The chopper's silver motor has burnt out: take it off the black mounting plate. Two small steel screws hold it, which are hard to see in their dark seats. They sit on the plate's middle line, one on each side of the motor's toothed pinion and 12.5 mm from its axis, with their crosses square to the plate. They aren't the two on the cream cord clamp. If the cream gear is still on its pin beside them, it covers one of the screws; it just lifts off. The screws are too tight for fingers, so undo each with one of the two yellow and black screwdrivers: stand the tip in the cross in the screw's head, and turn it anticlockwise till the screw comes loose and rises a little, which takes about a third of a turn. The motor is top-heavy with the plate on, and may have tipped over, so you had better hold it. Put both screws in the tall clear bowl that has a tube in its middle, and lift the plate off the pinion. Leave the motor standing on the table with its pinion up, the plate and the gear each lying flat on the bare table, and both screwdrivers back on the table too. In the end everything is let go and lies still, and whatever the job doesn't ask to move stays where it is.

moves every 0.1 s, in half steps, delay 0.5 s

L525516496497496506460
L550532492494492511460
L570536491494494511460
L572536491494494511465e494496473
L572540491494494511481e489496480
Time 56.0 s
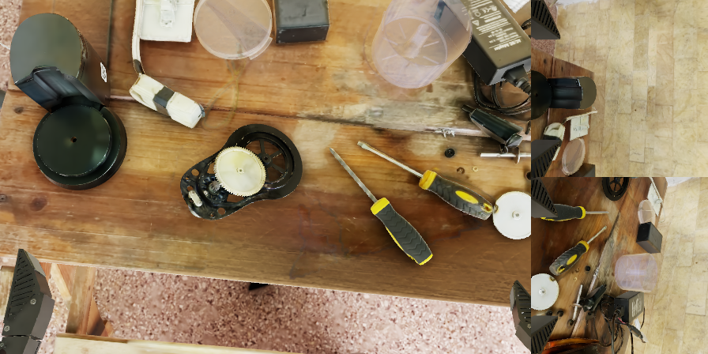C580 R575641252466557575592501540108e588630127 L428616255497530595600500503108e439641127

L568540491492494511490
L570542491492494511500
L572538491494492511500
L570538491494494509500e504502511
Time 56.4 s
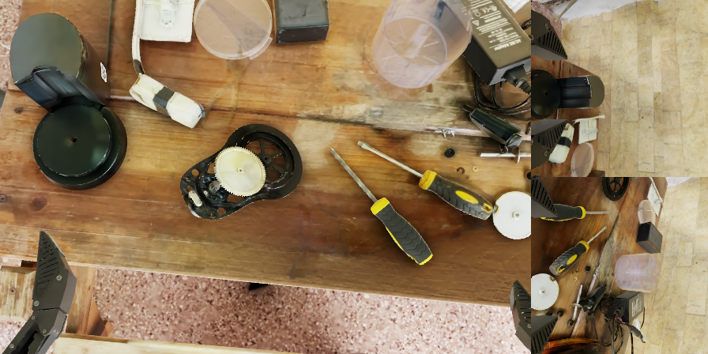C580 R575641252466557575592501540108e588630127 L436621254488533594599508510068e442640123

L572538491493494509500e505504517
L566536494494492513500
L570534495494494511500
L570536493492494511500
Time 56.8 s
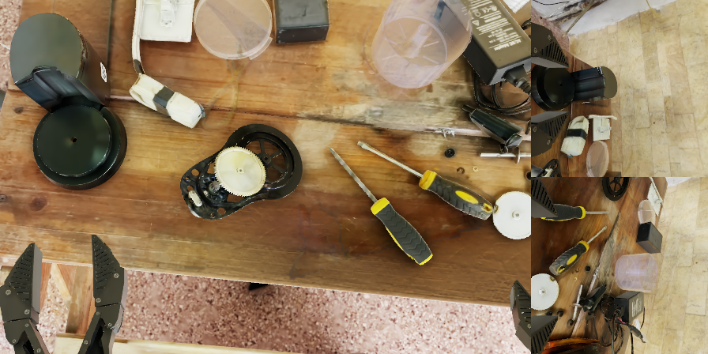C580 R575641252466557575592501540108e588630127 L447628252478535591597518517054e442640121

L568536492494492513500
L568536492494494511500e527502524
L566540494494494511500e524502528
L559538501494492511500
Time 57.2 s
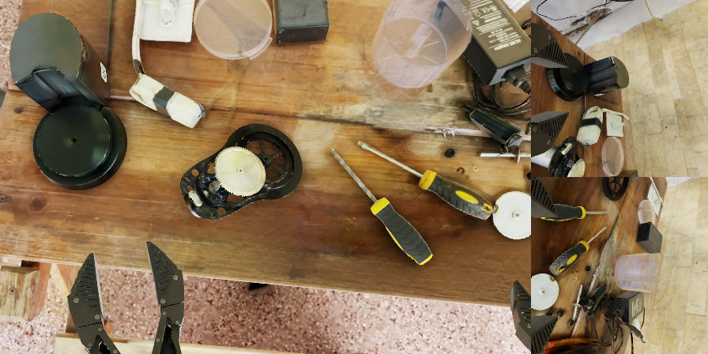C580 R575641252466557575592501540108e588630127 L459635250468537588594526523054e446641123

L559540499494494509500
L536524500497498506500e508500524
L521524507e488502526
L510522516501498504500
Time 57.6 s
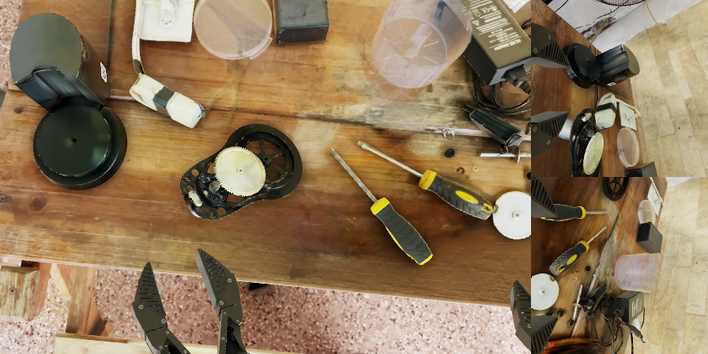C580 R575641252466557575592501540108e588630127 L471643248460537583589535528054e453641126

L512526512
L513522510
L509516509e484502524
L507512507e480502527
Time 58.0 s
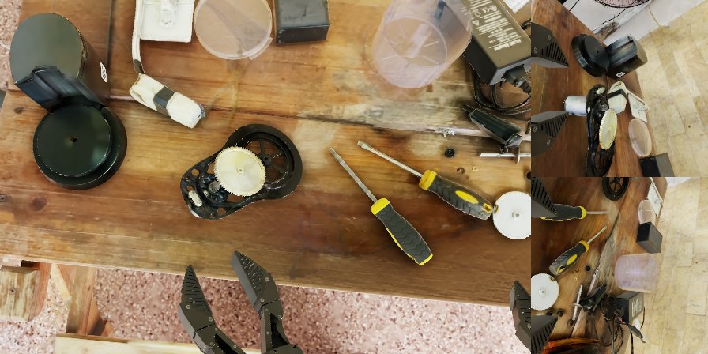C580 R575641252466557575592501540108e588630127 L480650247455538581587540530054e458641130

L504508511
L507510507
L507512505
L507510505
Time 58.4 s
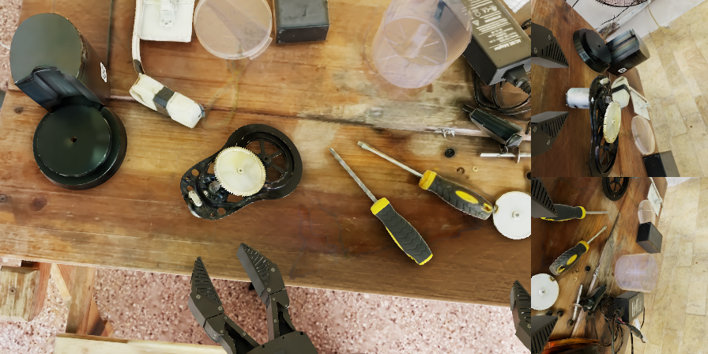C580 R575641252466557575592501540108e588630127 L482654249453538580586541530054e457641133

L505504505e494500515
L504500503e494500515
L499496504
hold
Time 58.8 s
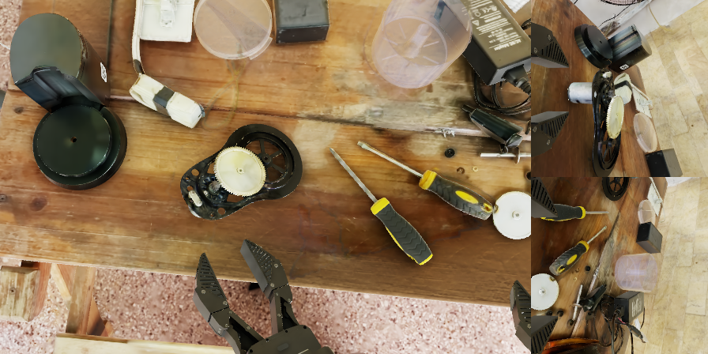C580 R575641252466557575592501540108e588630127 L483656251453537580586542531054e455641136

hold
hold
L496500515498498502500
L491500531497496504500
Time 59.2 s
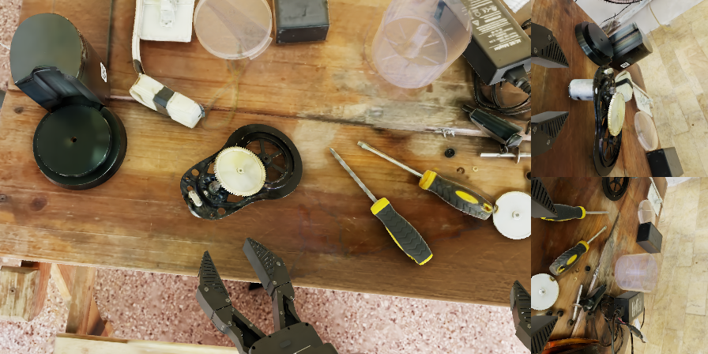C580 R575641252466557575592501540108e588630127 L484658251453537580586542531054e454641138

L483502542
L479508543
L475510543
L476508539e478496539
L482506527e476496535
L484502524
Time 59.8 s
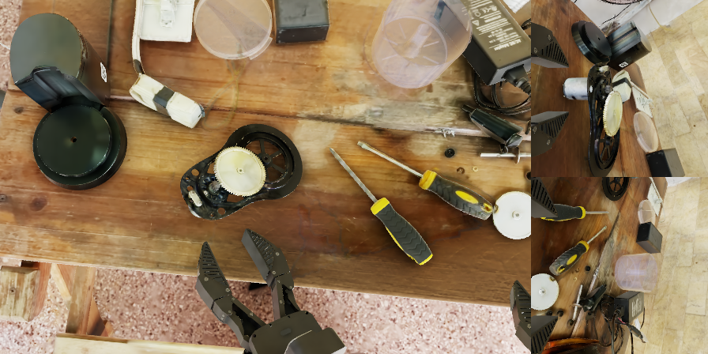C580 R575641252466557575592501540108e588630127 L483658255452537579585543531054e455641141

L493504521
L491506519
L489504517
L492502513e482496522
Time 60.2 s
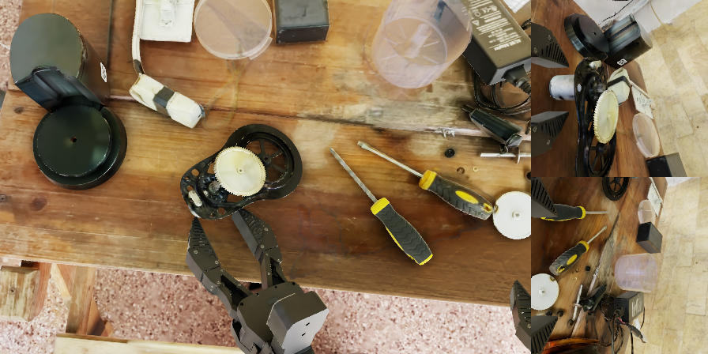C580 R575641252466557575592501540108e588630127 L479660263452538579585543531054e453641147

L492502513e480494523
L492498515
L494502513
L496504510
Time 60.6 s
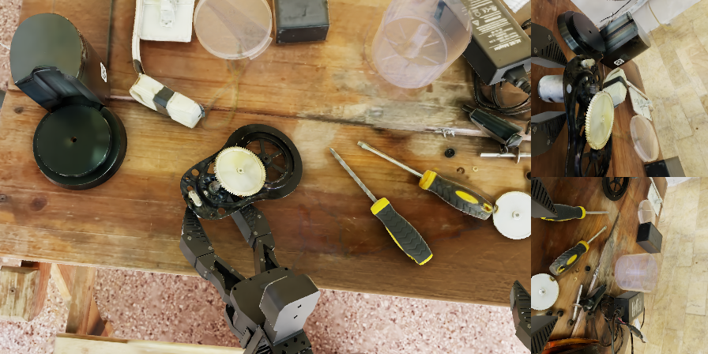C580 R575641252466557575592501540108e588630127 L477661266452537579584544531054e451640150

L497502506500500500460
L497500504500500500460
L498498502500500500460
L498500502500500500464
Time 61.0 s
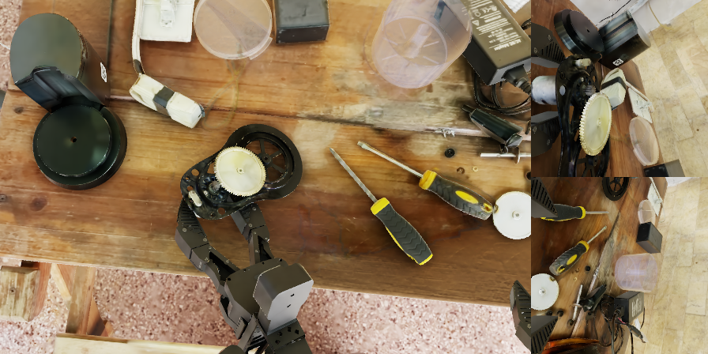C580 R575641252466557575592501540108e588630127 L476661269451537579584543531054e448639153

L498500502500500500464
L498500502500500500464
L500500500
hold
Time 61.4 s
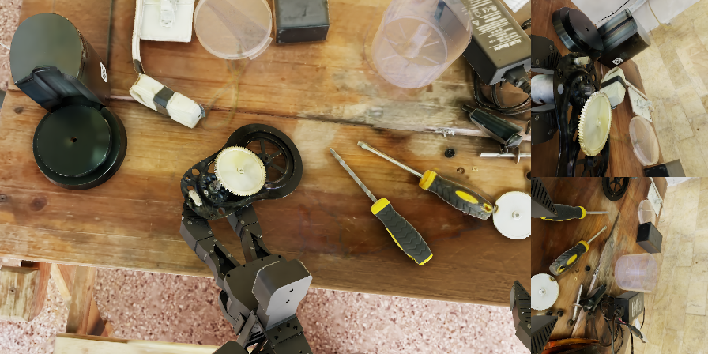C580 R575641252466557575592501540108e588630127 L475662270451537579584544531037e448639154

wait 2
R470494507498492498500 L502492500505504493490
R441490513495486495500 L504484499510510485490
R451486515499488496500 L502486498508508489490
R451484517498486498500 L507490497506512489490
R441488517497484495500 L511490498506520485490e436494492
R451486515499486496500 L503492496506514491490e443492499
R449486514498486498500e525496559 L506488499506518491490
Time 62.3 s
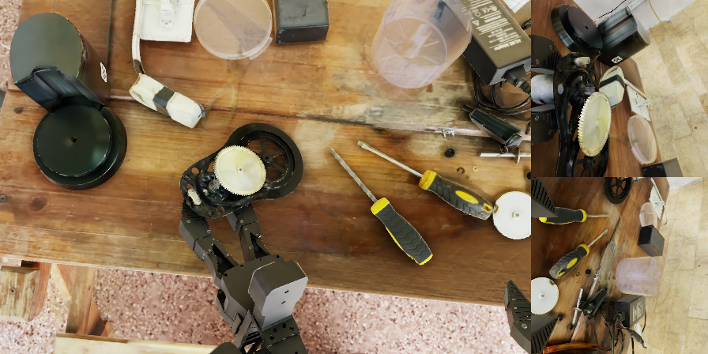C580 R572642252465559573590501543108e589630129 L475661270454537581586540530037e446639153

R437486516494484497500 L516486501507528483490
R455488513497488495500 L506490499506520489490
R451484515499490496500 L505492497506518489490
R439490513498486498500 L513492496506528485490
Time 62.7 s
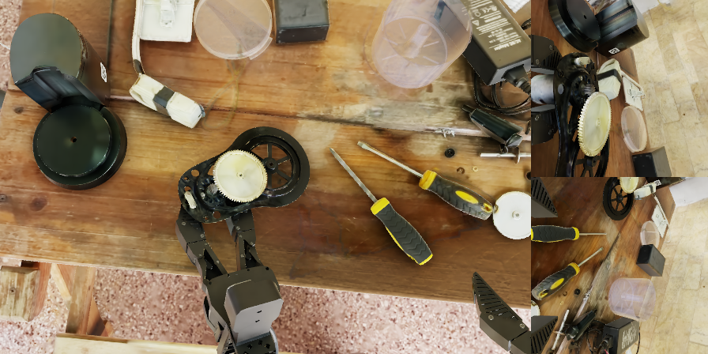C580 R562640255460561568586500551108e595631141 L476661269466538586592532523037e437639150

R454488511494492497500 L503496496504518490490
R483494505495500495500e568454555 L498494498503506496490
R478488509491502493481e563444589 L511490498504516490490
R451480513487498492481e554432620 L511494496504528486490
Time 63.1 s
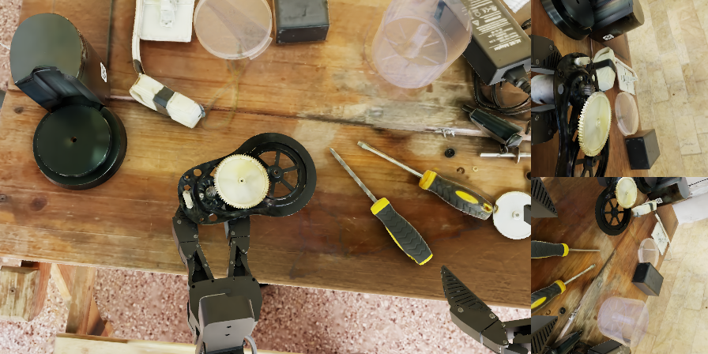C580 R552638257455564562581500558108e598630153 L478660269483537591597523509037e426637148

R456478511489496492483e544438604 L500494498503518492490
R444476507485498492491e520440619 L502494498501520492490
R434476508483500489500e515428624 L514494498502530488490
R448484508487500492500e516436592 L498492502503520494490
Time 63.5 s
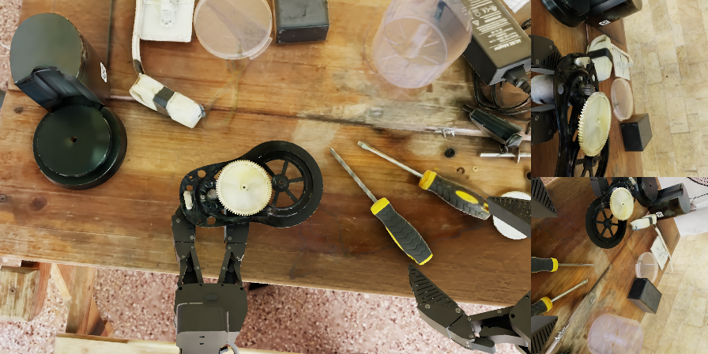C580 R543637258453566558578500563107e603627162 L479659269497536593599517497037e419634146

R453492503485504490500e513430585 L502492502503522494490
R446492496482510487500 L512492500502532490490
R442492493480512487500 L504494501501534494490
R442490493482512487500 L504492501501536494490
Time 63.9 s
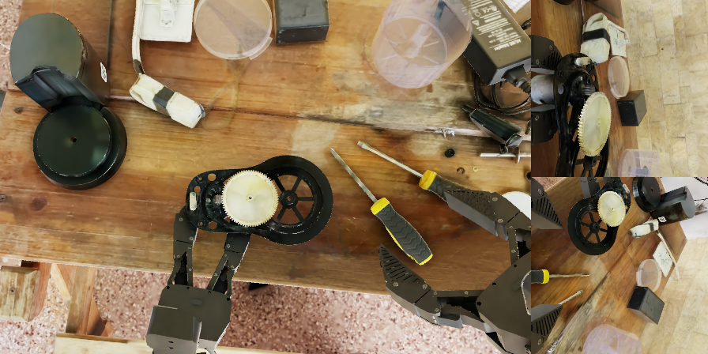C580 R534635259455571553577502563089e609618178 L482660268517535592597509479037e411630144

R445492491483512489500e461454567 L506492501501536494490
R447492490483514489500e462454561 L506494503501536496490e491490519
R461492492484516487500 L508496501500536498490e498492524
R455492489483516489500 L506494503503534496490
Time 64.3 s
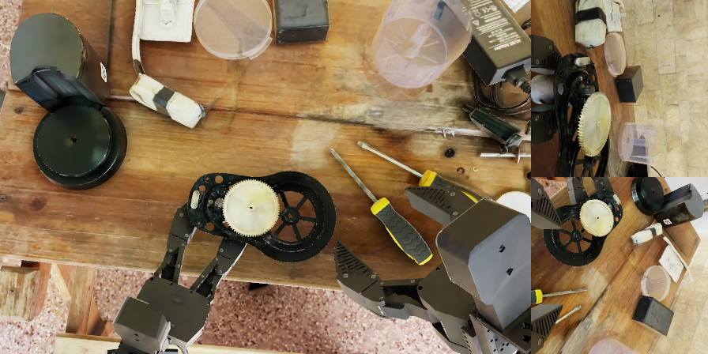C580 R523633259463580546581504558089e608606196 L483660267537533587591505459037e404626145

R457496489485516490500 L506492503503536496490
R461496492486516488500 L510498500500538498490
R459500491486516488500e456420548 L510498504502536498490
R457500493486518488500 L510498504502536498490
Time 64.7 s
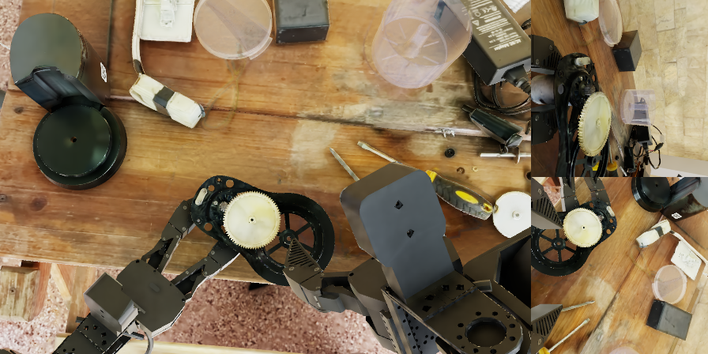C580 R513631257474588539588505548089e600598209 L486660265561533572576501436037e401622148

R458512495489514490500 L510500502500536500490
R460524500493510493500 L510498502502536500490
R476520498495504495500e472472514 L507496505502522498490
R480520499496502497500e480466511 L505500505502518500490
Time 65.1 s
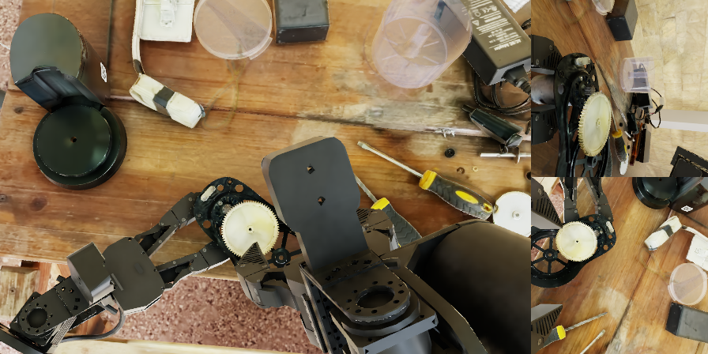C580 R505631254484594529593504536089e592586218 L487660264579532553556500417037e402621156

R483518505498504498500 L507500497500524500490
R484522499 L510496502500522498490
R488514498 L505496507502512498490
R492514501e491466507 L504498503502510500490
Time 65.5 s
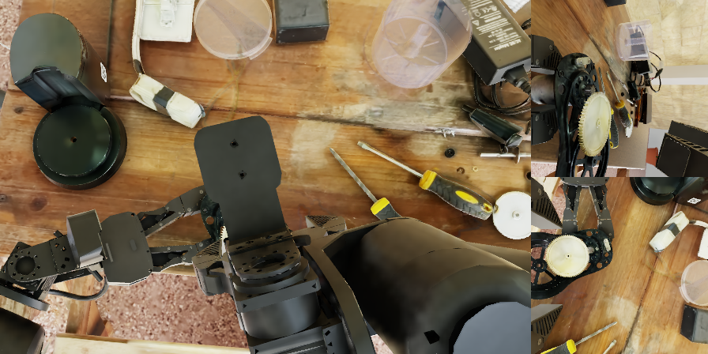C580 R496634253492597523596501528089e582579224 L489661263589531532534500406037e407620166

R492516501e491458509 L504498499500512500490
R499510506 L506496501500512498490
R495512503 L506498501502510498490
R493512503e487476504 L506498501502510500490
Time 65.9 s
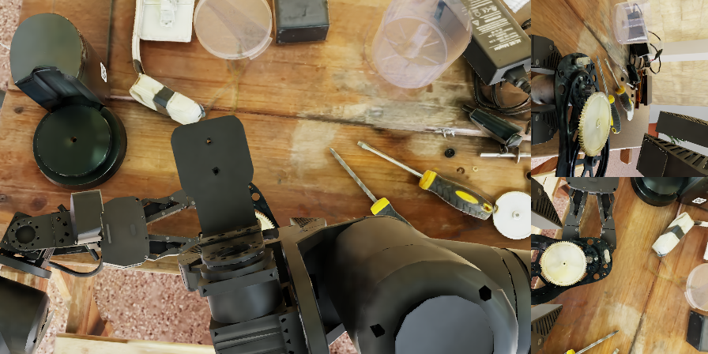C580 R493637253493597522597501526089e579576225 L490662263593531519521500402037e412619173

R494512501e487470504 L506498501500510500490
R497508504 L506496503500510500490
R498506502 L504496501502506500490
L504496503
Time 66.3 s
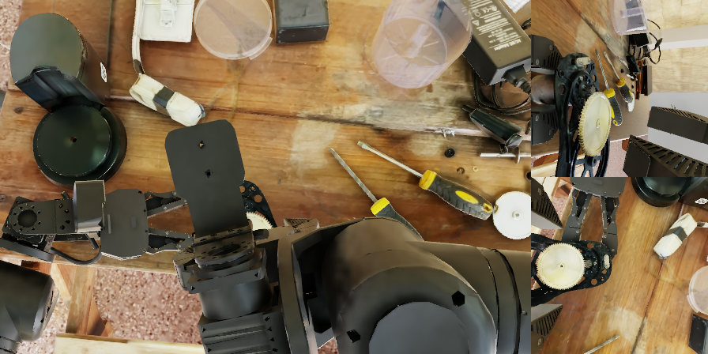C580 R492640254493597522597501526089e578570226 L491662262594531511512500401037e417618179

L502496500
L502496500
L504496501
hold
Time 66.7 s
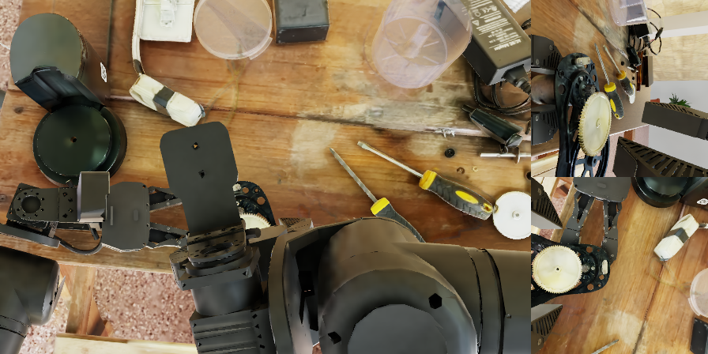C580 R490642254493597522597501526089e576567227 L491662262595531505506500400037e422617183

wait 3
R502514498
R506524499
R507524495
R507520497e498488502
R505518497e496484501
R508516499
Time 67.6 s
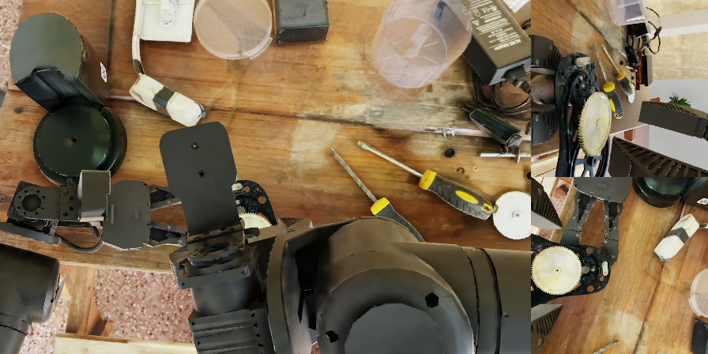C580 R490643254493597522597501526089e576568227 L492662262595531505505500400037e422616183

R505514497
R502512498
R501514496
R500516498e492492501
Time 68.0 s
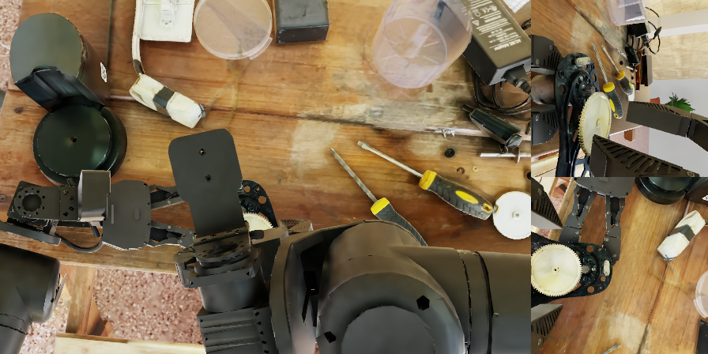C580 R491647254493597522597501526089e576568227 L492662262595531505505500400037e422616183

R500514498e491488503
R504504501498500498472
R502500498498502498472
R500500498500500498476
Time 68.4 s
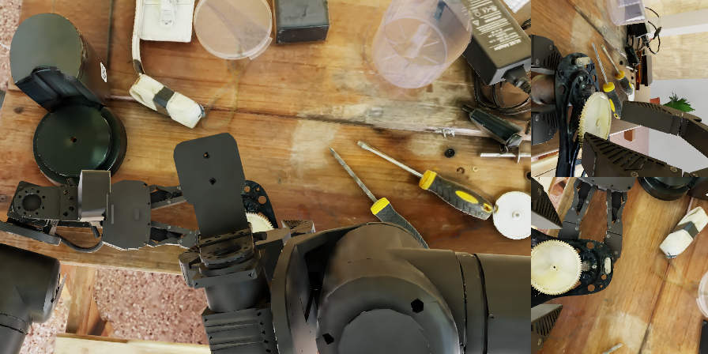C580 R492649254493597522597501526089e576567227 L492662262595531505505500400037e422616183

R500500498500500500489
R500500498500500500493
R500500498500500500493
R500500498500500500493
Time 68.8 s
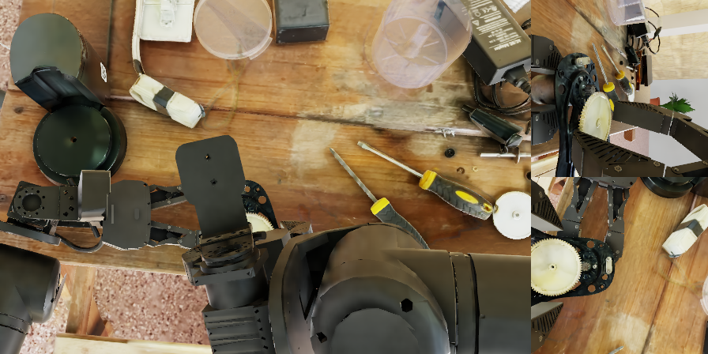C580 R492651254494597522597501526085e576566227 L492662262595531505505500400037e422616183

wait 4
R500492500
R500484500
R500472500
R498462500
R501470531500504500490
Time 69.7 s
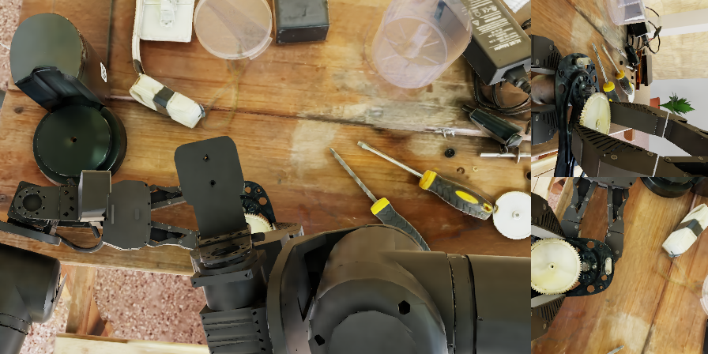C580 R492651254494597522597500525068e575566227 L492662262595531505505500400037e422616184

R504482563500510500490
R503492557502510502504
R501498555502510502500
R506504566500512500490
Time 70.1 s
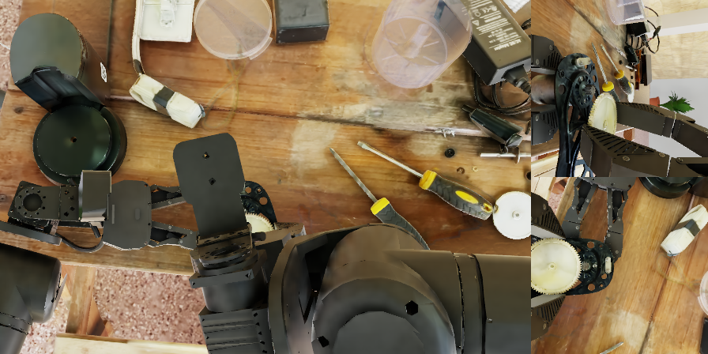C580 R492649253495597522597500525068e576565227 L492662262595531505505501400037e422616184

R508504566500512500490
R506508564500512500504
R508510568500512500500
R506508562500512500490e471520502
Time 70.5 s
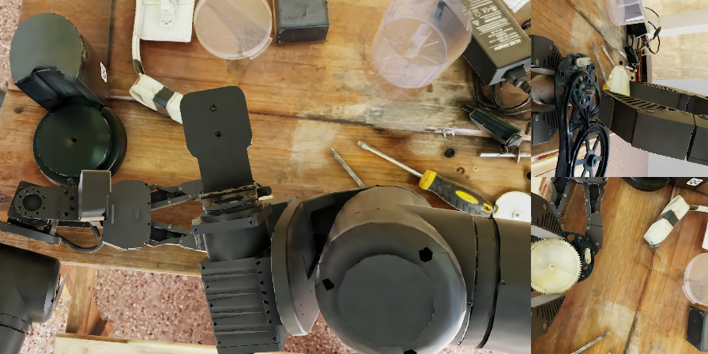C580 R493645261496598522598500521068e575563227 L492662262595531505505501400037e422616184

R506510562500512500490e467526501
R504514567500512502504
R504512561500512502500
R506526554502510500490
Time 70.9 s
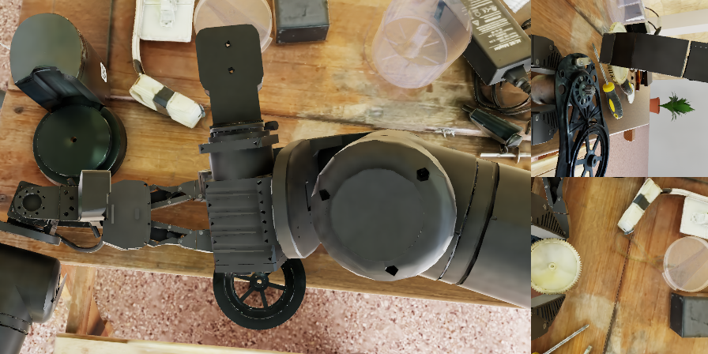C580 R494646275497598522599500513068e570563228 L492662262595531505505501400037e422616184

R506546552500510500490
R507540533500506498504
R505542517
R501548506500502500490
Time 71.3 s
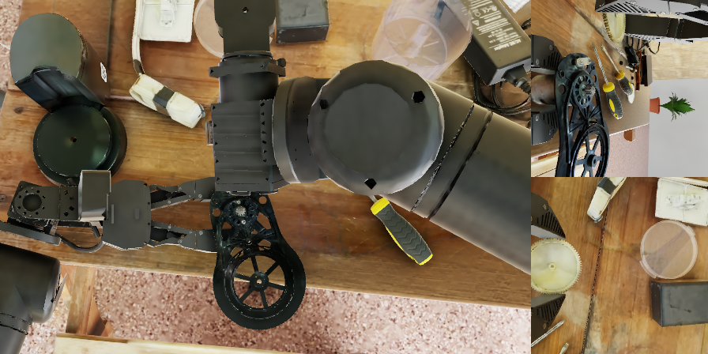C580 R496648288499598522600500505068e562567227 L492662262595531505505501400037e422616184

R502550500
R502538500500500498504
R500532500
R500526500500500500490e489524494
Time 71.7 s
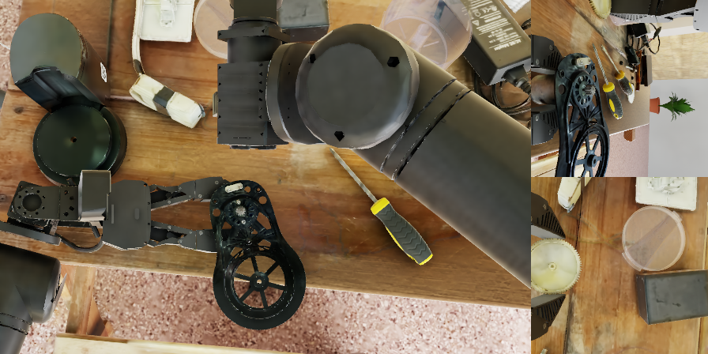C580 R497655296500597522600500500068e553570226 L492662262595531505505501400037e422616184

R502522502e491522494
R496518499500502502504
R496514499
R496512499500500502490
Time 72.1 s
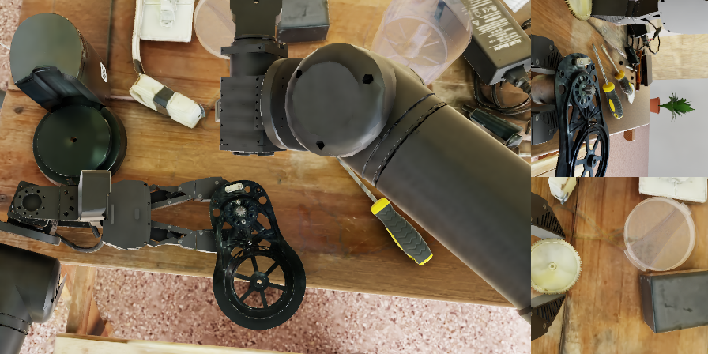C580 R497663296500597522600500500068e549574225 L492662262595531505505501400037e422616184

R498512500
R502514502500500500504
R502510502
R500504500500500498490
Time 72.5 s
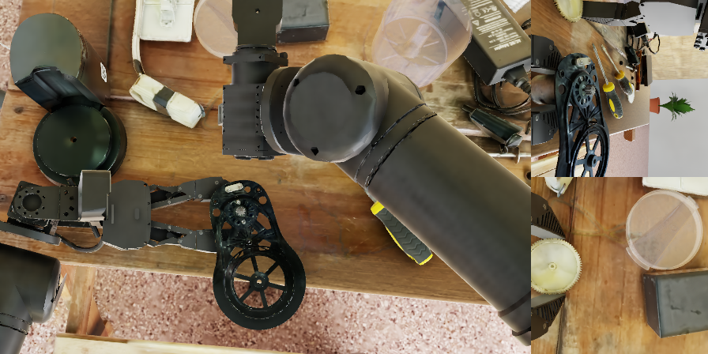C580 R497667296500597522600500500068e548577224 L492662262595531505505501400037e422616184

hold
R500504500500500500504
hold
R500502500500500500490
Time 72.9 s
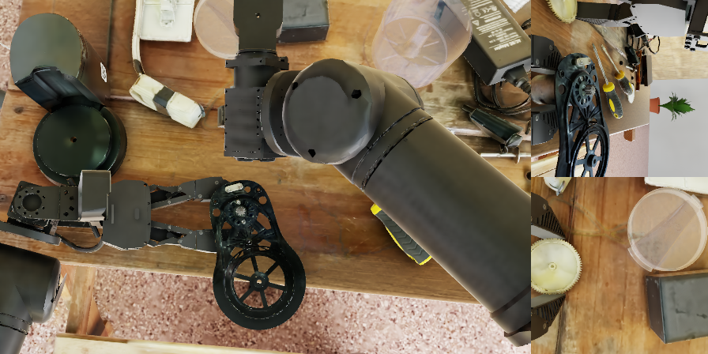C580 R497670296499598522600501500068e547578224 L492662262595531505505501400037e422616184

hold
R500502500500500500504
R500502500500500500521
R500502500500500500521
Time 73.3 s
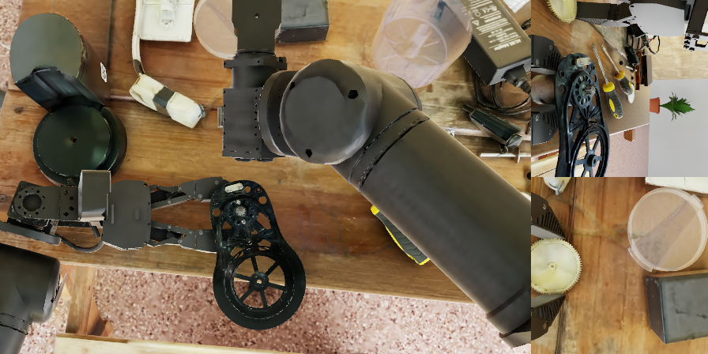C580 R497670296500598522600500500068e546578224 L492662262595531505505501400037e422616184

R500502500500500500518
R500500502500500500508
hold
hold
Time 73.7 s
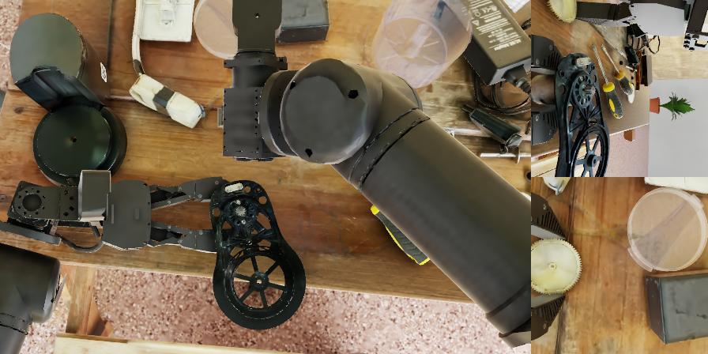C580 R497670296500598522600500500069e546578224 L492662262595531505505501400037e422616184

hold
hold
R500464500
R500430500
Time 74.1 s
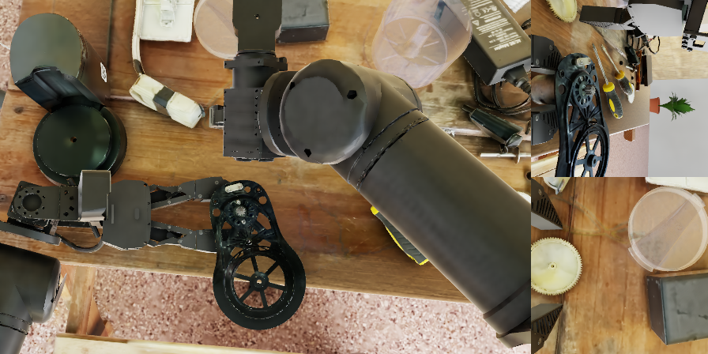C580 R497670296500598522600500500088e546578223 L492662262595531505505501400037e422616184

R515414492509494506463
R530420478519486507463
R551442461523478510468e678498500
R552460452524474512484e665510479
R538484463515484508495
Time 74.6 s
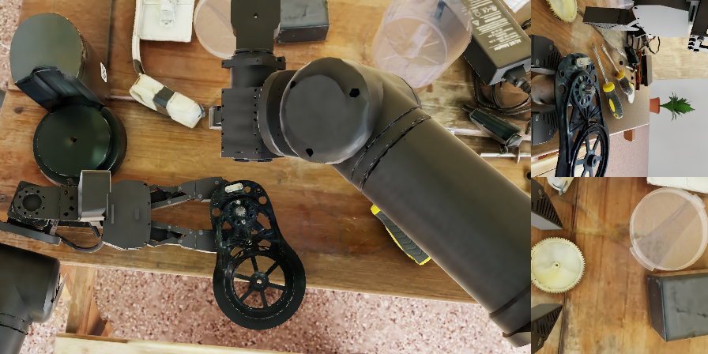C580 R497669296501598521600499500088e547578224 L492662262595531505505501400037e422616184

R536490463515484506500
R543484460523480510500
R540492468515486506500
R540492464513484506500
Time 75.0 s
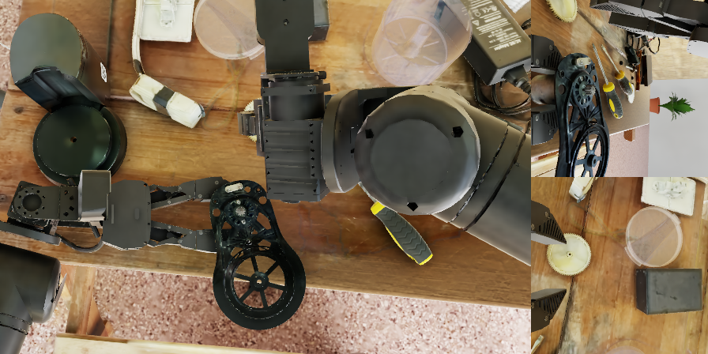C580 R504653292494594534599503511054e575573226 L492662262595531505505501400037e422616184

R547486461521478507500
R543494468515486504500
R540496464513486506500
R547488459521480507500
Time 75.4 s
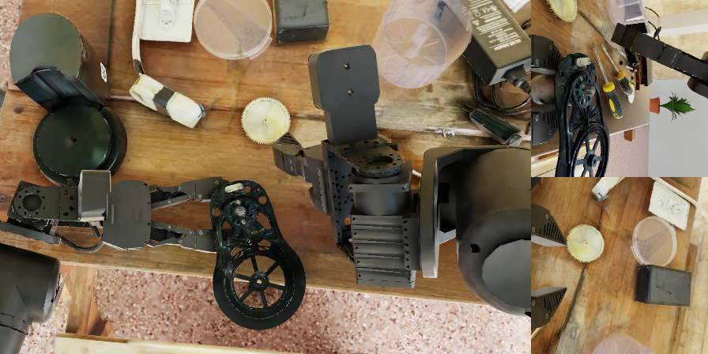C580 R512650285484588545597506524051e596575220 L492662262595531505505501400037e422616184

R546496467515488504500
R540496464513486506500
R547488459521480507500
R546496467514488504500
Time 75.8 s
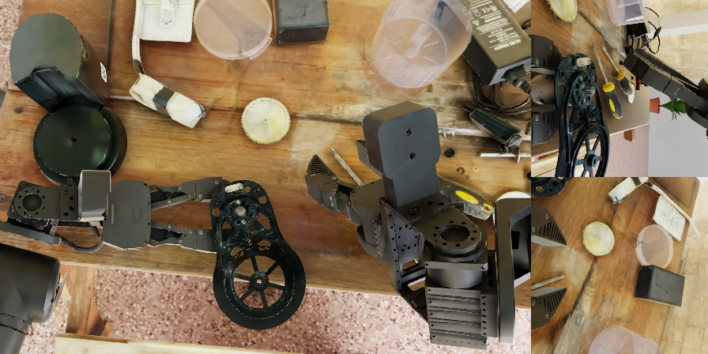C580 R519648279473581553593506537051e611575211 L492662262595531505505501400037e422616184

R540504466514488504500
R539500470519482507500
R544512466512488504500
R525524484506494503500
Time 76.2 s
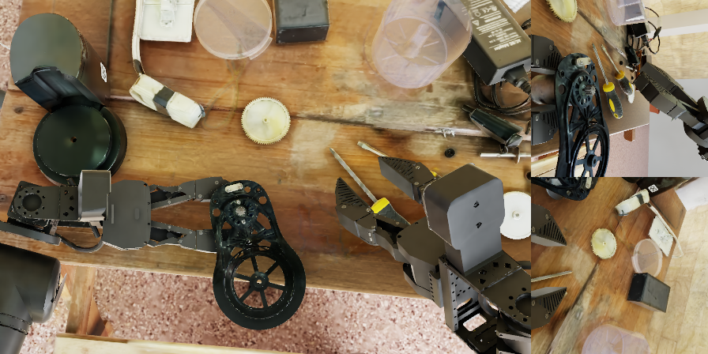C580 R527645272462571560587505549051e624573198 L492662262595531505505501400037e422616184

R507530495
R506534501502498500500
R502526500
R502524500
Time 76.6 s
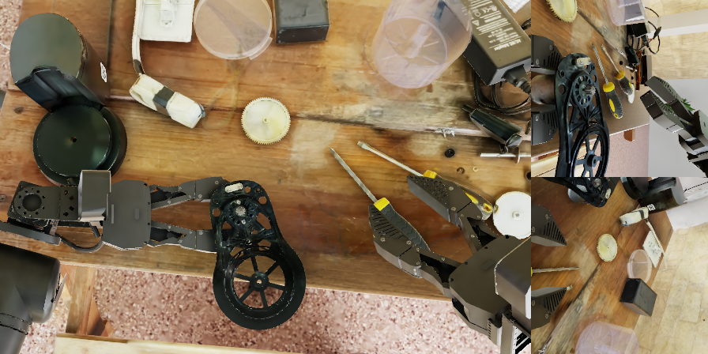C580 R533644267453562563581502559051e633571185 L492662262595531505505501400037e422616184

R500518500
R500516502502498500500
R500514502
R502518500
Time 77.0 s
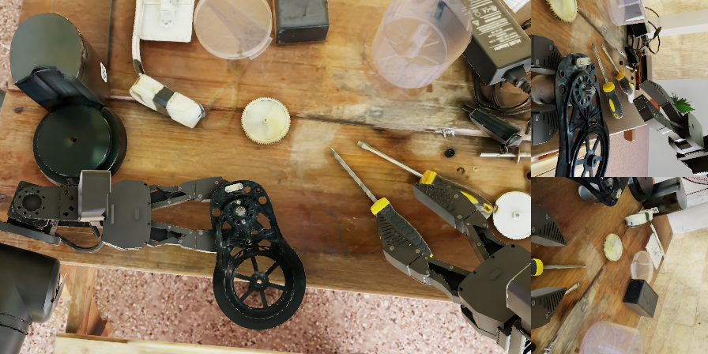C580 R536649265450558564579501562051e634572182 L492662262595531505505501400037e422616184

R500514500
R500510500
hold
hold
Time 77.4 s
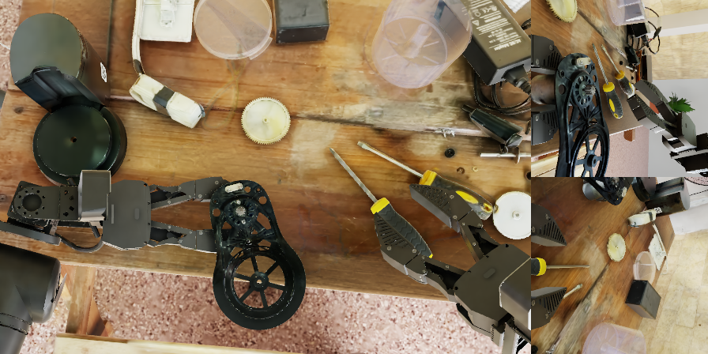C580 R536652265449558564578500562051e633573183 L492662262595531505505501400037e422616184

hold
R497516506
R490530511
R491538509
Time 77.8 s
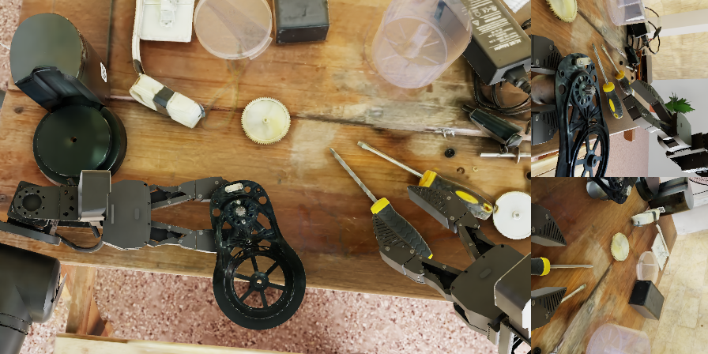C580 R536654265449558564578500563051e633574183 L492662262595531505505501400037e422616184

R493534507
R497524504
R500518502
R500518502
R500518502
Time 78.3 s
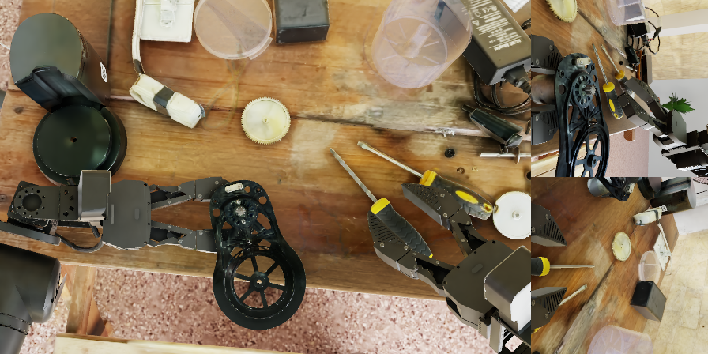C580 R535657267449558564578500563051e631576185 L492662262595531505505501400037e422616184

R500512500
R502510500
R502512500
R500514500
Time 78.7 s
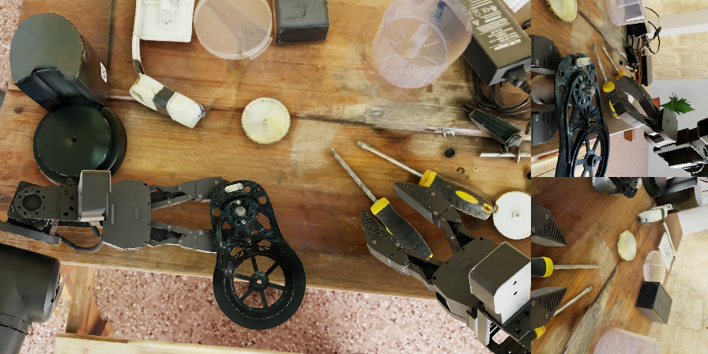C580 R534662267449558564578500563051e630578188 L492662262595531505505501400037e422616184

R500514500
R500508500500498500460
R500504500500498500460
R500500500500500500460
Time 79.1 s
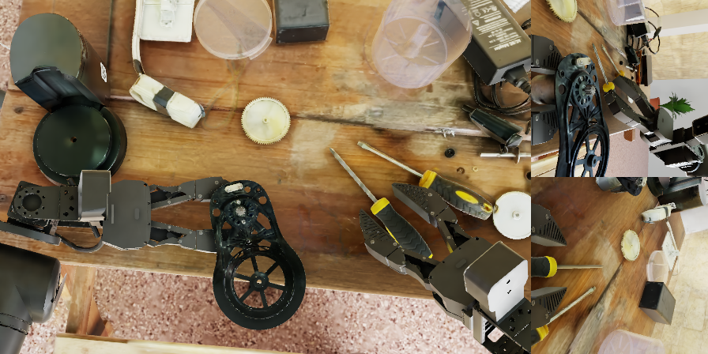C580 R534664268449558564578500563051e629579189 L492662262595531505505501400037e422616184

R500500500500500500475
R500500500500500500476
R500500500500500500476
R500500500500500500476
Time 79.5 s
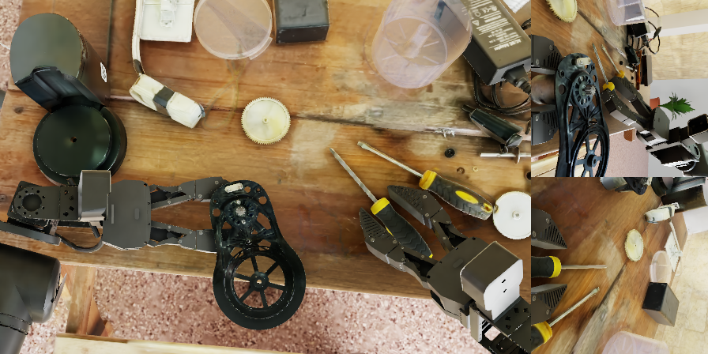C580 R534666268448558563578500563035e628580189 L492662262595531505505501400037e422616184

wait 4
R500462500
R500424500
R498402510509488491490
R498408512517478482490
R500424514517474480490
R500438512518474478490
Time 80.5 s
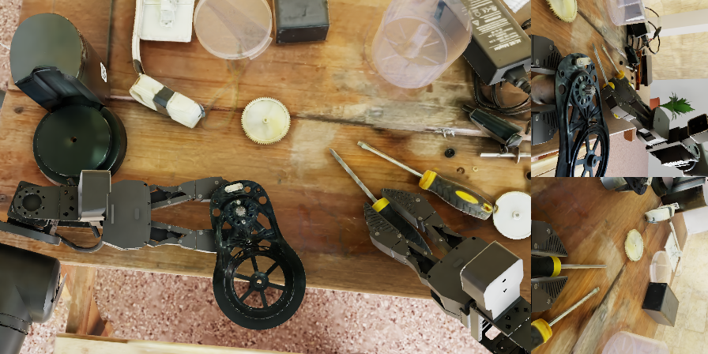C580 R534666267448558563577500563025e629579189 L492662262595531505505501400037e422616184

R502448512518474478490
R498452510518474478490
R500456510518474478490
R498456510516474478490
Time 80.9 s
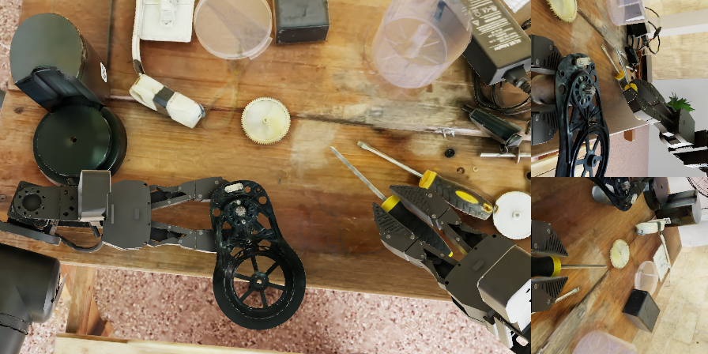C580 R534652267447560560570490571025e632573185 L492662262595531505505501400037e422616184

R498458510516474478490
R494458509518474478490
R495462507518474478490
R491464507518474478490
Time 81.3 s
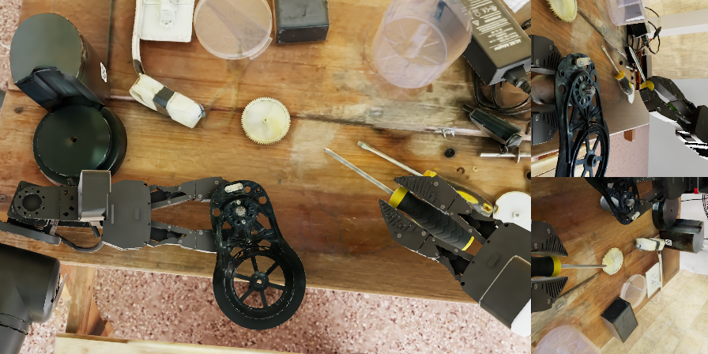C580 R534644267446562556554474580025e634570183 L492662262595531505505501400037e422616184

R487468506516474478490
R483470505516474478490
R481470505518472478490
R477472503516472478490
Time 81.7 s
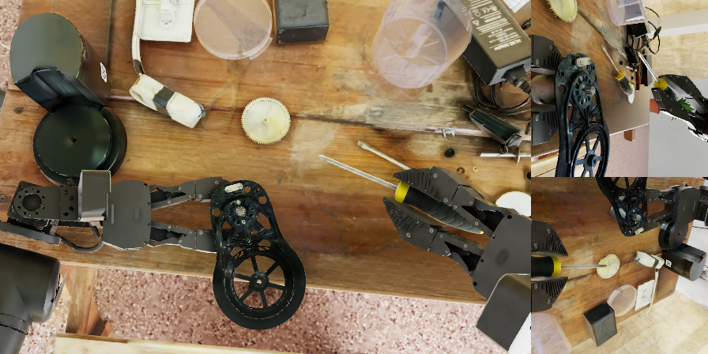C580 R534637268445566552529457586025e634567183 L492662262595531505505501400037e422616184

R475474502516474478490
R475476502516474478490e489508520
R474478500516472478490e489510520
R470482497513472480490
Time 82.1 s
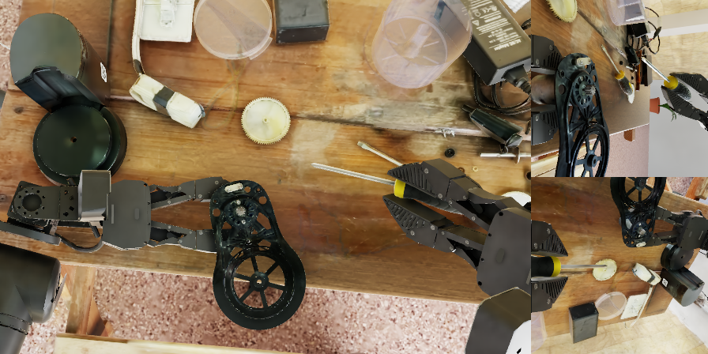C580 R532632269447570548504445583025e633566185 L492662262595531505505501400037e422616184

R470484499514472478490
R471480504516474478490
R469482501516474478490
R467484501516472478490
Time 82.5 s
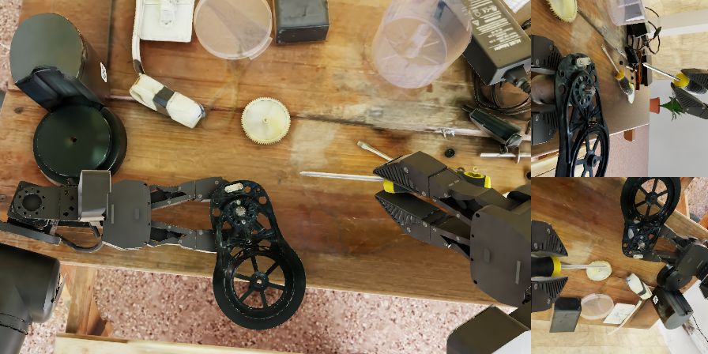C580 R527628269450573546478438575025e631567189 L492662262595531505505501400037e422616184

R465486501516472478490
R465486501516474478490
R464486500516474478490
R464486500516472478490
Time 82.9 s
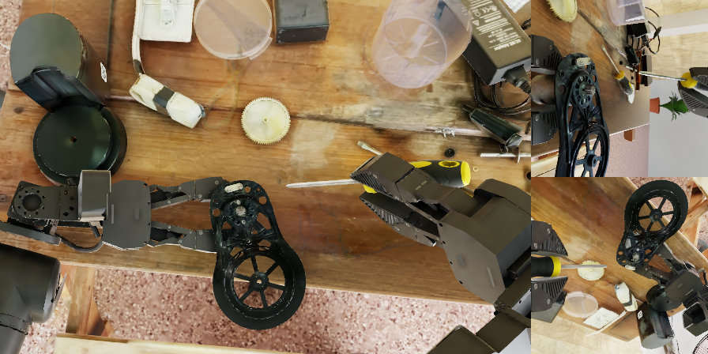C580 R522626268453577543457437564025e628567194 L492662262595531505505500400037e422616184

R464488500516472478490
R464486500516474478490
R464486500514474478490
R464486500516472478490e460496534
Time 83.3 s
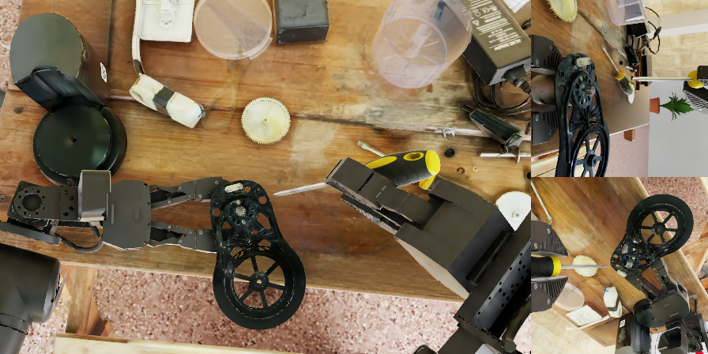C580 R515623267458580543433441544025e622566201 L492662262595531505505500400037e422616184

R463486502516472476490e459496532
R462488500514474478490
R459484502516474478490
R463484502516472478490
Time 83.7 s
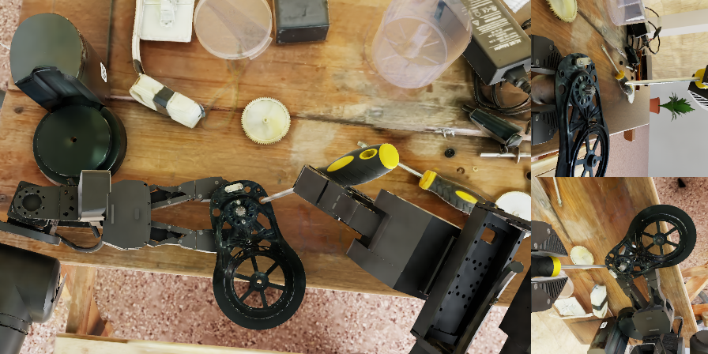C580 R508622267462582543417450524025e616564208 L492662262595531505505500400037e422616184

R464488500515474480490
R469490503513478482490
R476494500510482485490
R487500504507490491490
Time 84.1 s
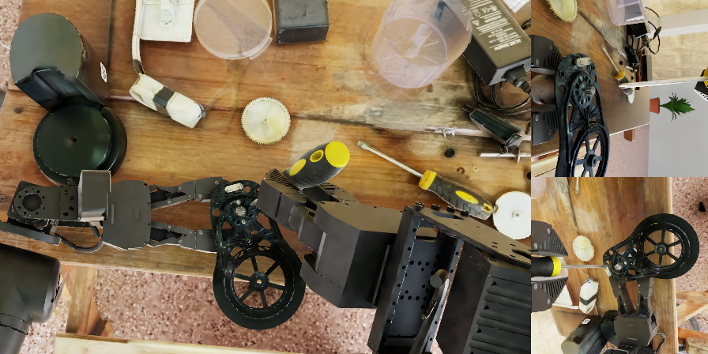C580 R501620266468584545407463502025e608562214 L492662262595531505505500400037e422616184

R493508503503496496490
R495512503502498498490
R496512501
R496512499500498498490
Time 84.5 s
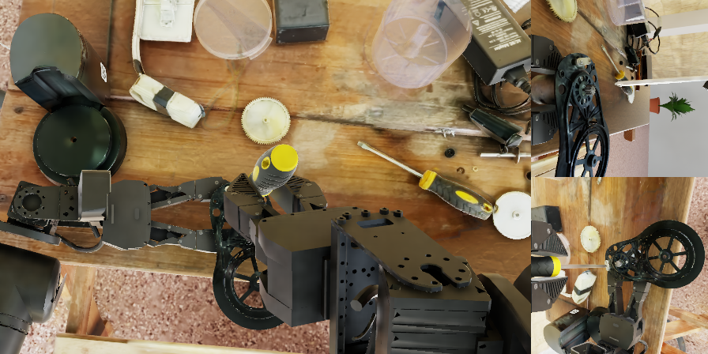C580 R494619266471584547404477482025e600558219 L492662262595531505505500400037e422616184

R494510499500496498490
R496508501
R498504500
hold
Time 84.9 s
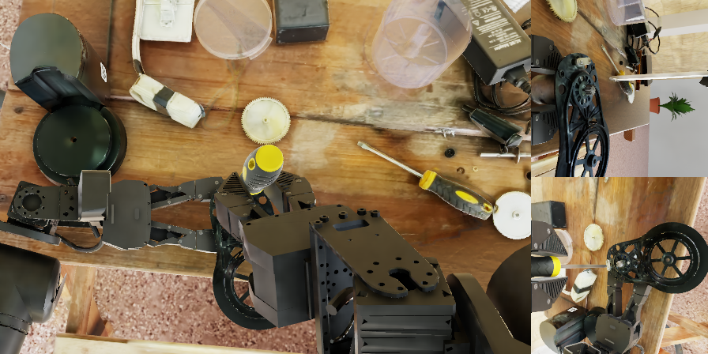C580 R493620266472583548404481478025e597558220 L492662262595531505505500400037e422616184

hold
hold
R500506502
R500516502
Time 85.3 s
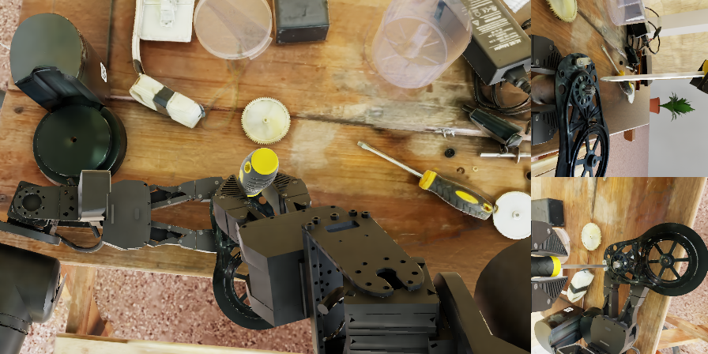C580 R493622266473583548404482476025e596558221 L492662262595531505505500400037e422616184

R500514500
R500512500
R500510502
R502512502
R502512502
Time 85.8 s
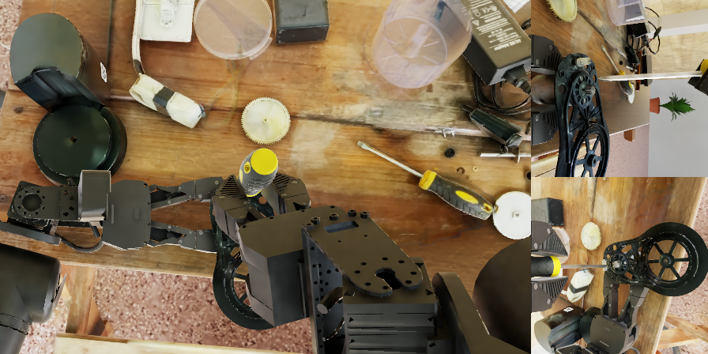C580 R492623266472583548405482476025e596559221 L492662262595531505505500400037e422616184

R500512502
R500510500
R500508500
R500506502
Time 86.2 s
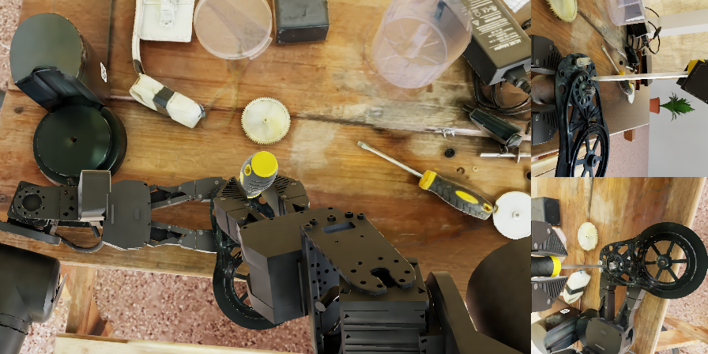C580 R492626266472583548405482476025e596560221 L492662262595531505505500400037e422616184

R502506500
R502504500
hold
hold
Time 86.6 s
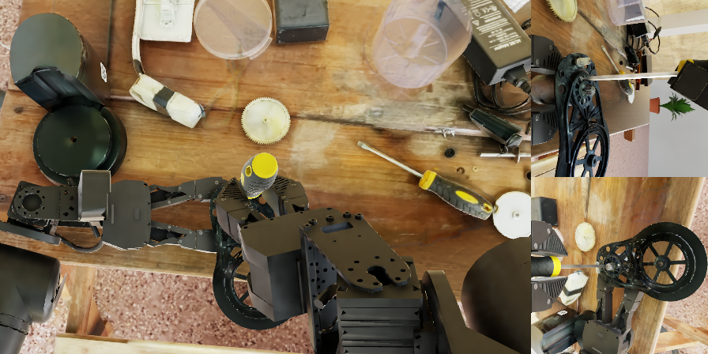C580 R492628266472583548405482476025e596561221 L492662262595531505505500400037e422616184

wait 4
R502502502
hold
R502502502
R502502502
R500500502
R498500500
R497500495
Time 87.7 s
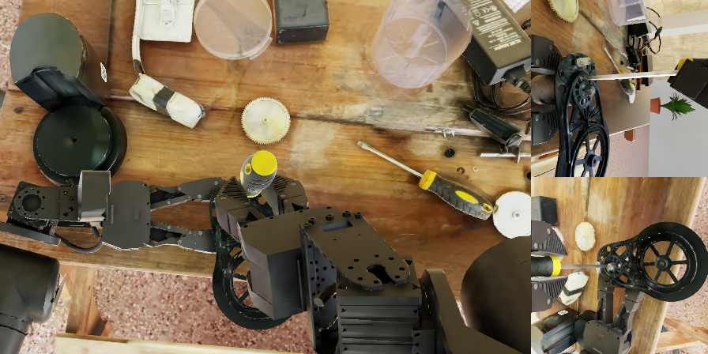C580 R492628267472583548405482476025e596561221 L491662262595531505505500400037e422616183

R501500496
R506500499
R506502499
R503502496
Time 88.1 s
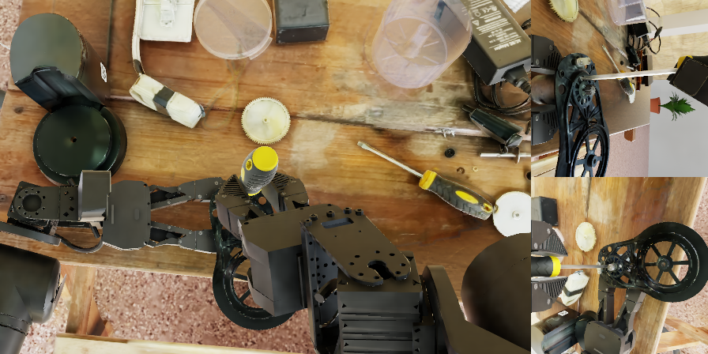C580 R493628267472583548405482477025e596561221 L491662262595531505505500400037e422616183

R497500493
R497500493
R497502495
R499502496
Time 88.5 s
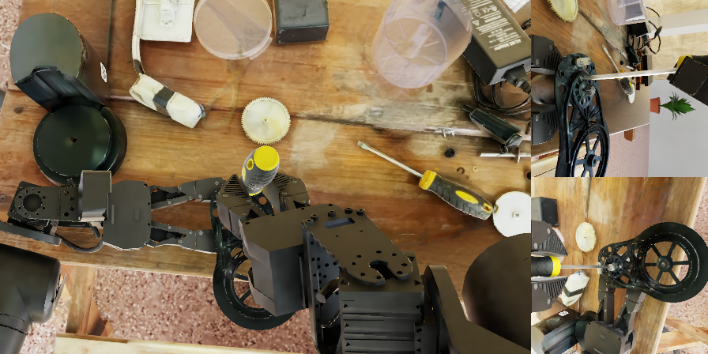C580 R493628267472583548405482477025e596561221 L492662262595531505505500400037e422616183

R499502496
R499502496
R499502496
R499502496
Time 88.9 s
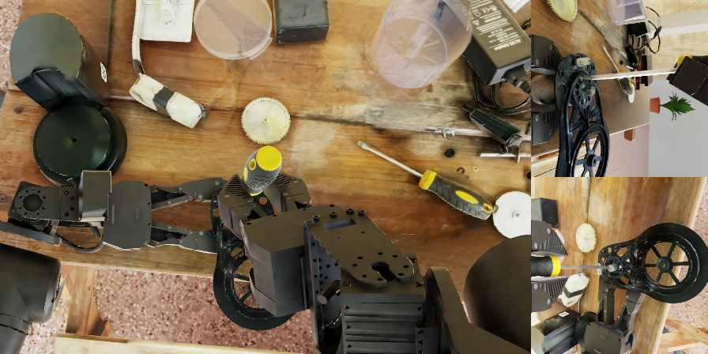C580 R493628267472583549404482477025e596561221 L492662262595531505505500400037e422616183

R499502496
R498502498500508500490
R500502502498516500490
R500500502496518499490
R500500500496518499490
R500500500500502500490
R498500498502484500490
R500498500504476501490
R504498503506474503490
R503500505504476503490
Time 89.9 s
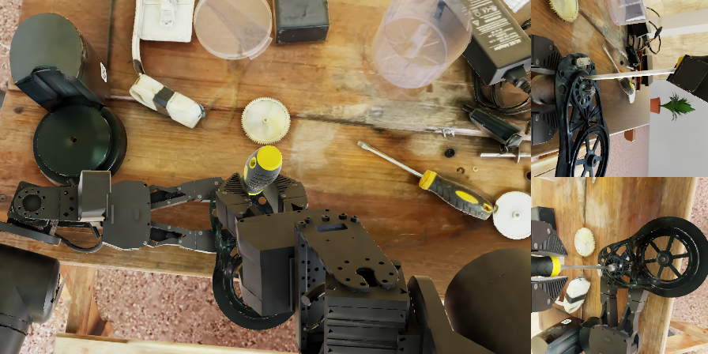C580 R493628267478584550402482487025e595562222 L491662262595531505505500400037e422616183

R505498507504482501490
R505498505502490500490
R505498505
R503500505
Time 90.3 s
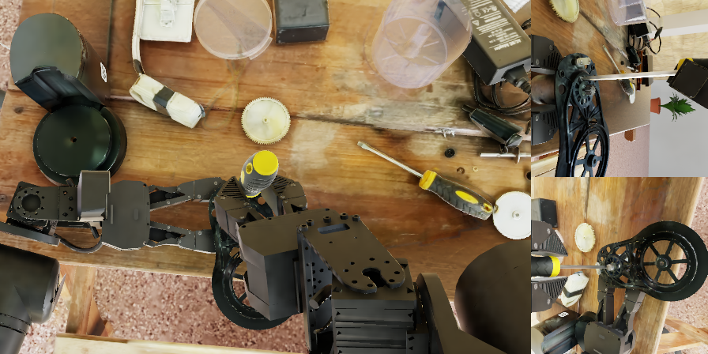C580 R492628267472583549405482476025e596561221 L491662262595531505505500400037e422616183

R503500505
R503500505
R503500505
R503500505
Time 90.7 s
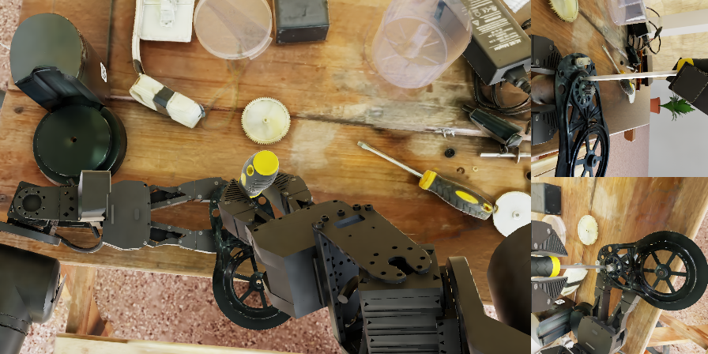C580 R492628267465582546408481464025e598560220 L492662262595531505505500400037e422616183

R503500505
R505498505
R507498507
R509498507
R509498509
R509498509
R509498509
R505498509
R500498510
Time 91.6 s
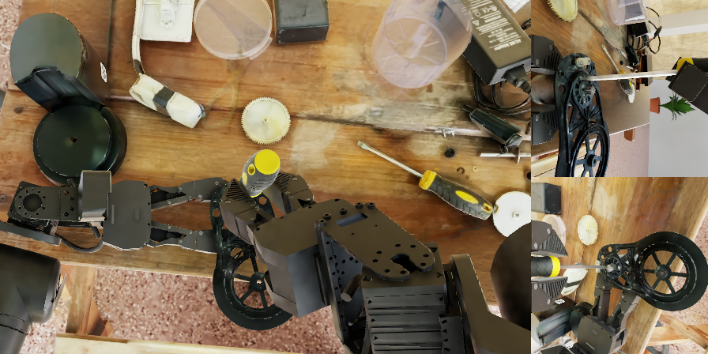C580 R493628267465582546409481464025e599560220 L492662262595531505505500400037e422616183

R503498505
R508498499
R509498497
R504498503
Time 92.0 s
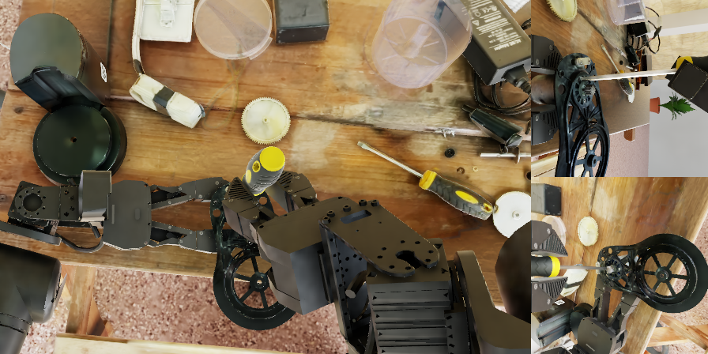C580 R493628267465582546409481464025e599560219 L492662262595531505505500400037e422616184

R499498506
R499498508
R501498506
R501498506
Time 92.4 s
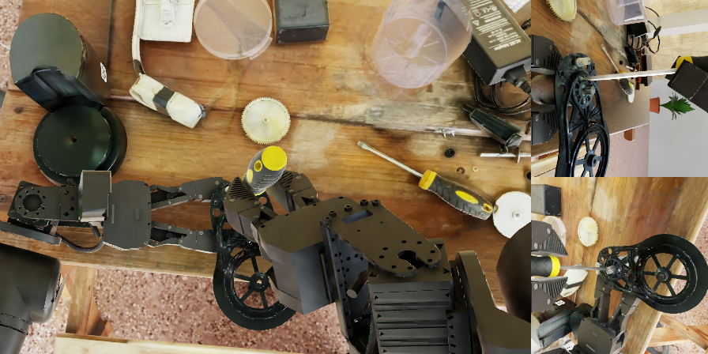C580 R494628267465582546409481464025e599560219 L492662262595531505505501400037e422616184

R501498504
R501498504
R501498504
R501498504
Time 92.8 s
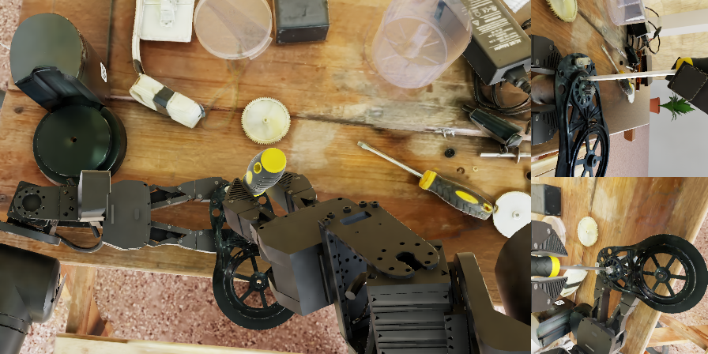C580 R493628267465582546409481464025e599560219 L492662262595531505505501400037e422616183

R501498504
R501498504
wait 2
R500498502
R498500500
R500500502
R502500502
R501500504
R503500505
R499498504
R495498503
R500500500
R505500495
R507498493
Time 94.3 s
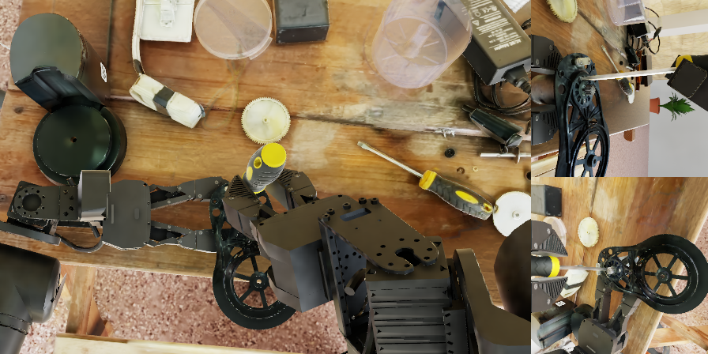C580 R493628268465582546408481465025e599560220 L492662262595531505505500400037e422616184

R501500496
R496500499
R494500499
R494500497
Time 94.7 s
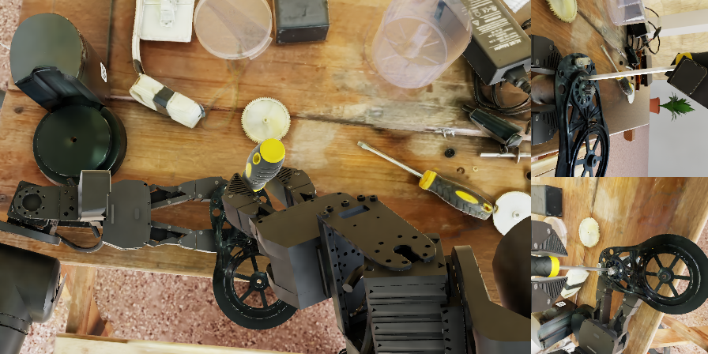C580 R493628268466582546408481465025e599560220 L492662262595531505505501400037e422616184

R497500495
R497500495
R497500495
R496500497
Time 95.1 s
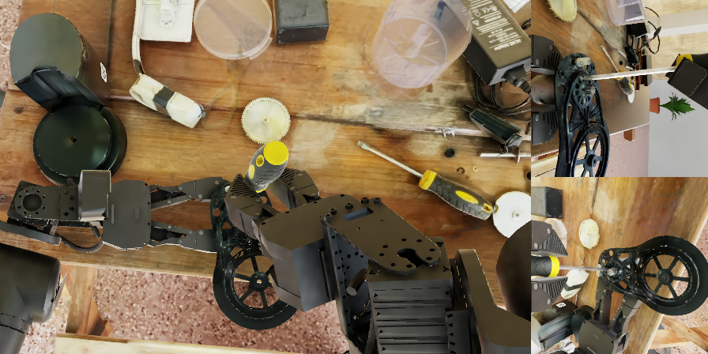C580 R494628268466582547408482465025e599560219 L492662262595531505505501400037e422616184

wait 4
R500500502
R499502504
R499502504
R499502506
R501500506
R501500506
R500500502
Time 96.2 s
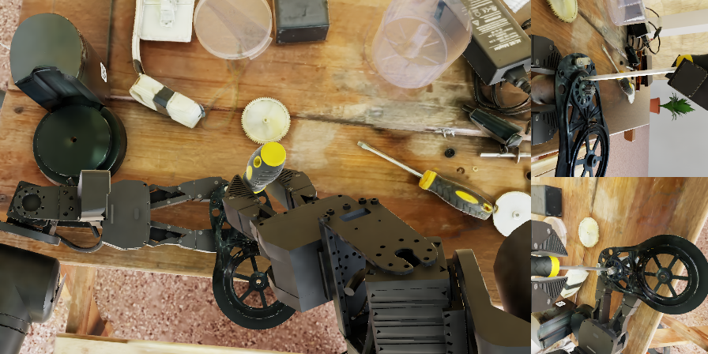C580 R493628268465582546408481465025e599560220 L491662262595531505505500400037e422616184

R498500500
R502500500
R510500502
R510500504
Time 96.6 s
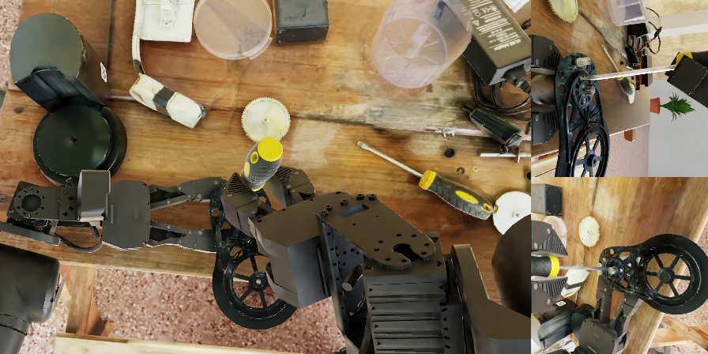C580 R493629268465582546408481464025e598560220 L491662262595531505505500400037e422616183

R506500501
R502500498
hold
hold
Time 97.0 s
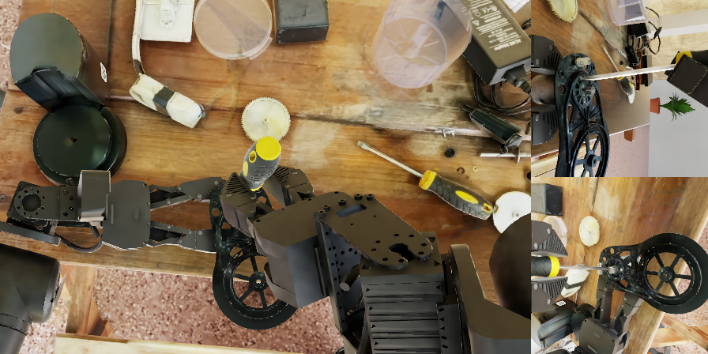C580 R493629268465582546408481464025e598560220 L492662262595531505505500400037e422616183

hold
hold
R502500502502506498490
R502500502503510496490
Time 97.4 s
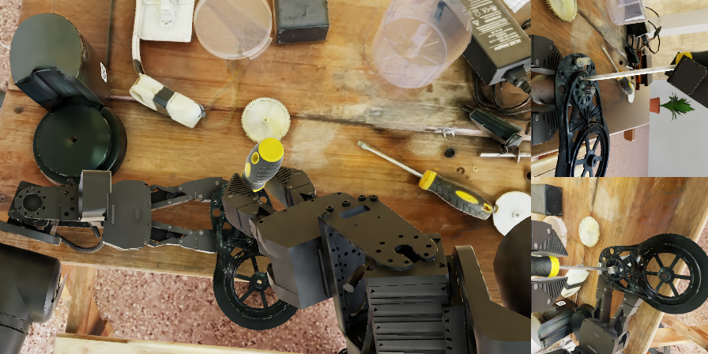C580 R493629268465582546408481464025e599560220 L492662262595531505505500400037e422616184

R502500502503512496490
R504500503502514498490
R504500503500514498490
R504500503501512496490
R503500505500506498490
R503502505
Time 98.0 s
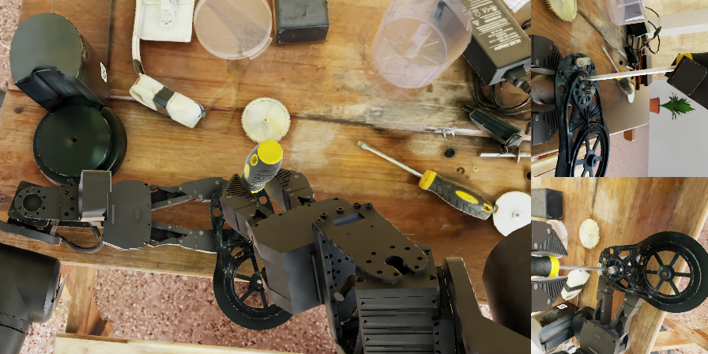C580 R493628268468581548407482467025e598560220 L492662262595531505505500400037e422616184

R503502505
R503500505
R503500505
R503500505
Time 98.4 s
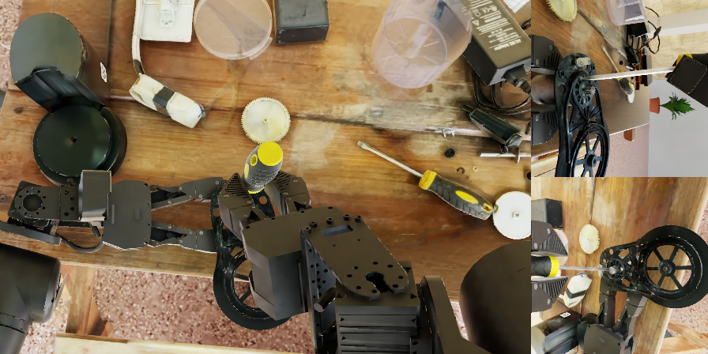C580 R493628268474582551404484476025e596561221 L492662262595531505505500400037e422616184

hold
hold
hold
hold
R498500500
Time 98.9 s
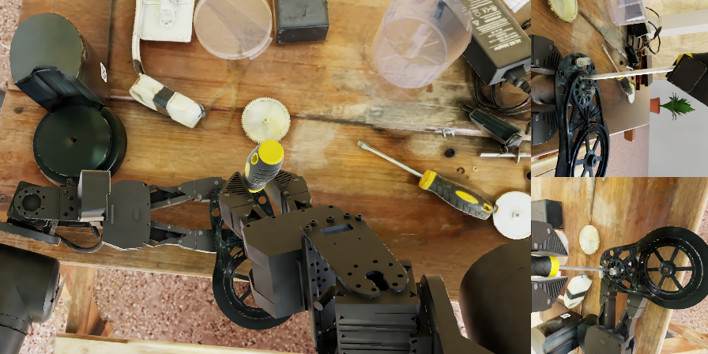C580 R493628268474582551404484476025e596561221 L491662262595531505505500400037e422616183

hold
R496500499
R494502497
R494502497
R495502495
R495502495
R495502495
R495502495
R495502495
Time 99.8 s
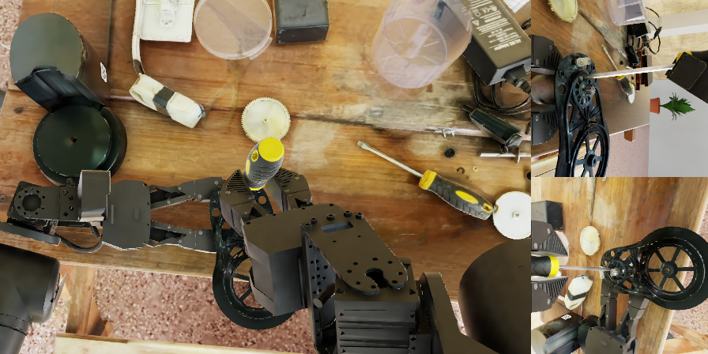C580 R493629269474582552404484477025e596561221 L491662262595531505505500400037e422616183

R497502495
R497502495
R499500496
R499500496
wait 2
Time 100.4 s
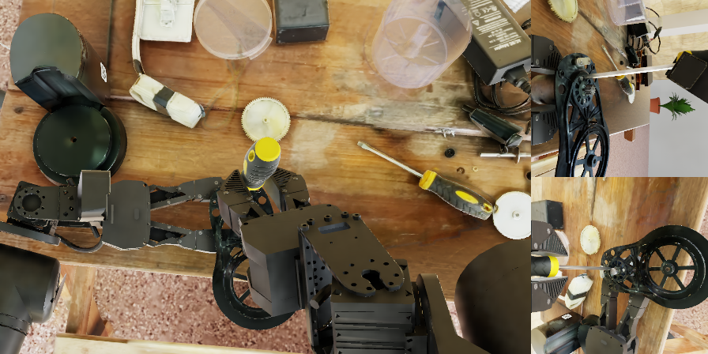C580 R493629269474581552404484477025e596561221 L491662262595531505505500400037e422616183

hold
R498500498
hold
R498500500
R496500499
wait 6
R500498500
hold
hold
R498498500
hold
hold
hold
R498498500
hold
hold
hold
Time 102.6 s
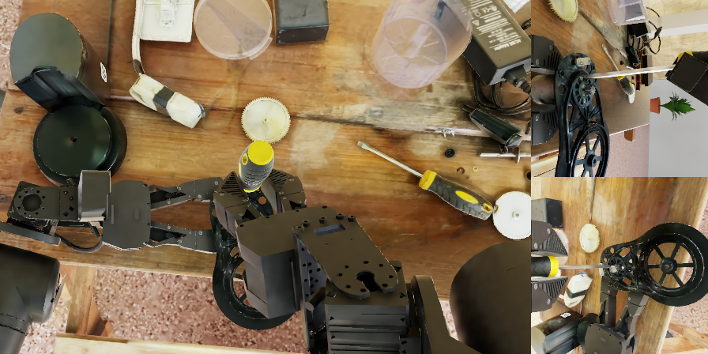C580 R492628268474582551404484476025e595561222 L492662262595531505505500400037e422616183

hold
hold
R498498500
hold
R498500498
hold
hold
R498500500
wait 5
R502500500
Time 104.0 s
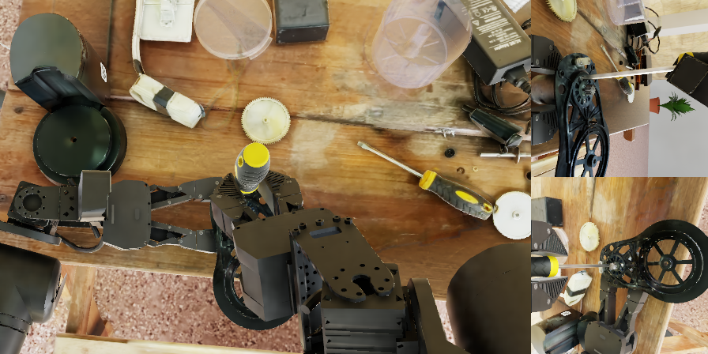C580 R491628267474582551404484476025e595561222 L492662262595531505505501400037e422616184

hold
R502500498
R504500499
R504500499
R504500499
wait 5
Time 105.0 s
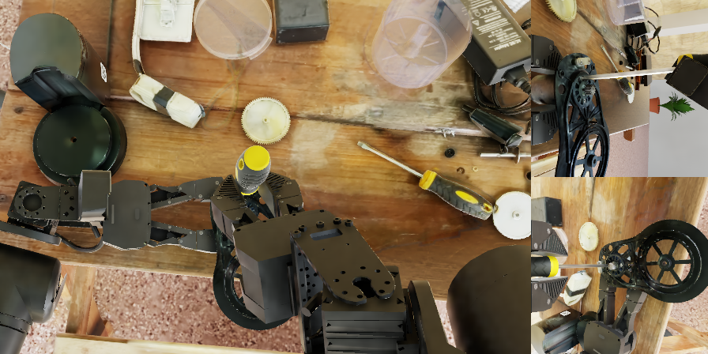C580 R492628267474582551404484476025e595561222 L492662262595531505505501400037e422616184

hold
R502502500
hold
R500502502
R498504502
R498504502
R498504500
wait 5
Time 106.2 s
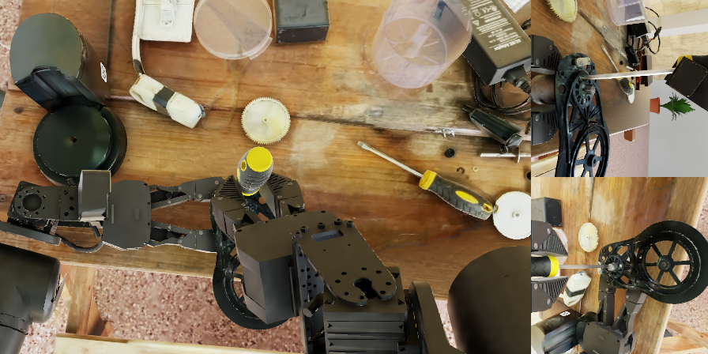C580 R492629267474582551404484476025e595561222 L492662262595531505505500400037e422616184

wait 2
R498502500502498498490
R496502499502494498490
R494502499503488496490
R494502499503486496490
R494502499505482497490
R494500497505478495490
R495500495505472493490
R492500497506468491490
R492500497506468491490
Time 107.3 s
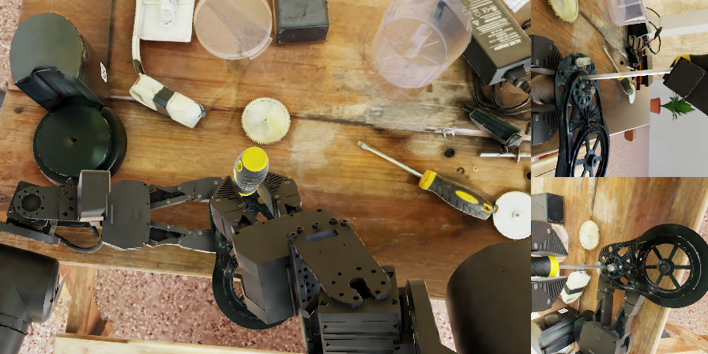C580 R491629267472581551405486471025e594561222 L491662262595531505505500400037e422616183

R492500497506470491490
R494500497506470491490
R494500497506468491490
R496500499503468494490
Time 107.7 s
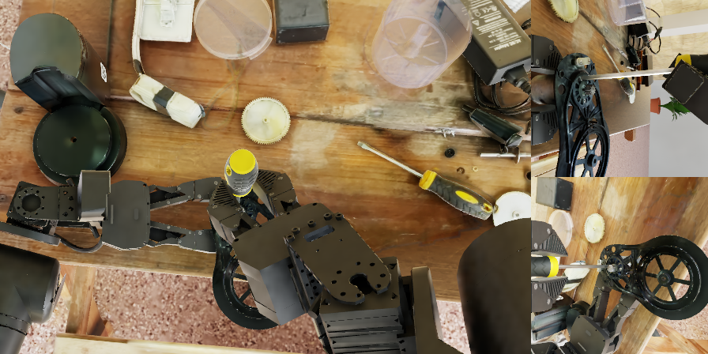C580 R490629267468580550410490457025e594559222 L491662262595531505505500400037e422616183

R500500500500470498490e498500500
R502500500500470498490e502504500
R502502500500470500490
R502502500500470500490
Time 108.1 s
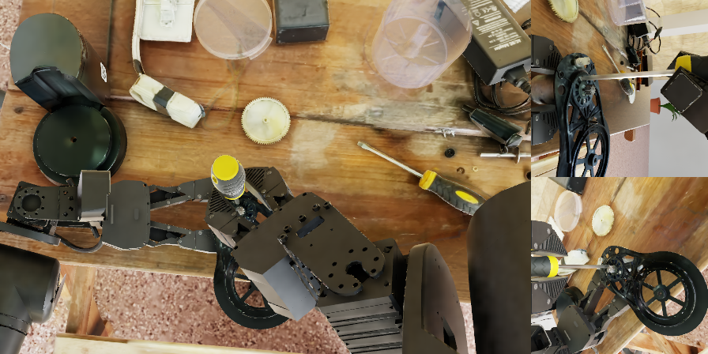C580 R488629266461581544424498435025e592555222 L491662262595531505505500400037e422616183

R502502500500470500490
R504502501500470498490
R504502501500470498490
R504502501500470498490
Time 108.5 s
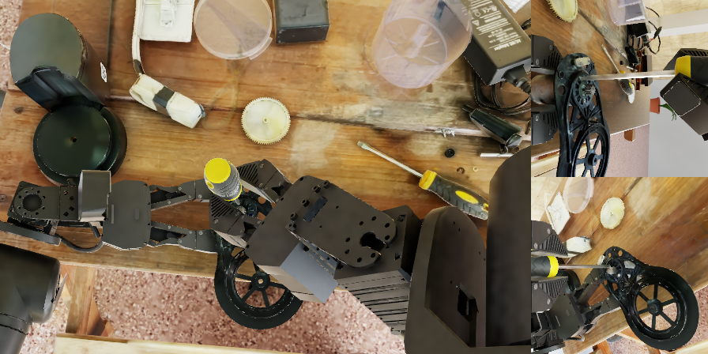C580 R487629266453581535441500420025e592554222 L492662262595531505505500400037e422616183

R504502501500470498490
R504502501500470498490
R504502503500470498490
R504502503500470498490
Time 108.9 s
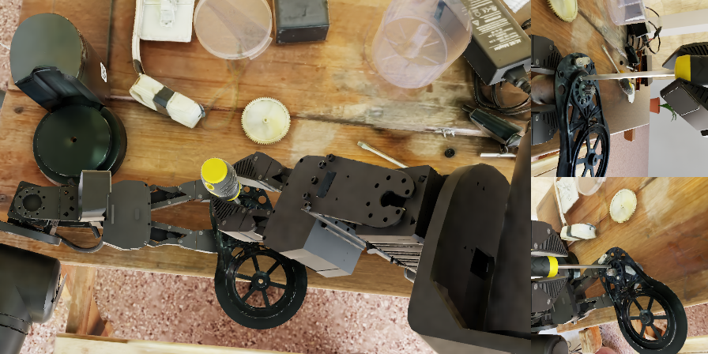C580 R487629266446581523460500408025e591553222 L492662262595531505505500400037e422616183

R504502503502470498490
R504502503502470500490
R503502505500470500490
R503502505500470498490
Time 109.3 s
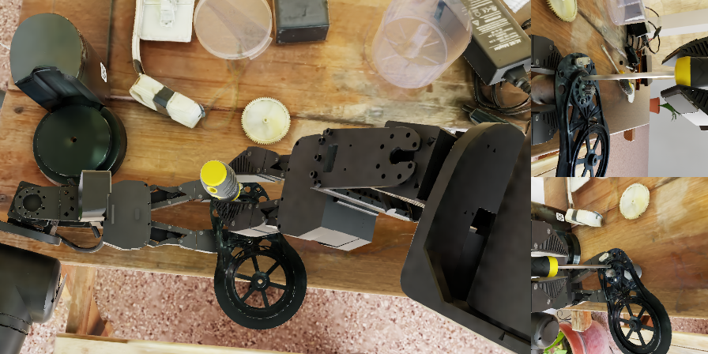C580 R487629265442581510482500402025e590552223 L492662262595531505505500400037e422616183

R501500504502470498490
R501500504502470498490
R503502507500470498490
R503502507500470498490
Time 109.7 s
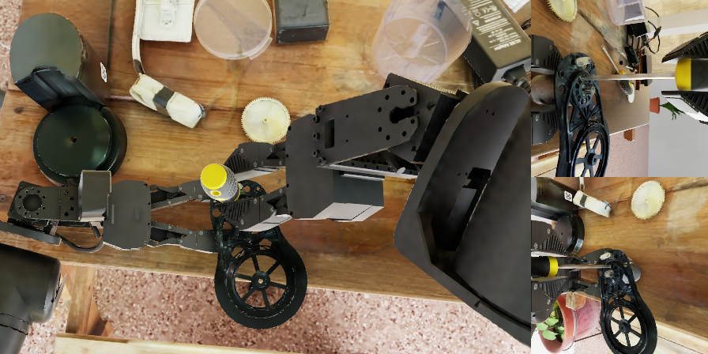C580 R487629265441581497505500400025e588551223 L492662262595531505505500400037e422616183

R501502504502472500490
R501502504502472500490
R501502504500470500490
R501502504500470498490
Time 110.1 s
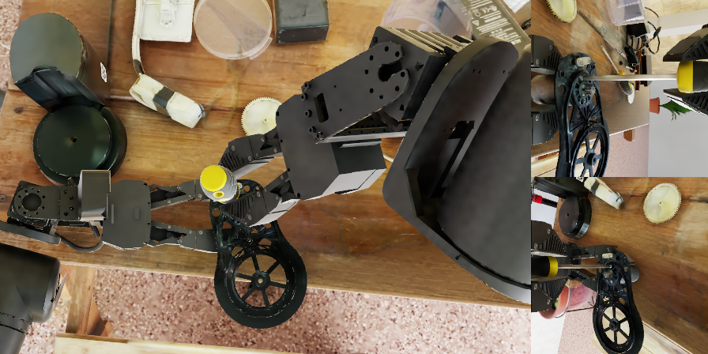C580 R487628265443581484528500404025e584551224 L492662262595531505505501400037e422616184

R501502504502470500490
R499502504502470500490
R499504506500472500490
R497502506500478500490
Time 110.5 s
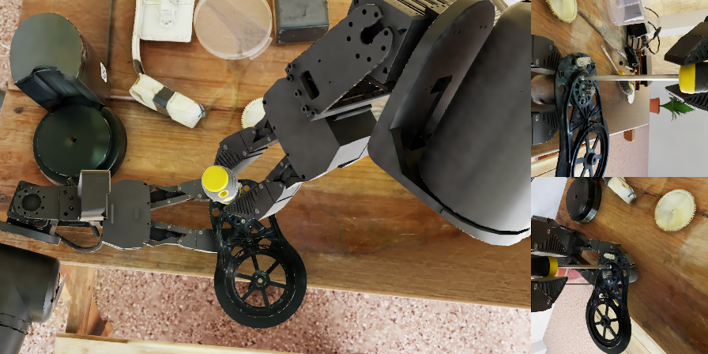C580 R487628265447581473546500411025e579553226 L492662262595531505505501400037e422616184

R497502504500484500490
R497502504502492500490
hold
hold
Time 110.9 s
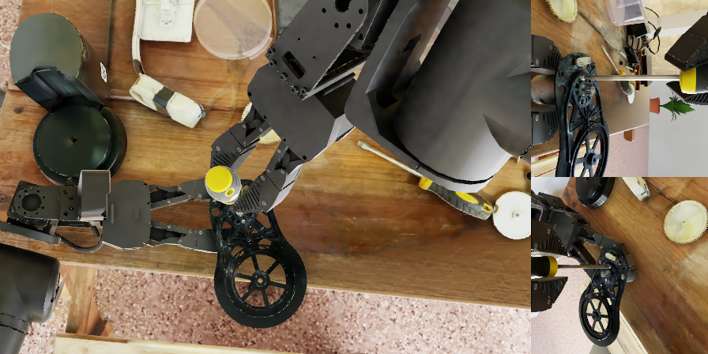C580 R488628264456581461567500426025e570558227 L492662262595531505505501400037e422616184

hold
hold
hold
hold
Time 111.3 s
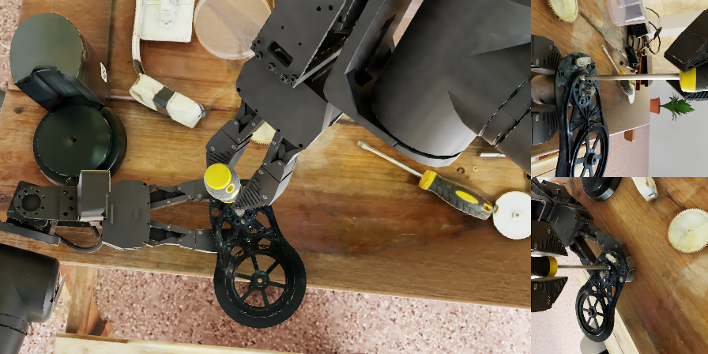C580 R487628265460581457574500432025e563561228 L491662262595531505505500400037e422616184

hold
R500496498
R503490496
R502482498498506500490
R502478500498514500490
R502476502498526502490
R504476501496534501490
R508480499496536501490
R507482497496536501490
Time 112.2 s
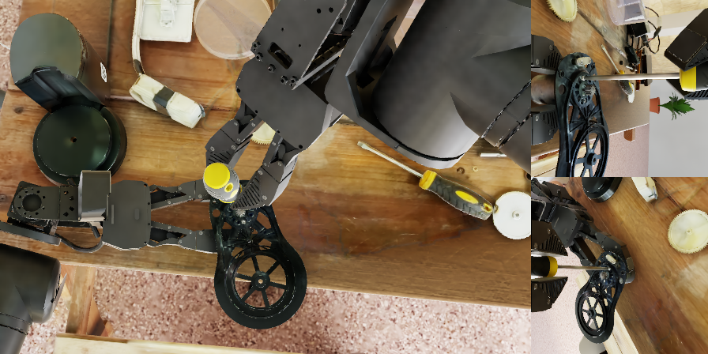C580 R487628265460581457573500432025e565560228 L492662262595531505505501400037e422616183

R507486495496536501490
R505488493496536501490
R505490493496536501490
R505488493496536501490
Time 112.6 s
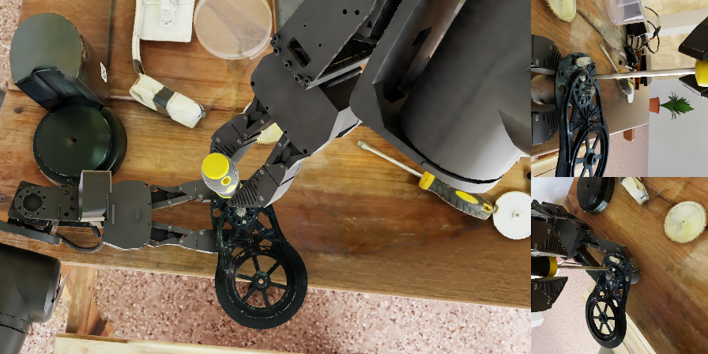C580 R487625266451580465558499418025e573555227 L492662262595531505505501400037e422616183

R504488490496536501490
R504490490496536501490
R504490490495536503490
R504490490495536503490
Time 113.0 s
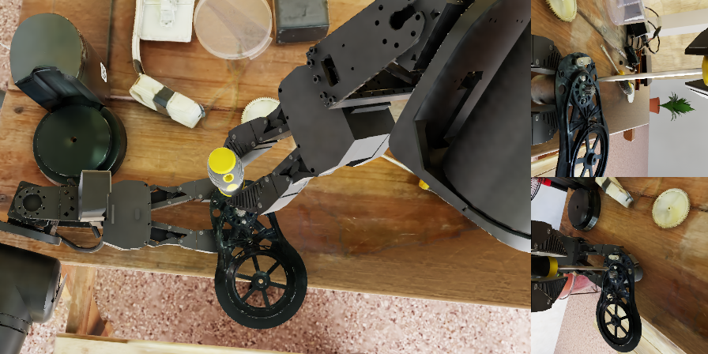C580 R488624266444579476536498407025e582551225 L492662262595531505505500400037e422616183

R504492490494536501490
R502492488494536501490
R502494488495536503490
R504494488495536503490
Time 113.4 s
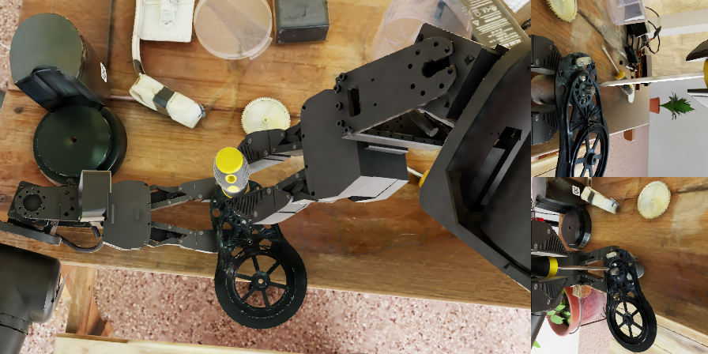C580 R489623265438578493506495400025e590549222 L492662262595531505505500400037e422616183

R504496488493536503490
R502494490495536503490
R502496488495538503490
R502496488493538503490
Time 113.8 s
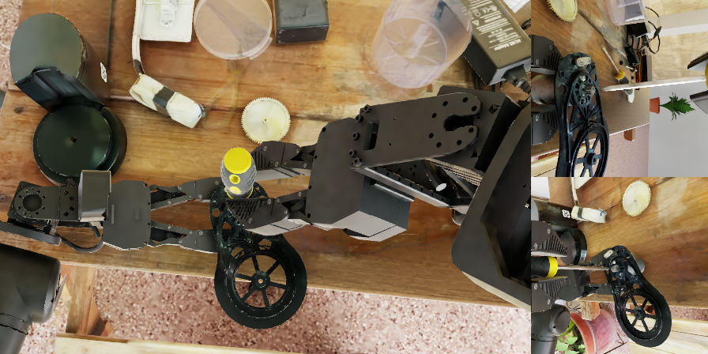C580 R490623264438578508478493403025e595549220 L492662262595531505505500400037e422616183

R502498488493536503490
R502498488496536501490
R502500486496536501490
R502502486493536503490
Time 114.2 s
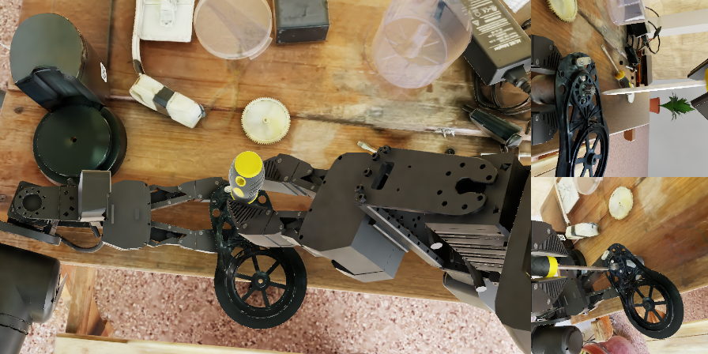C580 R492623264442578523452490413025e599551219 L492662262595531505505500400037e422616184

R502506486493536503490
R502508486493536503490
R500510486493536503490e497532504
R500512488496536501490e491534507
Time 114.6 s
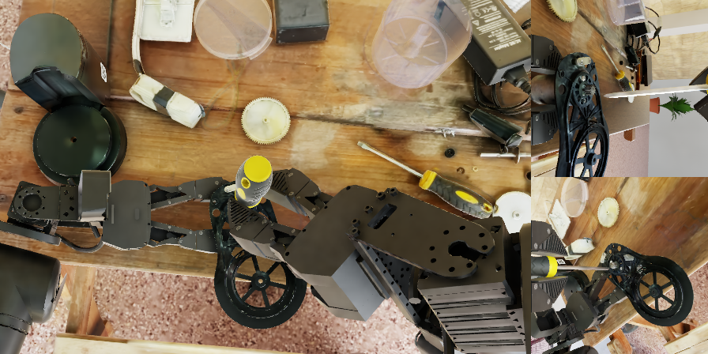C580 R492622263450578537430488430025e602554217 L492662262595531505505500400037e422616184

R494512485495532503490
R494512485493528503490
R496510489496522501490
R493504493498510502490
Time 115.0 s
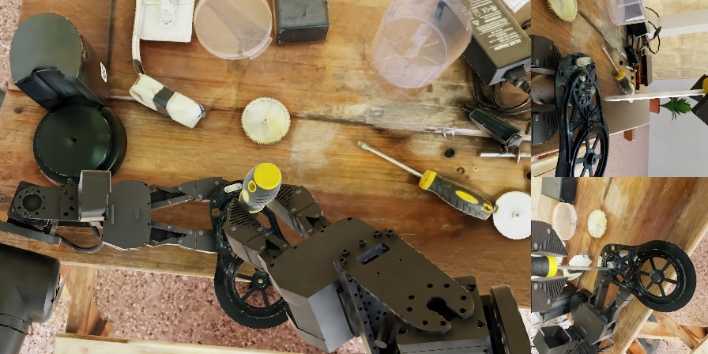C580 R494623262461579547413485452025e603557217 L492662262595531505505500400037e422616184

R493500495
R496498499
R496498499
R496498499
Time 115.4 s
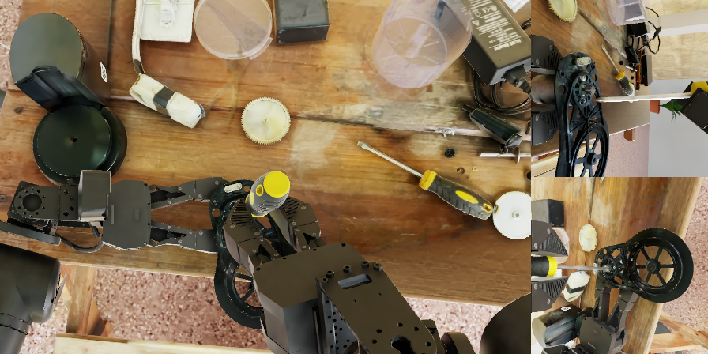C580 R495626261472580553405484474025e600562219 L492662262595531505505500400037e422616184

R498498500
hold
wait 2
R502504500502500498490
R502508500505500497490
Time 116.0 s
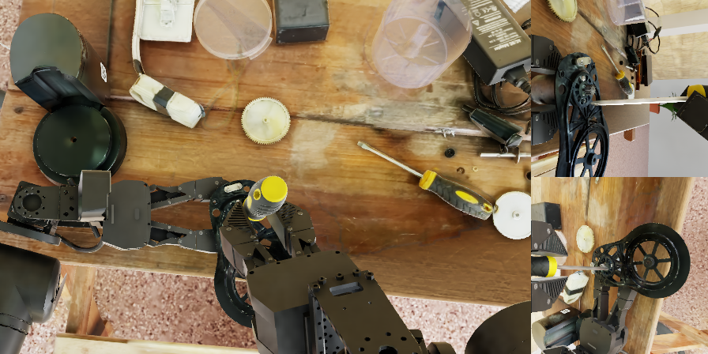C580 R494626260473580554404483477025e599563220 L492662262595531505505500400037e422616184

R502512498505500495490
R501514496
R501512496
R500512498
R500510498
R500508498
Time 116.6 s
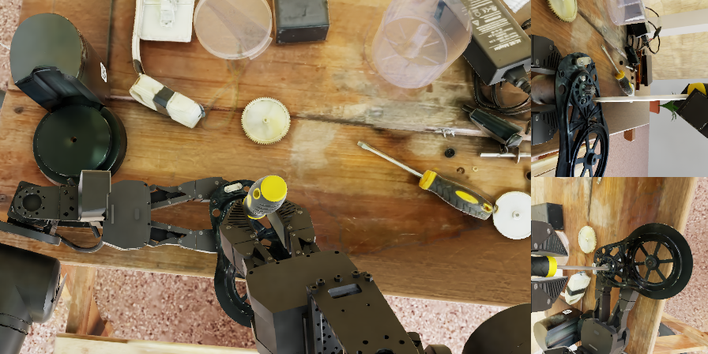C580 R494627260474579555404484477025e599563220 L492662262595531505505500400037e422616184

R500504500
R500504500
hold
hold
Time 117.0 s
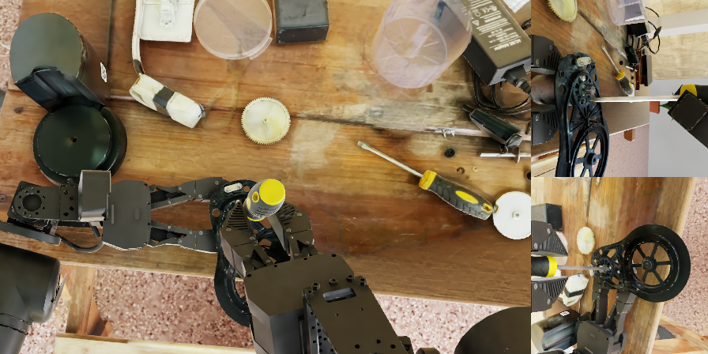C580 R494628260475579556404486477025e598564220 L492662262595531505505500400037e422616184

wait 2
R502502498
R503502496
R503502496
R503502496
R505502497
R505502495
R505502497
R504502499
R504502499
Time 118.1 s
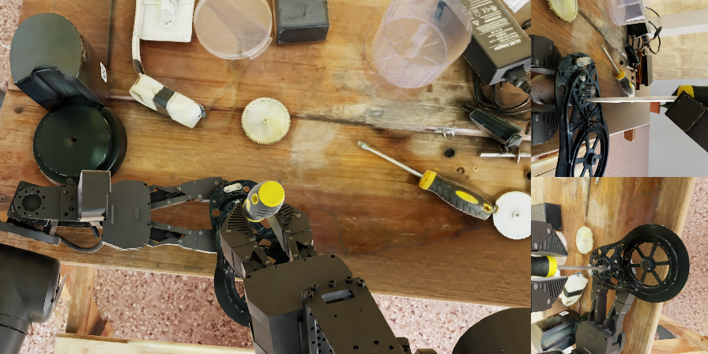C580 R494629260475579556404486477025e598564220 L492662262595531505505500400037e422616183

R504502499
R504502499
R504502501
R504502501
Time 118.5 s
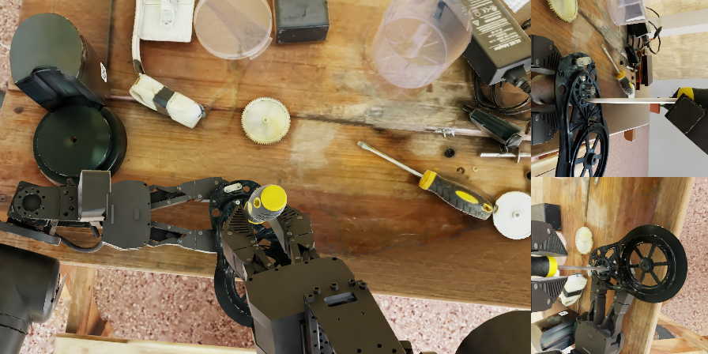C580 R494629260474579556404486476025e598564220 L492662262595531505505500400037e422616183

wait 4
R500502500
R498500498
R496500497
R494500497
R495500495
R495500495
R497500495
R497500495
R499500496
hold
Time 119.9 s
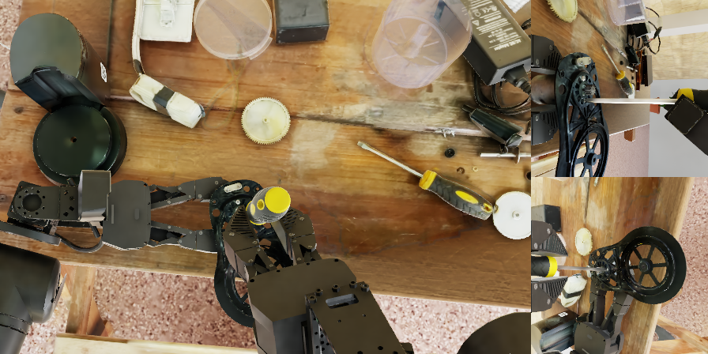C580 R495629259475579556404486477025e599564220 L492662262595531505505500400037e422616183

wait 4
R498500498
R496498497
R496498497
R496498497
R494498497
R494498497
R496498497
R498498498
R500498500
R502500500
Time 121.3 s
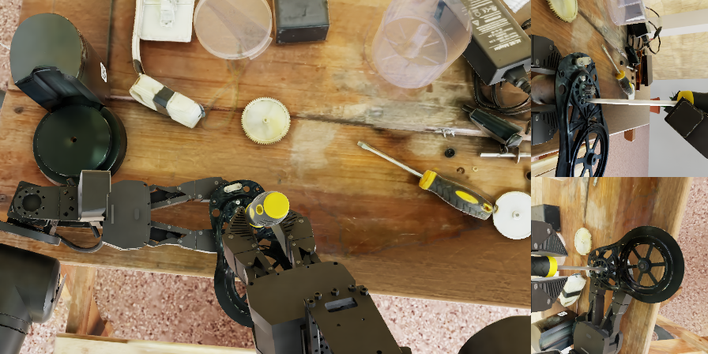C580 R495629259475579556404486477025e599565220 L492662262595531505505500400037e422616183

R504500501
R504500501
R504500501
R506500503
R504500503
R504500503
R504500503
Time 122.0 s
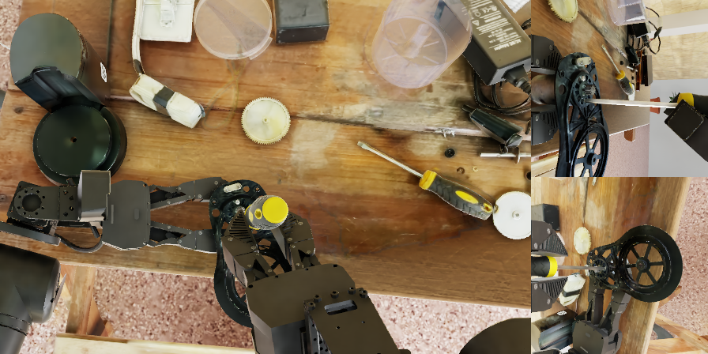C580 R494629258475579556404486477025e599565220 L491662262595531505505500400037e422616183

R504500503
R504500503
R504500503
hold
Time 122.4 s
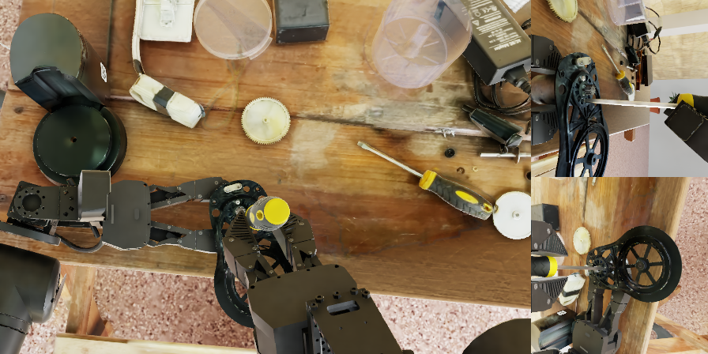C580 R495629258474579555404485476025e599564220 L492662262595531505505500400037e422616183

hold
R500500502500498498490
R498500502501494496490
R495498503499490496490
R495498503498488498490
R494498501500488498490
R494498501500488498490
R494498501498496498490
R496498501498504498490
R496498499498508498490
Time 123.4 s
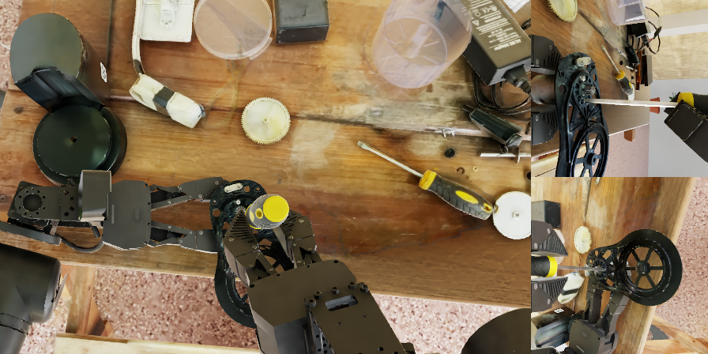C580 R495629258474580554405488471025e599563220 L492662262595531505505500400037e422616184

R496500499498510500490
R496500499500506500490
hold
hold
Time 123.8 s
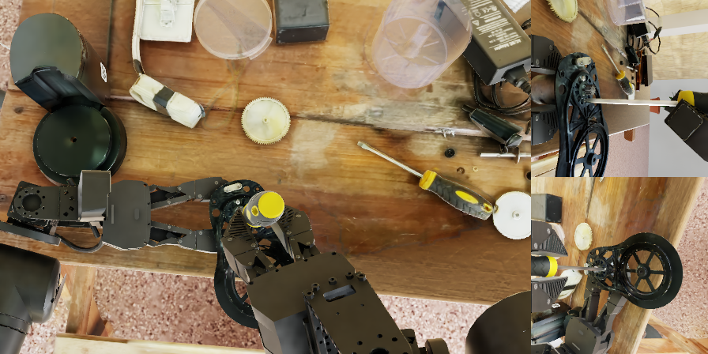C580 R494629259473581553406490467025e599562220 L492662262595531505505500400037e422616183

hold
hold
hold
R498498498500502500490
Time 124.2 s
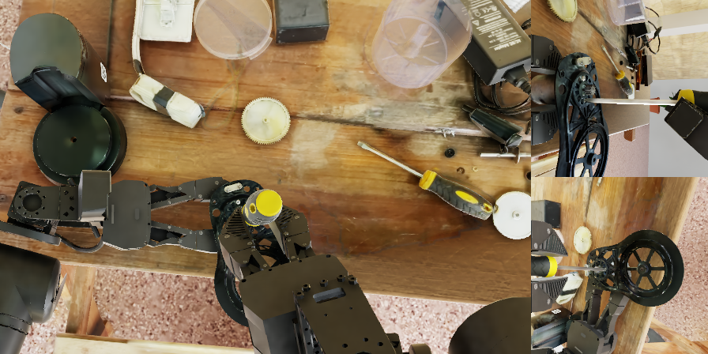C580 R494629259476581553405490472025e597562221 L492662262595531505505500400037e422616183

R499498496
R499496496498502500490
R498496498498504502490
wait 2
R498496500
R500496500
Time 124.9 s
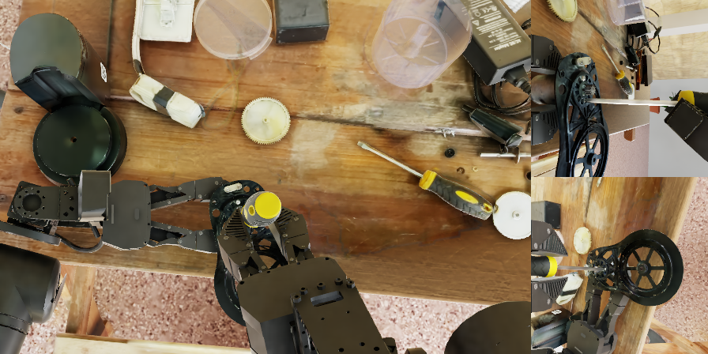C580 R494629258477581554404491473025e596562221 L492662262595531505505500400037e422616183

hold
R502498500
hold
hold
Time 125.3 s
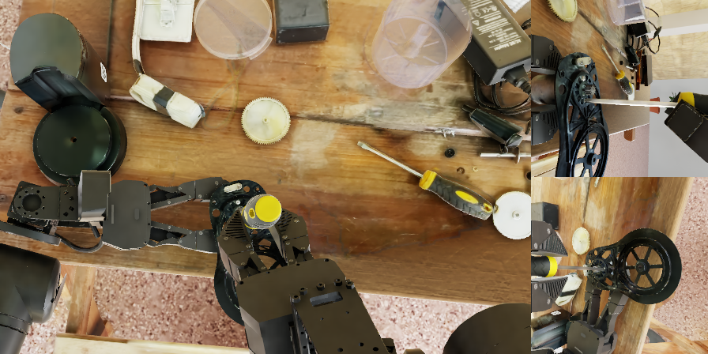C580 R494629258477581553404490474025e596563221 L492662262595531505505500400037e422616183

hold
hold
hold
R500500502
hold
R497500504
hold
hold
hold
R499500504
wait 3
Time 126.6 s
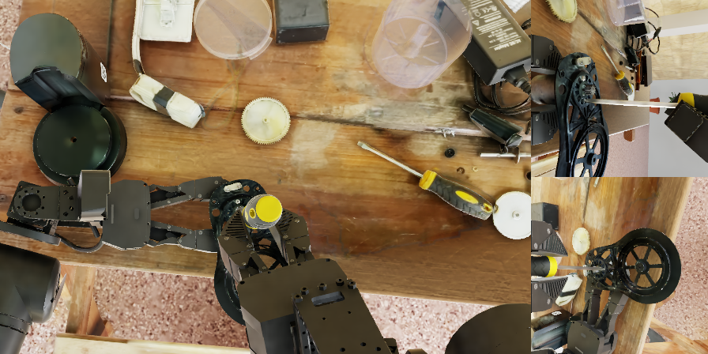C580 R494629258477581553404490475025e596563221 L492662262595531505505501400037e422616184

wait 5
R502502500
hold
R500502498
R500504498
R498504498
R498504498
R501504496
R501504496
R501504496
R500502498
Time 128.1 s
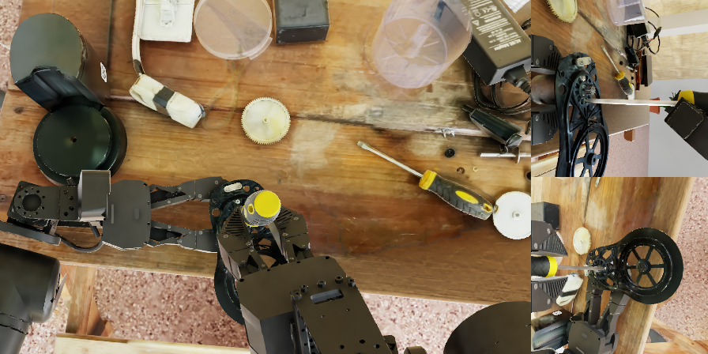C580 R494629259477581554404490474025e596563221 L492662262595531505505501400037e422616184

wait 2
R498502498498496498490
R498502498498494498490
R498500502501490496490
R496502501503484496490
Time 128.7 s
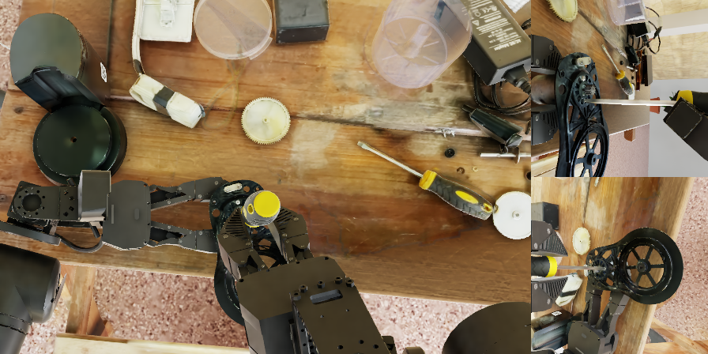C580 R494629259477581554404490475025e596563221 L492662262595531505505500400037e422616184

R496500501503480494490
R496500501503478494490
R496500501503474492490
R494500501503470492490
R493500503502468490490
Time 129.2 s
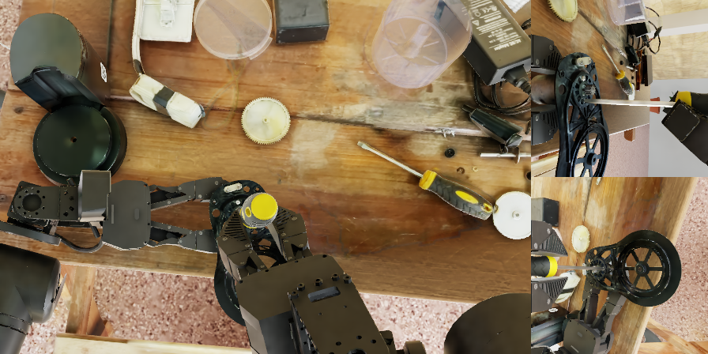C580 R493629258476582552405492469025e596562221 L492662262595531505505500400037e422616184

R493500503502468490490
R494500501502470490490
R496500501501470492490
R498500502501468494490e491496503
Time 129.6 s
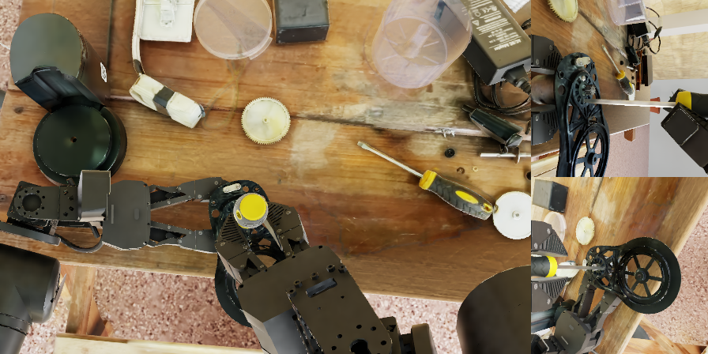C580 R492629258470582549412496453025e596559221 L491662262595531505505500400037e422616183

R500500502501468496490
R500500502500470498490
R500500502500470500490
R502500502500470500490
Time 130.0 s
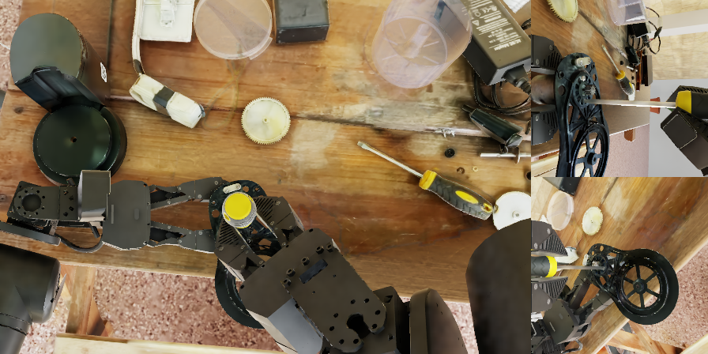C580 R491629258465583543425502434025e594555222 L491662262595531505505500400037e422616183

R504500501500470500490
R504500501500470498490
R504500503498470498490
R504500503498470498490
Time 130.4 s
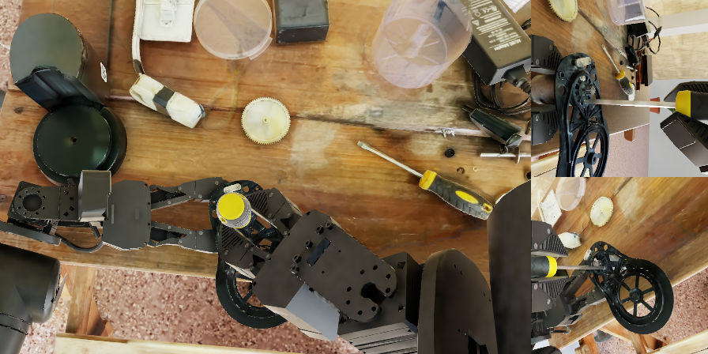C580 R490629258458584535440504420025e593554222 L492662262595531505505500400037e422616183

R504500503500470500490
R502500502500470500490
R504502503500470498490
R504502503500470498490
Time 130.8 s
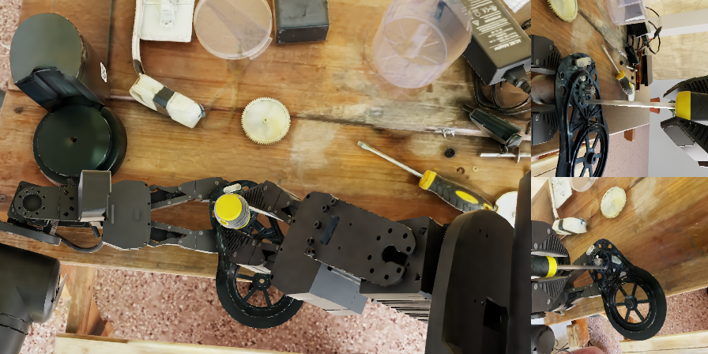C580 R490629258450584524462503408025e593553222 L492662262595531505505500400037e422616183

R502502502500470498490
R504502503500470500490
R504500503500470500490e495504503
R504500503500472498490
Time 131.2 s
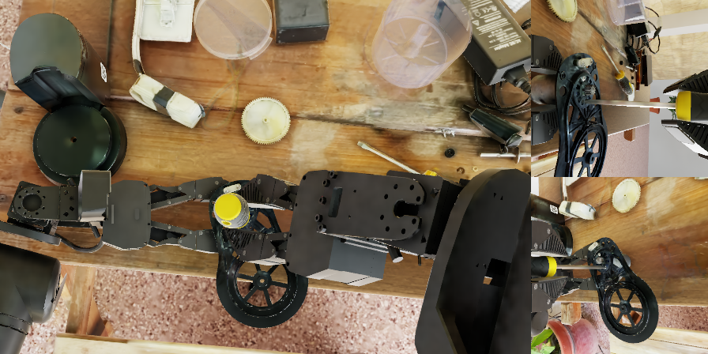C580 R490629259446584511484503401025e593552222 L492662262595531505505500400037e422616183

R501502504500472498490
R499500504500470500490
R501500504500470500490
R501500504500470500490
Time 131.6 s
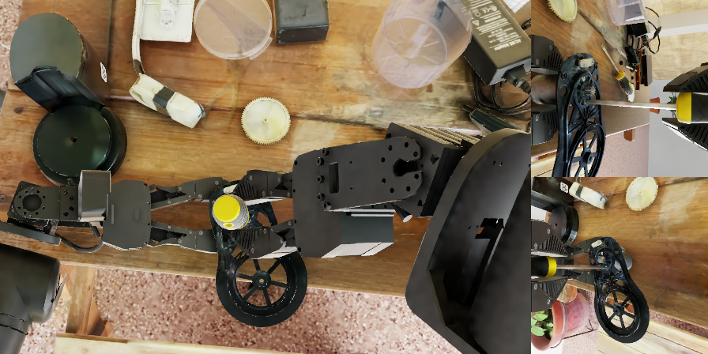C580 R490629258445583499507503400025e592551222 L492662262595531505505500400037e422616183

R501502504500470498490
R501502504500470498490
R499500504500472500490
R501502504500472500490
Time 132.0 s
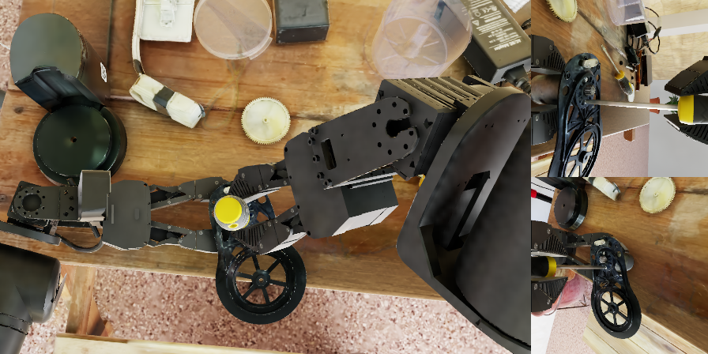C580 R490629258446584488526503404025e590552223 L492662262595531505505500400037e422616183

R499502504500470500490
R499502504500470500490
R499502504500470500490
R497502506500478500490
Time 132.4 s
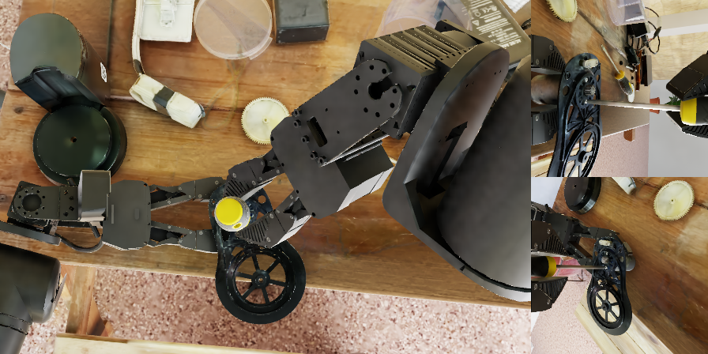C580 R490628258451584476548503412025e586553224 L492662262595531505505501400037e422616183

R497502506500484500490
R497500504500492500490
hold
hold
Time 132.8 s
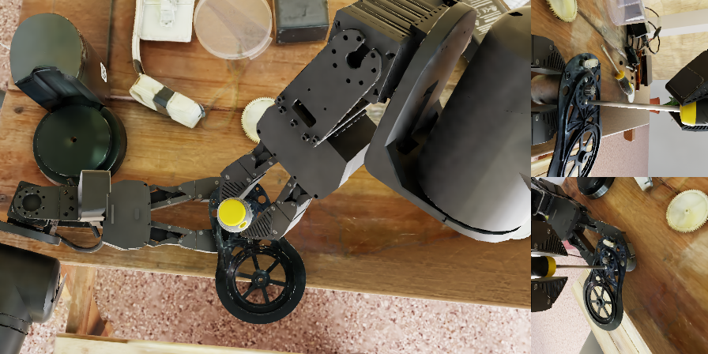C580 R491628258458584465568504427025e579556226 L492662262595531505505501400037e422616183

hold
R500496502
R500494500
R500494500
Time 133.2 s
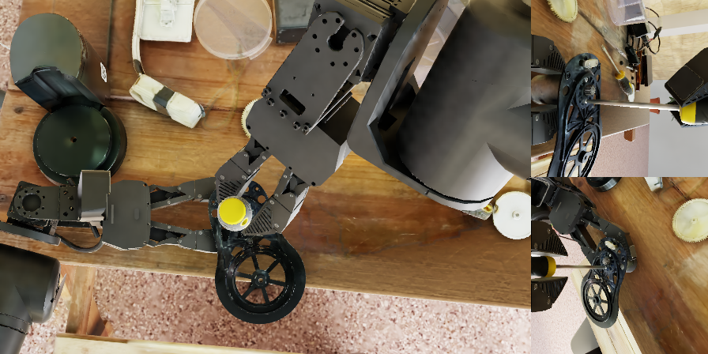C580 R490628259462583460576503435025e574558227 L491662262595531505505500400037e422616183

R500492500
R500492500
R500490502
R500492502e500484498
R500494502e500484498
R504498503
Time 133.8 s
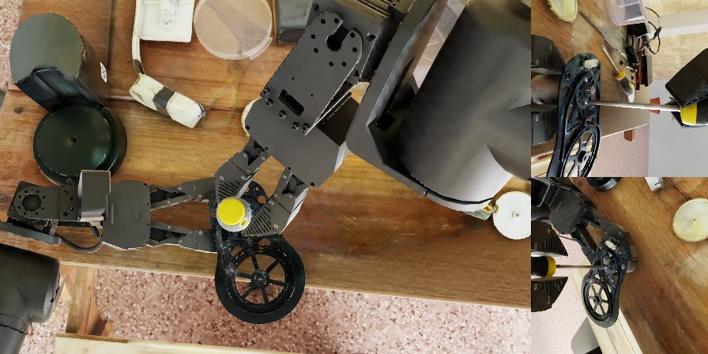C580 R490628258462584460575503434025e574558227 L492662262595531505505500400037e422616183

hold
hold
hold
R500492500
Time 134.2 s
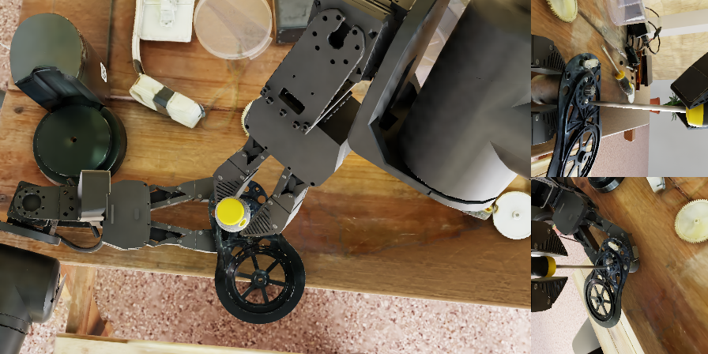C580 R490627258462583460575503434025e574557227 L492662262595531505505500400037e422616183

R500488500
R502486500494516501490
R502484500486530502490
R504482503484536501490
R502482502484536501490
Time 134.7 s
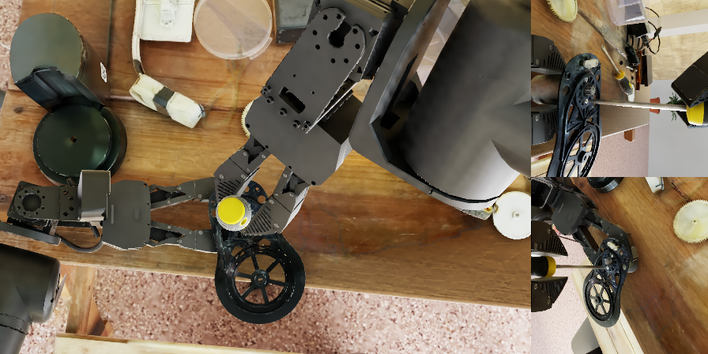C580 R490627259462584460575503434025e574556227 L492662262595531505505500400037e422616183

R504482501484534501490
R506482501483534503490
R506482501482534501490
R506484501482534501490
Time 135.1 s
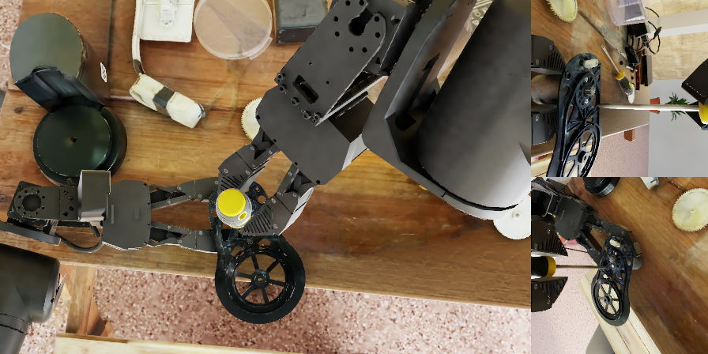C580 R490624259456581461565499424025e577554226 L492662262595531505505500400037e422616183

R506484503482534501490
R510486504480534501490
R510486504478532499490
R510488504478532499490
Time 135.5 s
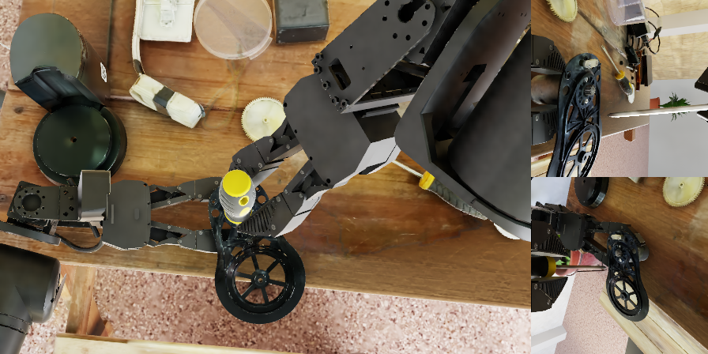C580 R491621259445575464544489411025e583553225 L492662262595531505505500400037e422616183

R509488506478532501490
R512490504478532501490
R512492504476532498490 L500502500
R514492504474530498490 L500504500
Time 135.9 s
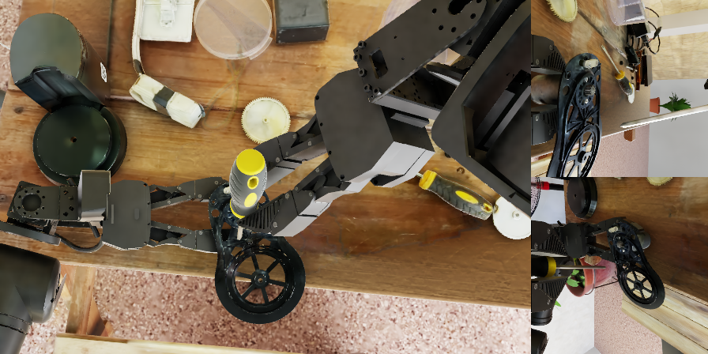C580 R492618259436570468520475405025e588552223 L492662262595531505505500400037e422616183

R515494506474530498490 L498506500
R515498508476532498490 L498506500
R515498506476530498490 L498506500
R517498507474530498490 L498506500
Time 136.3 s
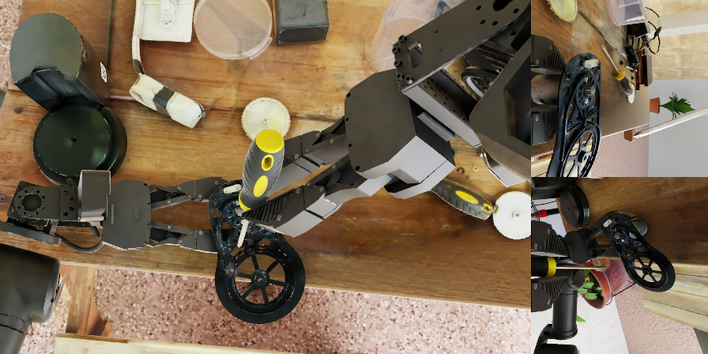C580 R494616260430566472498459409025e591552222 L492662262595531505505501400037e422616184

R517498507472530498490 L498508500
R519500507472530500490 L500506500
R519502509474530500490 L498506498
R521504509472530498490 L498506498
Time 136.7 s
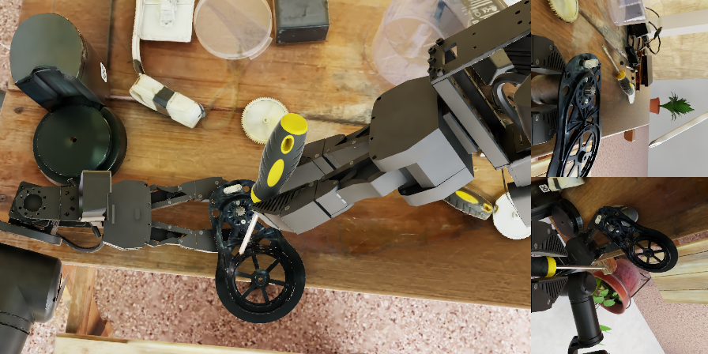C580 R497615261425562477478444420025e594553221 L492663262595531505505501400037e423616184

R521506507472528498490 L498506498
R523508508472528498490 L498506498
R525512506470530497490 L498506498
R525512508470530497490 L498506498
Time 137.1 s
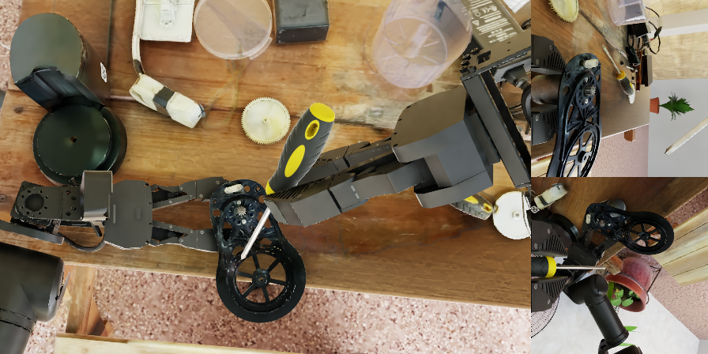C580 R499615261422559480464432436025e596555221 L492663263595531505505501400037e424616184

R525516506472528498490 L498506498
R525516508472528498490 L498506498
R525516506470528497490 L498506498
R523516506470528499490 L498504498
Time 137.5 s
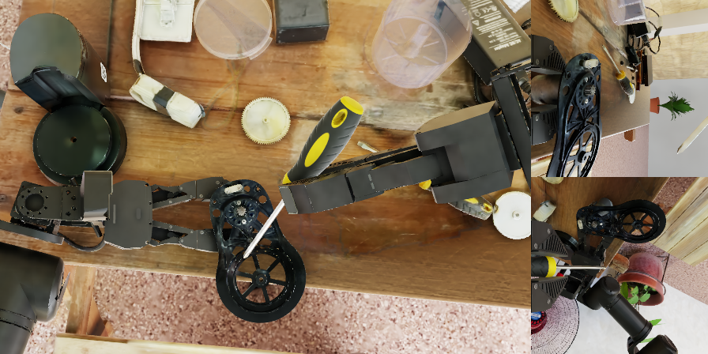C580 R503615263419556486452421463025e599557219 L492663263595531505505501400037e424616184

R524518504472528500490 L498504498
R526518502472528498490e539514474 L498504498
R526518502470528499490e539516472 L498504498
R522518501469528501490 L498504500
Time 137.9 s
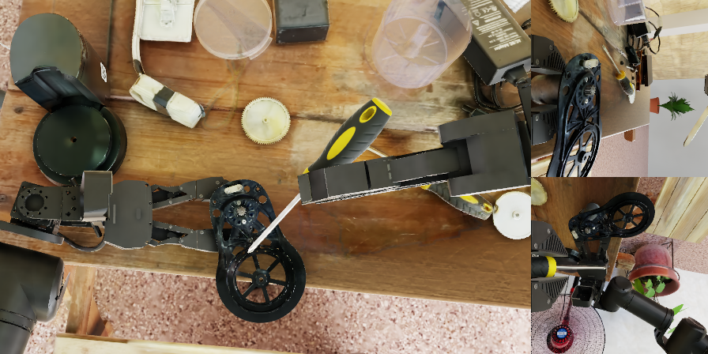C580 R507616264417555491446416491025e604559216 L492663263595531505505501400037e424616184

R522524499472528500490 L498504500
R522522499472528500490 L498504500
R522520499471528502490 L498504498
R522520501471528502490 L498504498
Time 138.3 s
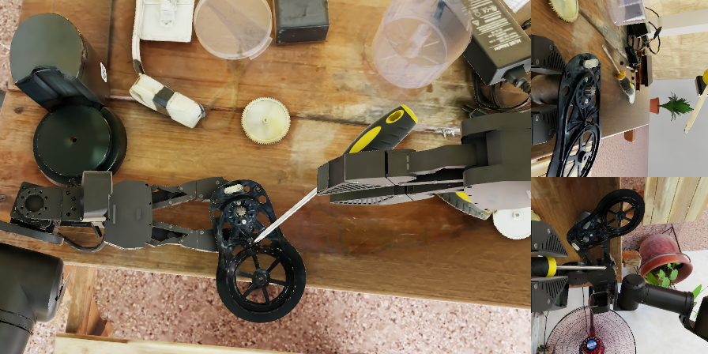C580 R512619265416554497447418519025e611560212 L492663263595531505505501400037e424617184

R522524499471528502490 L498504498
R520522499471528504490 L498504498
R520524499471528504490 L498504498
R520526499473528502490 L498504500
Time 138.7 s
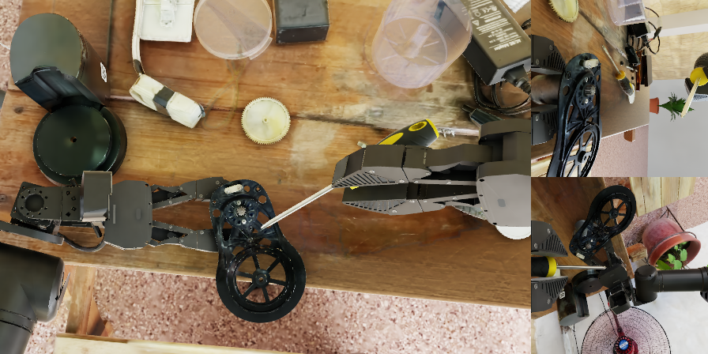C580 R516622267416553503454424546025e617562206 L492663263595530505505501400037e424617184

R518526499473528502490 L498504500
R516526499473530504490 L498504500
R516528499473530504490e521516471 L498504498
R517530497475530504490e519516471 L498504498
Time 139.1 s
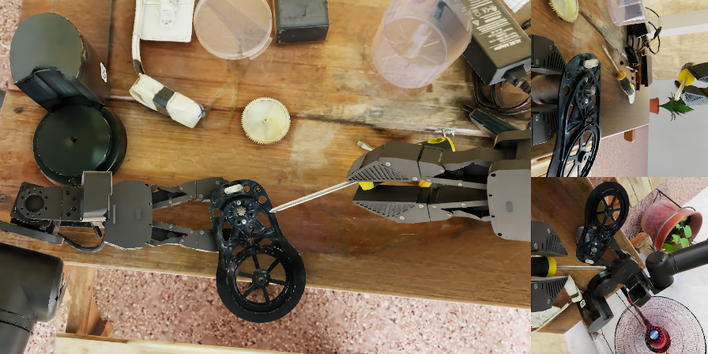C580 R520627267416553510468435569025e623563201 L492663263595530505505501400037e424617184

R515528496475530506490 L498504498
R515530496475530504490 L498504498
R515534496477532504490 L498504500
R513536496477532504490 L498504498
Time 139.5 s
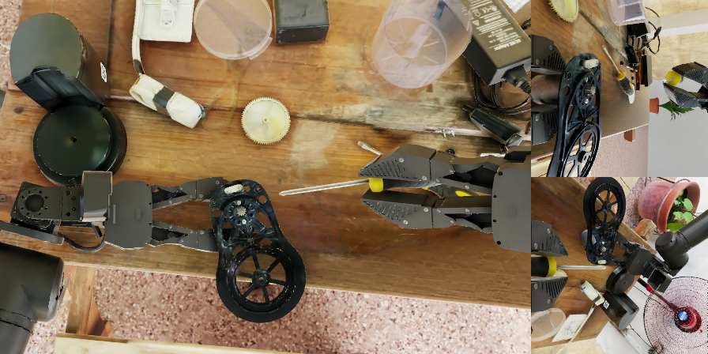C580 R524632268418554518485450585025e627564195 L492663263595530505505501400037e424617184

R513538494477532504490 L498504500
R513538496479534505490 L498504498
R511540494481534505490 L498504498
R509542491481534505490 L498504500
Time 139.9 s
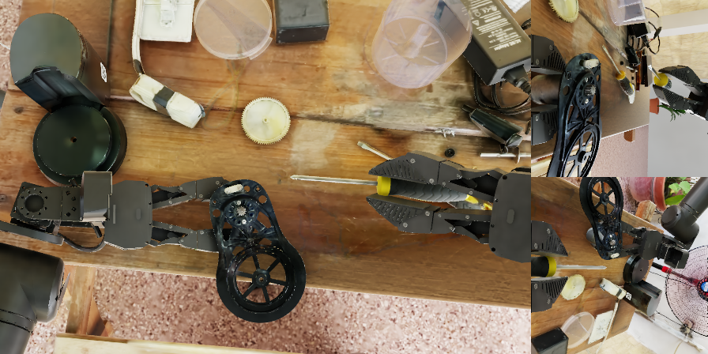C580 R527637269421555527507465593025e630566191 L492663263595530505505501400037e424617184

R508544489483534505490 L498504500
R508544489483536505490 L498504500
R504548488485536506490 L498504498
R502546488487534504490 L498504498
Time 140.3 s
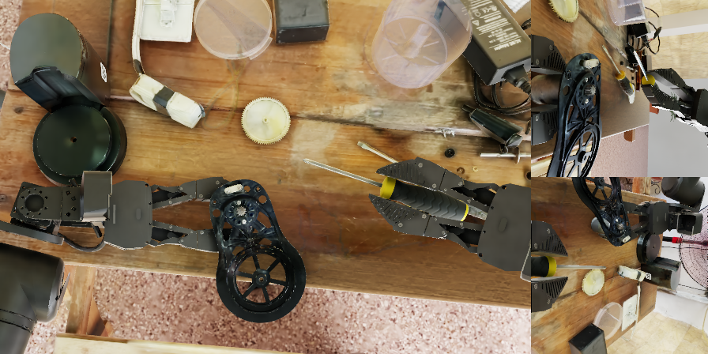C580 R530643270426557536529478593025e631567188 L492663263595530505505501400037e424617184

R500546486487532504490 L498504498
R500540488489528504490e490526511 L498504500
R498534488491522503490e493524507 L498504500
R498526489494512501490 L498504500
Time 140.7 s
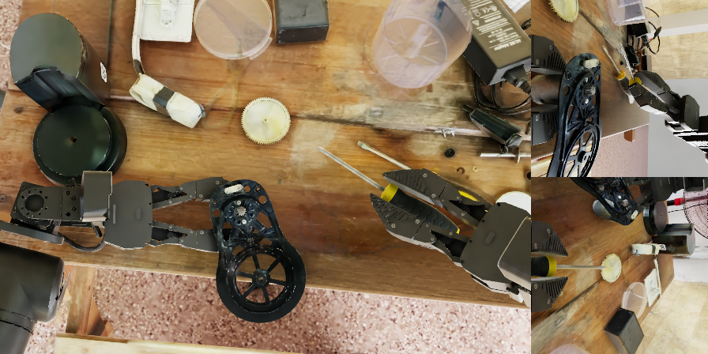C580 R533651270436558550557491582025e631569189 L492663263595530505505501400037e424617184

R493520493 L498504500
R498516498 L498504500
R500516500 L498504500
R500518498 L498504498
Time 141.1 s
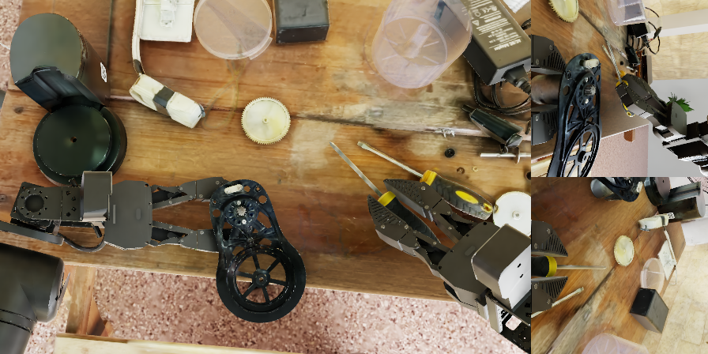C580 R534658269446560559573498569025e629571191 L492663263595530505505501400037e424617184

R500518498 L498504498
R501516496 L498504498
R500510498 L498504500
R500506498 L498504500
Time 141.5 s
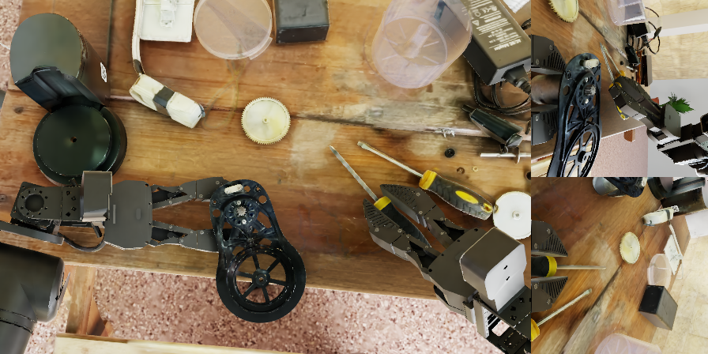C580 R533662268449562560576500565025e628574193 L492663263595530505505501400037e424617184

R500504498 L498504500
R500504498 L498504500
R500504498 L498504500
L498504500
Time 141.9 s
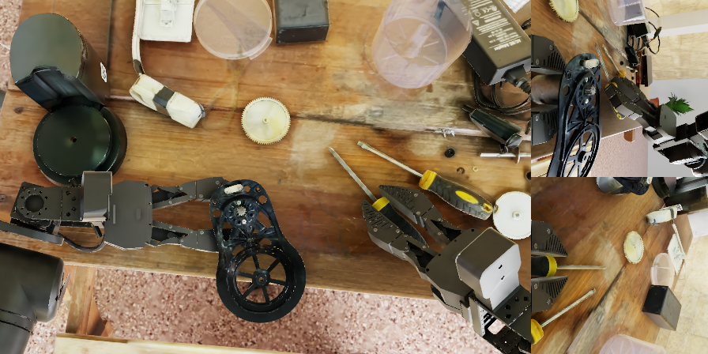C580 R533665268449562560576500565025e627575193 L492663263595530505505501400037e424617184

L498504500
L498504498
R500500500500502500516 L498504498
R500500500500502500516 L498504498
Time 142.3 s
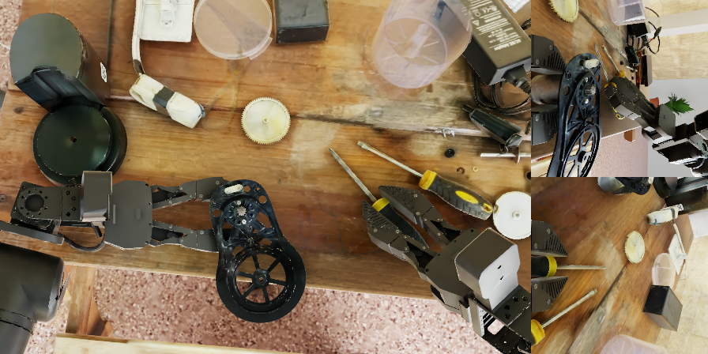C580 R533665268449562560576500565025e627575194 L492663263595530505505501400037e424617184

R498500498500500502515 L498504500
R498500498500500502507 L498504500
L498504500
L498504500
L498504500
L498504500
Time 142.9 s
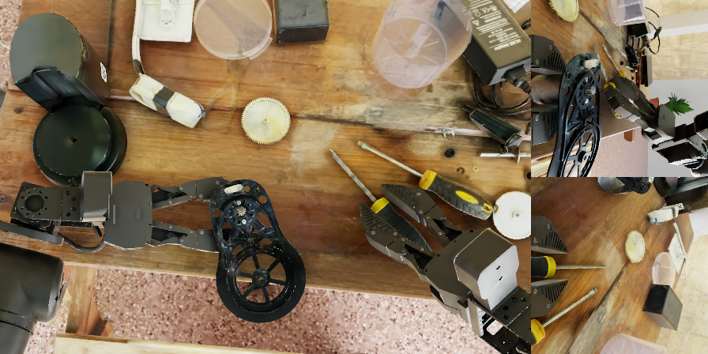C580 R533665268449562560577500564036e627575194 L492663263595530505505501400037e424617184

R502468500493506495500 L498504500
R502434500485510492500 L498504500
R473404502483512491481 L498504500
R458406497480516489481 L498504500
R433426485481512491485 L498504500
R426446482485510492494 L498504500
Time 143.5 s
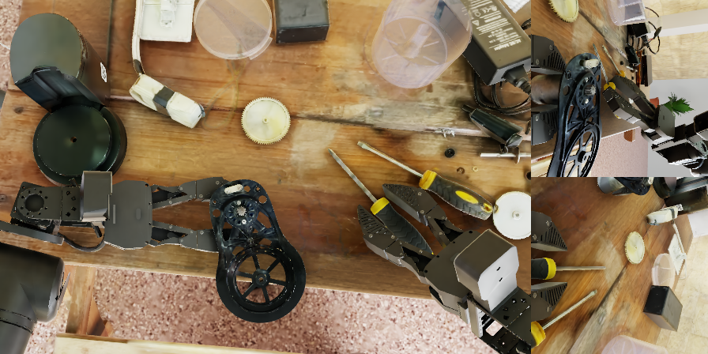C580 R533665268449561560577501564039e627575194 L492663263595530505505501400037e424617184

R435468478485508492500e446498558 L498504500
R434470480485510492500e440502557 L498504498
R431474477481512491500 L498504498
R429476477483510493500 L498504498
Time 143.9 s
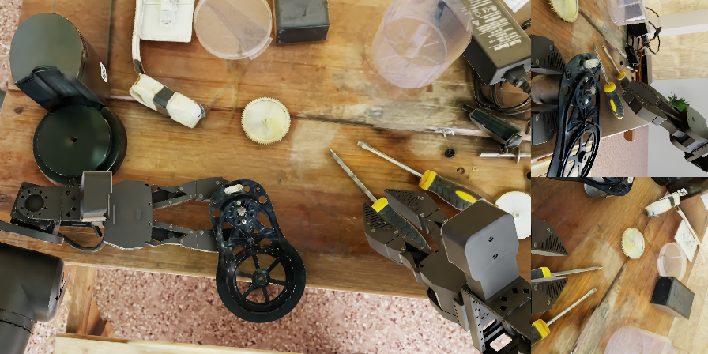C580 R531653265463576553585504553025e625568198 L492663263595530505505501400037e424617184

R432472481485510494500 L498504500
R433474477483512491500 L498504500
R432474479483510491500 L498504500
R434480480485510492500e419500536 L498504500
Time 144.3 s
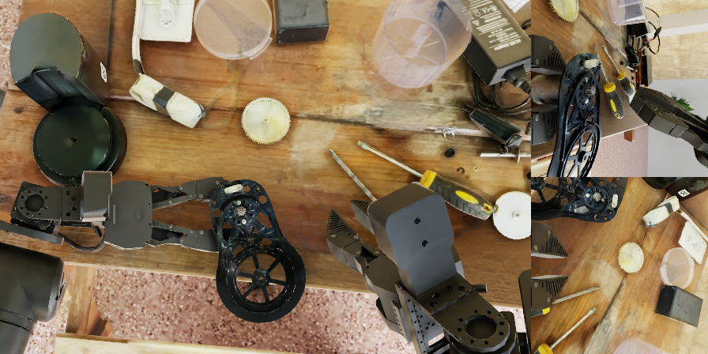C580 R519647260474585546589503545022e614566209 L492663263595530505505501400037e424617184

R440484484487510492500e425502529 L498504500
R444490481486508496500 L498504500
R457492487488508496500 L498504500
R472504496492504497500 L498504500
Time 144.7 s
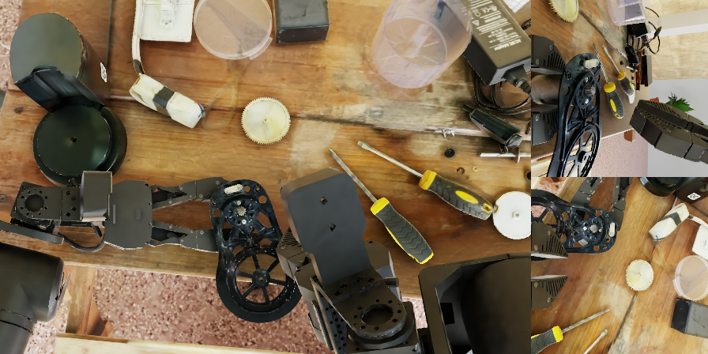C580 R507643255484592535593503536022e598565220 L492663263595530505505501400037e424617184

R484514501e477488506 L498504500
R491518503e485486504 L498504500
R495514503500502500500 L498504500
R493512503 L498504498
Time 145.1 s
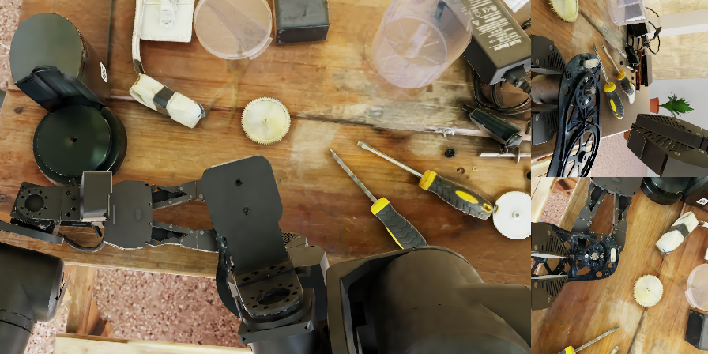C580 R497641251491596527596501529022e585564225 L492663263595530505505501400037e424617184

R492512501 L498504498
R494512501498500500500 L498504500
R494512501e486492502 L498504500
R494510501e488488502 L498504500
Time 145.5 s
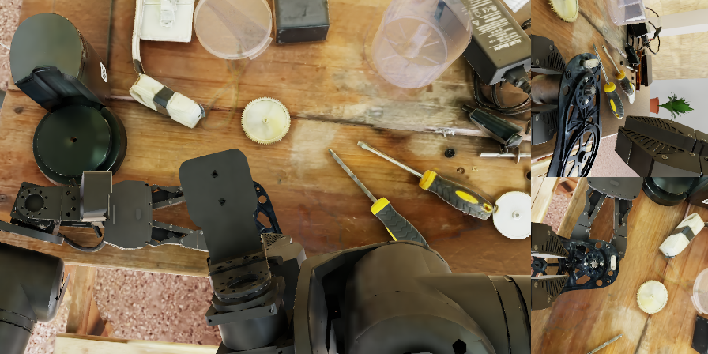C580 R494643251493597524596500528022e580563226 L492663263595530505505501400037e424617184

R498502502 L498504500
L498504500
L498504500
L498504500
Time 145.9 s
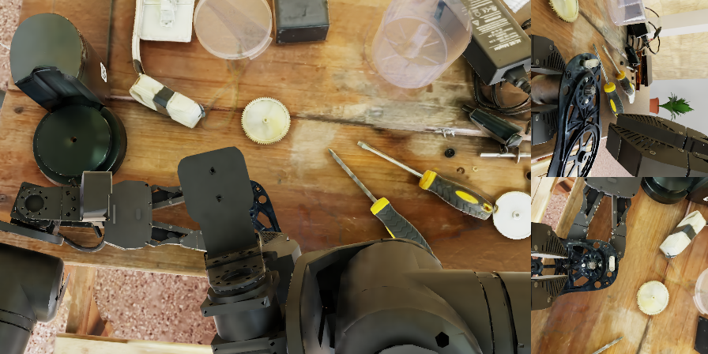C580 R493645252493597524596500527022e579564226 L492663263595530505505501400037e424617184

L498504500
L498504500
L498504500
L498504500
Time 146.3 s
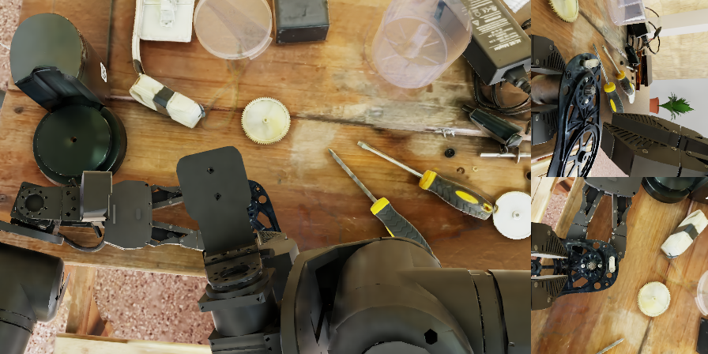C580 R493646252493597524596500527022e578562227 L492663263595530505505501400037e424617184

R498508500500502498493 L498504500
R498516502498502498493 L498504500
R502520502498502500494 L498504498
R502518502 L498504498
R502516502 L498504500
R501514504 L498504500
R501514504 L498504500
R501512504 L498504500
R502508502500500498485 L498504498
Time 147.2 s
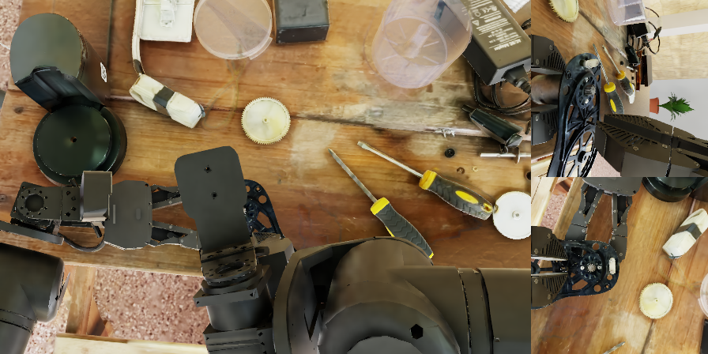C580 R492649252493597523597501526016e577563227 L492663263595530505505501400037e424617184

R500504502500500498485 L498504498
R500502500500500500490 L498504500
L498504500
L498504500
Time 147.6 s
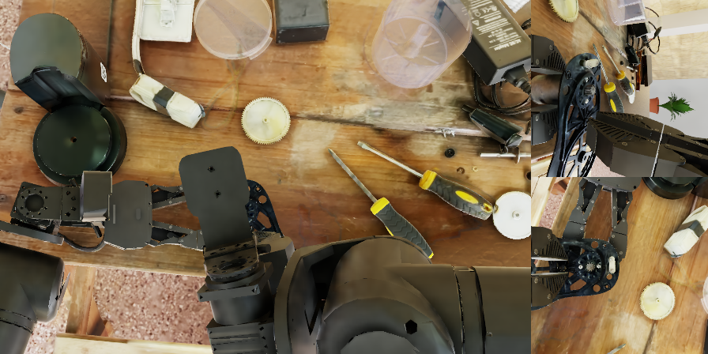C580 R492651252493597523597501526015e576564227 L492663263595530505505501400037e424617184

L498504498
L498504498
L498504498
L498504498
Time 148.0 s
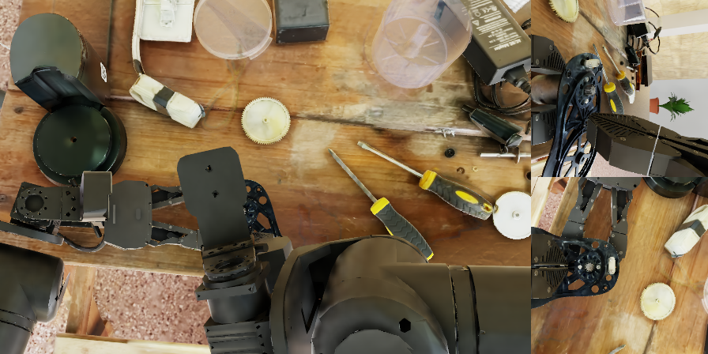C580 R492652252494597523597500526002e576564227 L492663263595530505505501400037e424617184

L498504500
L498504500
L498504500
L498504498
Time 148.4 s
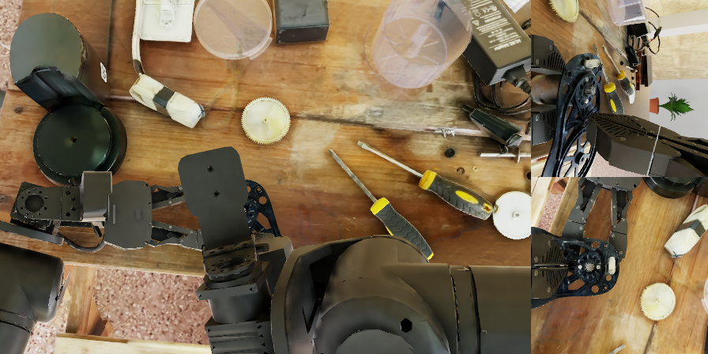C580 R492652252493597523597500526002e576565227 L492663263595530505505501400037e424617184

L498504498
R502496502490500496499 L498504498
R502492502481500495499 L498504498
R500490502477500492499 L498504500
R495486503477500492499 L498504500
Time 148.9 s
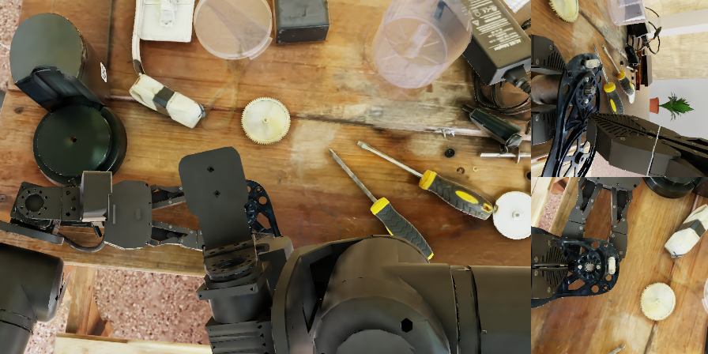C580 R492652252493597523597501526002e576565227 L492663263595530505505501400037e424617184

R495482503481500495499 L498504500
R495478503483500495499e473512502 L498504500
R495470503490500498499e486512500 L498504500
R493470503 L496504499
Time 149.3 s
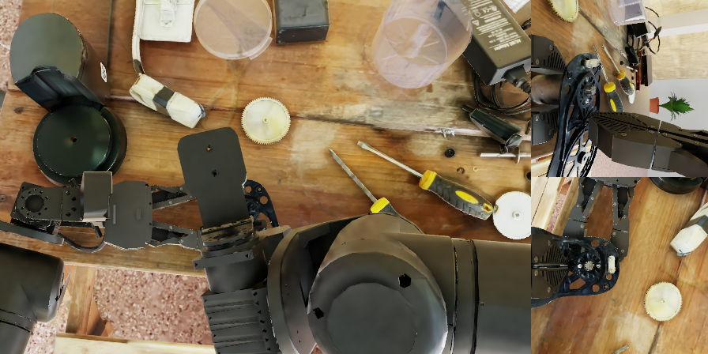C580 R493651252496599514597500526002e574564227 L492663262595530505505501400037e424617184

R506470511500504502499 L496504499
R519472521 L498504500
R535480538502508500499 L498504500
R545488548502512500499 L498504500
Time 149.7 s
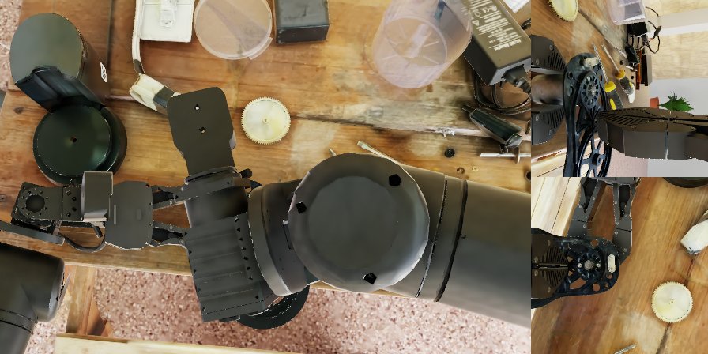C580 R493648253500600500596499526002e569564228 L492663262595530505505501400037e424617184

R552494553500512500499 L498504500
R553496551500510500499e525510496 L498504500
R547510546502510500499e521518497 L498504500
R538524540502510502499 L498504500
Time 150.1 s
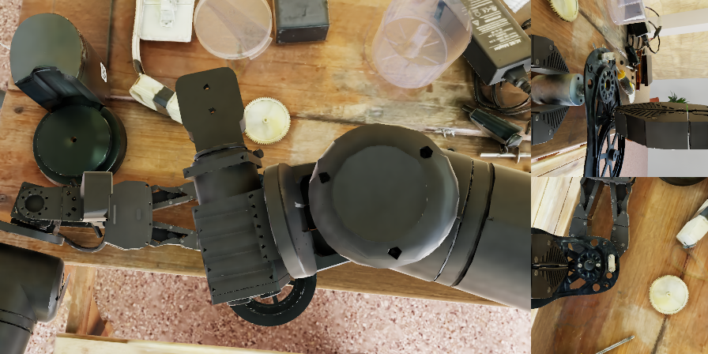C580 R496644255500600499597500524002e570564227 L492663262595530505505501400037e424617184

R523542524500506502499 L498504500
R510554512 L498504500
R502558500 L498504500
R498548498 L498504500
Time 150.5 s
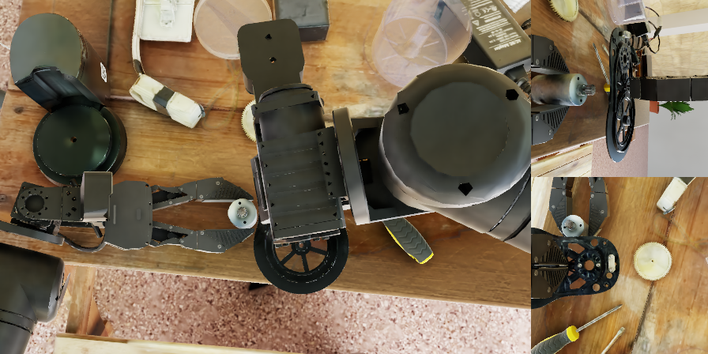C580 R505644263501600499598499518002e575564227 L492663262595530505505501400037e424617184

R496536499 L498504500
R496530501e492528497 L498504500
R496524501e492526497 L498504500
R492518497 L498504500
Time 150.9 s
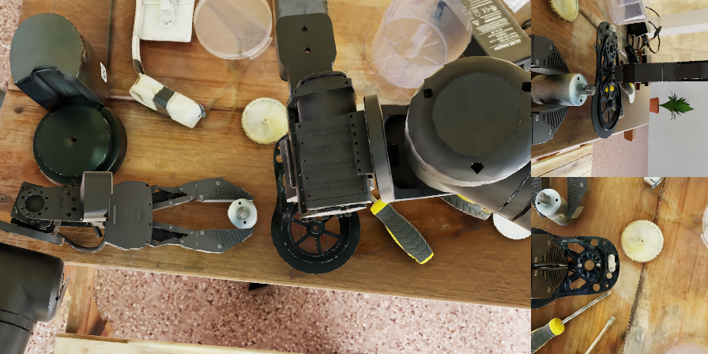C580 R511653269500600500599500514002e576569227 L492663262595530505505501400037e424617184

R492512499 L498504500
R493510503 L498504500
R495506503 L498504500
R496506501 L498504500
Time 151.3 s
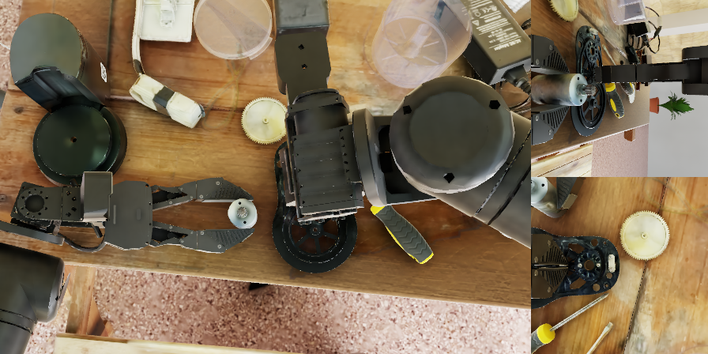C580 R511661269501600500599499514002e575573226 L492663262595530505505501400037e424617184

R496508501 L498504500
R496512501 L498504500
R496508499 L498504500
R496504499 L498504500
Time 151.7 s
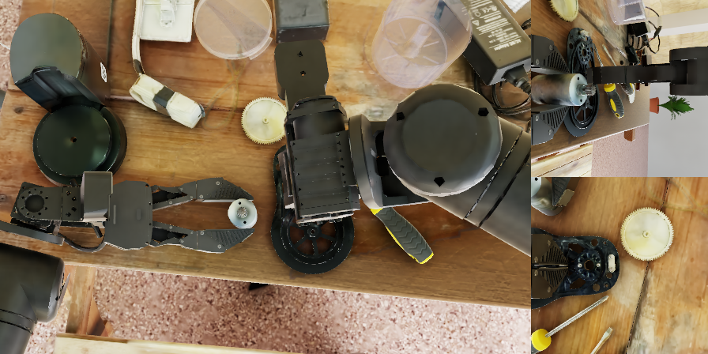C580 R511664269500600500599500514002e575576226 L492663262595530505505501400037e424617184

R496504499 L498504500
R496504499 L498504500
R496504499 L498504500
R496504499 L498504500
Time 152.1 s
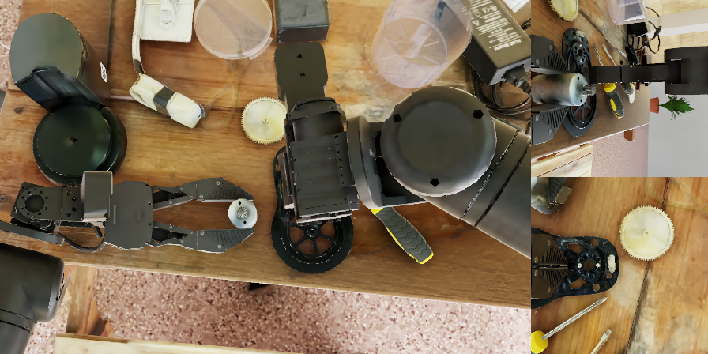C580 R511666269500600500599500514002e574576226 L492663262595530505505501400037e424617184

R496504499 L498504500
R496504499 L498504500
R496504499 L498504500
R496504499500500500514 L498504500498500500524
R496504499500500500513 L498504500498500500524
R496502499500500500511 L498502500500500500522
R496498501500500500505 L504492503502500500510
R496498501 L502494502
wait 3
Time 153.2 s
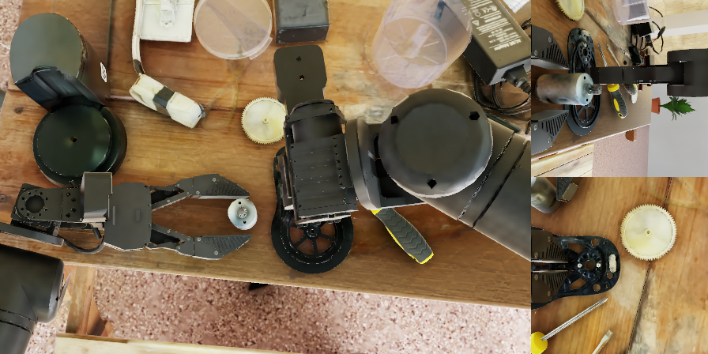C580 R511667269500600499599500514011e574577226 L491664262595531505505500400054e424617184

R500488502500502500500 L478490501
R500476502 L456484499
R498482510502514502500 L437472500
R497492518504522503500 L439462503
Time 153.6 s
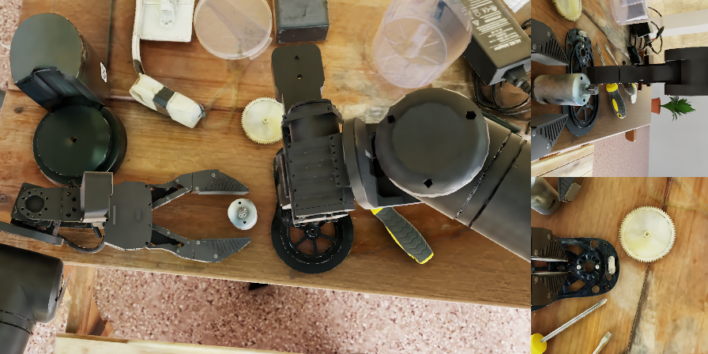C580 R510667269500600500599500514014e573577226 L491664262595531505505500400060e423616184

R498500512502520500500 L453466503
R497502506502516500500 L461470502
R497502506502514500500 L465472501
R499502506502510502500 L467474503
R499502506500508502500 L475478502
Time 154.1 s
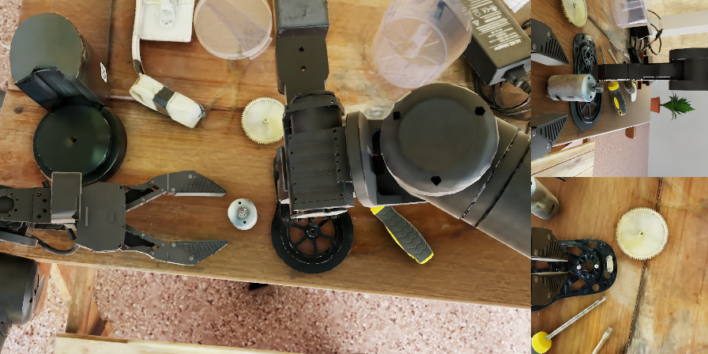C580 R510664270500600501600500507014e574576226 L483661261595531505505500400060e419615183

R499502504500508500500e501514496 L481480503
R499502504500508500500e500514498 L483484503
R496502501 L487486504
R498502502500504500500 L489488504
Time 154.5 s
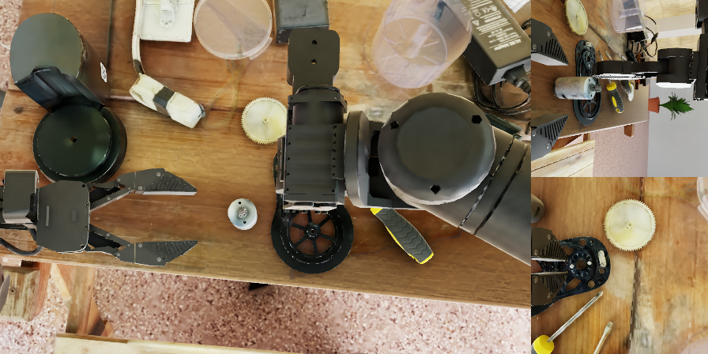C580 R510664272500600502600500496014e575577226 L475656261595531505505500400060e413613181

R497502506502510500500 L493490503
R496504510502516502500 L497494504
R496504510502518502500 L500496502
R499504508502514500500 L500496502
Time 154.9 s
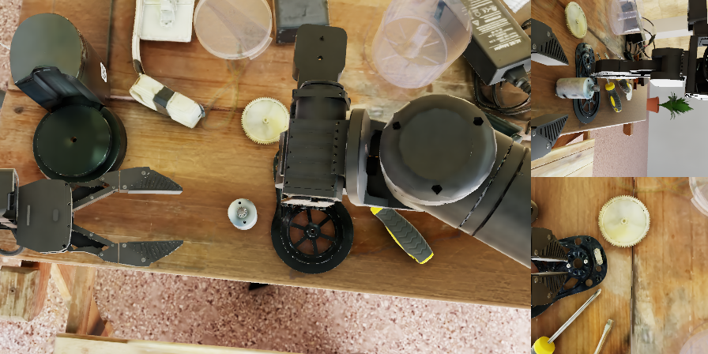C580 R510664273500600502600501491014e575578225 L472653261595531505505500400060e411612180

L500496502
L497498504
hold
hold
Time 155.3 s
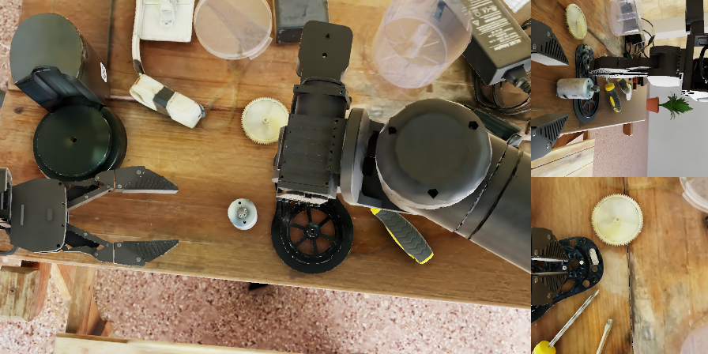C580 R509665275499600504599501483014e575579225 L470652261595531505505500400060e410612180

hold
hold
R502504500
R504508503
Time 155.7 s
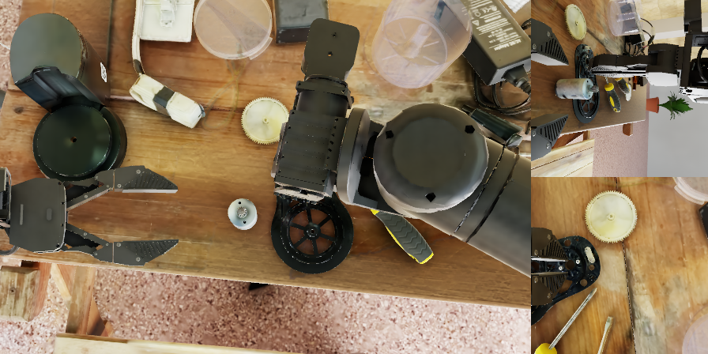C580 R509665276499600504598502479014e575580225 L470652261595531505505500400060e410612180

R504508503
R504510501
R502512500
R502512500
R502508500
R502508500
R502508500
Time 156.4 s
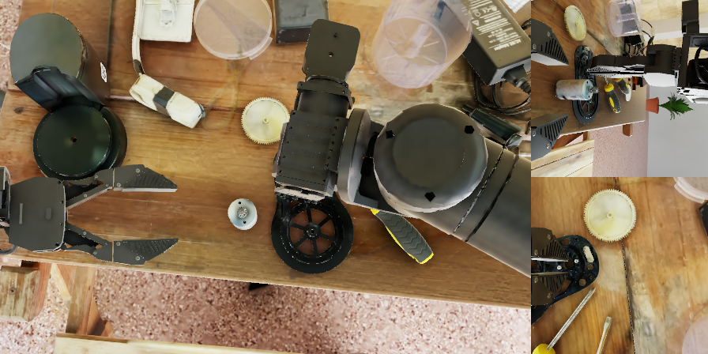C580 R510666276499600504598502479014e575580225 L470652261595531505505500400060e410612180

R502508498
R502508498
R500500500
hold
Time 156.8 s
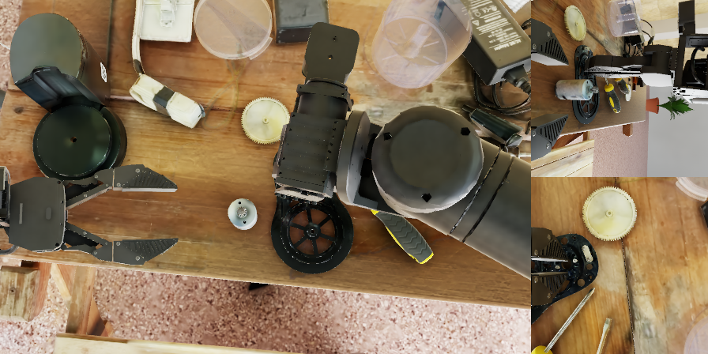C580 R510667276499600504598502479014e574581225 L470652261595531505505500400060e410612180

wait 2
R500502500
R500504500
R502504500500500500486
R502504500500500500486
R502502500500500500491
R502502500
hold
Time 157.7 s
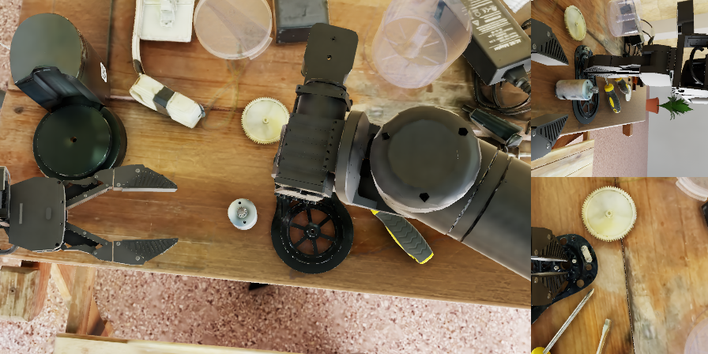C580 R509668276499600504598502479014e574581225 L470652261595531505505500400060e410612180

hold
hold
hold
hold
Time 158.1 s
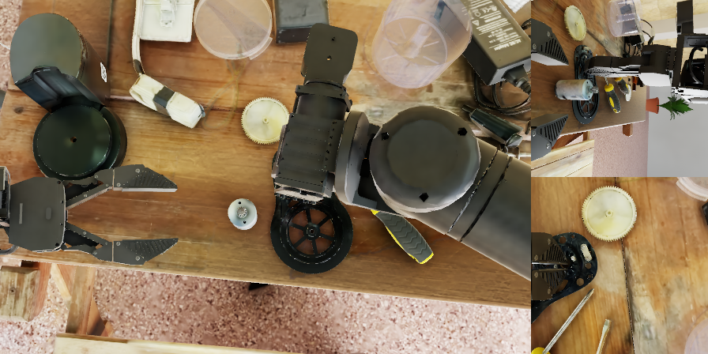C580 R509668276499600504598502479006e574581225 L470652261595531505505500400060e410612180

hold
R500490502
R499478504500502500496
R504444513503516505496
R506416523505528507496
R520416538507532509496
R529430547506534511496
R544442554507536509496
R544446556507536509496
R542454555507536509496e521500493
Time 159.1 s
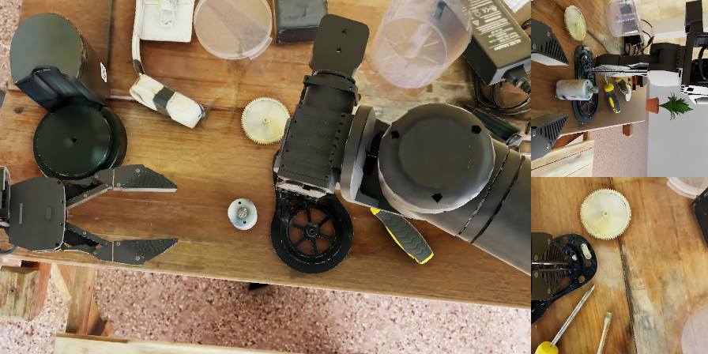C580 R510664276499600505597502474006e576580225 L470652261595531505505500400060e410612180

R542460553507536509496e517506495
R527478533503522507496
R531484535503522507496
R537484548505532507496
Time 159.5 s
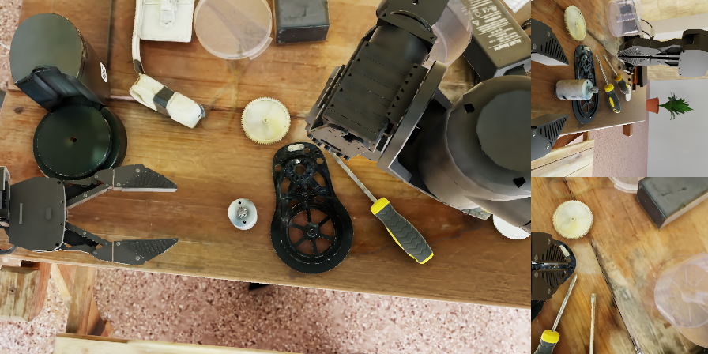C580 R517650287494599511586510449006e583575224 L470652261595531505505500400060e410612180

R529488537503524507496
R527494535503522507496
R537498548505530509496
R527498535503522505496
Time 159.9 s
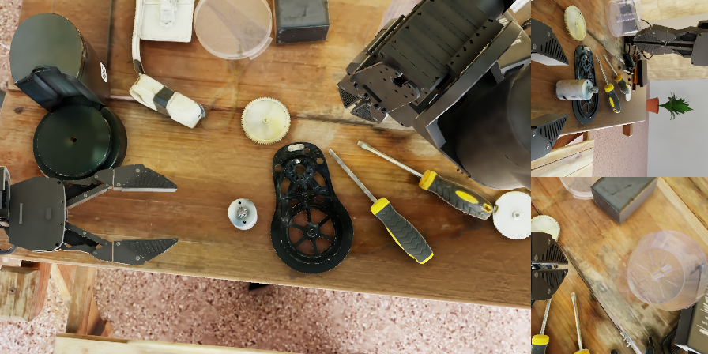C580 R525644296492598516573516433006e586575223 L470652261595531505505500400060e410612180

R520502529503518505496
R521504534503522507496
R529506535503524507496e488518500
R511502520501512504496e490516498
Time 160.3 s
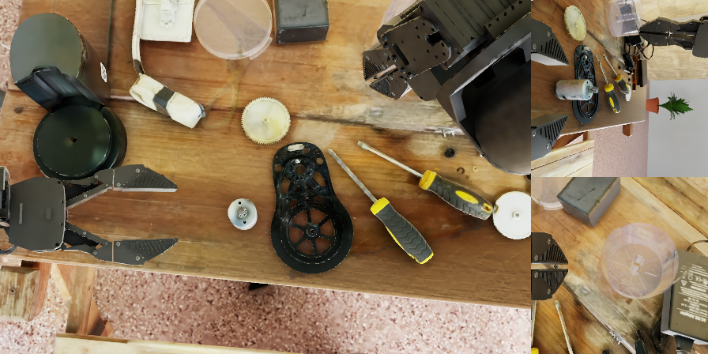C580 R532642304491598520558522421006e587576223 L470652261595531505505500400060e410612180

R506504513501510504496
R509502518501512504496
R511502518502512502496
R508500515502508502496
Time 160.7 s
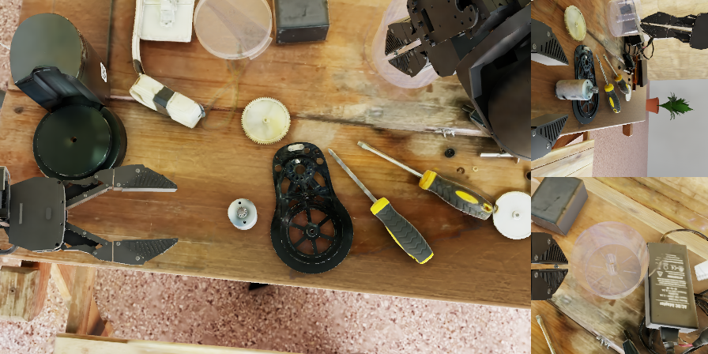C580 R538643311491597524544526414006e586576223 L470652261595531505505500400060e410612180

R504500513502506502496
R506498511502506502496
R503498509502506502496
R504500511501506504496
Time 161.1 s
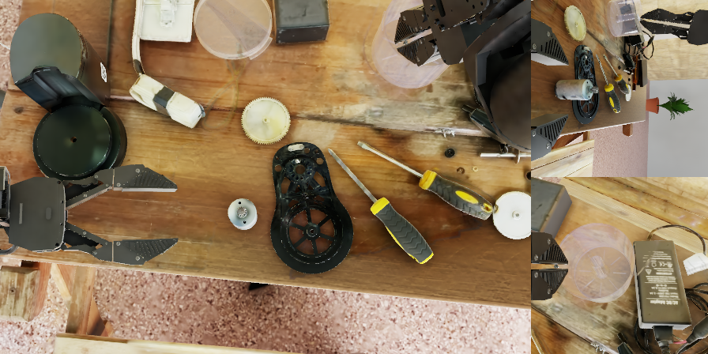C580 R541644315491596526536527411006e584578224 L470652261595531505505500400060e410612180

R502500511499506504496
R501498504
R496496501
R496494501
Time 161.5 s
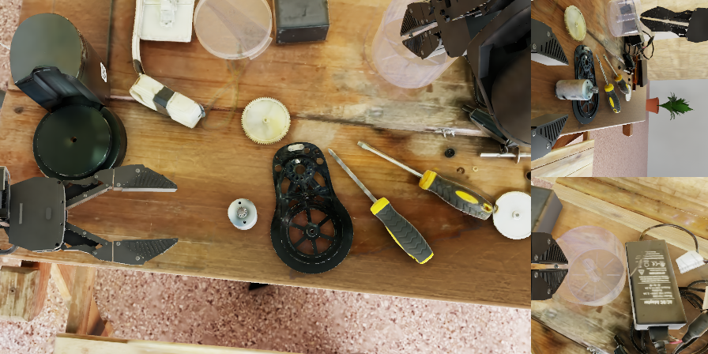C580 R542645317492596528531529409006e583579224 L470652261595531505505500400060e410612180

R494494501
R494494501
R494494499
R498496500
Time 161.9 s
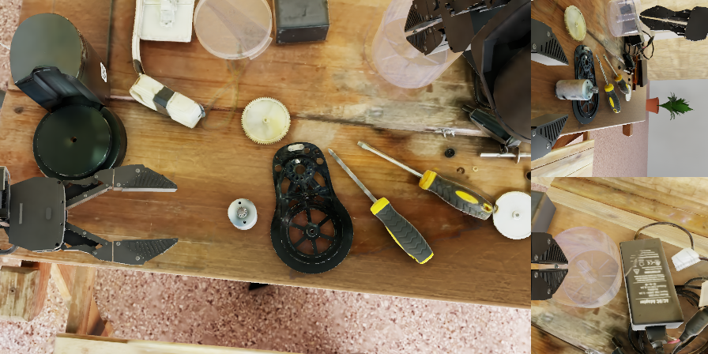C580 R544645319492596528528529408006e582579224 L470652261595531505505500400060e410612180

hold
hold
hold
hold
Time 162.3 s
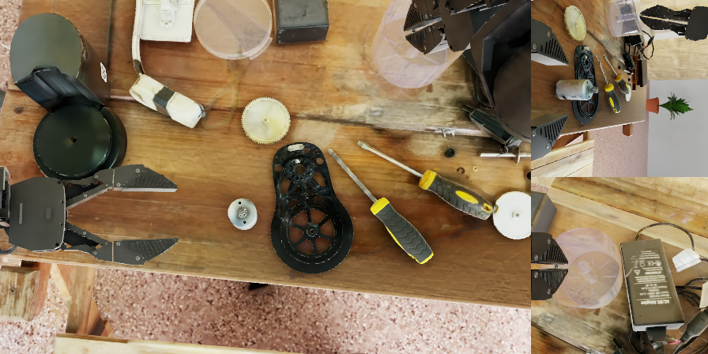C580 R543645319491596528528529409006e581579224 L470652261595531505505500400060e410612180

R497514508
R494528515
R492536515
R494538511
R499526506
R499522504
R499522506
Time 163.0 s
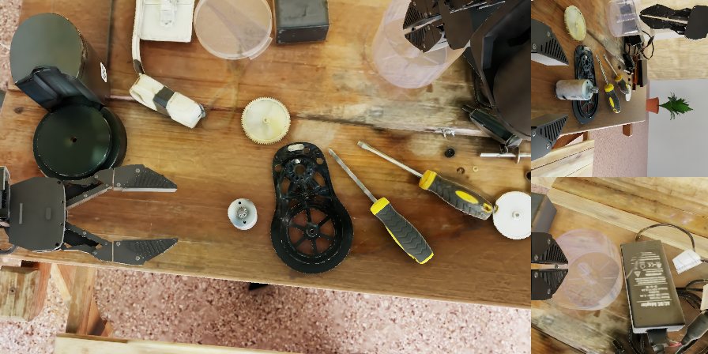C580 R543646320491596528528529409006e580579224 L470652261595531505505500400060e410612180

R497524504e482516497
R498516500e488516496
R496514497
R498514502
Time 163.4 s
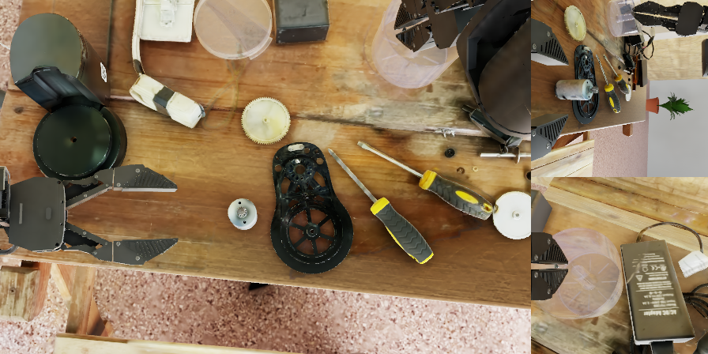C580 R542651322491596528528529409006e574580225 L470652261595531505505500400060e410612180

R497516504
R499514504
R499514504
R500508502502500498514
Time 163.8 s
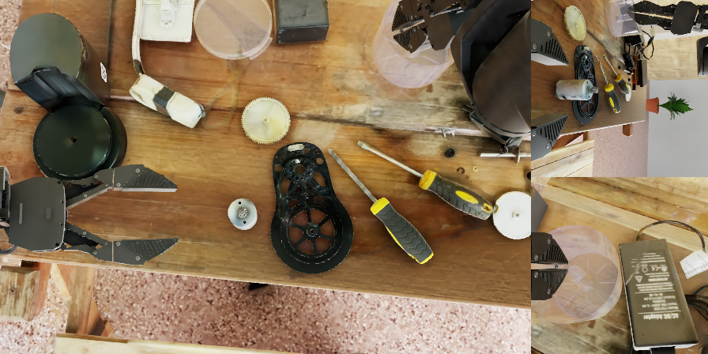C580 R542654323491596528528529408006e571581225 L470652261595531505505500400060e410612180

R498502502502498498505
R502502500
R504504501
R504504501
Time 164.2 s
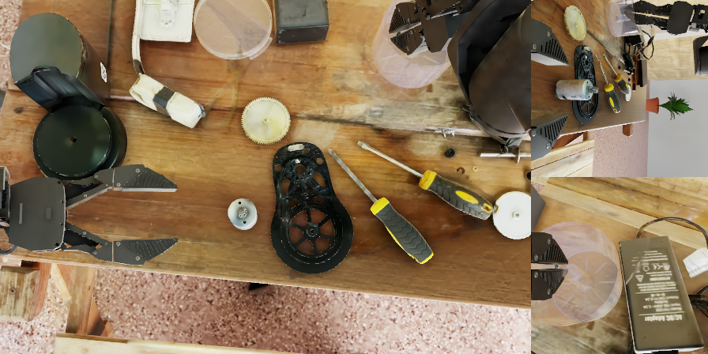C580 R542657324491596528528529408006e569582225 L470652261595531505505500400060e410612180

hold
hold
hold
hold
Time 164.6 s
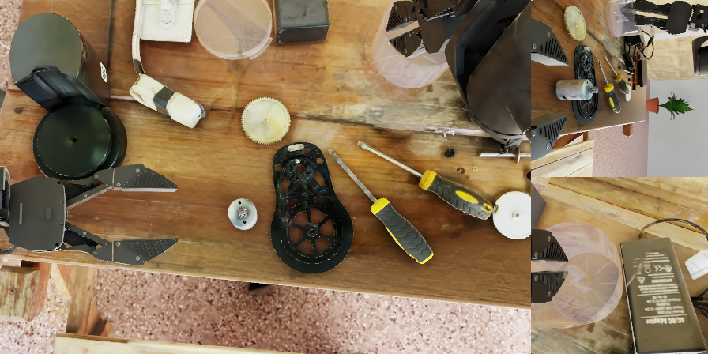C580 R541657324491595528528530409011e569582225 L470652261595531505505500400060e410612180

hold
R501472492
R502446484
R503430482
R503428482
R486440472498488498507
R472454459497476495507
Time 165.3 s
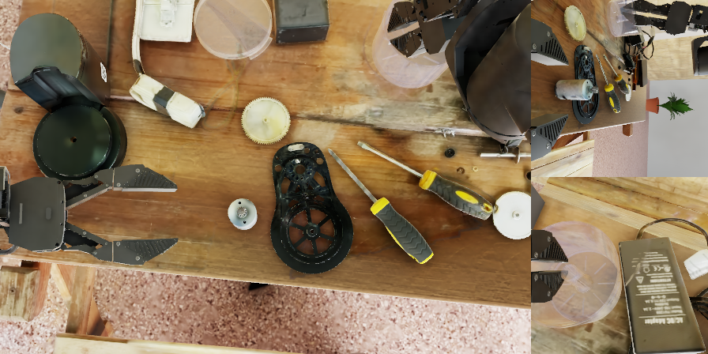C580 R542657324491596528529530409010e570582225 L470652261595531505505500400060e410612180

R461476453495466493506
R459492453493464493500
R455500450491464493500
R457500453493464493500
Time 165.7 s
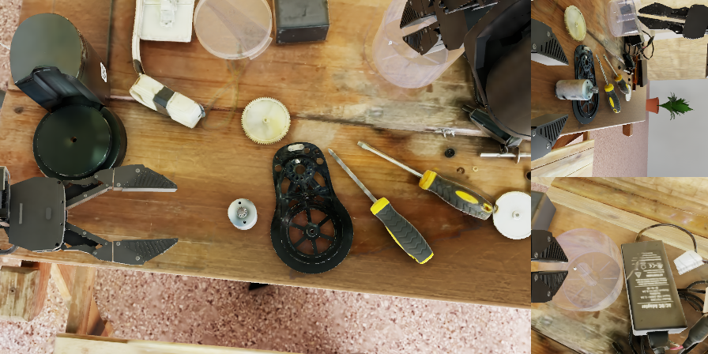C580 R543645319492596527530529409010e579581224 L470652261595531505505500400060e410612180

R457504453493464493500
R457508451493464493500
R453514450493462493500
R451516450491462493500e481490507
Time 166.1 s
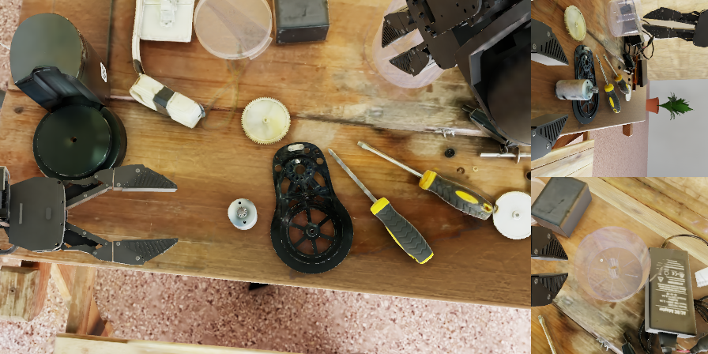C580 R535641310491597521551523417016e583579224 L470652261595531505505500400060e410612180

R453522450491462491500e477490506
R457526455493464491500
R455532452493464493500
R455536452493464493500
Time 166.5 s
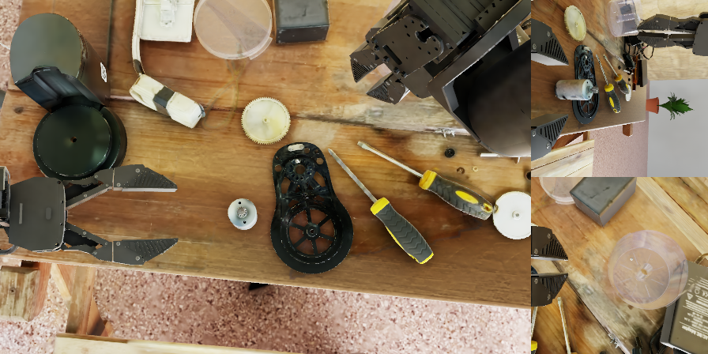C580 R527643300492599514572516432016e582579224 L470652261595531505505500400060e410612180

R472524469495478495500
R478526474497482495500
R478530474497482495500
R472532471495480495500
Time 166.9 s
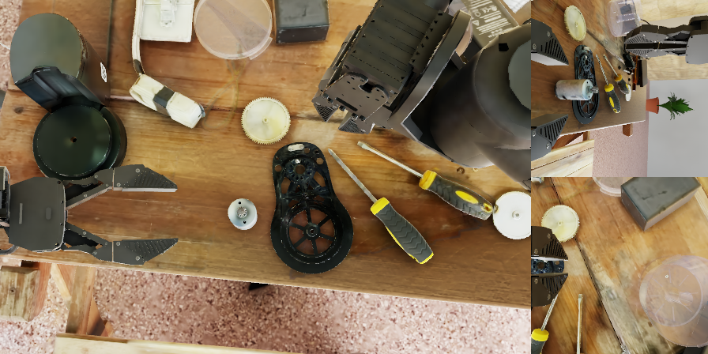C580 R518648290495600507588508454016e578578225 L470652261595531505505500400060e410612180

R483522481496486497500e479494503
R491520493498494500500e488494502
R498520498
R496520497
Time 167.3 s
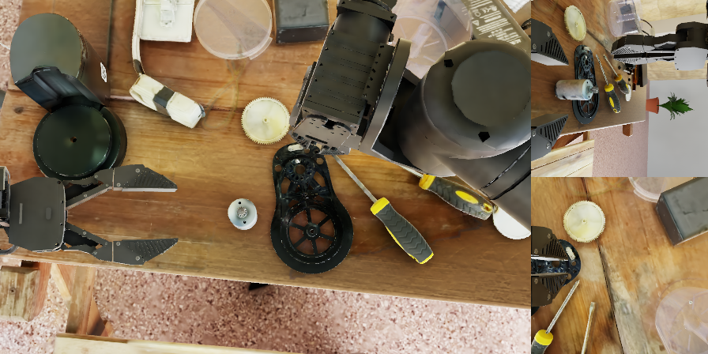C580 R512654284498600503595503469016e573580225 L470652261595531505505500400060e410612180

R496518497
R498514498500498498500
R498514498
R496514497
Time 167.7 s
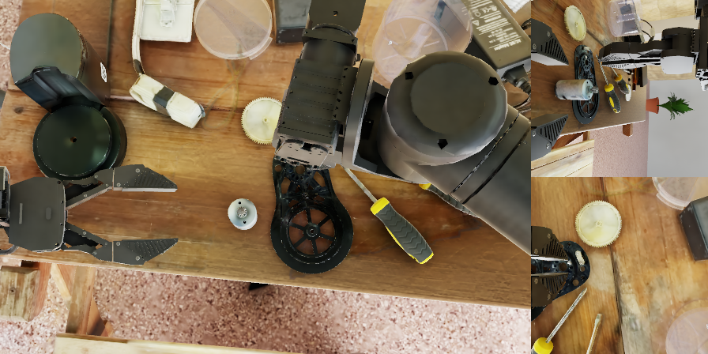C580 R509659281499600500597501477016e570580226 L470652261595531505505500400060e410612180

R496514497
R496510497
R498506498
R498502500
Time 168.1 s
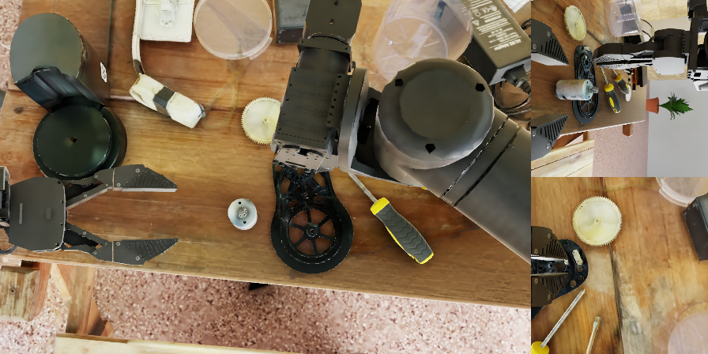C580 R509662280500600501597500478016e569581225 L470652261595531505505500400060e410612180

hold
hold
hold
hold
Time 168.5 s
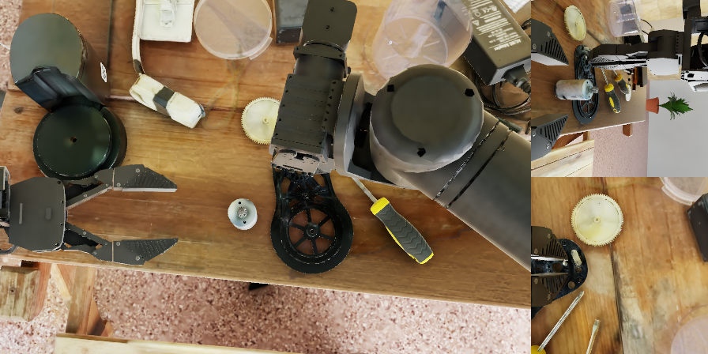C580 R509665280500600501598500478016e568582225 L470652261595531505505500400060e410612180

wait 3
R498504500
R494508499
R494508497
R496510497
R500512500
R500510498
R500508498
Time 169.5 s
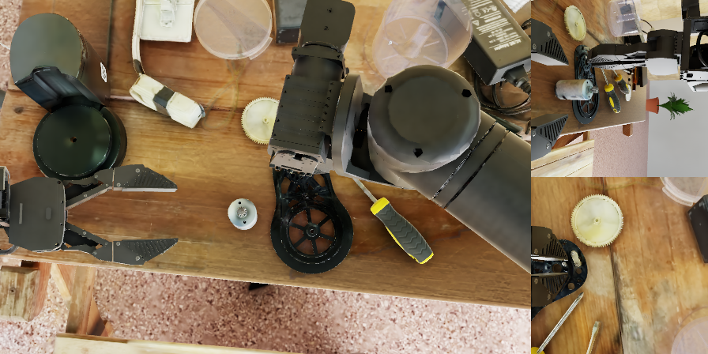C580 R508665280500600501598500478016e567582225 L470652261595531505505500400060e410612180

R500506500
R500506500
R500500500
hold
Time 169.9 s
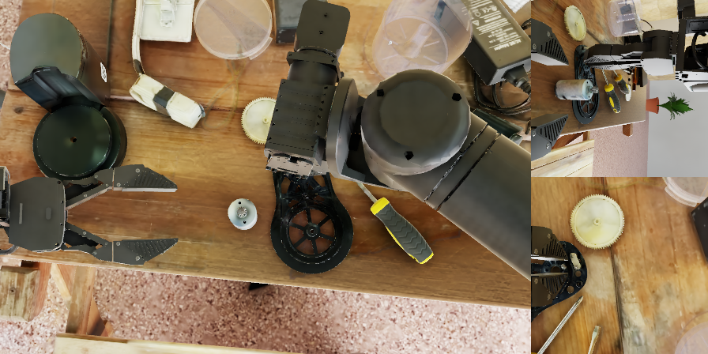C580 R508667280500600501598500478016e566583225 L470652261595531505505500400060e410612180

hold
hold
R500502500
R500504500
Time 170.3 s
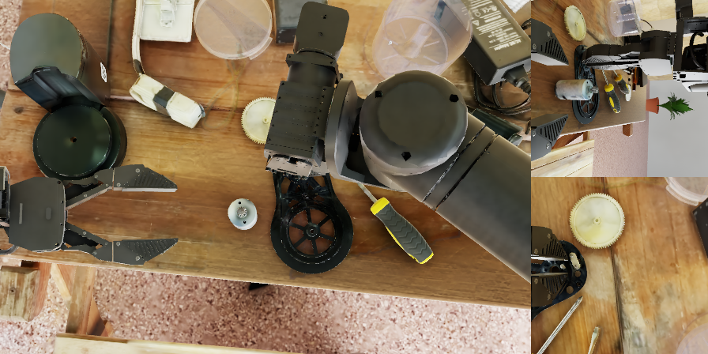C580 R508668280500600501598500478016e566583225 L470652261595531505505500400060e410612180

R500504500500500500484
R500504500500500500484
R504504499500500498489
R504504499
R504504499
R504504499
R504504499
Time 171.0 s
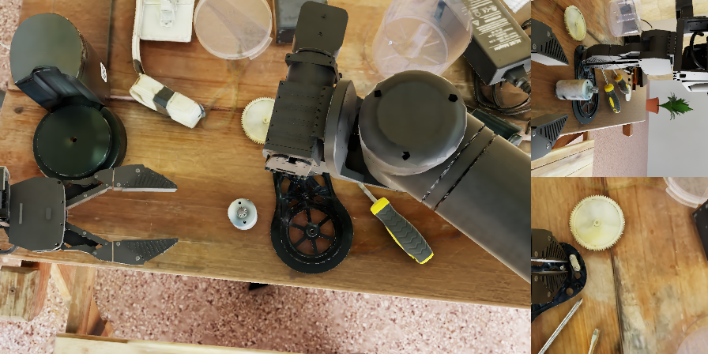C580 R507668280499600501598501478009e566583225 L470652261595531505505500400060e410612180

R504504499
R504504499
R504504499
R502504498
R504504499
R504504499
R502504498
R502492500
R504480503500502500496
R504446511501516504497
R506416523505528507497
R520416538509532509497
R531430545508534511497
R545442550509536509497
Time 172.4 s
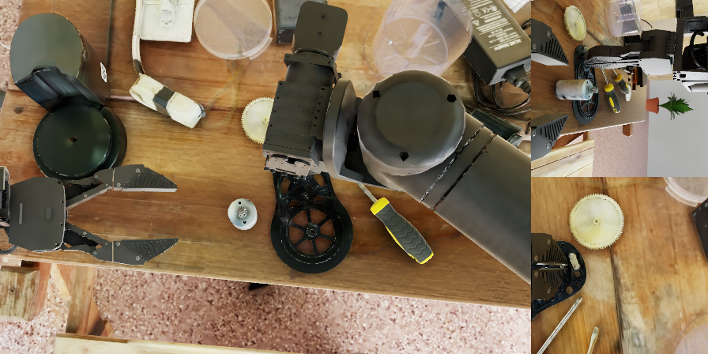C580 R508667280501600501598500478004e566583225 L470652261595531505505500400060e410612180

R545444552509536509497
R545454552509536509497
R545460552507536509497
R525474532505522507497
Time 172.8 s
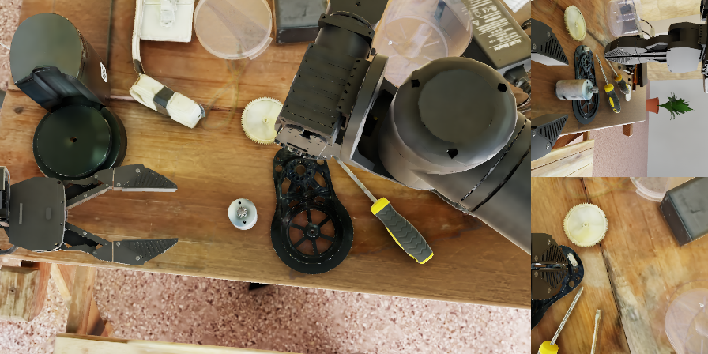C580 R511655285497600504592504460004e573579225 L470652261595531505505500400060e410612180

R529478537505522507497
R537482546507530509497
R550486556509538509497
R550492556509538509497
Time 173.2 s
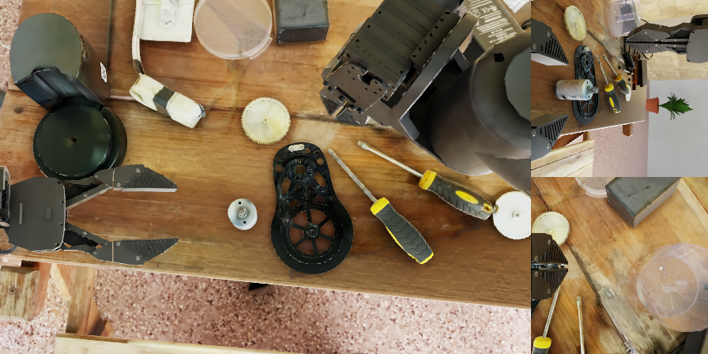C580 R521646295494599511578512438004e580577225 L470652261595531505505500400060e410612180

R545502552507534507497
R540504545505528507497
R527504535505522507497
R513500520503512505497
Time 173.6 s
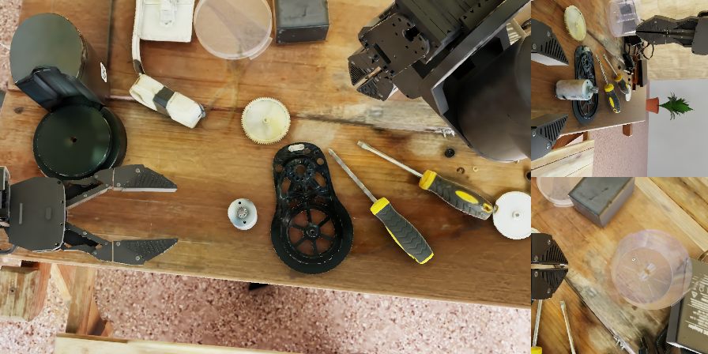C580 R528643303491598516564518425004e582577224 L470652261595531505505500400060e410612180

R510500516501510504497
R509500518503512505497
R511500518503512505497
R508500513502508502497
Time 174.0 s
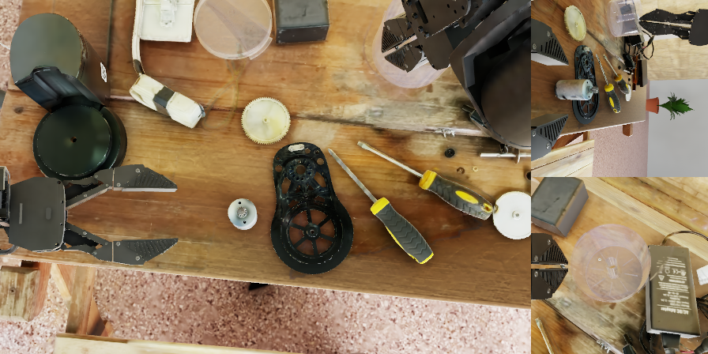C580 R537644313491597523545524414004e582577224 L470652261595531505505500400060e410612180

R506498513502508502497
R504496513502508502497
R504496511502506502497
R504496511502506502497e494510499
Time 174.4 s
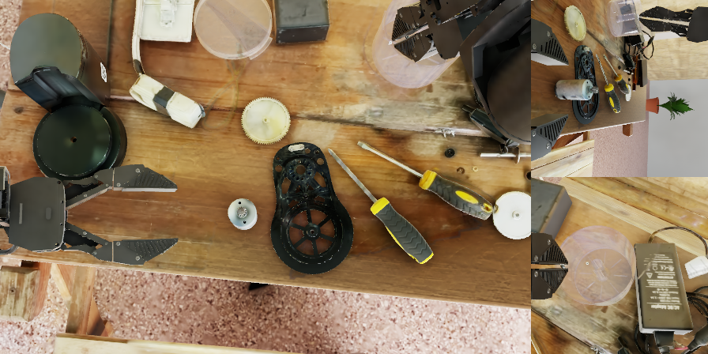C580 R540645316491596525537527411004e581578224 L470652261595531505505500400060e410612180

R504496513502506502497e494510499
R499498506
R498496502
R498494502
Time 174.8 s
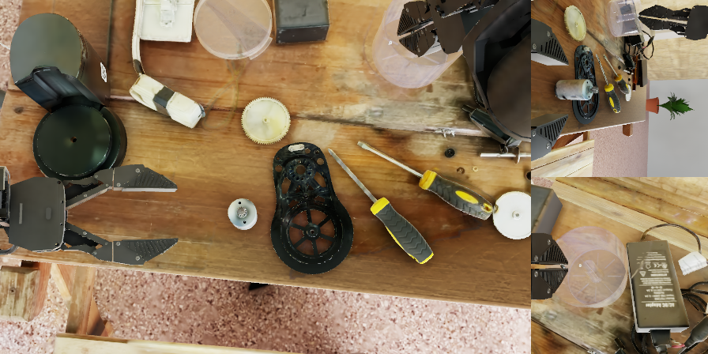C580 R542646318492596526532527409004e580578225 L470652261595531505505500400060e410612180

R498494502
R500494502
R500494502
R500496502
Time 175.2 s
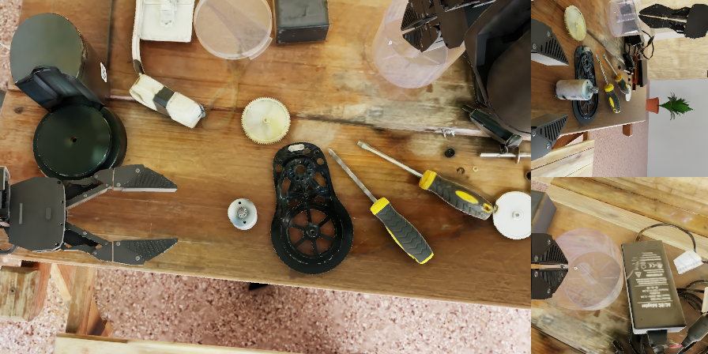C580 R543646320492596527529528408004e579579225 L470652261595531505505500400060e410612180

hold
hold
R501512506
R500528510
R496538510
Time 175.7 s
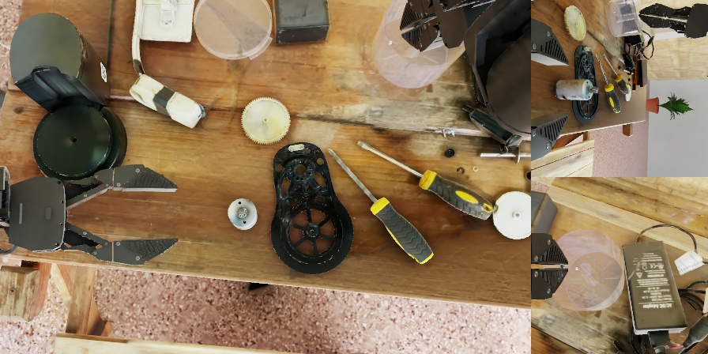C580 R542646320492596527529528409004e578579225 L470652261595531505505500400060e410612180

R497540508
R497526504
R498522502
R496522501
R498522502
R498516500
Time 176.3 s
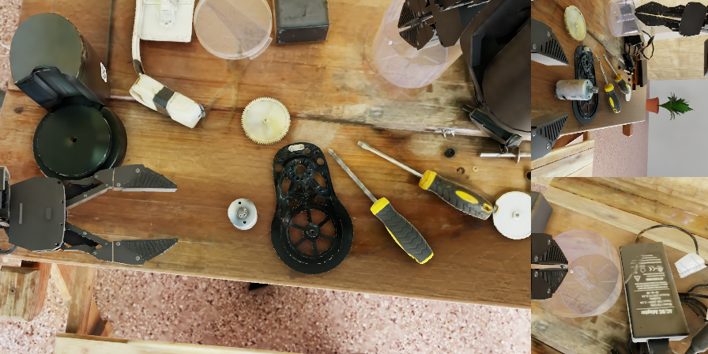C580 R543650322492596528529529409004e575580225 L470652261595531505505500400060e410612180

R498514500
R496514501
R496516501
R496516501
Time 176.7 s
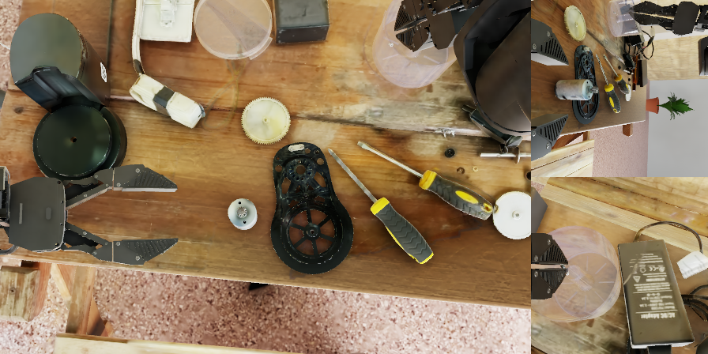C580 R543653323492596528529529409004e572581225 L470652261595531505505500400060e410612180

R496512501
R496508501500500502514
R498502500500500502507
R498500500
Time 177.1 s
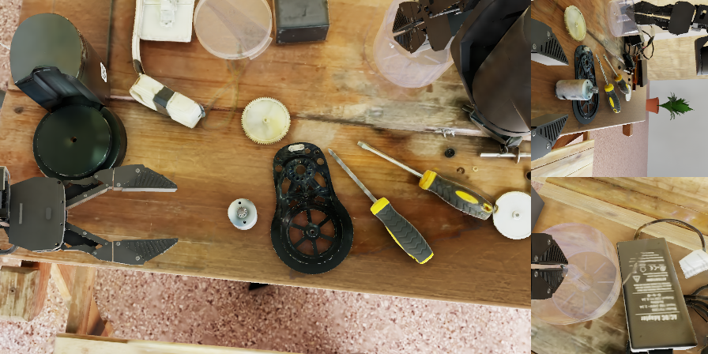C580 R543656324492596527529529409004e569581225 L470652261595531505505500400060e410612180

hold
hold
hold
hold
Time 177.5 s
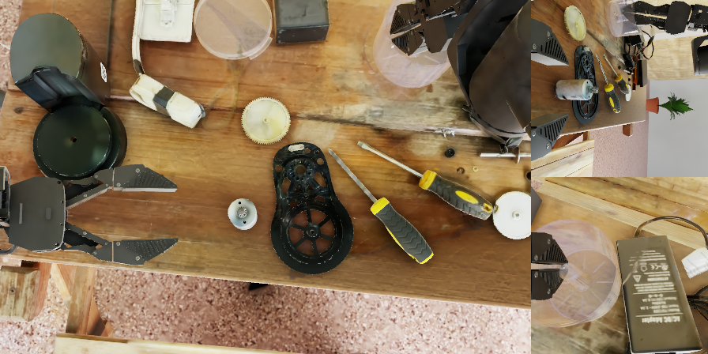C580 R543658324492596527528529408005e567581225 L470652261595531505505500400060e410612180

hold
hold
hold
hold
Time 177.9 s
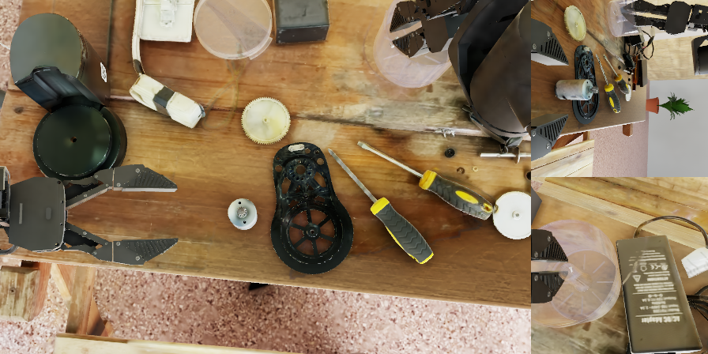C580 R543658324491596527528529408011e568581225 L470652261595531505505500400060e410612180

R501476492
R502450484
R506438485
R506438485
R508434473502500498530
R510432461502500498530
R512438439502498500524
R514444423502500500510
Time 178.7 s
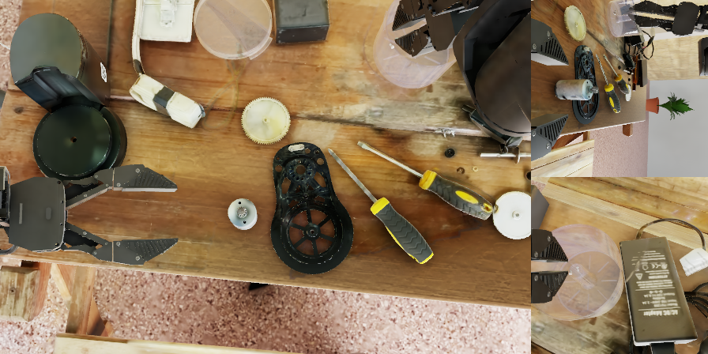C580 R542652322491596527528528408011e574580225 L470652261595531505505500400060e410612180

R512470449
R504492485
R504502499
R504500501
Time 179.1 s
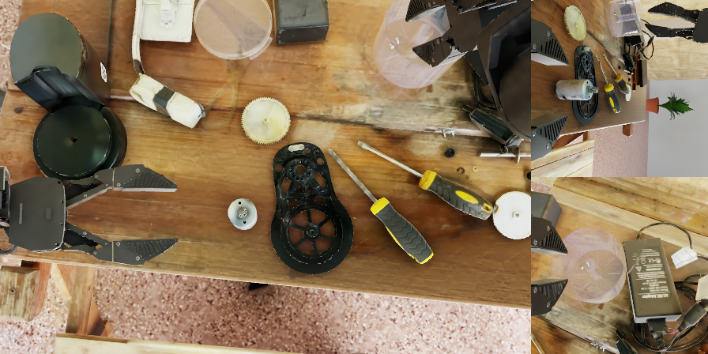C580 R544639315491596527528528408034e585579223 L470652261595531505505500400060e410612180

R504500501
hold
hold
hold
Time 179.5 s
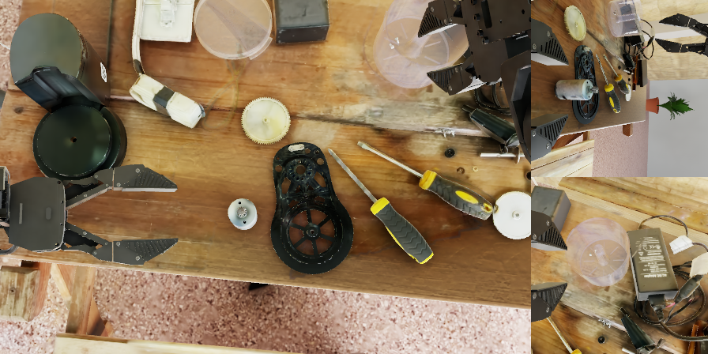C580 R545634307491596528528529409040e594578220 L470652261595531505505500400060e410612180

hold
hold
hold
hold
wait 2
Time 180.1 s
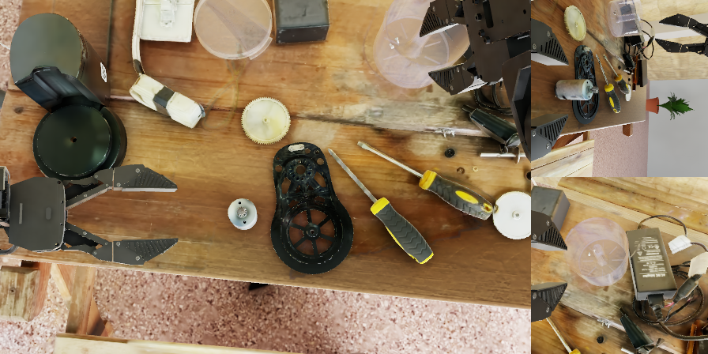C580 R545634307492596528528529408040e594578220 L470652261595531505505500400060e410612180

hold
hold
hold
hold
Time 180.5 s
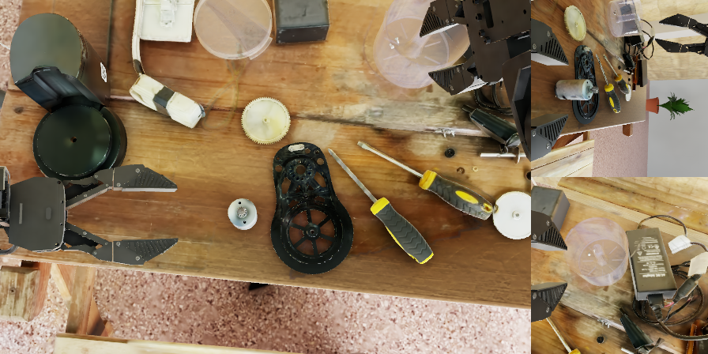C580 R545634307492596528528529408040e594578220 L470652261595531505505500400060e410612180

hold
hold
hold
hold
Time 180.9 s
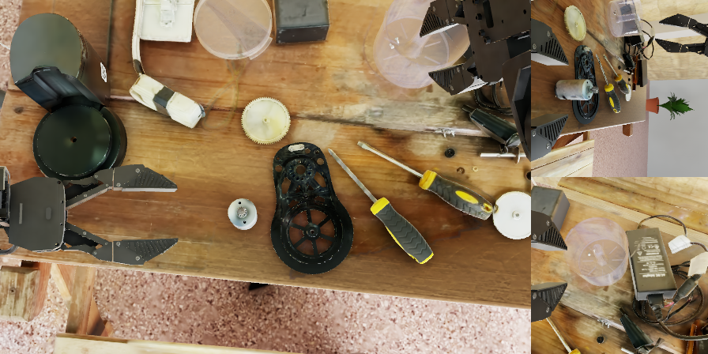C580 R545634307492596528528529408040e594578220 L470652261595531505505500400060e410612180

done
